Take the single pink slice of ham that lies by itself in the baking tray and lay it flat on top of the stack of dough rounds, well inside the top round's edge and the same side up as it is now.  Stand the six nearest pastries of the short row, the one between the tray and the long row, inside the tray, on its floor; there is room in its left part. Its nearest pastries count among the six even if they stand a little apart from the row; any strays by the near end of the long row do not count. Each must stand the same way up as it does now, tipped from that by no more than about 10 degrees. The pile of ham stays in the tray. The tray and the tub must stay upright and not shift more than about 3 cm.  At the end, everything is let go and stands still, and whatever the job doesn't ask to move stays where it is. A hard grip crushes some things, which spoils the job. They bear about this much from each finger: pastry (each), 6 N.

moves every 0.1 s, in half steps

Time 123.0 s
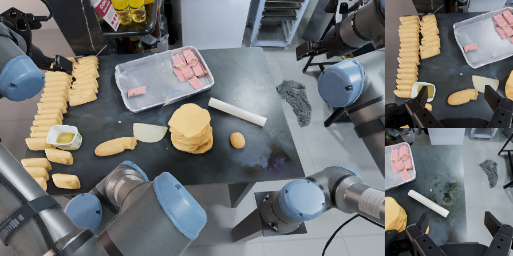C560 R591626386495587549600501508088 L397629372497589546600501504088

L500500500495516504475
L501500498490530507475
L500500500491526506476
L500500500496512502492
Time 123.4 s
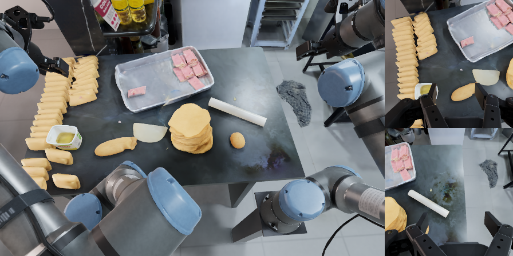C560 R591626386495587549600501508088 L397629372500591542600504491063

hold
hold
L498504506499502502500
L492514524496510502500
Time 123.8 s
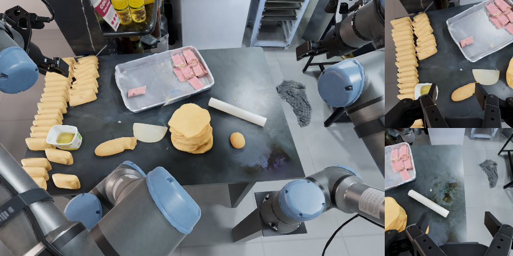C560 R591626386495587549600501508088 L397629373500591542599504490063

L484530553492522504500
L480552582486534505500
L484576607483544510500
L494602630480554510500
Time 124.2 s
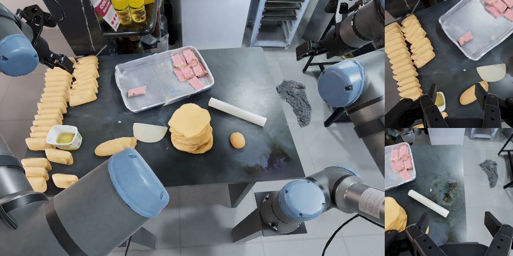C560 R591626386495587549600501508088 L394640389505594533594506468063

L510626646481560513500
L531652654478564513500
L557674653478566516500
L580692645478568513500
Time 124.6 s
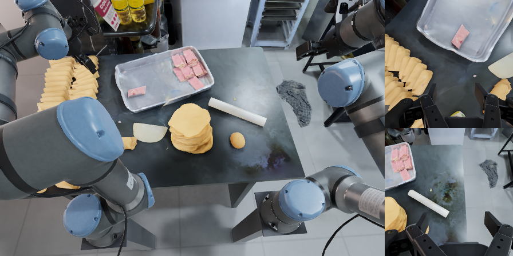C560 R591626386495587549600501508088 L401668416507598517573507432063

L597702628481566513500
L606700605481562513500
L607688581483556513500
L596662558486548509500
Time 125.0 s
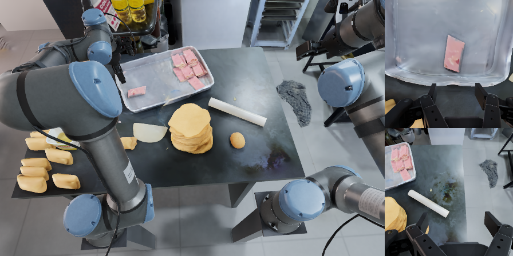C560 R591626386495587549600501508088 L419703435503600504542502409063

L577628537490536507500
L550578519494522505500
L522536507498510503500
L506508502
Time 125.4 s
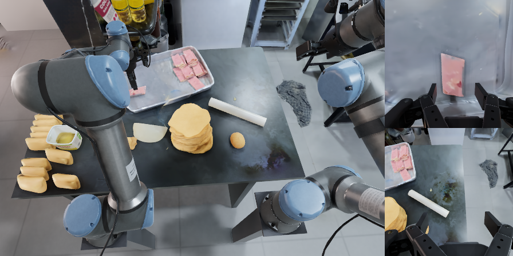C560 R591626386495587549600501508088 L428717438500600500530500404063

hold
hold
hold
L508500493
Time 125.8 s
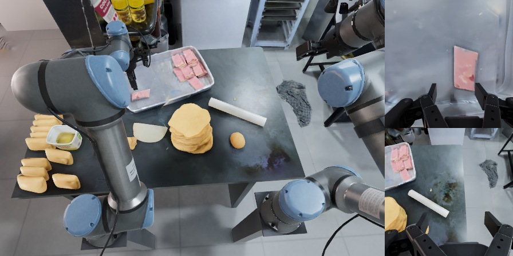C560 R591626386495587549600501508088 L428717438500600500529500404063

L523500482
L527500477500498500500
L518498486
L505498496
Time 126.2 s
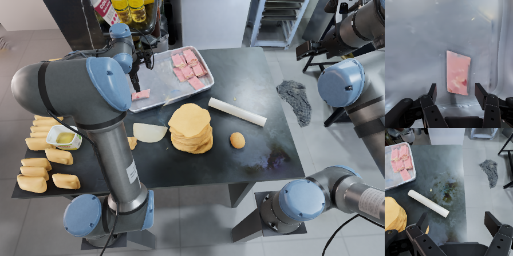C560 R591626386495587549600501508088 L431717435500600500530500405063

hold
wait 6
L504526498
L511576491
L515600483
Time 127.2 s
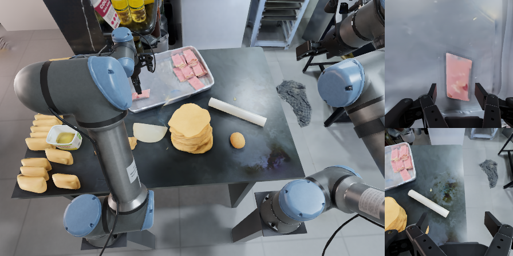C560 R591626386495587549600501508088 L433724435500600500530500405063

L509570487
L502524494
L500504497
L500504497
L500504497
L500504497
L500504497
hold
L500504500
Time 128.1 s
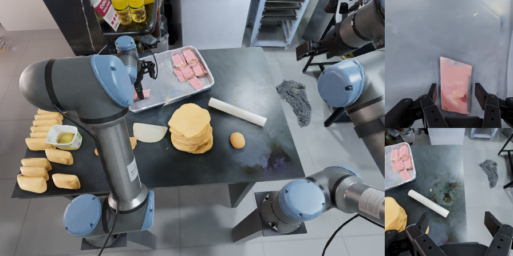C560 R591626386495587549600501508088 L433730434500600500530500405063

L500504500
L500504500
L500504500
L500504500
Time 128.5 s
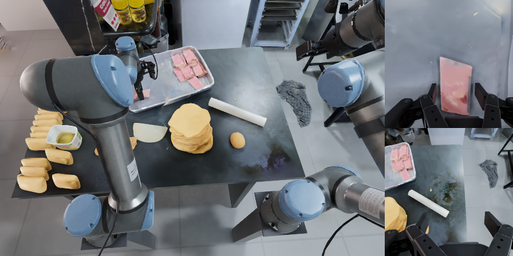C560 R591626386495587549600501508088 L433731433500600500530500405063

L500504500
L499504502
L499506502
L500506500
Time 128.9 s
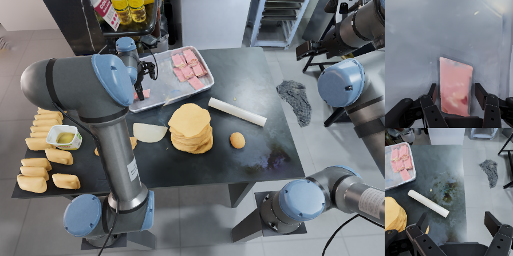C560 R591626386495587549600501508088 L433731434500600500530500405063

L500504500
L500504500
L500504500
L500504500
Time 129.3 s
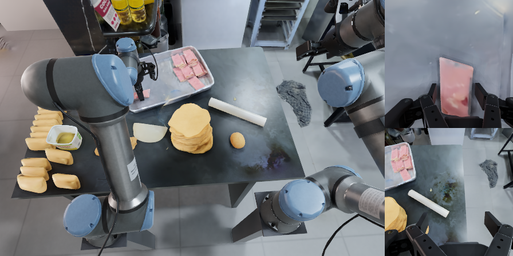C560 R591626386495587549600501508088 L433732433500600500530500405063

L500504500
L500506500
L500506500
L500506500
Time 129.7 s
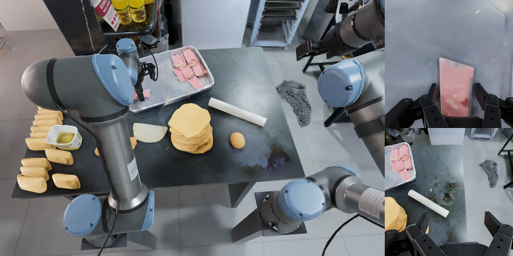C560 R591626386495587549600501508088 L433733434500600500530500405063

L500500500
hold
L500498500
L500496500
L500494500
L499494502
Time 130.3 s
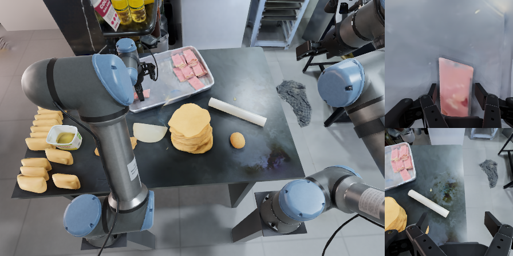C560 R591626386495587549600501508088 L433733433500600499530499405063

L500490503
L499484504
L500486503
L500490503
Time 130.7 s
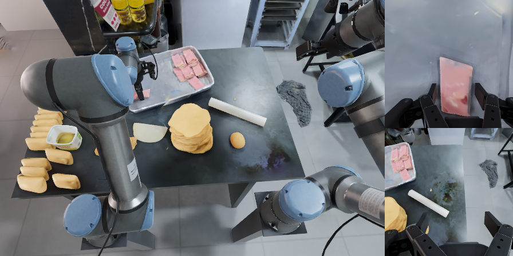C560 R591626386495587549600501508088 L433731434500600499530499405063

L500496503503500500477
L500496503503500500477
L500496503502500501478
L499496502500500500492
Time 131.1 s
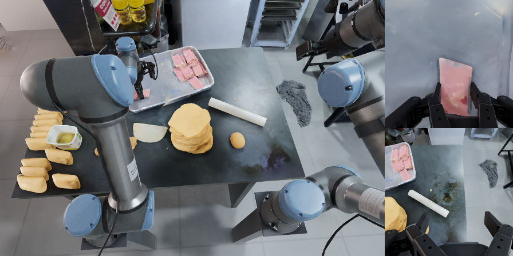C560 R591626386495587549600501508088 L433731434500600500530500405047

L500498500500500500493
L501500498500500500493
hold
L500488500
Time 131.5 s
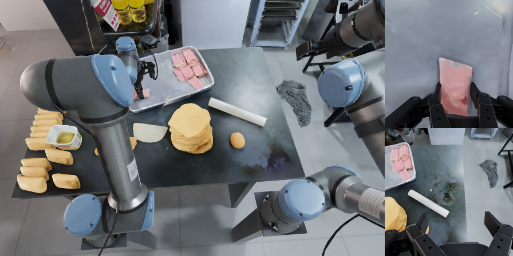C560 R591626386495587549600501508088 L433731434500600500530500405047

L502476501
L502442501
L500418500
L500398500
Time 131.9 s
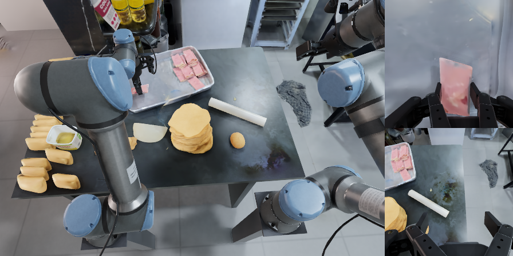C560 R591626386495587549600501508088 L433720434500600500530500405047

L500400500
L500400500
L500402500
L500438500
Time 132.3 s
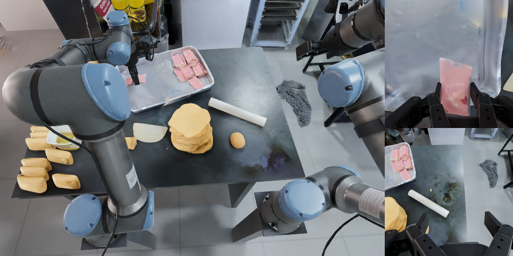C560 R591626386495587549600501508088 L433702434500600500530500405046

L500474500
hold
hold
L523500492
L581502467
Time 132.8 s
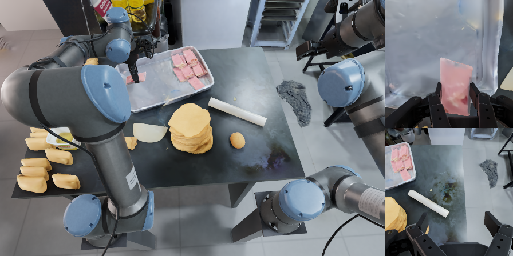C560 R591626386495587549600501508088 L436700433500600500530500405046

L656504429
L713506386
L733506348
L725508325
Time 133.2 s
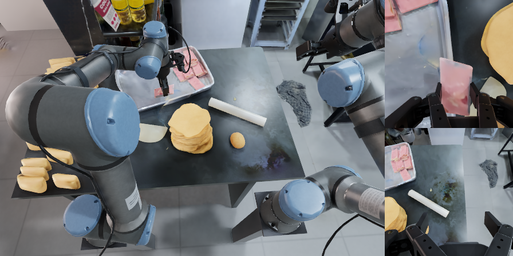C560 R591626386495587549600501508088 L473702411500600500530500405046

L692510323
L643510345
L585506394
L535502452
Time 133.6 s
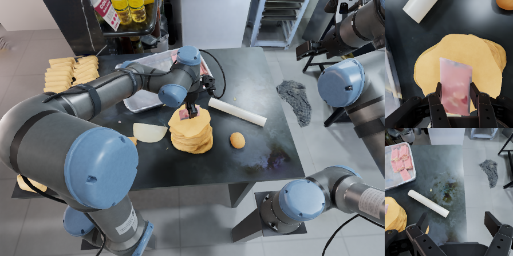C560 R591626386495587549600501508088 L497703386500600500530500405046

L508500489
hold
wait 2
L500510500
L496530499
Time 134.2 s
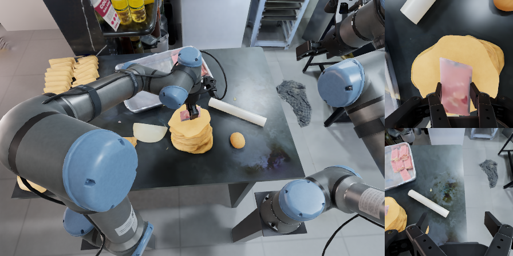C560 R591626386495587549600501508088 L498704385500600500530500405046

L496540499
L496528499
L497510500
hold
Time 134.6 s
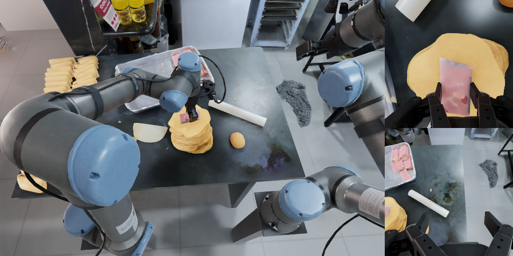C560 R591626386495587549600501508088 L497708385500600500530500405046

hold
hold
L500502500498500499517
L500500500498500499517
L500476500498500499517
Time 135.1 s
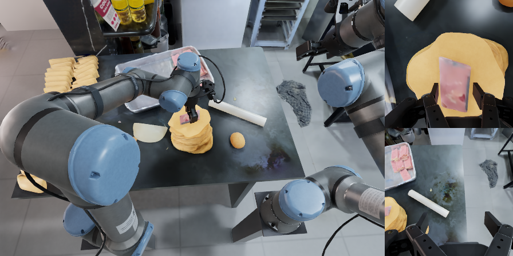C560 R591626386495587549600501508088 L497708385500600500530500405060

L499452502500500500506
L500446503500500500489
L502458501500500500489
L500480500500500500490
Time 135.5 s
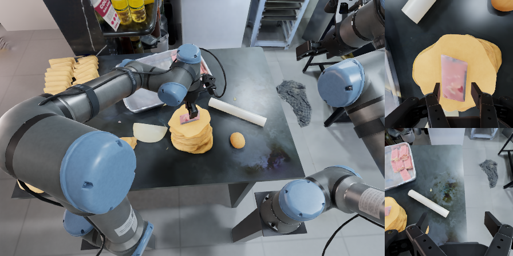C560 R591626386495587549600501508088 L497700385500600499530499405051

L500490500
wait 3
L493498510
L466502537500498500500
L423506575497494500500
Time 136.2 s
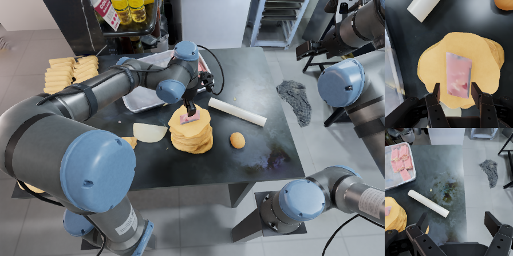C560 R591626386495587549600501508088 L493700389500600499531499405052

L375514609494490501500
L332518632493488502500
L288524640492488501500
L248528635490486500500
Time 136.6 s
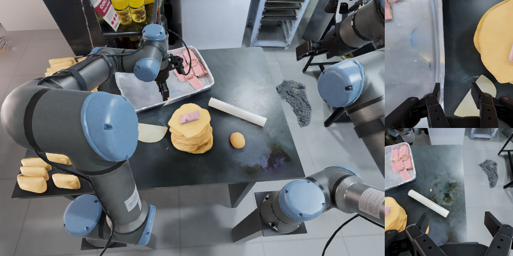C560 R591626386495587549600501508088 L461703413499600495538496408052

L215532616490484497500
L313522566494488498500
L300524547495488496500
L266528535494488495500
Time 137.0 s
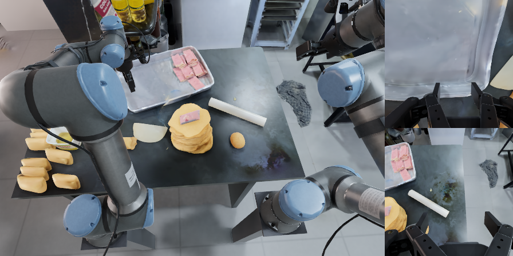C560 R591626386495587549600501508088 L420707426501600491545491411052

L291526528495490496500
L305526506495490496500
L291528488496490495500
L230534473495486494500
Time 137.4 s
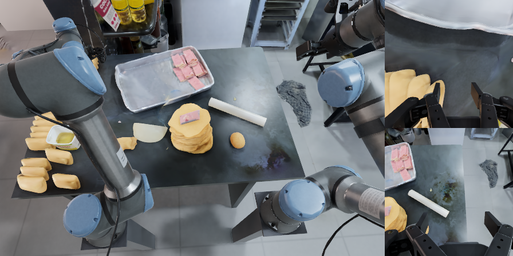C560 R591626386495587549600501508088 L378712427505599488551487415052

L278532459496490492500
L332526459496492495500
L398518470498494496500
L457510488
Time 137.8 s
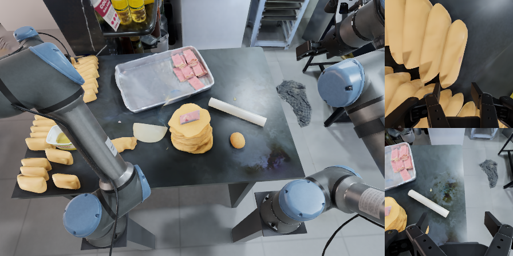C560 R591626386495587549600501508088 L350716421508599487555485418052

L490504497
hold
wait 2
L497510500500502500500
L492518501500504500500
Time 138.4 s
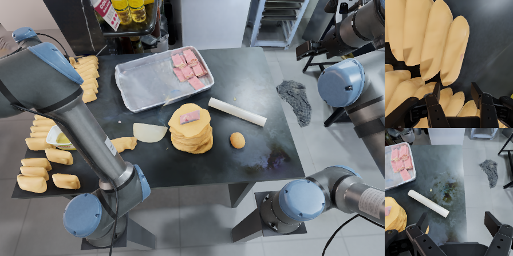C560 R591626386495587549600501508088 L349717421509599487555484418052

L493526500
L496530495
L499530494
L501526496
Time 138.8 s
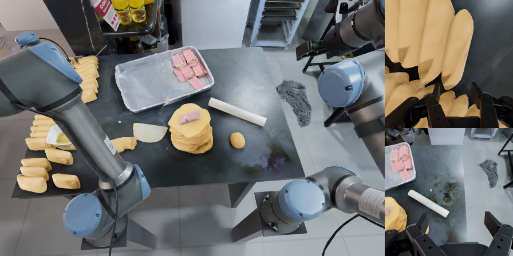C560 R591626386495587549600501508088 L348722421508599487554484417052

L501520496
L508514489
L515510479
L513504482
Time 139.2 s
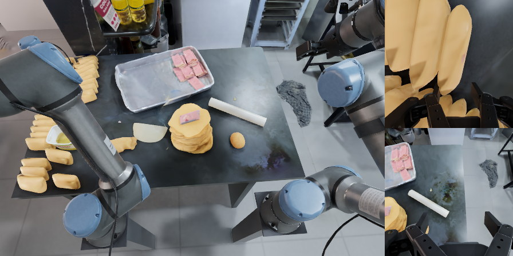C560 R591626386495587549600501508088 L350725419509599487554484417052

L513498482500496500500
L516498482500492500500
L521498475500490500500
L517498480502492501500
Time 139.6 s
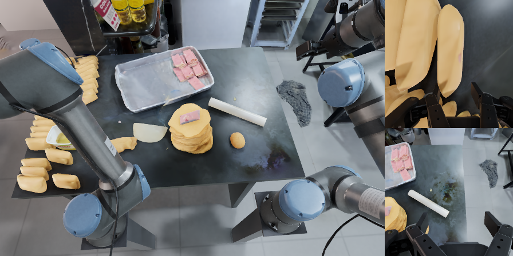C560 R591626386495587549600501508088 L353725415509599487557484420052

L515498483500490500500
L515498483500488500500
L515496483500488500500
L513496485502490501500
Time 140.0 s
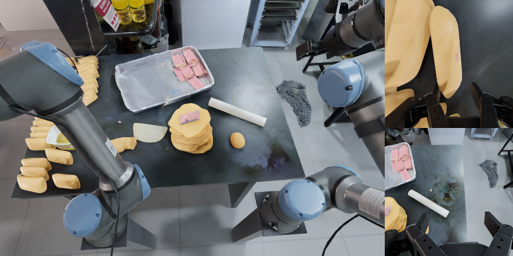C560 R591626386495587549600501508088 L356725412510599487562484423052

L509496491502492501500
L508498493500492500500
L509498491500492500500
L510498490500492500500
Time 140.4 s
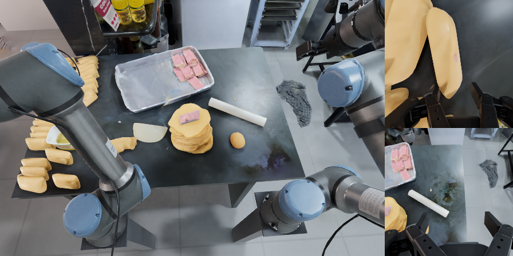C560 R591626386495587549600501508088 L358725411511599488566484427052

L510498490500494500500
L506498492500494500500
L506498492500494500500
L506496492502494501500
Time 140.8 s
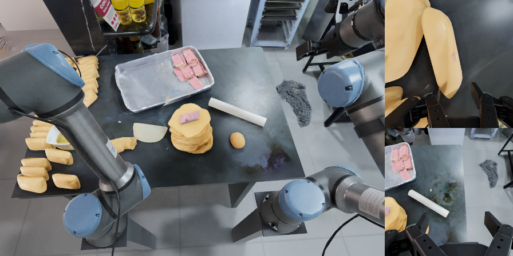C560 R591626386495587549600501508088 L359725409511599488569484429052

L505496494
L500484503500488500500
L496474512500480500500
L496476512500482500500
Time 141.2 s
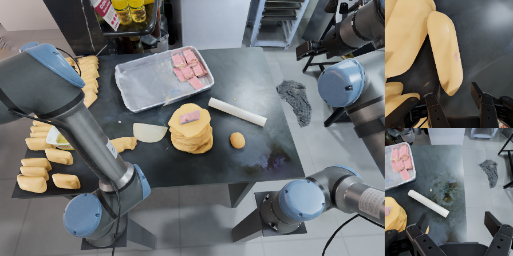C560 R591626386495587549600501508088 L359723410512599489574484435052

L499488504502492501500
hold
hold
hold
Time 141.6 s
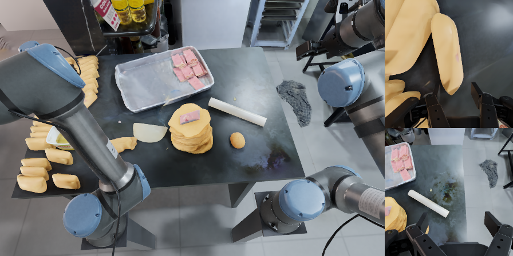C560 R591626386495587549600501508088 L359722410512599490575484436052

hold
L508510513500494500500
L528534540500480500500
L547558564500468500500
L546556559500470500500
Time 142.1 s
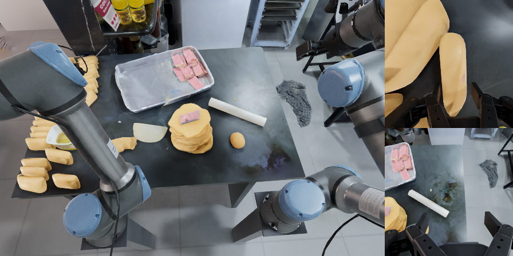C560 R591626386495587549600501508088 L364728417513599492583485447052

L526532532500484500500
L509510509
hold
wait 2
L500500500498502496493
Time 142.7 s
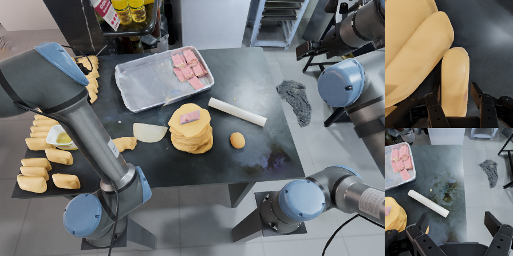C560 R591626386495587549600501508088 L366730420514599492585484450052

L500500500496504492493
L497498500496502492493
hold
hold
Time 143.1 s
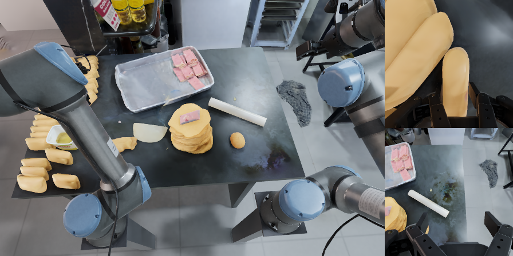C560 R591626386495587549600501508088 L366730420517598490584480450045

hold
L500500500499500502506
L500500500499500502506
hold
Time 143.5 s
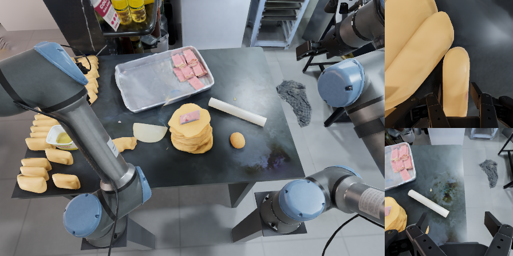C560 R591626386495587549600501508088 L366730420516598490584481450051

L500500500500500500495
L500500500500500500495
L500500500500500500495
hold
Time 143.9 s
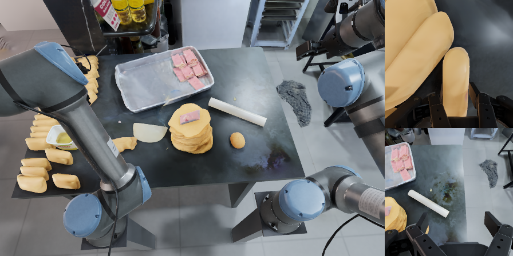C560 R591626386495587549600501508088 L366730420516598490584481450045

hold
L500500500500500500495
L500500500500500500495
hold
hold
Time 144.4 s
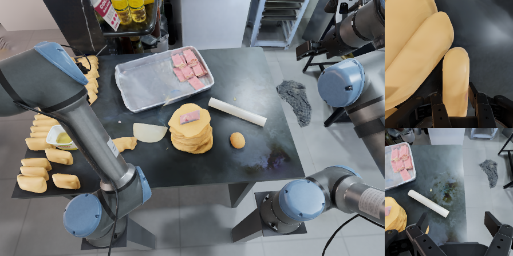C560 R591626386495587549600501508088 L366730420516598490584481450041

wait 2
L500500500500500500510
L500500500500500500510
hold
L500500500500500500495
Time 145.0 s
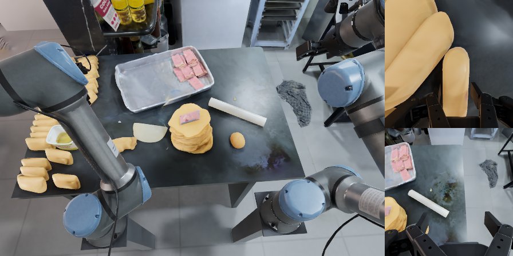C560 R591626386495587549600501508088 L366730420516598490584481450050

L500500500500500500495
L500500500500500500495
hold
hold
L500500500500500500505
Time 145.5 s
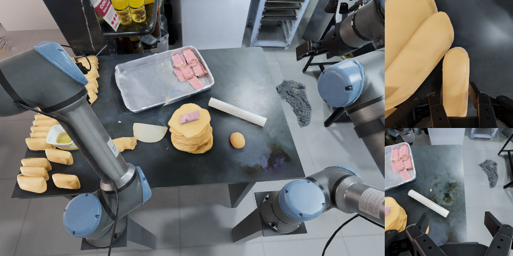C560 R591626386495587549600501508088 L366730420516598490584481450046

L500500500500500500505
hold
L500500500500500500495
L500500500500500500495
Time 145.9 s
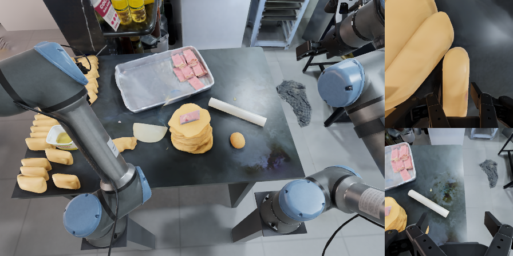C560 R591626386495587549600501508088 L366730420516598490584481450048

L500500500500500500495
hold
hold
L500500500500500500495
L500500500500500500495
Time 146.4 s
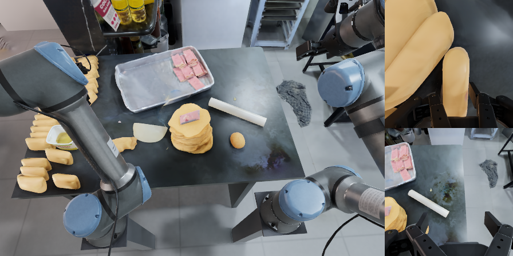C560 R591626386495587549600501508088 L366730420516598490584481450043

hold
hold
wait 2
L500500500500500500510
L500500500500500500510
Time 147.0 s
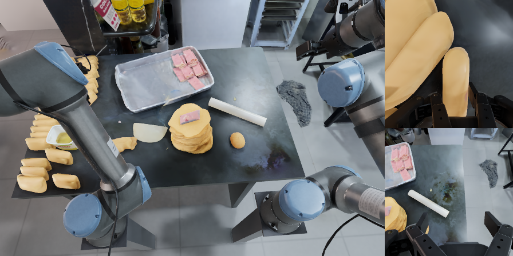C560 R591626386495587549600501508088 L366730420516598490584481450045

hold
L500500500500500500495
L500500500500500500495
L500500500500500500495
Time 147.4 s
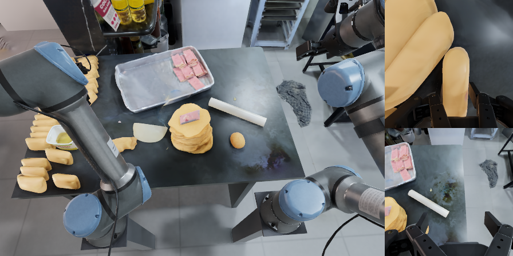C560 R591626386495587549600501508088 L366730420516598490584481450045

hold
hold
L500500500500500500495
L500500500500500500495
L500500500500500500495
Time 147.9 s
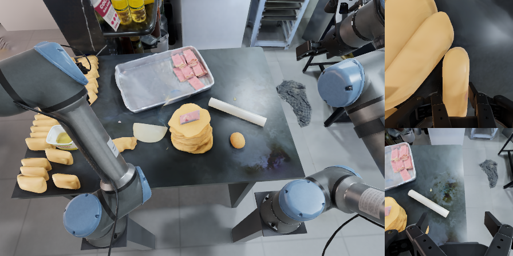C560 R591626386495587549600501508088 L366730420516598490584481450040

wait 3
L500490500
L500480500
L501448498
L503422500
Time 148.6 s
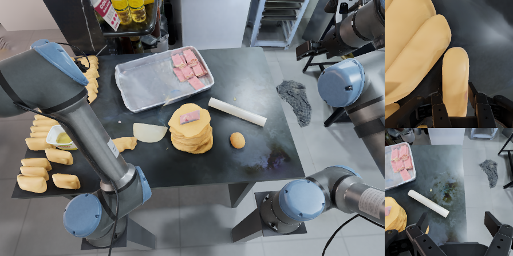C560 R591626386495587549600501508088 L366725420517598489584480450040

L504406498
L504406498
L504440498
L502472501
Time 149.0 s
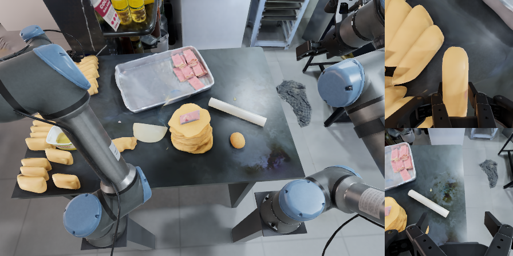C560 R591626386495587549600501508088 L367712419517598490584480450040

hold
hold
hold
hold
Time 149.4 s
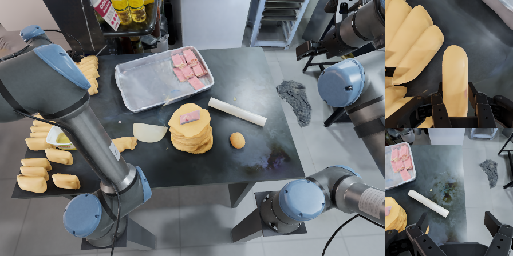C560 R591626386495587549600501508088 L367712419517598490584481450040

L522498511500504500500
L575498540500516500500
L652498574500532500500
L730502596500546500500
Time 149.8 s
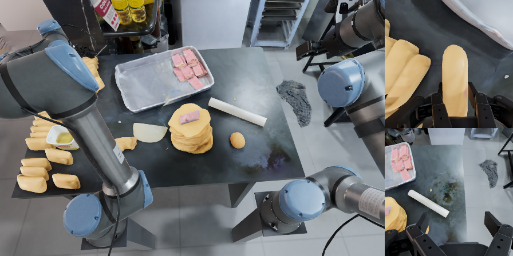C560 R591626386495587549600501508088 L385711428515598488577481439040

L787504591500554500500
L700504555500536500500
L713504534500538500500
L741504520500542500500
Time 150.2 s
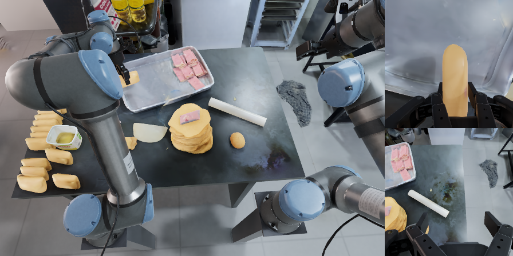C560 R591626386495587549600501508088 L427711439511598485558481421040

L713504514498536499500
L684506496498530499500
L664506486498528499500
L668504484500528500500
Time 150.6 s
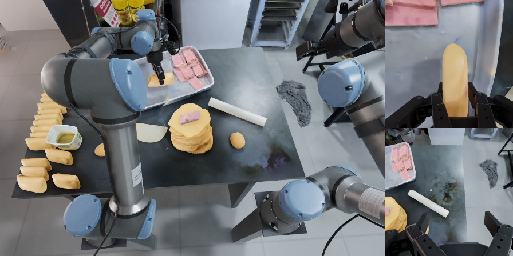C560 R591626386495587549600501508088 L464712439508598482539481410040

L571502490500512500500
L515502496
hold
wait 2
L499536502
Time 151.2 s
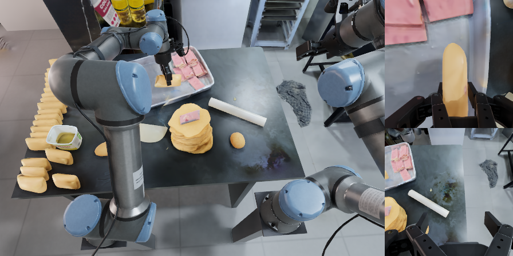C560 R591626386495587549600501508088 L469713438507598482537481409040

L499602502
L498628499
L500584497
L500524497
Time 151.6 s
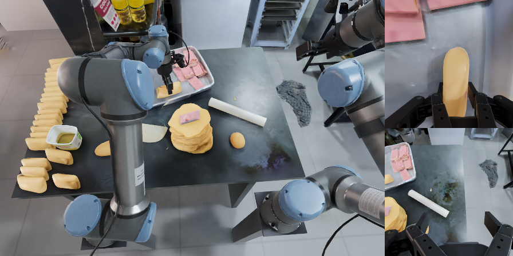C560 R591626386495587549600501508088 L469729438507598482537481409040

L500502500
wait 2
L500502500
L500504500
L500504500500500500511
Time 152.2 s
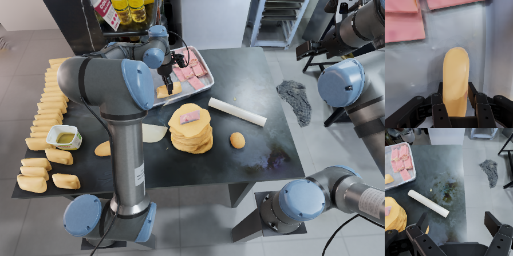C560 R591626386495587549600501508088 L469729438507598482537481409040

L500502500500500500511
L498474506500500500510
L496446509
L493404517
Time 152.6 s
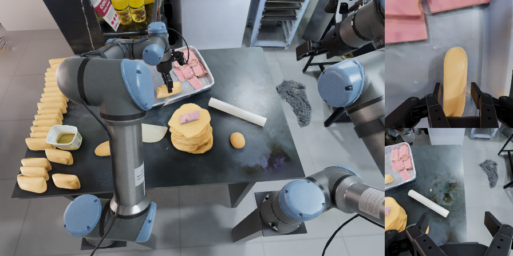C560 R591626386495587549600501508088 L469724439507598481537480409051

L492384521
L494418515
L497464508
hold
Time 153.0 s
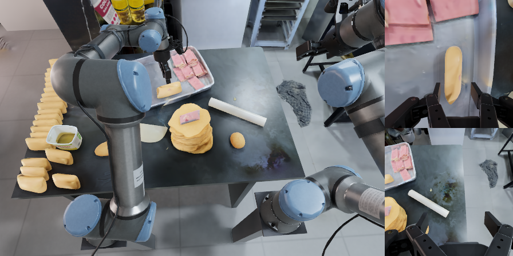C560 R591626386495587549600501508088 L468712441507598482537480409051

L499496502
L499496502
L499496502
L499496502
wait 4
L482500504
L430502518500494500500
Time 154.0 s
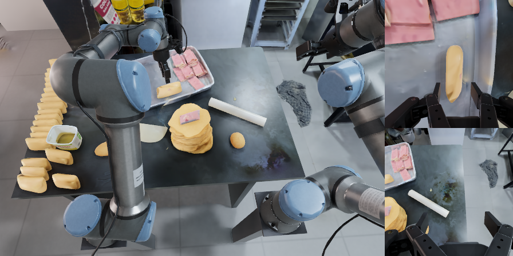C560 R591626386495587549600501508088 L466711442507598482537481409051

L354506534502486501500
L280510540502478501500
L226516532502474501500
L190516511502472501500
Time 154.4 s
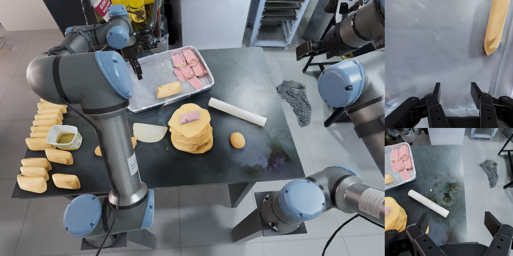C560 R591626386495587549600501508088 L425712448509598485549482415051

L295514499502482501500
L292516479500482500500
L269516460500480500500
L297514463500482500500
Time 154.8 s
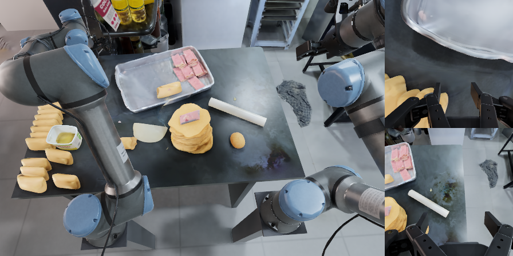C560 R591626386495587549600501508088 L382714444510599487560483422051

L323514450502484501500
L332514442500484500500
L303514427500480500500
L382508451500488500500
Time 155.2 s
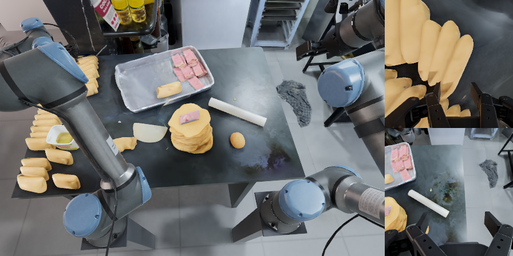C560 R591626386495587549600501508088 L351716434511599489568484428051

L449508475
L489506492
hold
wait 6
L501510498
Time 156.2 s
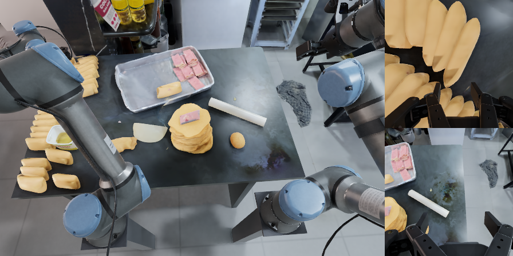C560 R591626386495587549600501508088 L347716432511599489569484429051

L502518497
L502528497
L502532497
L501530496
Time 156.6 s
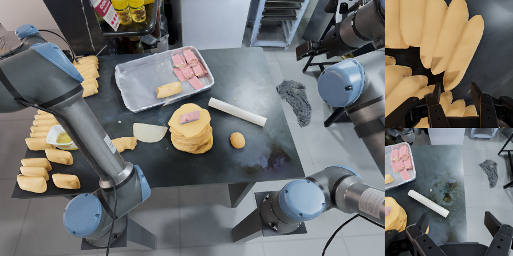C560 R591626386495587549600501508088 L348721431511599489569484429051

L501524496
L501520496
L508514489
L515510479
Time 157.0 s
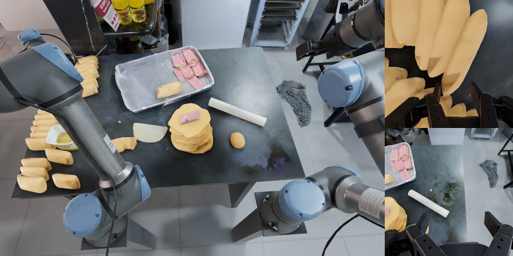C560 R591626386495587549600501508088 L349725430511599488568484429051

L515502479
L514498481
L514496478
L517498473
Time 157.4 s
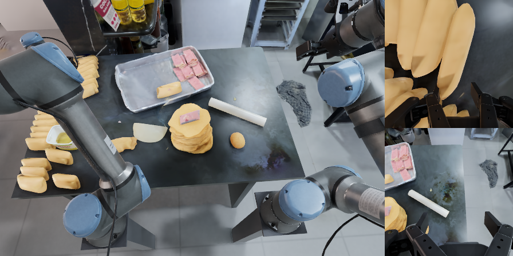C560 R591626386495587549600501508088 L351725426511599488568484429051

L517496473
L512498484
L511496485
L511496485
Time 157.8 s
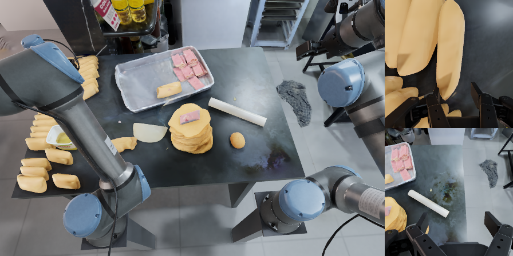C560 R591626386495587549600501508088 L354725422511599488568484429051

L514496481
L513496482
L512498484
L512498487
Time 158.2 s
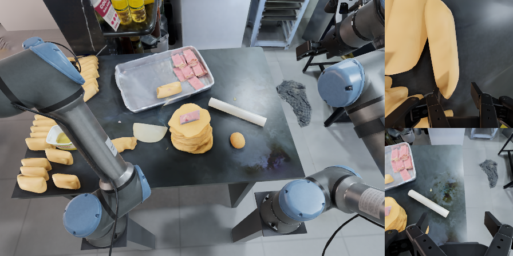C560 R591626386495587549600501508088 L356725419511599488568484429051

L510498490
L510496490
L507496490
L507496490
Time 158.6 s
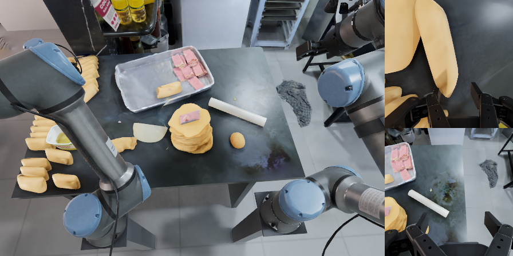C560 R591626386495587549600501508088 L358725417511599488568484429051

L508498493
L506498495
L502484504502488501500
L499470512502476501500
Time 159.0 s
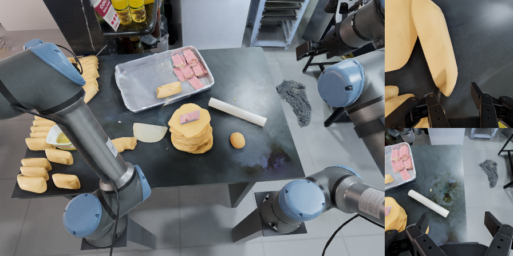C560 R591626386495587549600501508088 L358724416512599489571484432051

L499472512500478500500
L498486506500490500500
hold
hold
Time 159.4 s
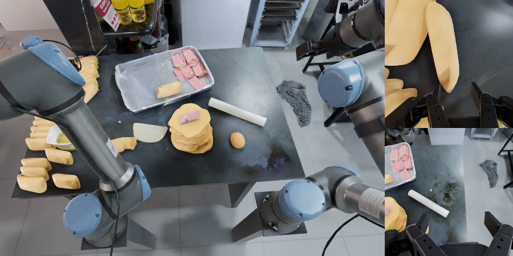C560 R591626386495587549600501508088 L358722417512599490576484437051

hold
L510510517500494500500
L529532556500482500500
L550556591500470500500
L549554585500472500500
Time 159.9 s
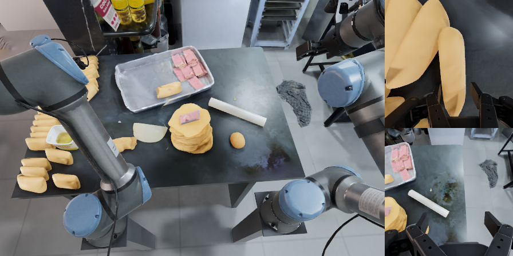C560 R591626386495587549600501508088 L363728427513599491583484446051

L529530546500484500500
L508508513
hold
hold
hold
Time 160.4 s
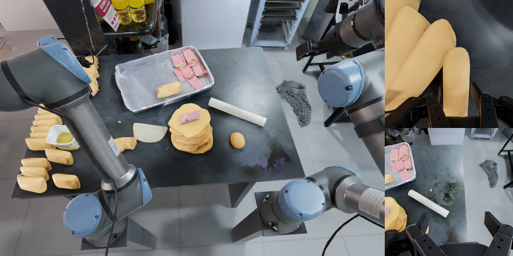C560 R591626386495587549600501508088 L366730431514599492585484450051

L500500500500500500489
L500498500500500500489
L498498499500500500490
hold
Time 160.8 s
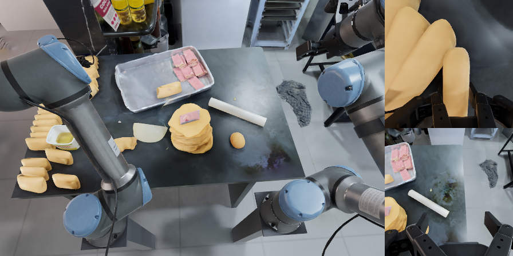C560 R591626386495587549600501508088 L366730431514599492585484450039

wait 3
L500498500500500500495
L500498500500500500495
L500498500500500500495
hold
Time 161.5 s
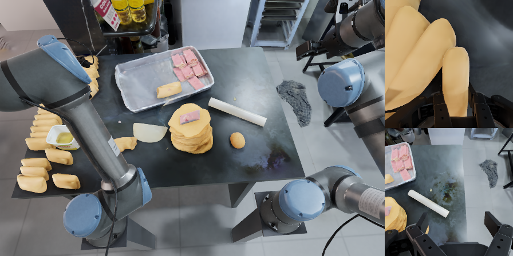C560 R591626386495587549600501508088 L366730431514599492585484450035

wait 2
L500490500
L500480500
L502450501
L503428500
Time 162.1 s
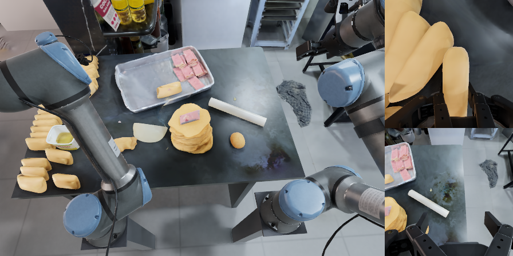C560 R591626386495587549600501508088 L366725431514599492585484450035

L504410498
L507410498
L506444499
L503476500
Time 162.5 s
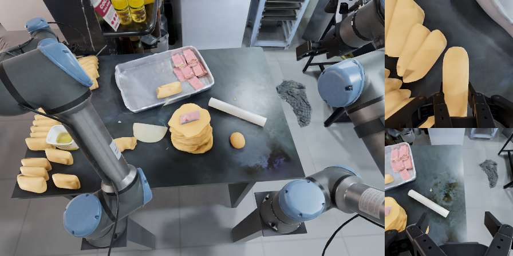C560 R591626386495587549600501508088 L366711431514599492585484450035

hold
hold
hold
hold
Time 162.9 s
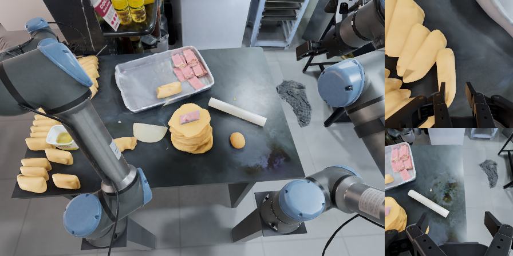C560 R591626386495587549600501508088 L366711430514599492585484450035

hold
L502502501500500500514
L502502501500500500514
L502502501500500500513
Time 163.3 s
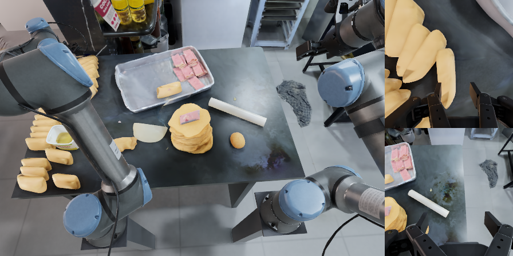C560 R591626386495587549600501508088 L366711431514599492585484450048

hold
hold
hold
L494520501500498500500
L483554503500492500500
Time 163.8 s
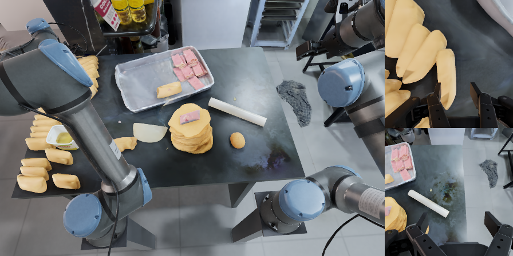C560 R591626386495587549600501508088 L366713431514599492586484451049

L479568502500490500500
L483546500500494500500
L494514498
hold
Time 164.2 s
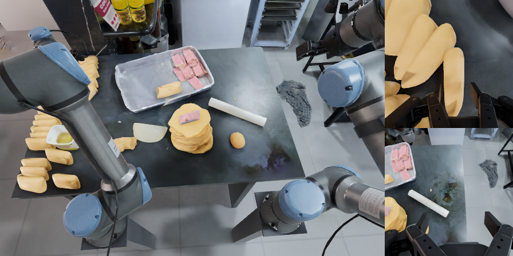C560 R591626386495587549600501508088 L364720431514599492587484454049

hold
hold
L501520498
L505558496
L509574494
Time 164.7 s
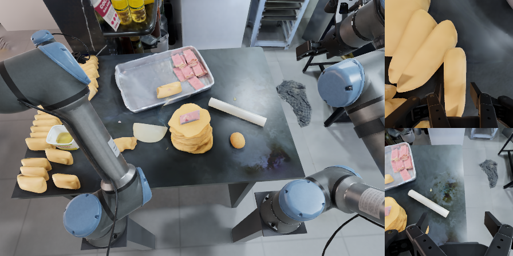C560 R591626386495587549600501508088 L364726430514599493587484454049

L508550496
L506516499
hold
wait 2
L500500500500500500491
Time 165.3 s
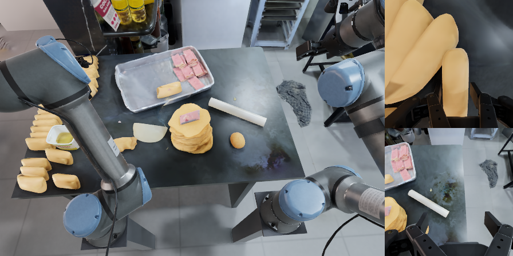C560 R591626386495587549600501508088 L365730430514599492587484454048

L500500500500500500491
L500500500500500500491
hold
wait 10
L500500500500500500506
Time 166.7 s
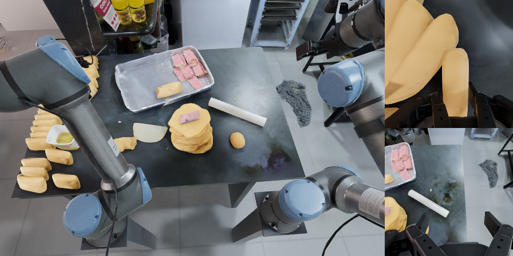C560 R591626386495587549600501508088 L365730430514599492587484454039

L500500500500500500506
hold
L500500500500500500495
L500500500500500500495
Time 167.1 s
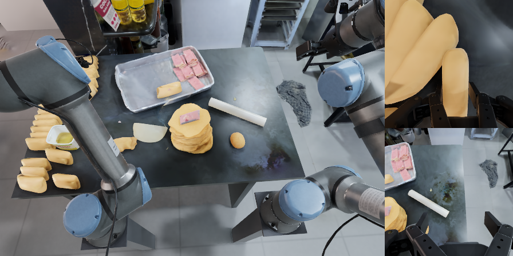C560 R591626386495587549600501508088 L365730430514599492587484454042

L500500500500500500495
hold
hold
L500500500500500500506
L500500500500500500506
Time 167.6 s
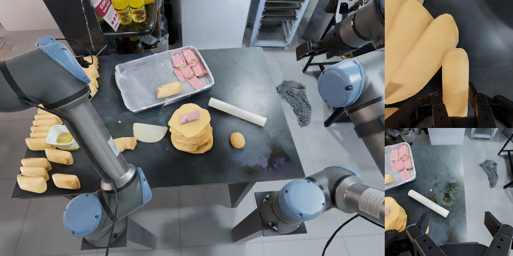C560 R591626386495587549600501508088 L365730430514599492587484454043

hold
L500500500500500500494
L500500500500500500494
L500500500500500500494
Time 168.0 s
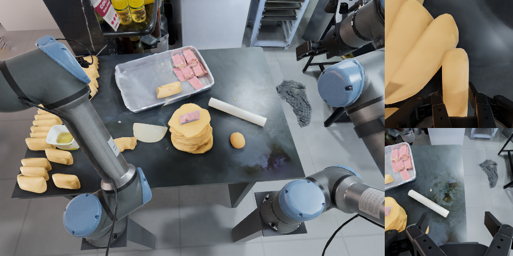C560 R591626386495587549600501508088 L365730430514599492587484454040

hold
hold
L500500500500500500495
L500500500500500500495
L500500500500500500495
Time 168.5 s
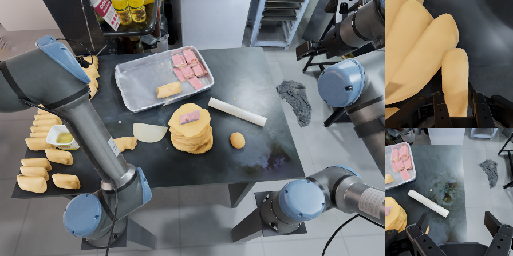C560 R591626386495587549600501508088 L365730430514599492587484454035

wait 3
L500490500
L500480500
L501448498
L502420501
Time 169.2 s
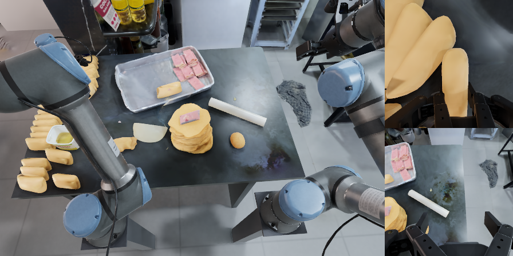C560 R591626386495587549600501508088 L365725430514599492587484454034

L503404500
L503404500
L503438500
L502470501
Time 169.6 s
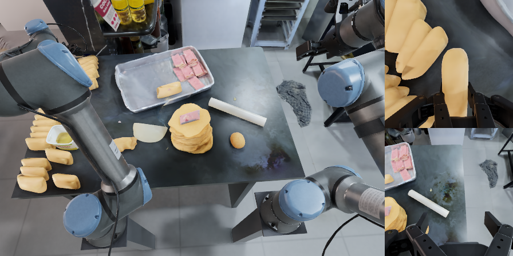C560 R591626386495587549600501508088 L366712430514599492587484454034

hold
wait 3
L516498512500504500500
L566500541500516500500
L638500579500534500500
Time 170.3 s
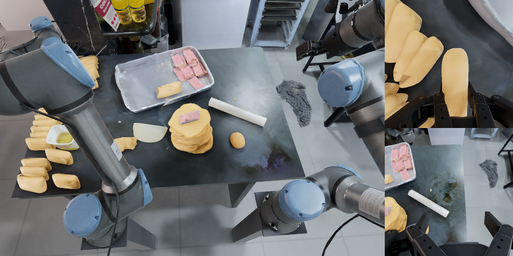C560 R591626386495587549600501508088 L373711434513599492584484449034

L711504605500550500500
L766504608500560500500
L799506593498564499500
L698506551498540499500
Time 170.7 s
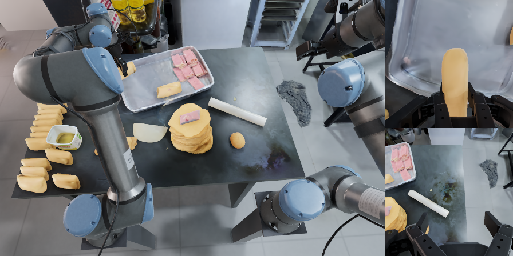C560 R591626386495587549600501508088 L420711452510599488561484422034

L695508531500538500500
L703508517500540500500
L743508514500548500500
L653508501497530500500
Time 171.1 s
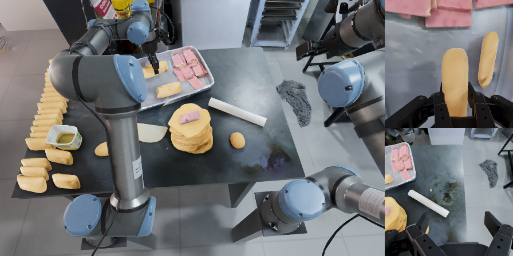C560 R591626386495587549600501508088 L456712456507599486540484410034

L568506498499512502500
L516504499
L500504500
hold
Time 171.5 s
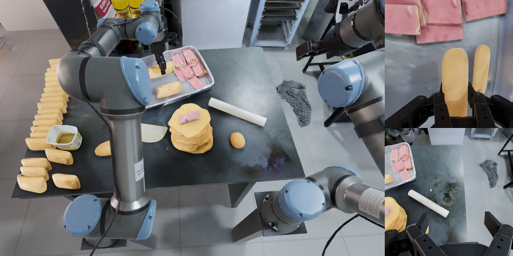C560 R591626386495587549600501508088 L462712455506599485537484408034

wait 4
L500538500
L500602500
L500626497
L500582497
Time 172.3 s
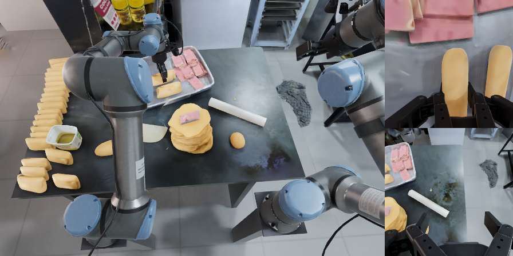C560 R591626386495587549600501508088 L462727455506599485537484408034

L500524497
L500502500
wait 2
L500502500
L500504500
L500504500500500500516
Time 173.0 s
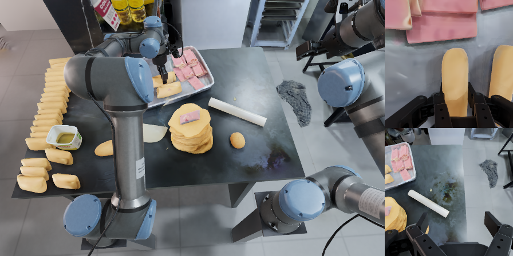C560 R591626386495587549600501508088 L462729455506599485537484408035

L500502500500500500516
L498472503500500500516
L497444508
L494404515
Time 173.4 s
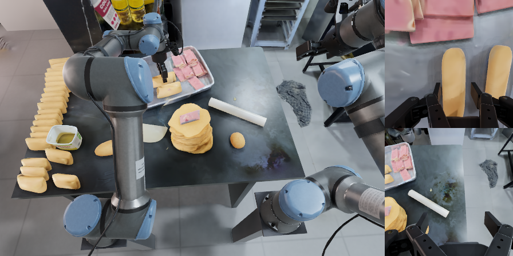C560 R591626386495587549600501508088 L461724456506599485537484409051

L491384519
L493418512
L495462506
L497496500
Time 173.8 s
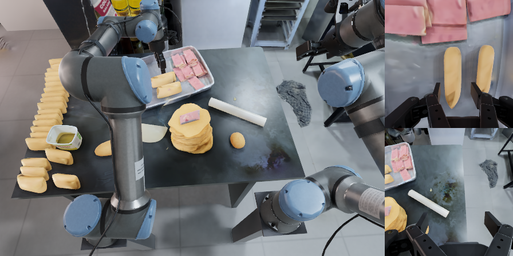C560 R591626386495587549600501508088 L461712458506599485537484409051

L497496500
L497496500
L497496500
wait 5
L475502504
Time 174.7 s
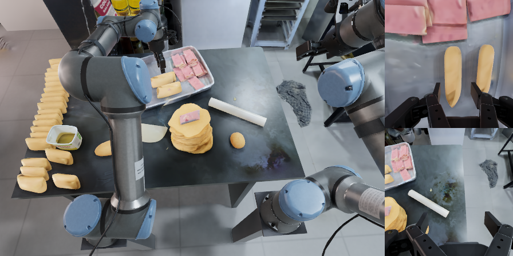C560 R591626386495587549600501508088 L460711458506599485537484408051

L405506512500492500500
L307510517500484500500
L217512511500474500500
L300508502500482500500
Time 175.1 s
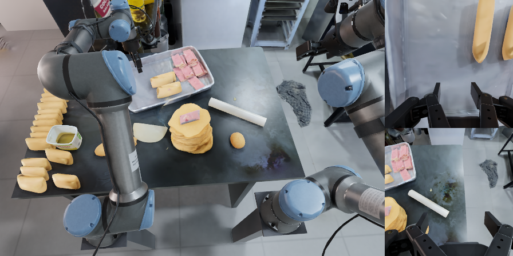C560 R591626386495587549600501508088 L425713460507599486547484413051

L274510483500480500500
L236512458500478500500
L266510460500480500500
L289510442500480500500
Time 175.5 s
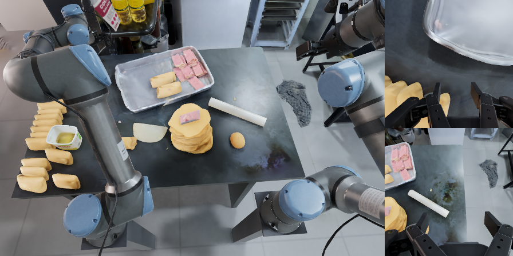C560 R591626386495587549600501508088 L384715454509599487557484419051

L293510428500480500500
L256512406500476500500
L351508433500486500500
L435504470500494500500
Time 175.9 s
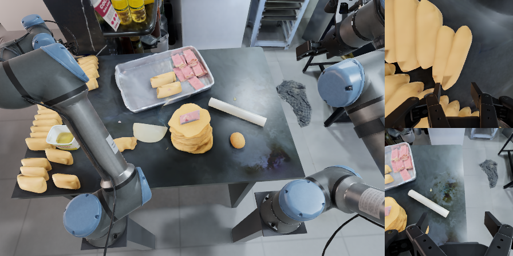C560 R591626386495587549600501508088 L350717441510599488566484426051

L485500494
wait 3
L500510500
L501518498
L502528497
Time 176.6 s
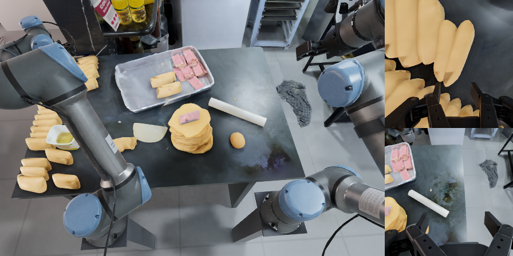C560 R591626386495587549600501508088 L349718440510599488566484426051

L504534495
L504536495
L504532495
L504526495
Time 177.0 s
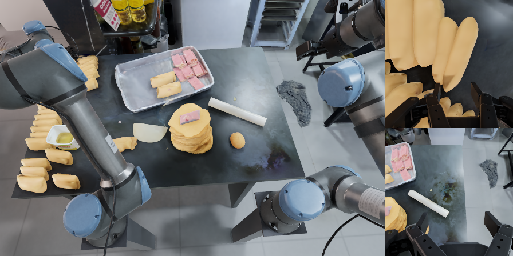C560 R591626386495587549600501508088 L350722440510599489566485426051

L508520486
L514518478
L500500500500500500500
L500500500
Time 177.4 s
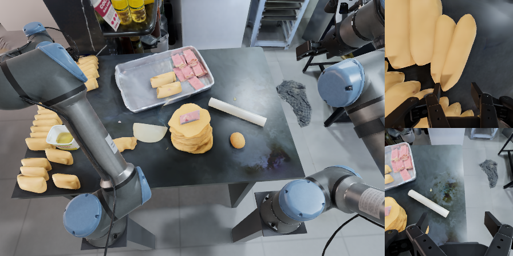C560 R591626386495587549600501508088 L349722439509599490566486426051

L498500506
L504504495
hold
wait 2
L499480502
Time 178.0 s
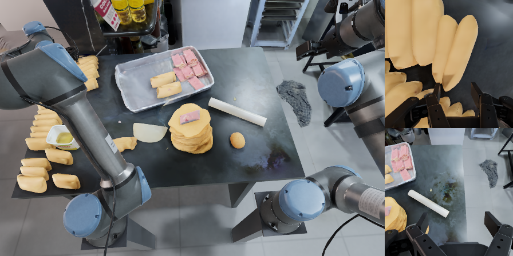C560 R591626386495587549600501508088 L349722439509599489566486426051

L498458503
L496462505
L498482503
hold
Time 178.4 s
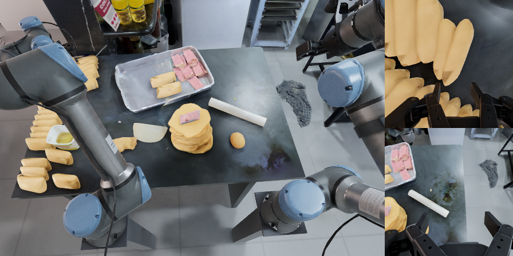C560 R591626386495587549600501508088 L349717440509599489566485426051

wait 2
L506500505502506501500
L523500512502522501500
L545500523500544500500
L565498533500564500500
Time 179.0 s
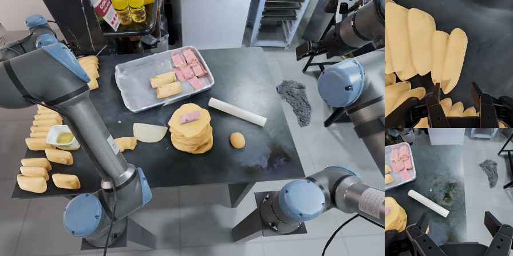C560 R591626386495587549600501508088 L354717443507599488552486416051

L578500540497574500500
L583502539497578500500
L578502535496572499500
L566502526497560498500
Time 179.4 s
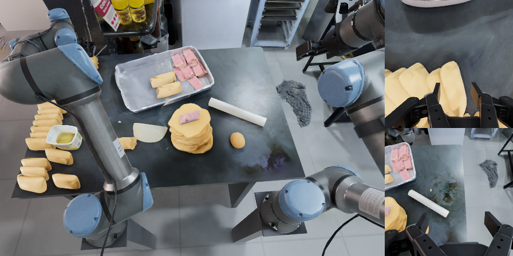C560 R591626386495587549600501508088 L368716449501599485508485401051

L543504516497540498500
L520504507498518499500
L506504502
hold
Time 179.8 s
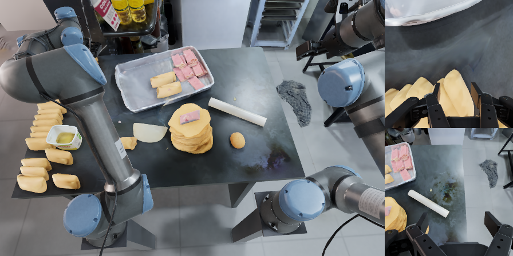C560 R591626386495587549600501508088 L372716451500599484496484401051

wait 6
L504508498
L508516496500498500500
L508526496
L505530496
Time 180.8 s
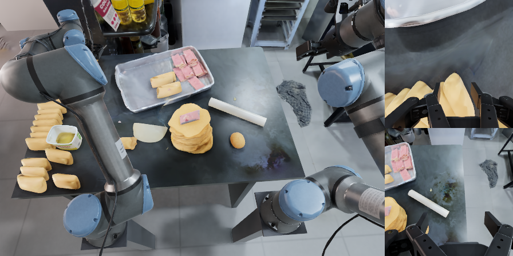C560 R591626386495587549600501508088 L373720450500599484497484401051

L502530497
L502524497
L502520497
L503514485
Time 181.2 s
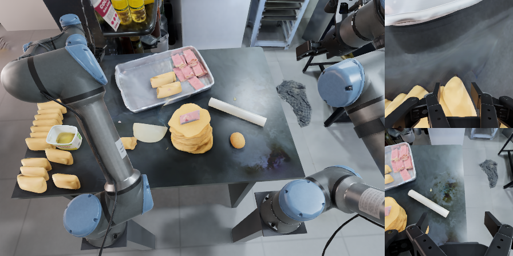C560 R591626386495587549600501508088 L373724450500599484497484401051

L506510475
L504502478
L500496480
L501496476
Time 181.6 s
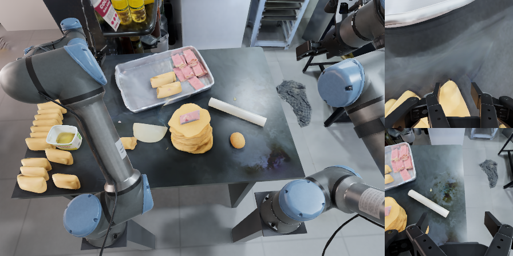C560 R591626386495587549600501508088 L374725445500599484497484401051

L501496468
L500494473
L498496476502502501500
L498496476
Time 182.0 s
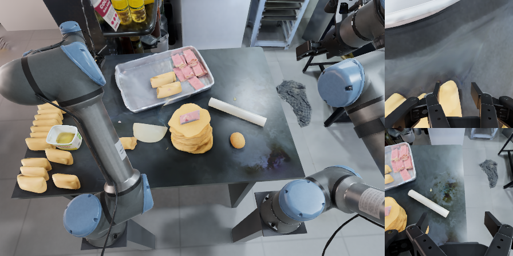C560 R591626386495587549600501508088 L375726440500599484496484401051

L497496478502504501500
L497494480
L497494483
L497494483
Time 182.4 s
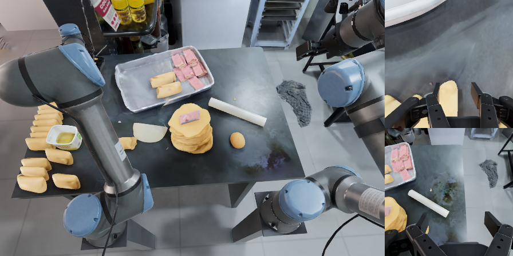C560 R591626386495587549600501508088 L375725437499599484495484401051

L496496485
L498496486500502500500
L498496489
L498494489
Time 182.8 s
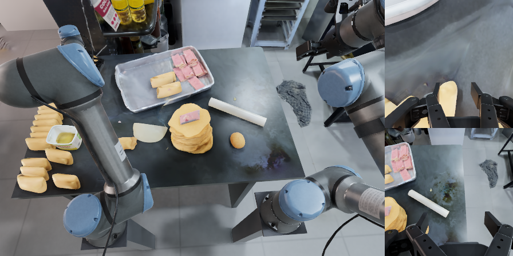C560 R591626386495587549600501508088 L375725434499599484494484402051

L498496489
L497496490
L494484501502512501500
L490472510502522501500
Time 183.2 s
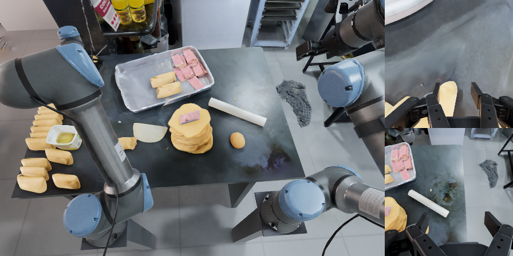C560 R591626386495587549600501508088 L374724433499599484490484402051

L492474511500520500500
L496486505500508500500
L499494502
hold
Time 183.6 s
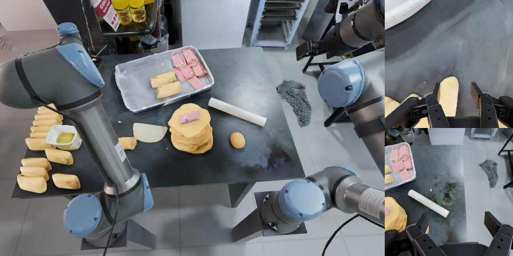C560 R591626386495587549600501508088 L374722434498599484485484403051

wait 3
L492504504500506500500
L484512508500512500500
L479518512500514500500
L479520512500512500500
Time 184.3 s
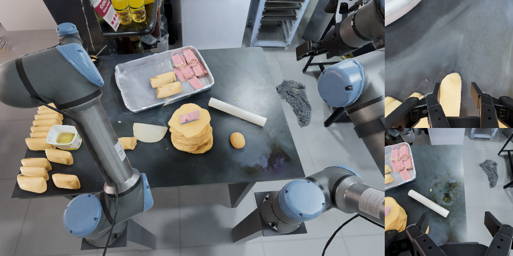C560 R591626386495587549600501508088 L371724436496599484478484404051

L480518510500510500500
L485516507500510500500
L486512502
L484510501
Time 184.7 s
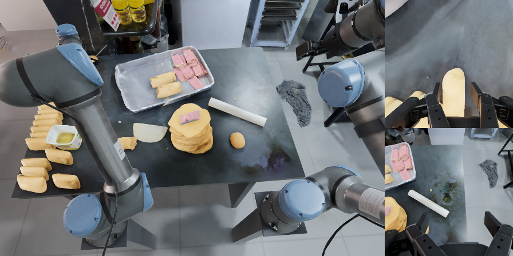C560 R591626386495587549600501508088 L369726437496599485473484405051

L483512500
L483512500
L486510499
L486508499
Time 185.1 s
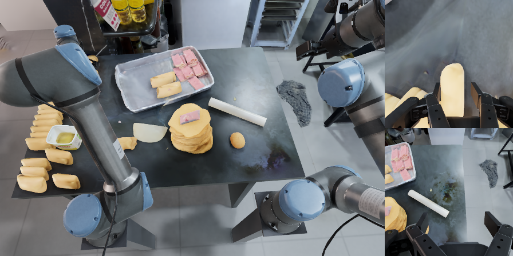C560 R591626386495587549600501508088 L366727437496599485473484405051

L488508499
L488508499
L490508500
L490508500
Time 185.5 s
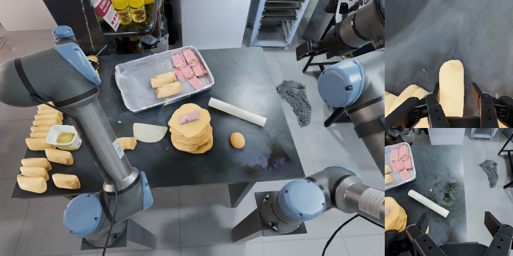C560 R591626386495587549600501508088 L365727437496599485473484405051

L493508500
L493508500
L493506500
L493506500
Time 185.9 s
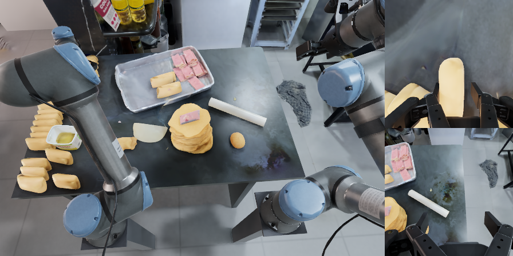C560 R591626386495587549600501508088 L364728437496599485473484405051

L493506500
L494508498
L493506500
L494506498
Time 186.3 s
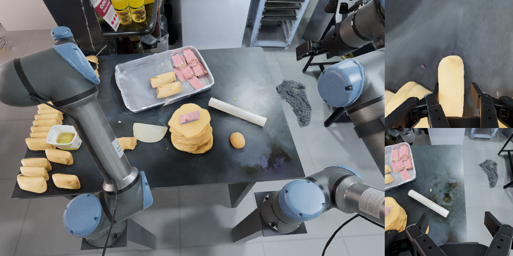C560 R591626386495587549600501508088 L363728437495599485473484405051

L494508498
L492508497
L494508498
L494506498
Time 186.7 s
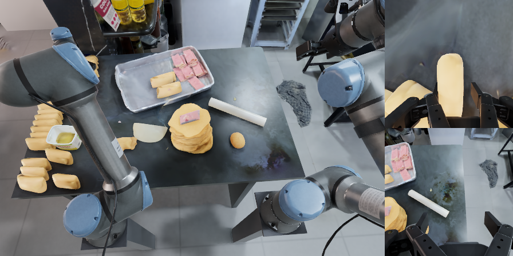C560 R591626386495587549600501508088 L362729437496599485473484405051

L496506499
L496504499
L497504500
L498504499
hold
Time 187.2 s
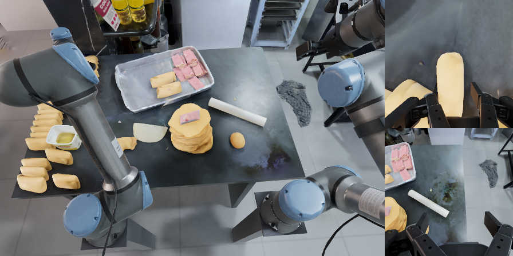C560 R591626386495587549600501508088 L361729437496599485473484405051

L499502502500498500480
L500500503500498500480
L501498506500498500481
L502498504
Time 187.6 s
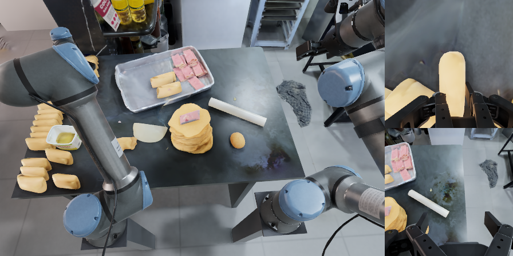C560 R591626386495587549600501508088 L361729438496599485474484405031

L502498507
L504500505
L502498507
L502498504
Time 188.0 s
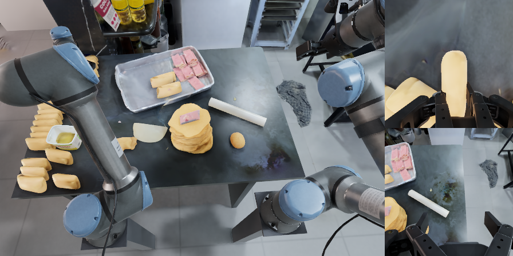C560 R591626386495587549600501508088 L361729438496599485474484405031

L503500502
hold
hold
hold
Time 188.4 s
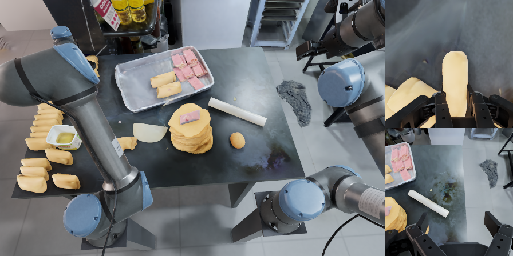C560 R591626386495587549600501508088 L361729439496599485474484405031

hold
L500500500500500500495
L500500500500500500495
L500500500500500500495
hold
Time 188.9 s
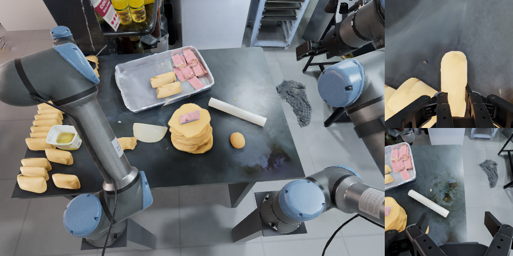C560 R591626386495587549600501508088 L361729439496599485474484405026

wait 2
L500490500
L500480500
L498448499
L497418500
L497402498
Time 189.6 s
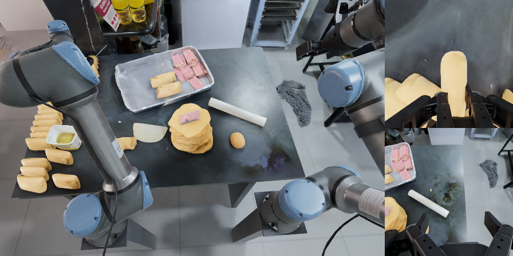C560 R591626386495587549600501508088 L362720438496599484474484405026

L496402495
L495438496
L496468499
L497494500
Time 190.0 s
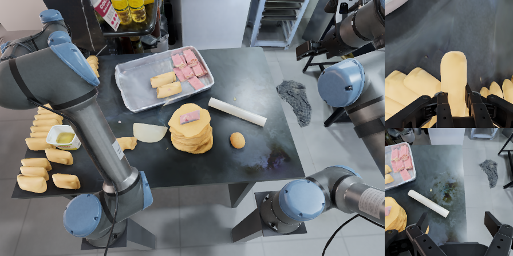C560 R591626386495587549600501508088 L362711438496599484474484405026

L497496500
L497496500
L497496500
L497496500
L499496502
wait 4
L505500504
L521500515500494500500
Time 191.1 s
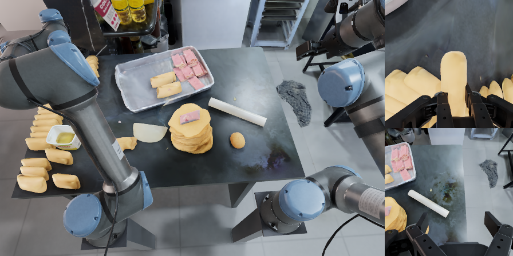C560 R591626386495587549600501508088 L362710438496599485475484405026

L544500535501488498500
L571504552501482498500
L594506564503480500500
L616506572503476500500
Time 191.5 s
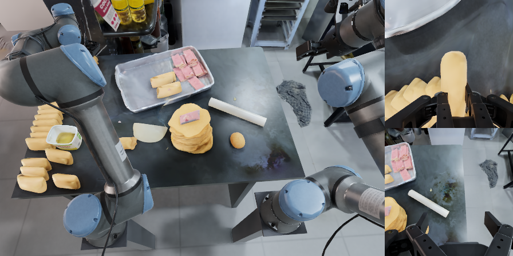C560 R591626386495587549600501508088 L375709448497599486485486402026

L635506576501472498500
L649506577501468498500
L663506572500468500500
L672508566500468500500
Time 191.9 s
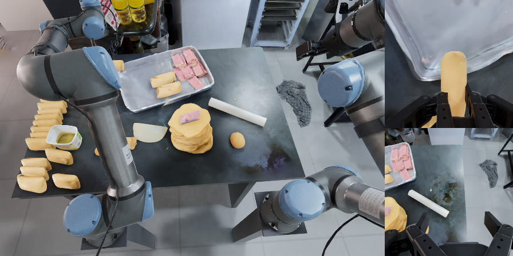C560 R591626386495587549600501508088 L402709462500599487505487401026

L676508557498468499500
L676510547497468498500
L670510535497468498500
L659510527497472498500
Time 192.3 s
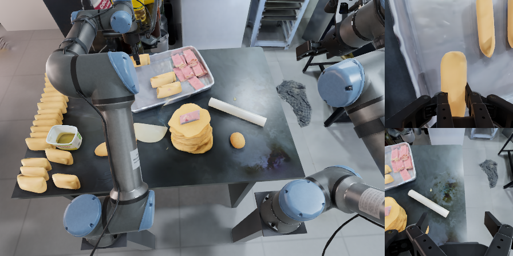C560 R591626386495587549600501508088 L433710470504599486525486404026

L640510516497476500500
L617508509496480499500
L589508503497484500500
L556508501498490499500
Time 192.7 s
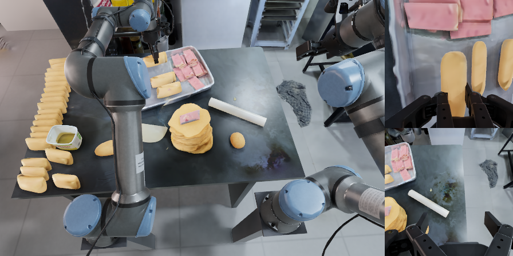C560 R591626386495587549600501508088 L453710472506599486536485408026

L526508499
L507506500
L502506501
L503506500
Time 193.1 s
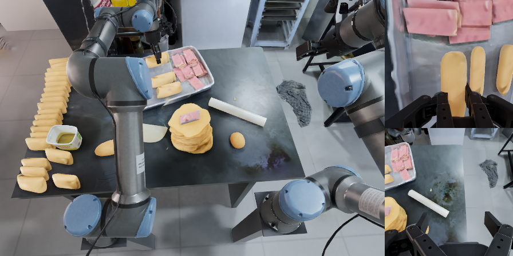C560 R591626386495587549600501508088 L455710472506599486537485408026

L503504500
hold
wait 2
L499536502
L499602502
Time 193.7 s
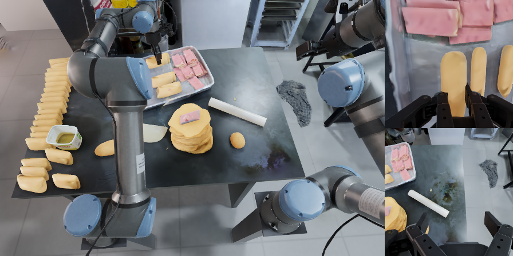C560 R591626386495587549600501508088 L455715472506599485537484408026

L500626500
L500582497
L500522500
hold
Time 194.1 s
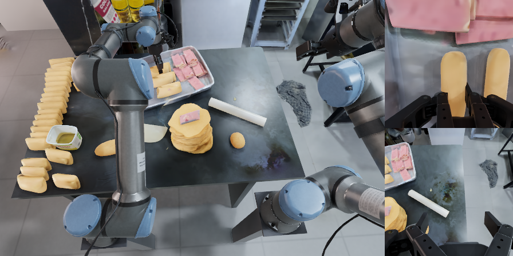C560 R591626386495587549600501508088 L455728472506599485537484408026

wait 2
L500502500
hold
L500502500500500500525
L500502500500500500525
L499474504500500500524
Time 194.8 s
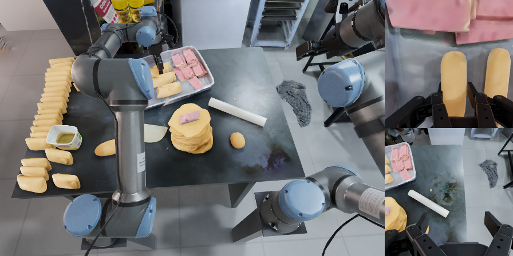C560 R591626386495587549600501508088 L455728472506599485537484408045

L496444509500500500511
L494404515
L491384519
L492416514
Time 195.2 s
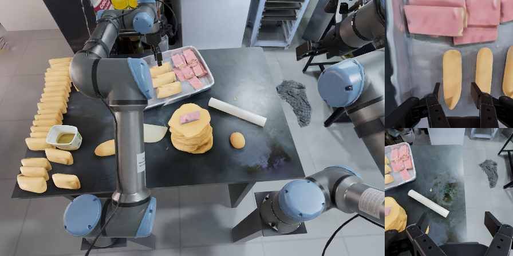C560 R591626386495587549600501508088 L455713474506599485537484409051

L495462506
L497496500
L497496500
L497496500
L497496500
hold
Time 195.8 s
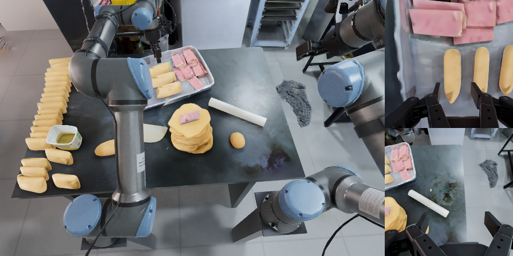C560 R591626386495587549600501508088 L454710475506599485537484408051

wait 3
L467500501500496500500
L383506501500486500500
L269512490500470500500
L175518463500456500500
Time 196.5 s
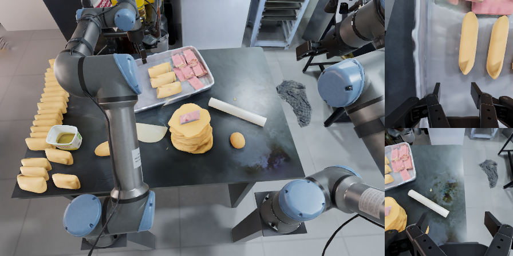C560 R591626386495587549600501508088 L427712473508599486548484414051

L272512467500468500500
L257514439500466500500
L234516407500462500500
L266514413500466500500
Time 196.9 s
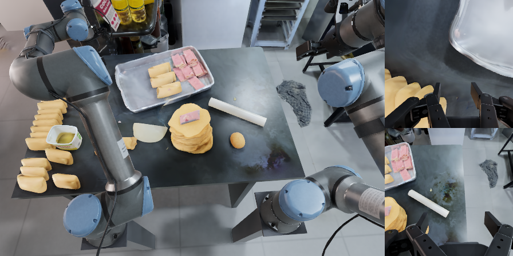C560 R591626386495587549600501508088 L378714460511599488567484428051

L310512408500470500500
L336514405500472500500
L334514398500472500500
L431504455500488500500
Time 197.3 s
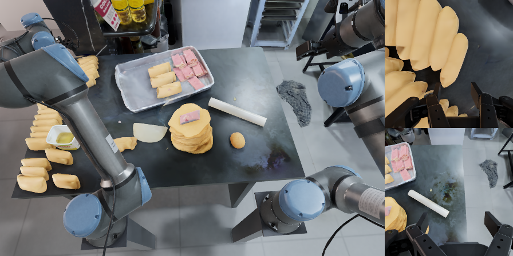C560 R591626386495587549600501508088 L350717445512599490578484439051

L485500489
hold
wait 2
L500510503
L501518506
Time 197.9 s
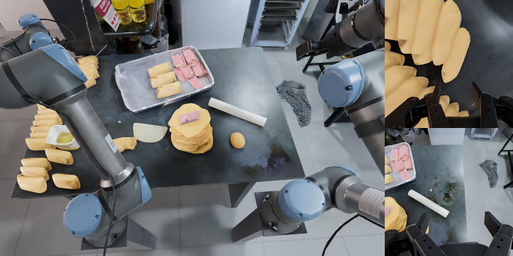C560 R591626386495587549600501508088 L349717444513599490578484440051

L501530506
L502534501
L504536495
L504530495
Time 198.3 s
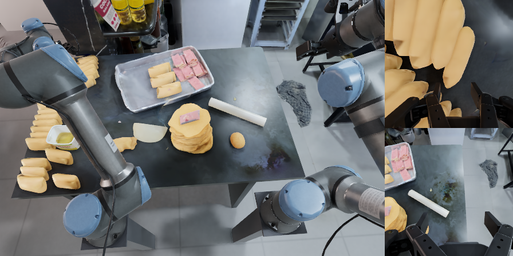C560 R591626386495587549600501508088 L349722444512599490578484440051

L502524497
L510516490
L517512480
L517506480
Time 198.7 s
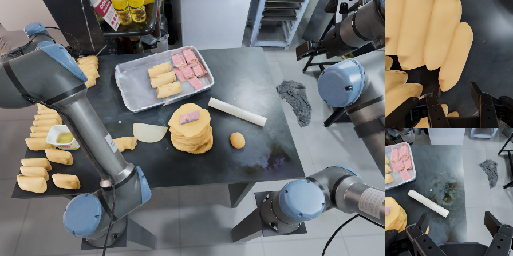C560 R591626386495587549600501508088 L351725442513599490578484440051

L517500483
L522500484
L526500482
L523500485
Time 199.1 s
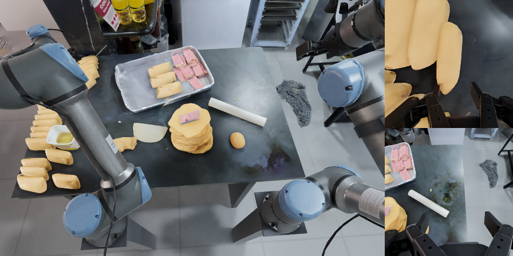C560 R591626386495587549600501508088 L355725439513599490578484440051

L517500487
L517500490
L517500490
L519500491
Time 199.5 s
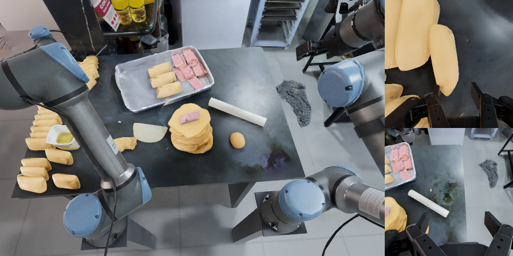C560 R591626386495587549600501508088 L358725436513599490578484440051

L516500492
L516500495
L515500493
L514500495
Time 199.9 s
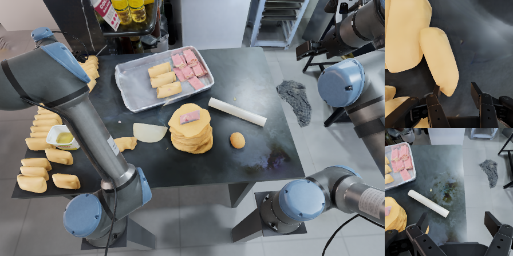C560 R591626386495587549600501508088 L360725435513599490578484440051

L511500495
L511500495
L510500497
L506492502500488500500
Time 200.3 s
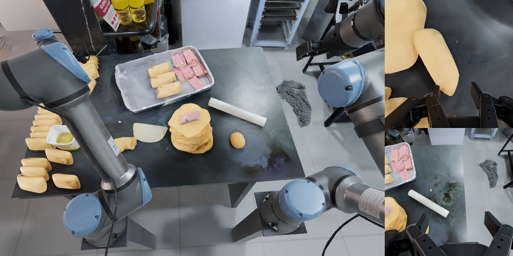C560 R591626386495587549600501508088 L362725434513599490579484440051

L502486507500476500500
L500480510500470500500
L497480510500470500500
L500488507500482500500
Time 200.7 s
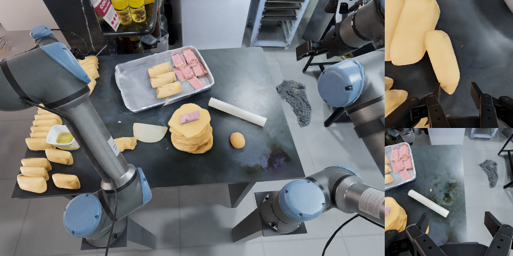C560 R591626386495587549600501508088 L362722436514599492588484454051

L499494504500490500500
hold
hold
hold
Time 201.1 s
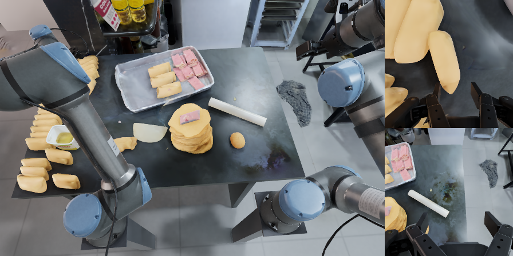C560 R591626386495587549600501508088 L362722436514599492589484457051

hold
L502510514502492501500
L508532543502472501500
L514554569500454500500
L514554565498456499500
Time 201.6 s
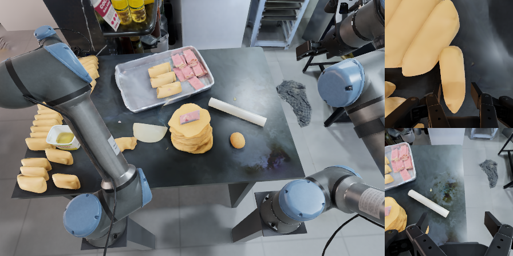C560 R591626386495587549600501508088 L363727444515599496595484474051

L510532534498476499500
L503512510500494500500
L502504501
hold
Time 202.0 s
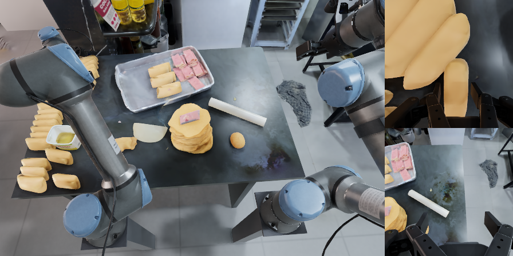C560 R591626386495587549600501508088 L364730447515599497597484480051

L501504498
L501504498
L501504498
hold
L500500497500504500483
L498496496500506500483
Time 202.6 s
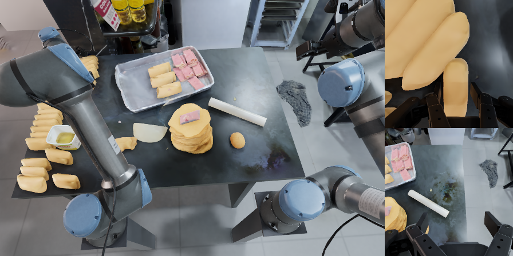C560 R591626386495587549600501508088 L364730447515599496596484479042

L498496496500506500485
L498494499
L497494500
L497494500
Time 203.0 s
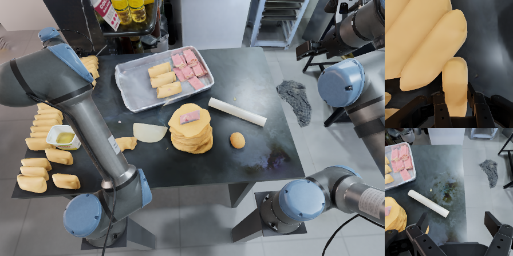C560 R591626386495587549600501508088 L364730446516599496596484477034

L497494500
L497494500
L497496500
hold
L500498500500500500495
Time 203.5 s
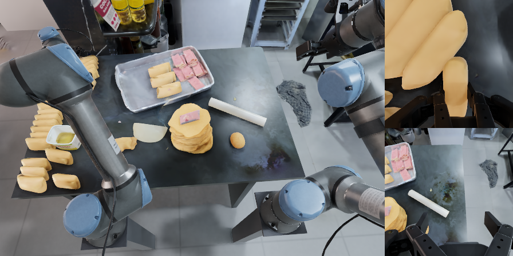C560 R591626386495587549600501508088 L364730446515599496596484477034

L500498500500500500495
L500500500500500500495
hold
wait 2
L500500500500500500510
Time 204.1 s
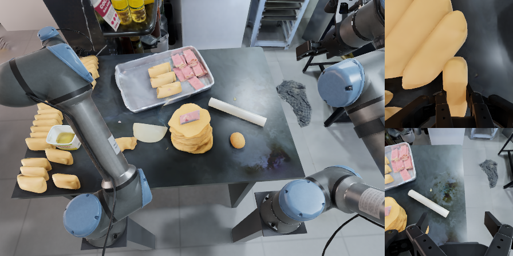C560 R591626386495587549600501508088 L364729446515599496596484477030

L500500500500500500510
L500500500500500500509
hold
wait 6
L500500500500500500495
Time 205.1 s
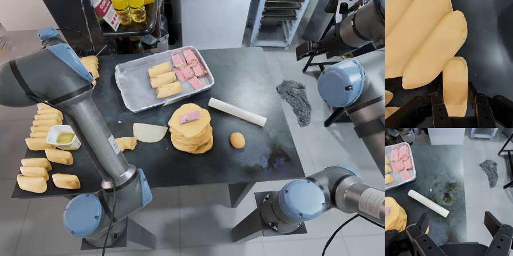C560 R591626386495587549600501508088 L364729446515599496596484477039

L500500500500500500495
L500500500500500500495
hold
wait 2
L500500500500500500495
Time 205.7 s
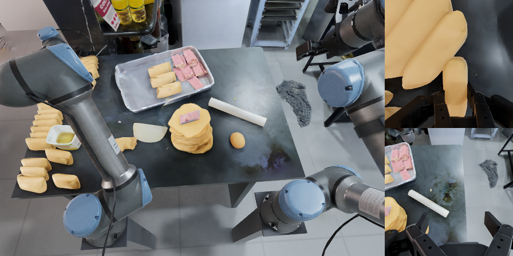C560 R591626386495587549600501508088 L364729446515599496596484477034

L500500500500500500495
hold
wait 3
L500490500
L500480500
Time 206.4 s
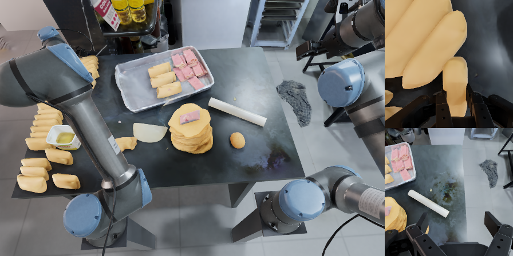C560 R591626386495587549600501508088 L364729446515599496596484477029

L501448498
L503426500
L504408501
L506410499
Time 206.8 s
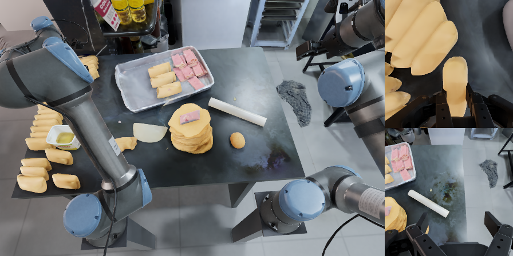C560 R591626386495587549600501508088 L364716446515599496596484477029

L506442499
L504474501
hold
hold
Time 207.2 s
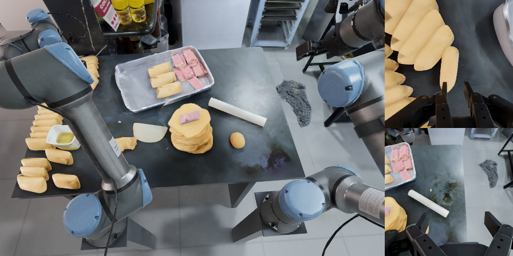C560 R591626386495587549600501508088 L364710446515599496596484477029

hold
hold
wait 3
L496510499500506500518
L493516500500512500518
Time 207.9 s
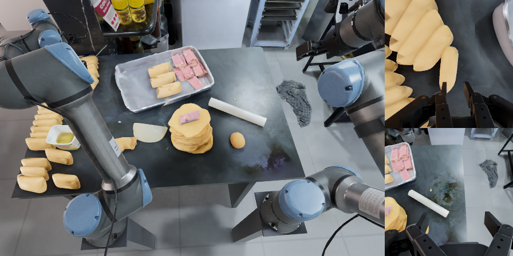C560 R591626386495587549600501508088 L364711446515599496596484475037

L489526502500514500517
L487530501500512500505
L487534501500512500500
L488534499500512500500
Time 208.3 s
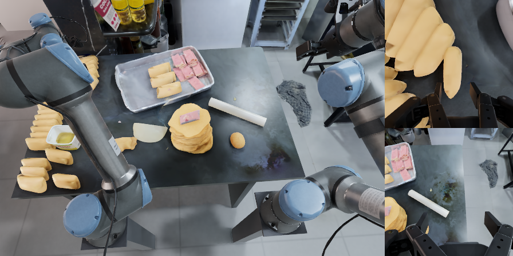C560 R591626386495587549600501508088 L363716446515599495593484467048

L494524498500508500500
L497524498
L502526497
L502530497
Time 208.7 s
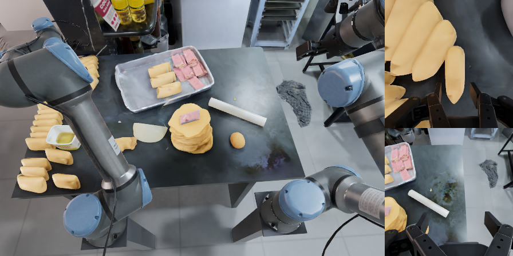C560 R591626386495587549600501508088 L362721446515599495592484465048

L504528498
L504526498
L504522498
L504518498
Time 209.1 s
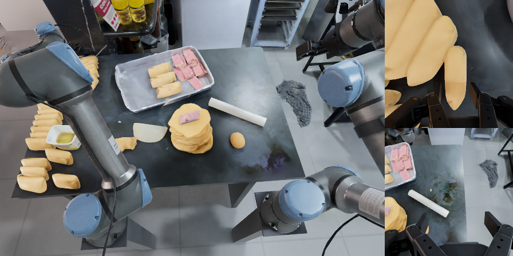C560 R591626386495587549600501508088 L363725446515599495592484465048

L506516499
L506518499
L506516499
L506516499
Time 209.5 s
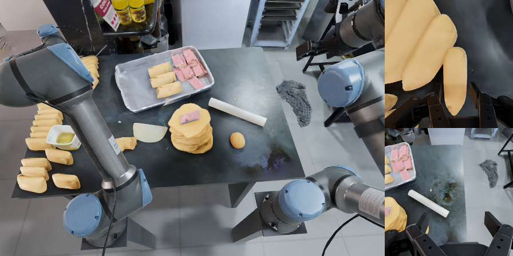C560 R591626386495587549600501508088 L364727446515599495592484465048

L506514499
L506514499
L506508502
L508506503
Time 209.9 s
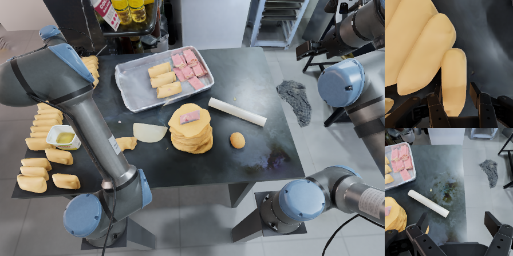C560 R591626386495587549600501508088 L365729446515599494592484465048

L506504505
L505504504
L505502504
L505502504
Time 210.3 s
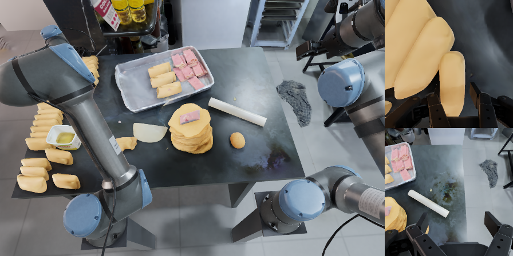C560 R591626386495587549600501508088 L366729447515599494592484465048

L505502504
L505504504
L505504504
L505504504
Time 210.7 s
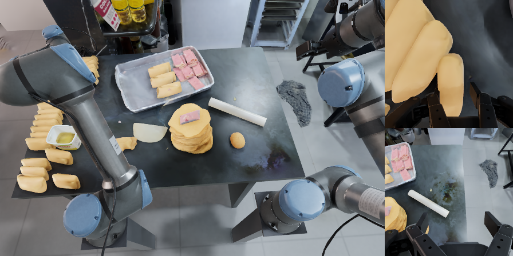C560 R591626386495587549600501508088 L367729447515599494592484465048

L505502504
L505502504
L505502504
L504502505
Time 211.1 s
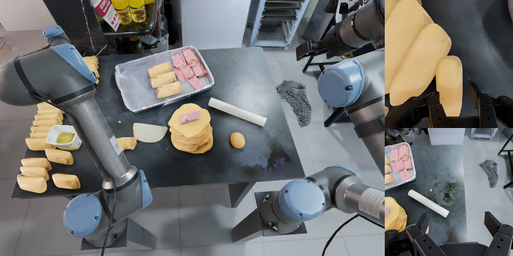C560 R591626386495587549600501508088 L368730448515599494592484465048

L503502502
hold
hold
hold
hold
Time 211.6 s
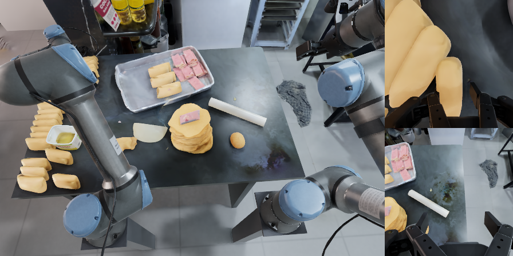C560 R591626386495587549600501508088 L368730448515599494592484465048

L499502502500500500486
L496500502500500500486
L495500504500500500487
L494500501
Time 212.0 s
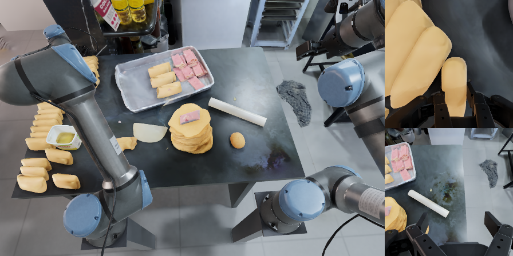C560 R591626386495587549600501508088 L368730449515599494592484465034

L493500502
L492500501
L493498502
L492500501
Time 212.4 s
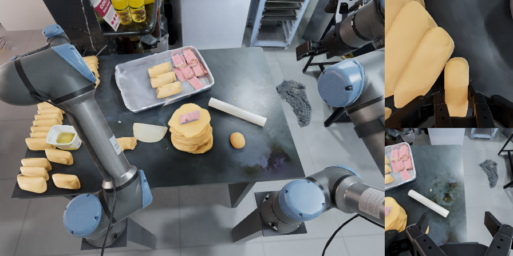C560 R591626386495587549600501508087 L367730449515599494592484465034

L493498502
L492500501
L494500501
L496500499
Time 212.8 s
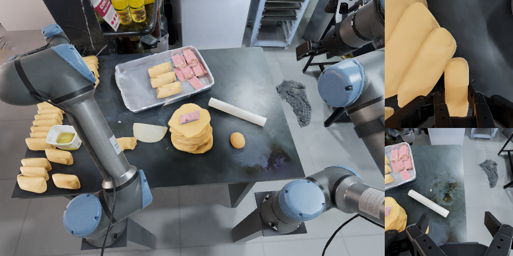C560 R591626386495587549600501508087 L366729449515599494592484465034

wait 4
L498500499500500500505
L500500500500500500505
hold
L500500500500500500495
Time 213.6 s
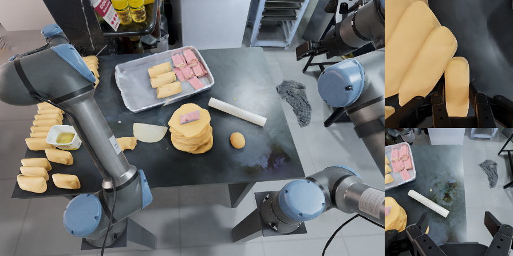C560 R591626386495587549600501508087 L366729449515599494592484465039

L500500500500500500495
L500500500500500500495
hold
hold
L500500500500500500505
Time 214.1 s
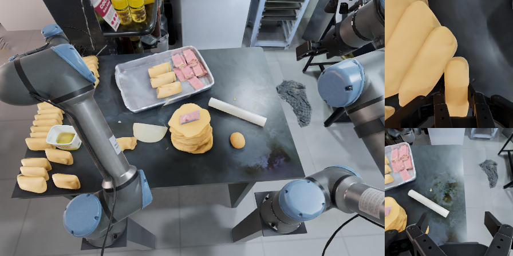C560 R591626386495587549600501508087 L366729449515599494592484465034

L500500500500500500505
hold
L500500500500500500495
L500500500500500500495
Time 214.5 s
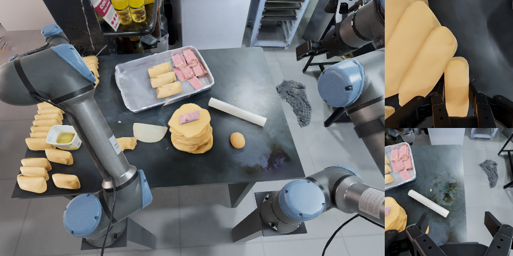C560 R591626386495587549600501508087 L366729449515599494592484465037

L500500500500500500495
hold
hold
L500500500500500500506
L500500500500500500506
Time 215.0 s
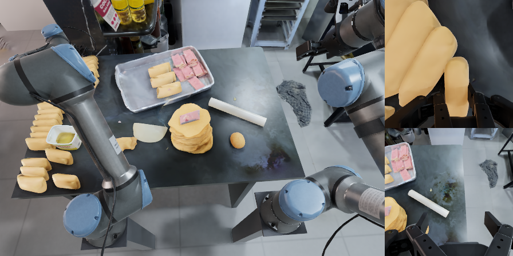C560 R591626386495587549600501508087 L366729449515599494592484465037

L500500500500500500496
L500500500500500500494
L500500500500500500494
hold
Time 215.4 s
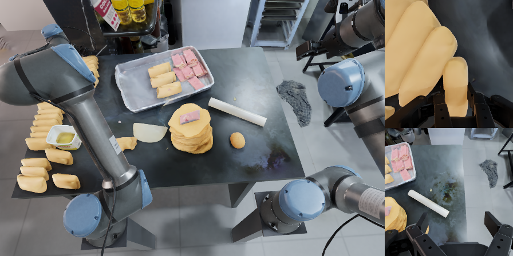C560 R591626386495587549600501508087 L366729449515599494592484465034

hold
hold
L500500500500500500495
L500500500500500500495
hold
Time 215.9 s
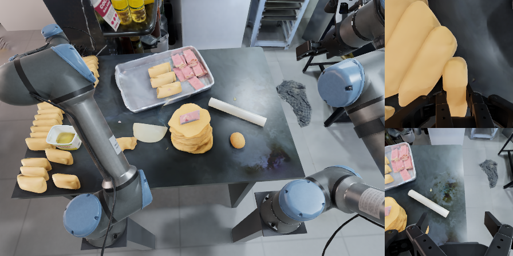C560 R591626386495587549600501508087 L366729449515599494592484465029

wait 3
L502490501
L503480500
L503448500
L503422500
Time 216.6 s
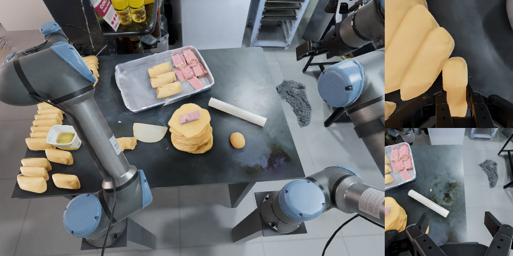C560 R591626386495587549600501508087 L366725449515599494592484465029

L504404501
L506406499
L504438501
L502472501
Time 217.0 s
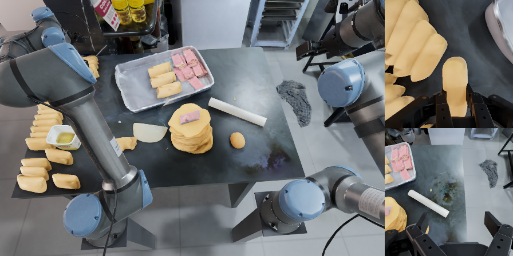C560 R591626386495587549600501508087 L366711449515599494592484465029

hold
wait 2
L536496499500512500500
L624496487500538500500
L733498460500572500500
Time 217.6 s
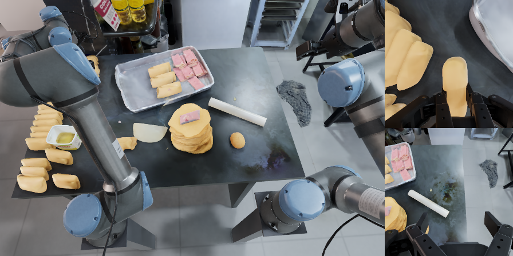C560 R591626386495587549600501508087 L380711447514599492586484452029

L804500423500596500500
L705500440500566500500
L689502421500566500500
L671506412500564500500
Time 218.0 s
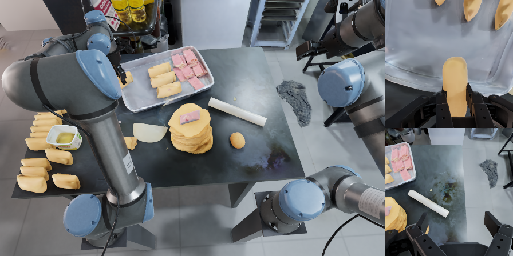C560 R591626386495587549600501508087 L421711434509599487555484418029

L676506401500566500500
L576500454500530500500
L517500487500506500500
hold
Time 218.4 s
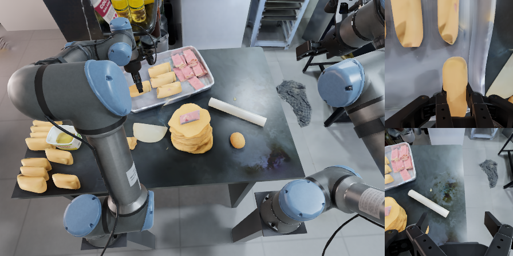C560 R591626386495587549600501508087 L437711426506599485537484408029

hold
hold
hold
L500538500
L500602503
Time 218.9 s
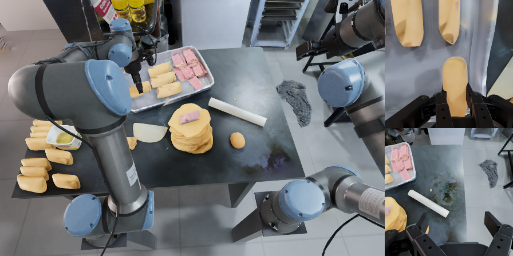C560 R591626386495587549600501508087 L437715426506599485537484408029

L501628498
L500582497
L500524497
L500500500
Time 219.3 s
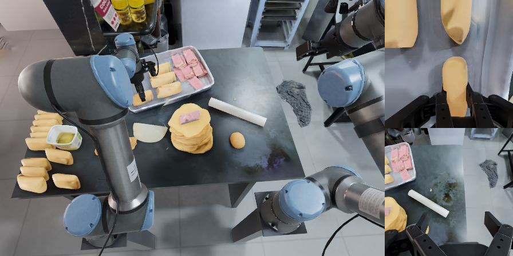C560 R591626386495587549600501508087 L437728425506599485537484409029

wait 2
L500502500
L500504500
L500504500500500500521
L500502500500500500521
L499474504500500500520
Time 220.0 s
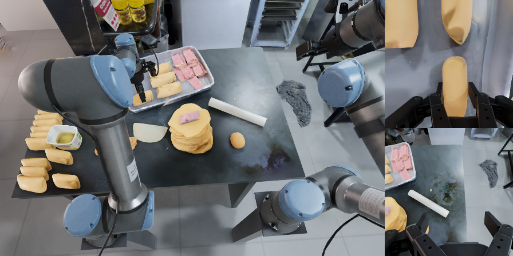C560 R591626386495587549600501508087 L437728426506599485537484409047

L497446508500500500508
L495406514
L493386517
L495420514
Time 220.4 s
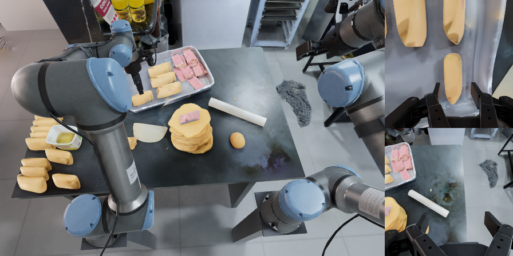C560 R591626386495587549600501508087 L436713428506599485537484409051

L498464506
hold
hold
L481500513500494500500
L429502547500472500500
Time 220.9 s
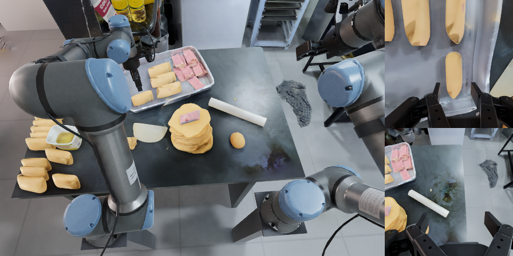C560 R591626386495587549600501508087 L434710430506599485540484410051

L352506587502444501500
L278512613502420501500
L227518612500406500500
L202526592498402499500
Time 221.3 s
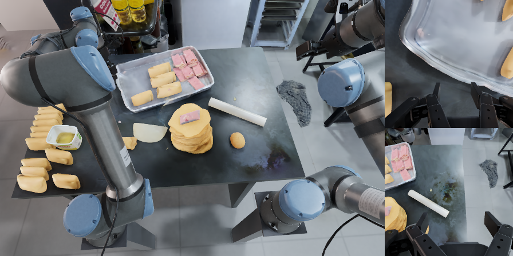C560 R591626386495587549600501508087 L393712449512599491578485440051

L211528559498408499500
L256526529500424500500
L339520511500450500500
L426510503500478500500
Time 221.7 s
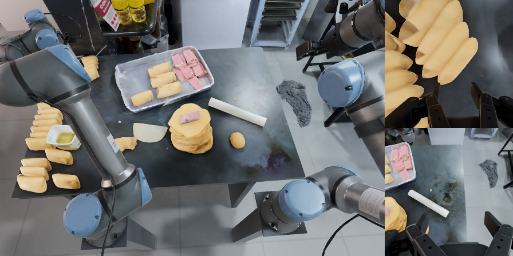C560 R591626386495587549600501508087 L354716455515599497596485478051

L483504500
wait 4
L500508500
L501516498500498500500
L502526497
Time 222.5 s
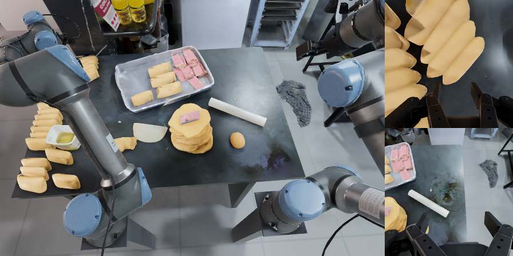C560 R591626386495587549600501508087 L353718454515599497597485479051

L504532495
L502528497
L502524497
L510516493
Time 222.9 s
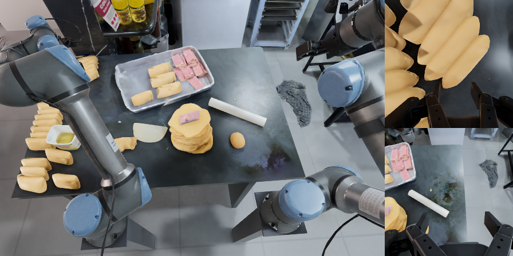C560 R591626386495587549600501508087 L353722454515599497597485480051

L517512487
L523508482498514499500
L523504482500526500500
L518504486500526500500
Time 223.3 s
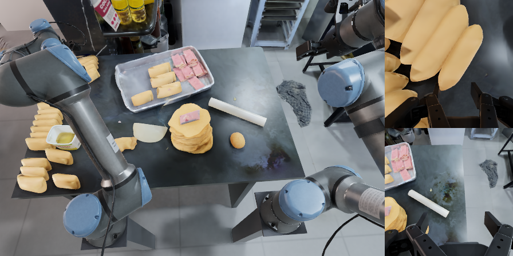C560 R591626386495587549600501508087 L357725451515599495594484471051

L517502487500518500500
L518500489500514500500
L523500485500516500500
L517498490502512501500
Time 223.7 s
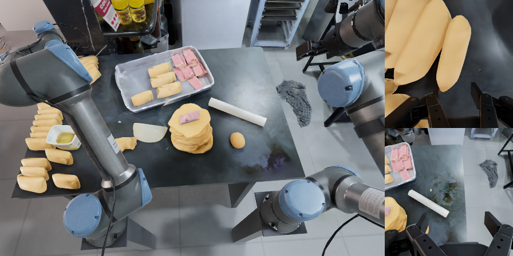C560 R591626386495587549600501508087 L360725448515599493591484462051

L516498492500506500500
L516498495
L519498494
L519498494
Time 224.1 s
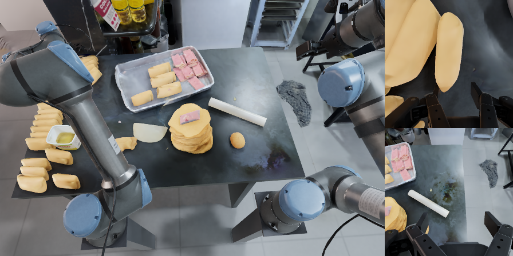C560 R591626386495587549600501508087 L363725447515599493590484460051

L516498495
L514498495
L512498497
L512496497
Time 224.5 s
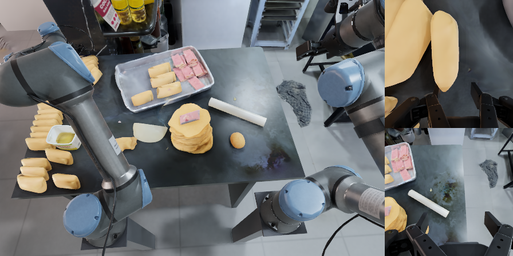C560 R591626386495587549600501508087 L365726446515599493590484460051

L512496497
L508496499
L500486503502498501500
L493472510
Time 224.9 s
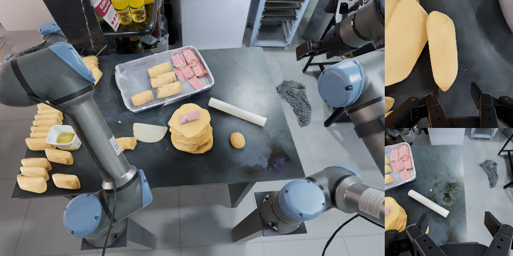C560 R591626386495587549600501508087 L366724446515599493591484461051

L494474508
L496486505
hold
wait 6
L504514528500494500500
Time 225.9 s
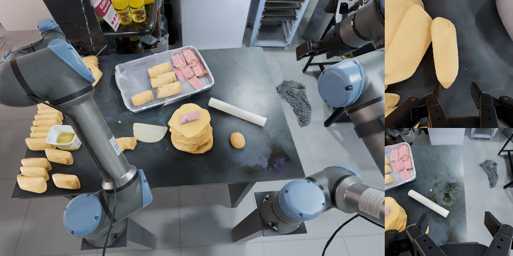C560 R591626386495587549600501508087 L365722447514599494591484461051

L519544583500486500500
L529560603498484499500
L524546565498492499500
L510518517
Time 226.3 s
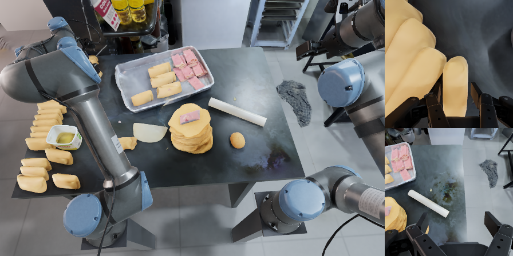C560 R591626386495587549600501508087 L369729461515599495593484468051

L503506500
hold
hold
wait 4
L498498499500500500483
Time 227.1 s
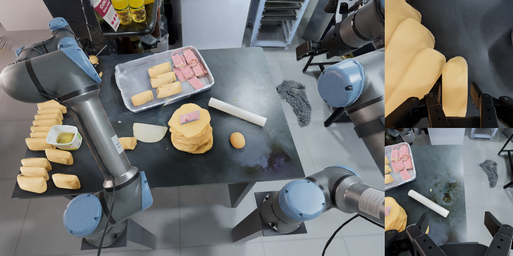C560 R591626386495587549600501508087 L369730461515599495593484468051

L496496499500500500483
L496496499500500500484
L496496499
hold
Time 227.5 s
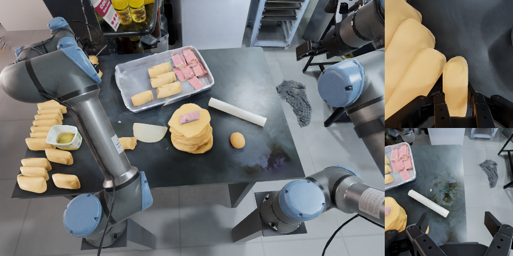C560 R591626386495587549600501508087 L369729461515599495593484468034

hold
L498498499500500500506
L498498499500500500506
hold
L498498499500498500495
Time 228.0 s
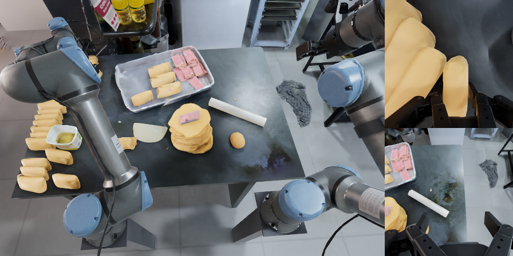C560 R591626386495587549600501508087 L368729460515599495593484468040

L500498500500498500495
L500498500500500500495
hold
hold
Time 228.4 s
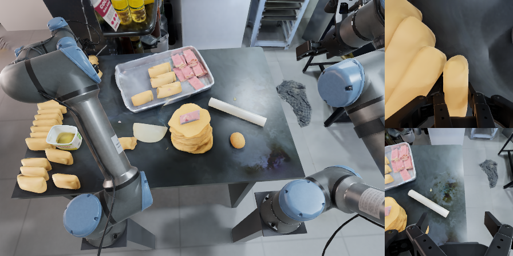C560 R591626386495587549600501508087 L368729460515599494593484468035

hold
L499498502500500500505
L499500502500500500505
hold
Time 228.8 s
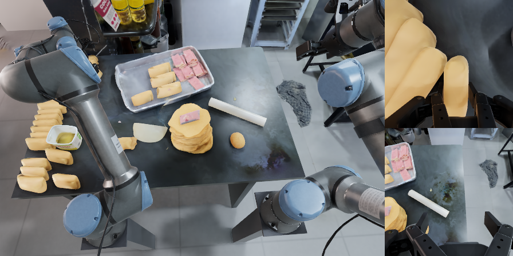C560 R591626386495587549600501508087 L368729461515599495593484468040

L501502498500500500495
L501502498500500500494
L501502498500500500495
hold
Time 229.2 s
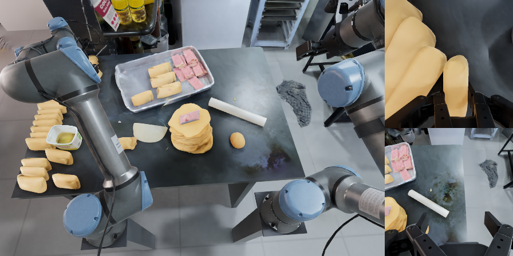C560 R591626386495587549600501508087 L368729460515599495593484468034

hold
L500500500500500500506
L500500500500500500506
hold
L500500500500500500495
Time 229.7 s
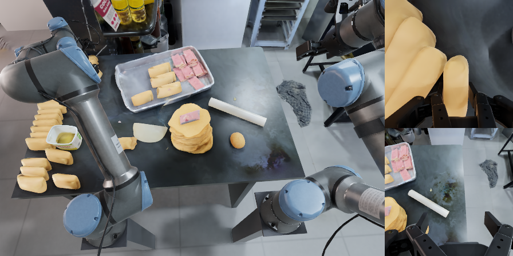C560 R591626386495587549600501508087 L368729460515599495593484468040

L500500500500500500495
L500500500500500500495
hold
hold
L500500500500500500505
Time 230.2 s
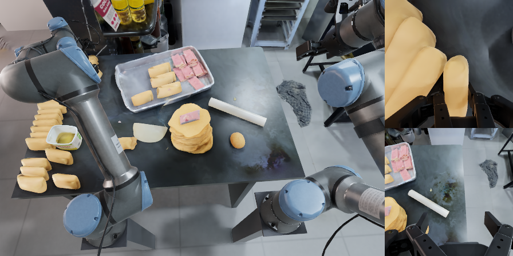C560 R591626386495587549600501508087 L368729460515599495593484468035

L500500500500500500505
hold
L500500500500500500495
L500500500500500500494
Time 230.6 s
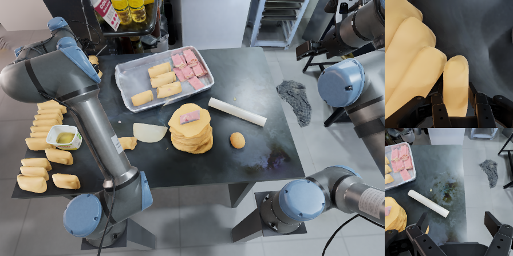C560 R591626386495587549600501508087 L368729460515599495593484468037

L500500500500500500495
hold
hold
L500500500500500500495
L500500500500500500495
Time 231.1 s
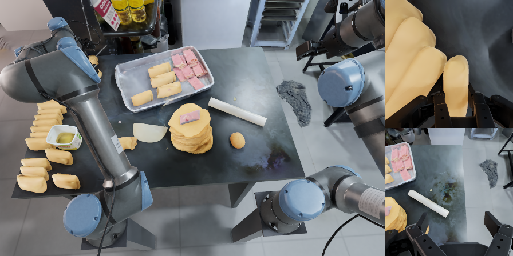C560 R591626386495587549600501508087 L368729460515599495593484468032

L500500500500500500495
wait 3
L500490500
L502480501
L503448500
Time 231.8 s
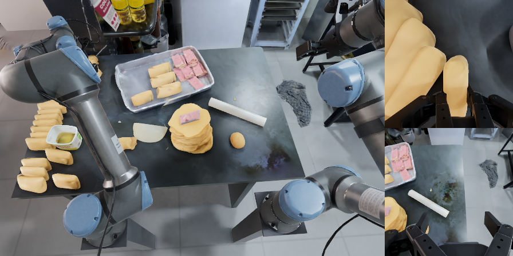C560 R591626386495587549600501508087 L368727460515599494593484468029

L504424501
L504408498
L504410501
L503442500
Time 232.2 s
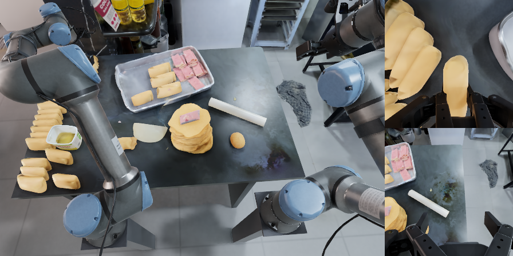C560 R591626386495587549600501508087 L369712460515599495593484468029

L502474501
hold
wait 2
L518500499500506500500
L566500494500524500500
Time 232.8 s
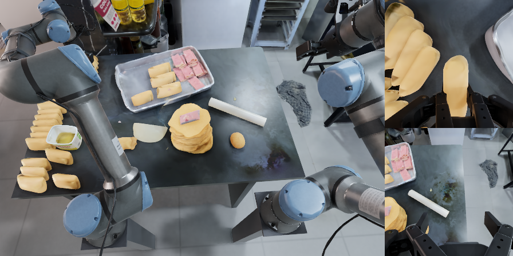C560 R591626386495587549600501508087 L371710460515599494592484465029

L631500484500550500500
L684500469502570501500
L711502452502582501500
L712502437500586500500
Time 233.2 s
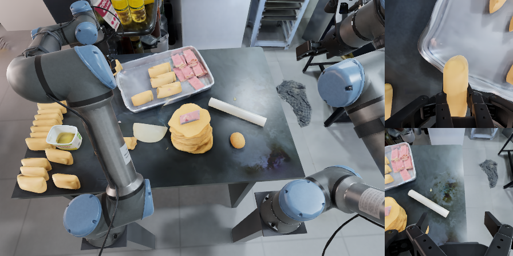C560 R591626386495587549600501508087 L404710454511599489569485430029

L692502430498582499500
L654502435498568499500
L599502453500544500500
L543502479500520500500
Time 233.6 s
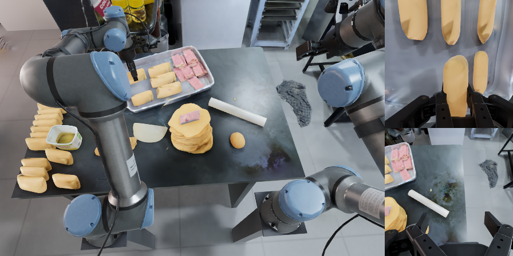C560 R591626386495587549600501508087 L430711443506599485538484409029

L509500494
hold
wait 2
L499536502
L499600502
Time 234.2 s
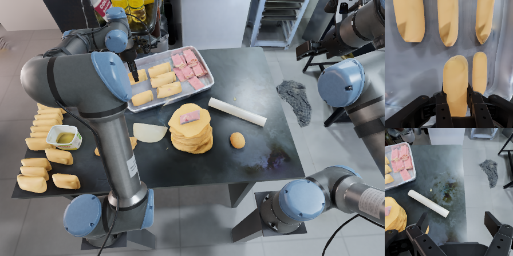C560 R591626386495587549600501508087 L430714443506599485537484408029

L500628500
L500588497
L500528497
L500504497
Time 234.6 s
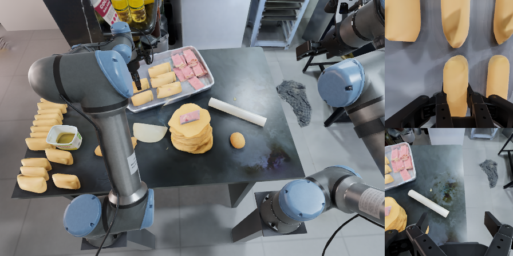C560 R591626386495587549600501508087 L430727443506599485537484408029

hold
hold
L499504502
L499506502
L500504500500500500521
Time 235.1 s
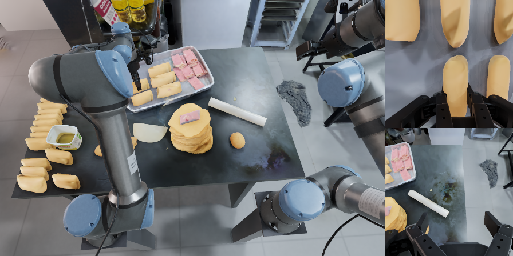C560 R591626386495587549600501508087 L430728443506599485537484408030

L500502500500500500521
L498474503500500500520
L496444509500500500508
L494404515
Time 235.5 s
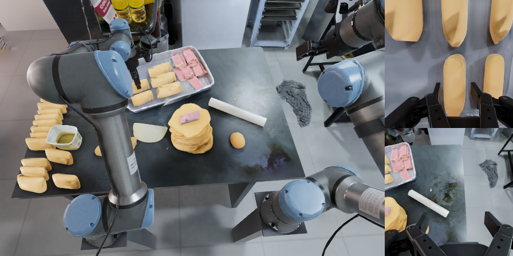C560 R591626386495587549600501508087 L430722444506599485537484408051

L493386517
L496420512
L498466506
hold
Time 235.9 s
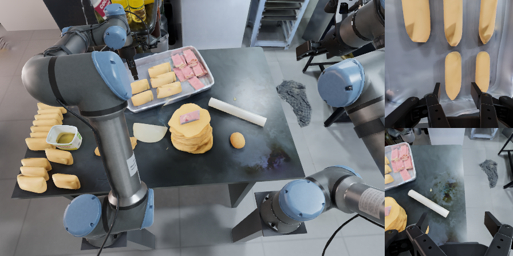C560 R591626386495587549600501508087 L429710446506599485537484408051

hold
L467502515500492500500
L378506552500472500500
L257516585500448500500
L306514561500460500500
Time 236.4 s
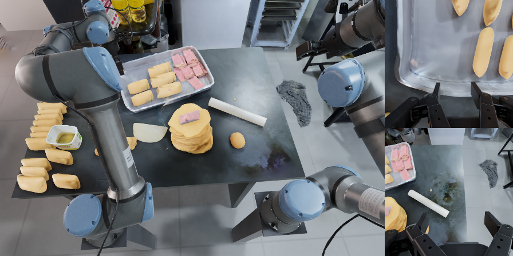C560 R591626386495587549600501508087 L403711455509599487554484417051

L263520550500452500500
L223526530500444500500
L255524524500450500500
L302524496498462499500
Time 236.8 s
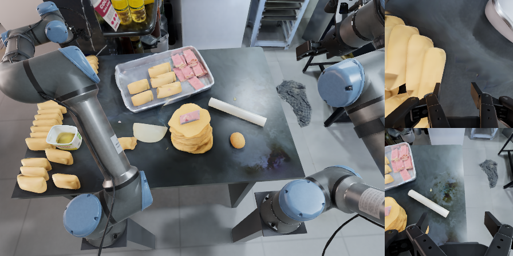C560 R591626386495587549600501508087 L361715461512599490575484436051

L364516490498474499500
L384512492500478500500
L474506496
hold
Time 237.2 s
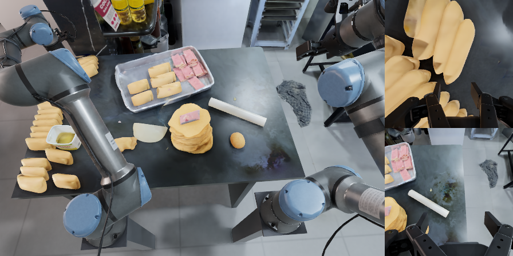C560 R591626386495587549600501508087 L345717460513599491582484444051

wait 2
L503508500
L503516500
L504526498
L505532496
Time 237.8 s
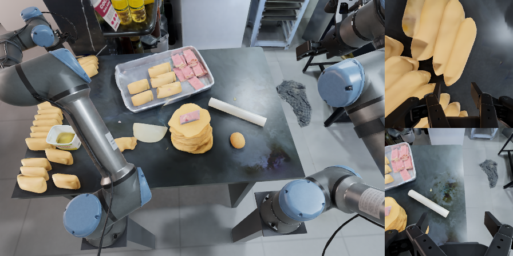C560 R591626386495587549600501508087 L345719459513599492582484445051

L505534496
L505528496
L504522498
L513514489
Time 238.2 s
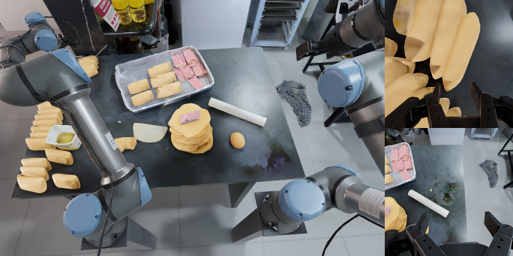C560 R591626386495587549600501508087 L346724459513599491582484445051

L519508484
L519502484
L517498487
L521500485
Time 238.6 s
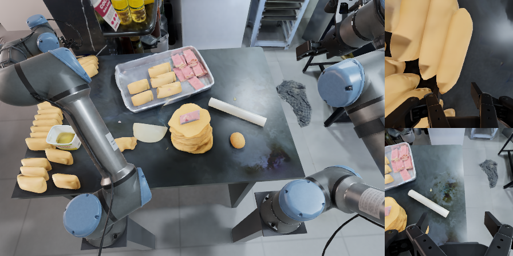C560 R591626386495587549600501508087 L349725456513599491582484445051

L527500483
L526498484
L521498488
L518498489
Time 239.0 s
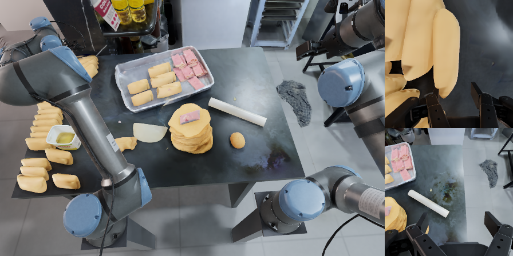C560 R591626386495587549600501508087 L353725453513599491582484445051

L519498491
L519498491
L518498493
L516498492
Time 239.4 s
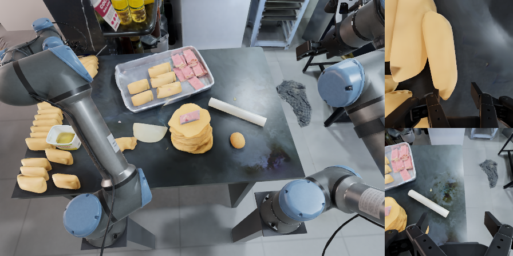C560 R591626386495587549600501508087 L356725451513599491582484445051

L515498493
L514498495
L512498497
L511498495
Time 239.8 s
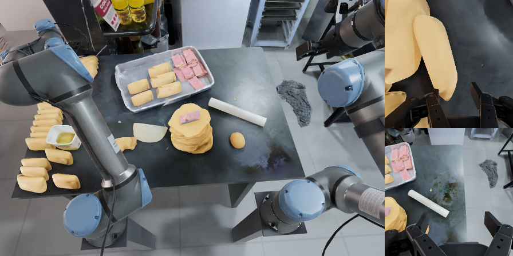C560 R591626386495587549600501508087 L358726450513599491582484445051

L510498497
L506490502500490500500
L502484507500478500500
L500478510500470500500
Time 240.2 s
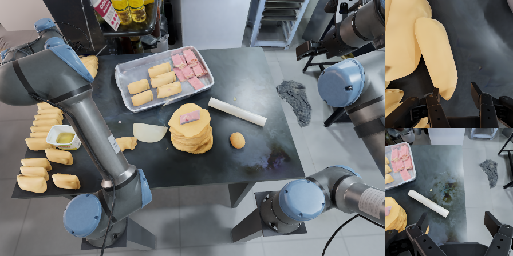C560 R591626386495587549600501508087 L359724450514599492586484452051

L497478510500470500500
L498484506500480500500
L498492503500492500500
hold
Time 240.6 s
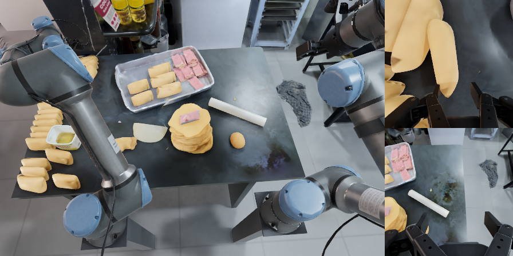C560 R591626386495587549600501508087 L359722451515599493591484461051

hold
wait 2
L502514524500492500500
L511542570500476500500
L517558589500470500500
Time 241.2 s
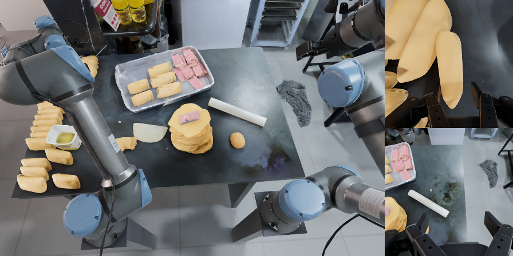C560 R591626386495587549600501508087 L359726458515599495594484469051

L515542558500480500500
L507516518500494500500
L503502500
hold
hold
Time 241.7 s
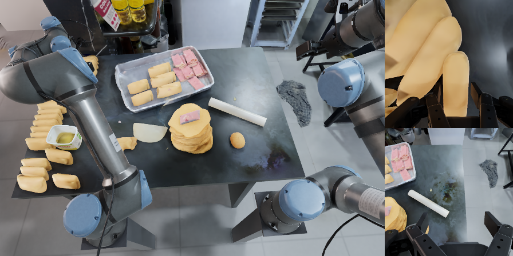C560 R591626386495587549600501508087 L361729463515599496595484474051

L502498501500504500481
L500496500500506500481
L500496500500506500482
hold
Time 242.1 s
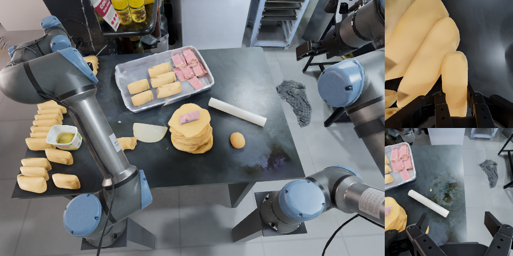C560 R591626386495587549600501508087 L361729463516599495595484472032

hold
hold
L500498500500500500506
L500498500500500500506
hold
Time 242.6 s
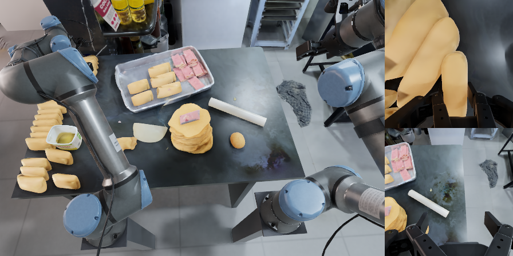C560 R591626386495587549600501508087 L361729463516599495595484472038

L500500500500500500494
L500500500500500500494
L500500500500500500494
hold
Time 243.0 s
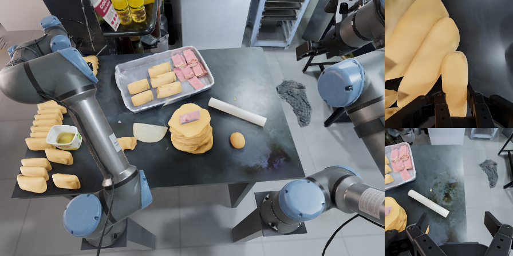C560 R591626386495587549600501508087 L361729463515599495595484472032

hold
L500500500500500500495
L500500500500500500495
L500500500500500500495
hold
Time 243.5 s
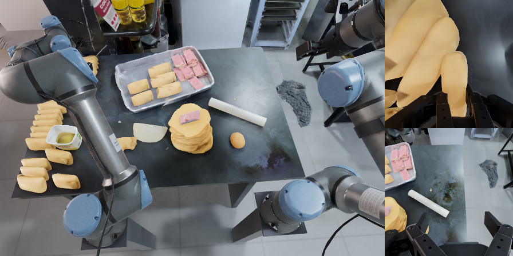C560 R591626386495587549600501508087 L361729463516599495595484472027

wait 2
L500490500
L503480500
L503448500
L504424498
L503408500
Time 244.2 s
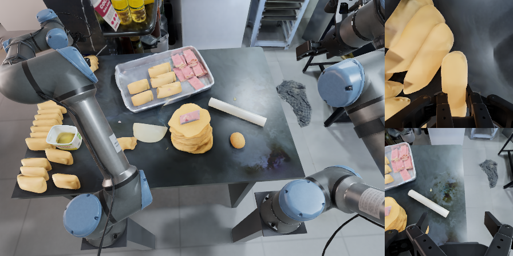C560 R591626386495587549600501508087 L361719463516599495595484472027

L506408499
L504442501
L503474500
hold
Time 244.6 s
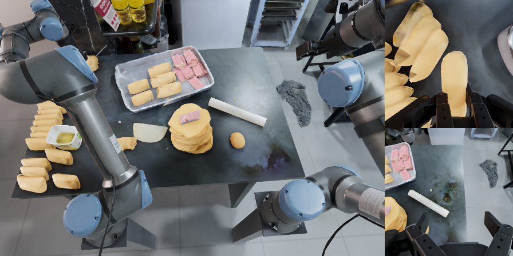C560 R591626386495587549600501508087 L362710463515599495595484472027

hold
L518500503500508500500
L564502507500526500500
L627502509502552501500
L682502505502574501500
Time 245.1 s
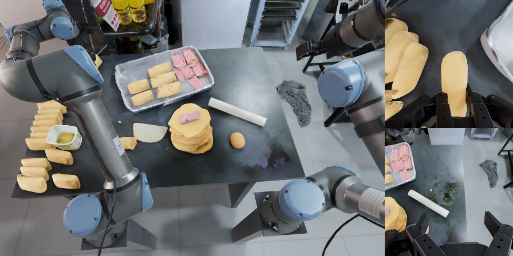C560 R591626386495587549600501508087 L376710464514599493587484453027

L713500497502586501500
L718500486499590502500
L701502476500584500500
L662502475498570499500
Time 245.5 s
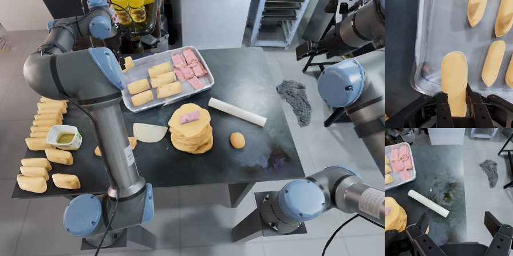C560 R591626386495587549600501508087 L414711461508599487550484415027

L604502480498546499500
L547498490500522500500
L511498495
hold
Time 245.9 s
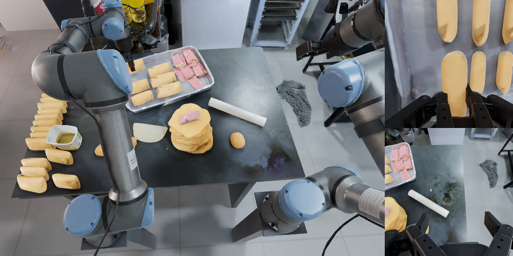C560 R591626386495587549600501508087 L424711459506599485537484408027

hold
hold
L499534502
L499600502
L500628500
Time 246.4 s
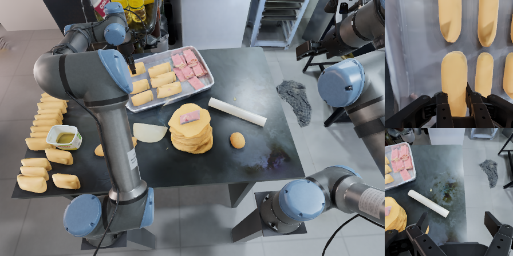C560 R591626386495587549600501508087 L424720460506599486536485408027

L501588496
L500528497
L501506498
L500504500
hold
L500504500
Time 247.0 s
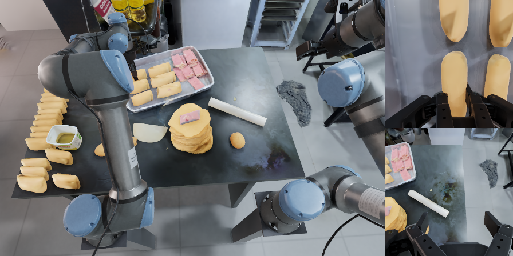C560 R591626386495587549600501508087 L424727459506599486536484408027

L500506500
L500504500500498500524
L500502500500498500524
L498472503500500500523
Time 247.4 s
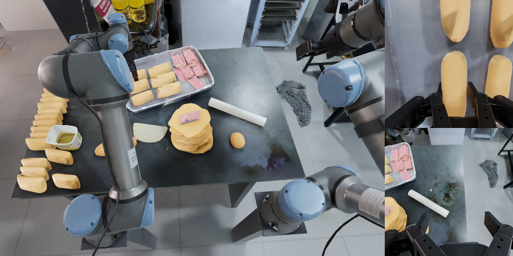C560 R591626386495587549600501508087 L424727459506599486537484408046

L496444509500500500510
L493416512
L492408514
L493406512
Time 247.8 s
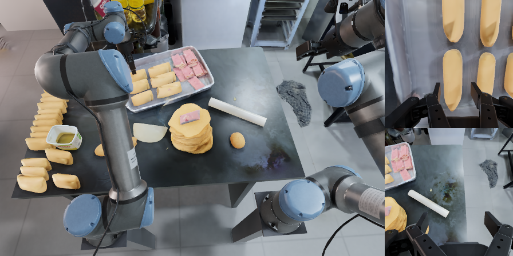C560 R591626386495587549600501508087 L423714461506599485537484408051

L494404515
L495406514
L492406514
L494440508
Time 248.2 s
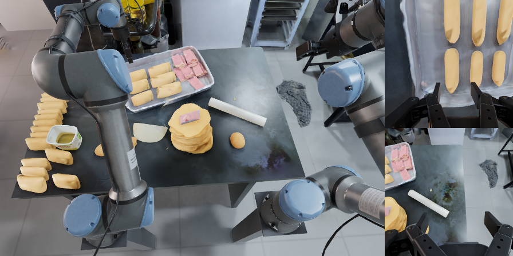C560 R591626386495587549600501508087 L422698464506599485537484408051

L496470505
L498496499
L498496499
L498496499
L500494500
hold
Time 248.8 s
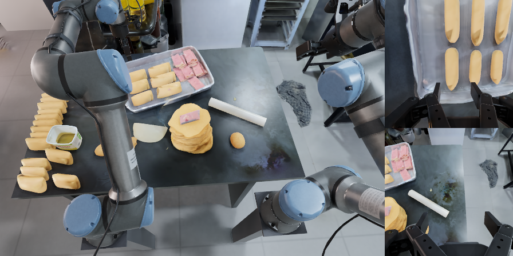C560 R591626386495587549600501508087 L422696464506599486537484408051

hold
hold
hold
hold
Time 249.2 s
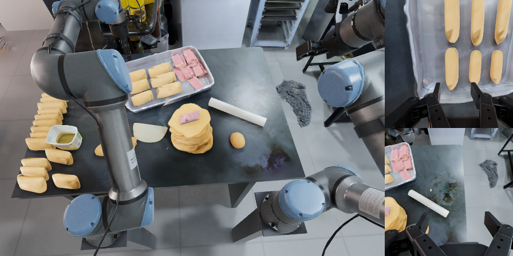C560 R591626386495587549600501508087 L422696464506599486537484408051

hold
hold
hold
hold
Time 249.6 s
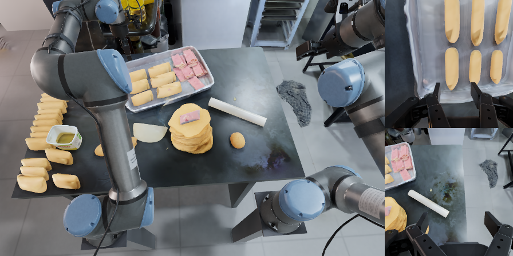C560 R591626386495587549600501508087 L422696464506599486537484408051

hold
hold
hold
hold
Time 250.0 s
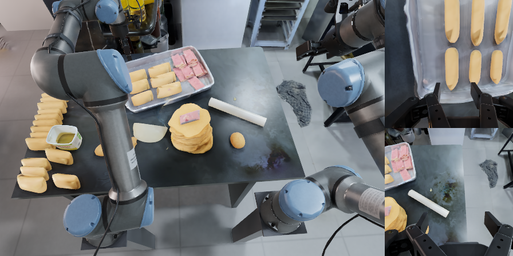C560 R591626386495587549600501508087 L422696464506599486537484408051

done
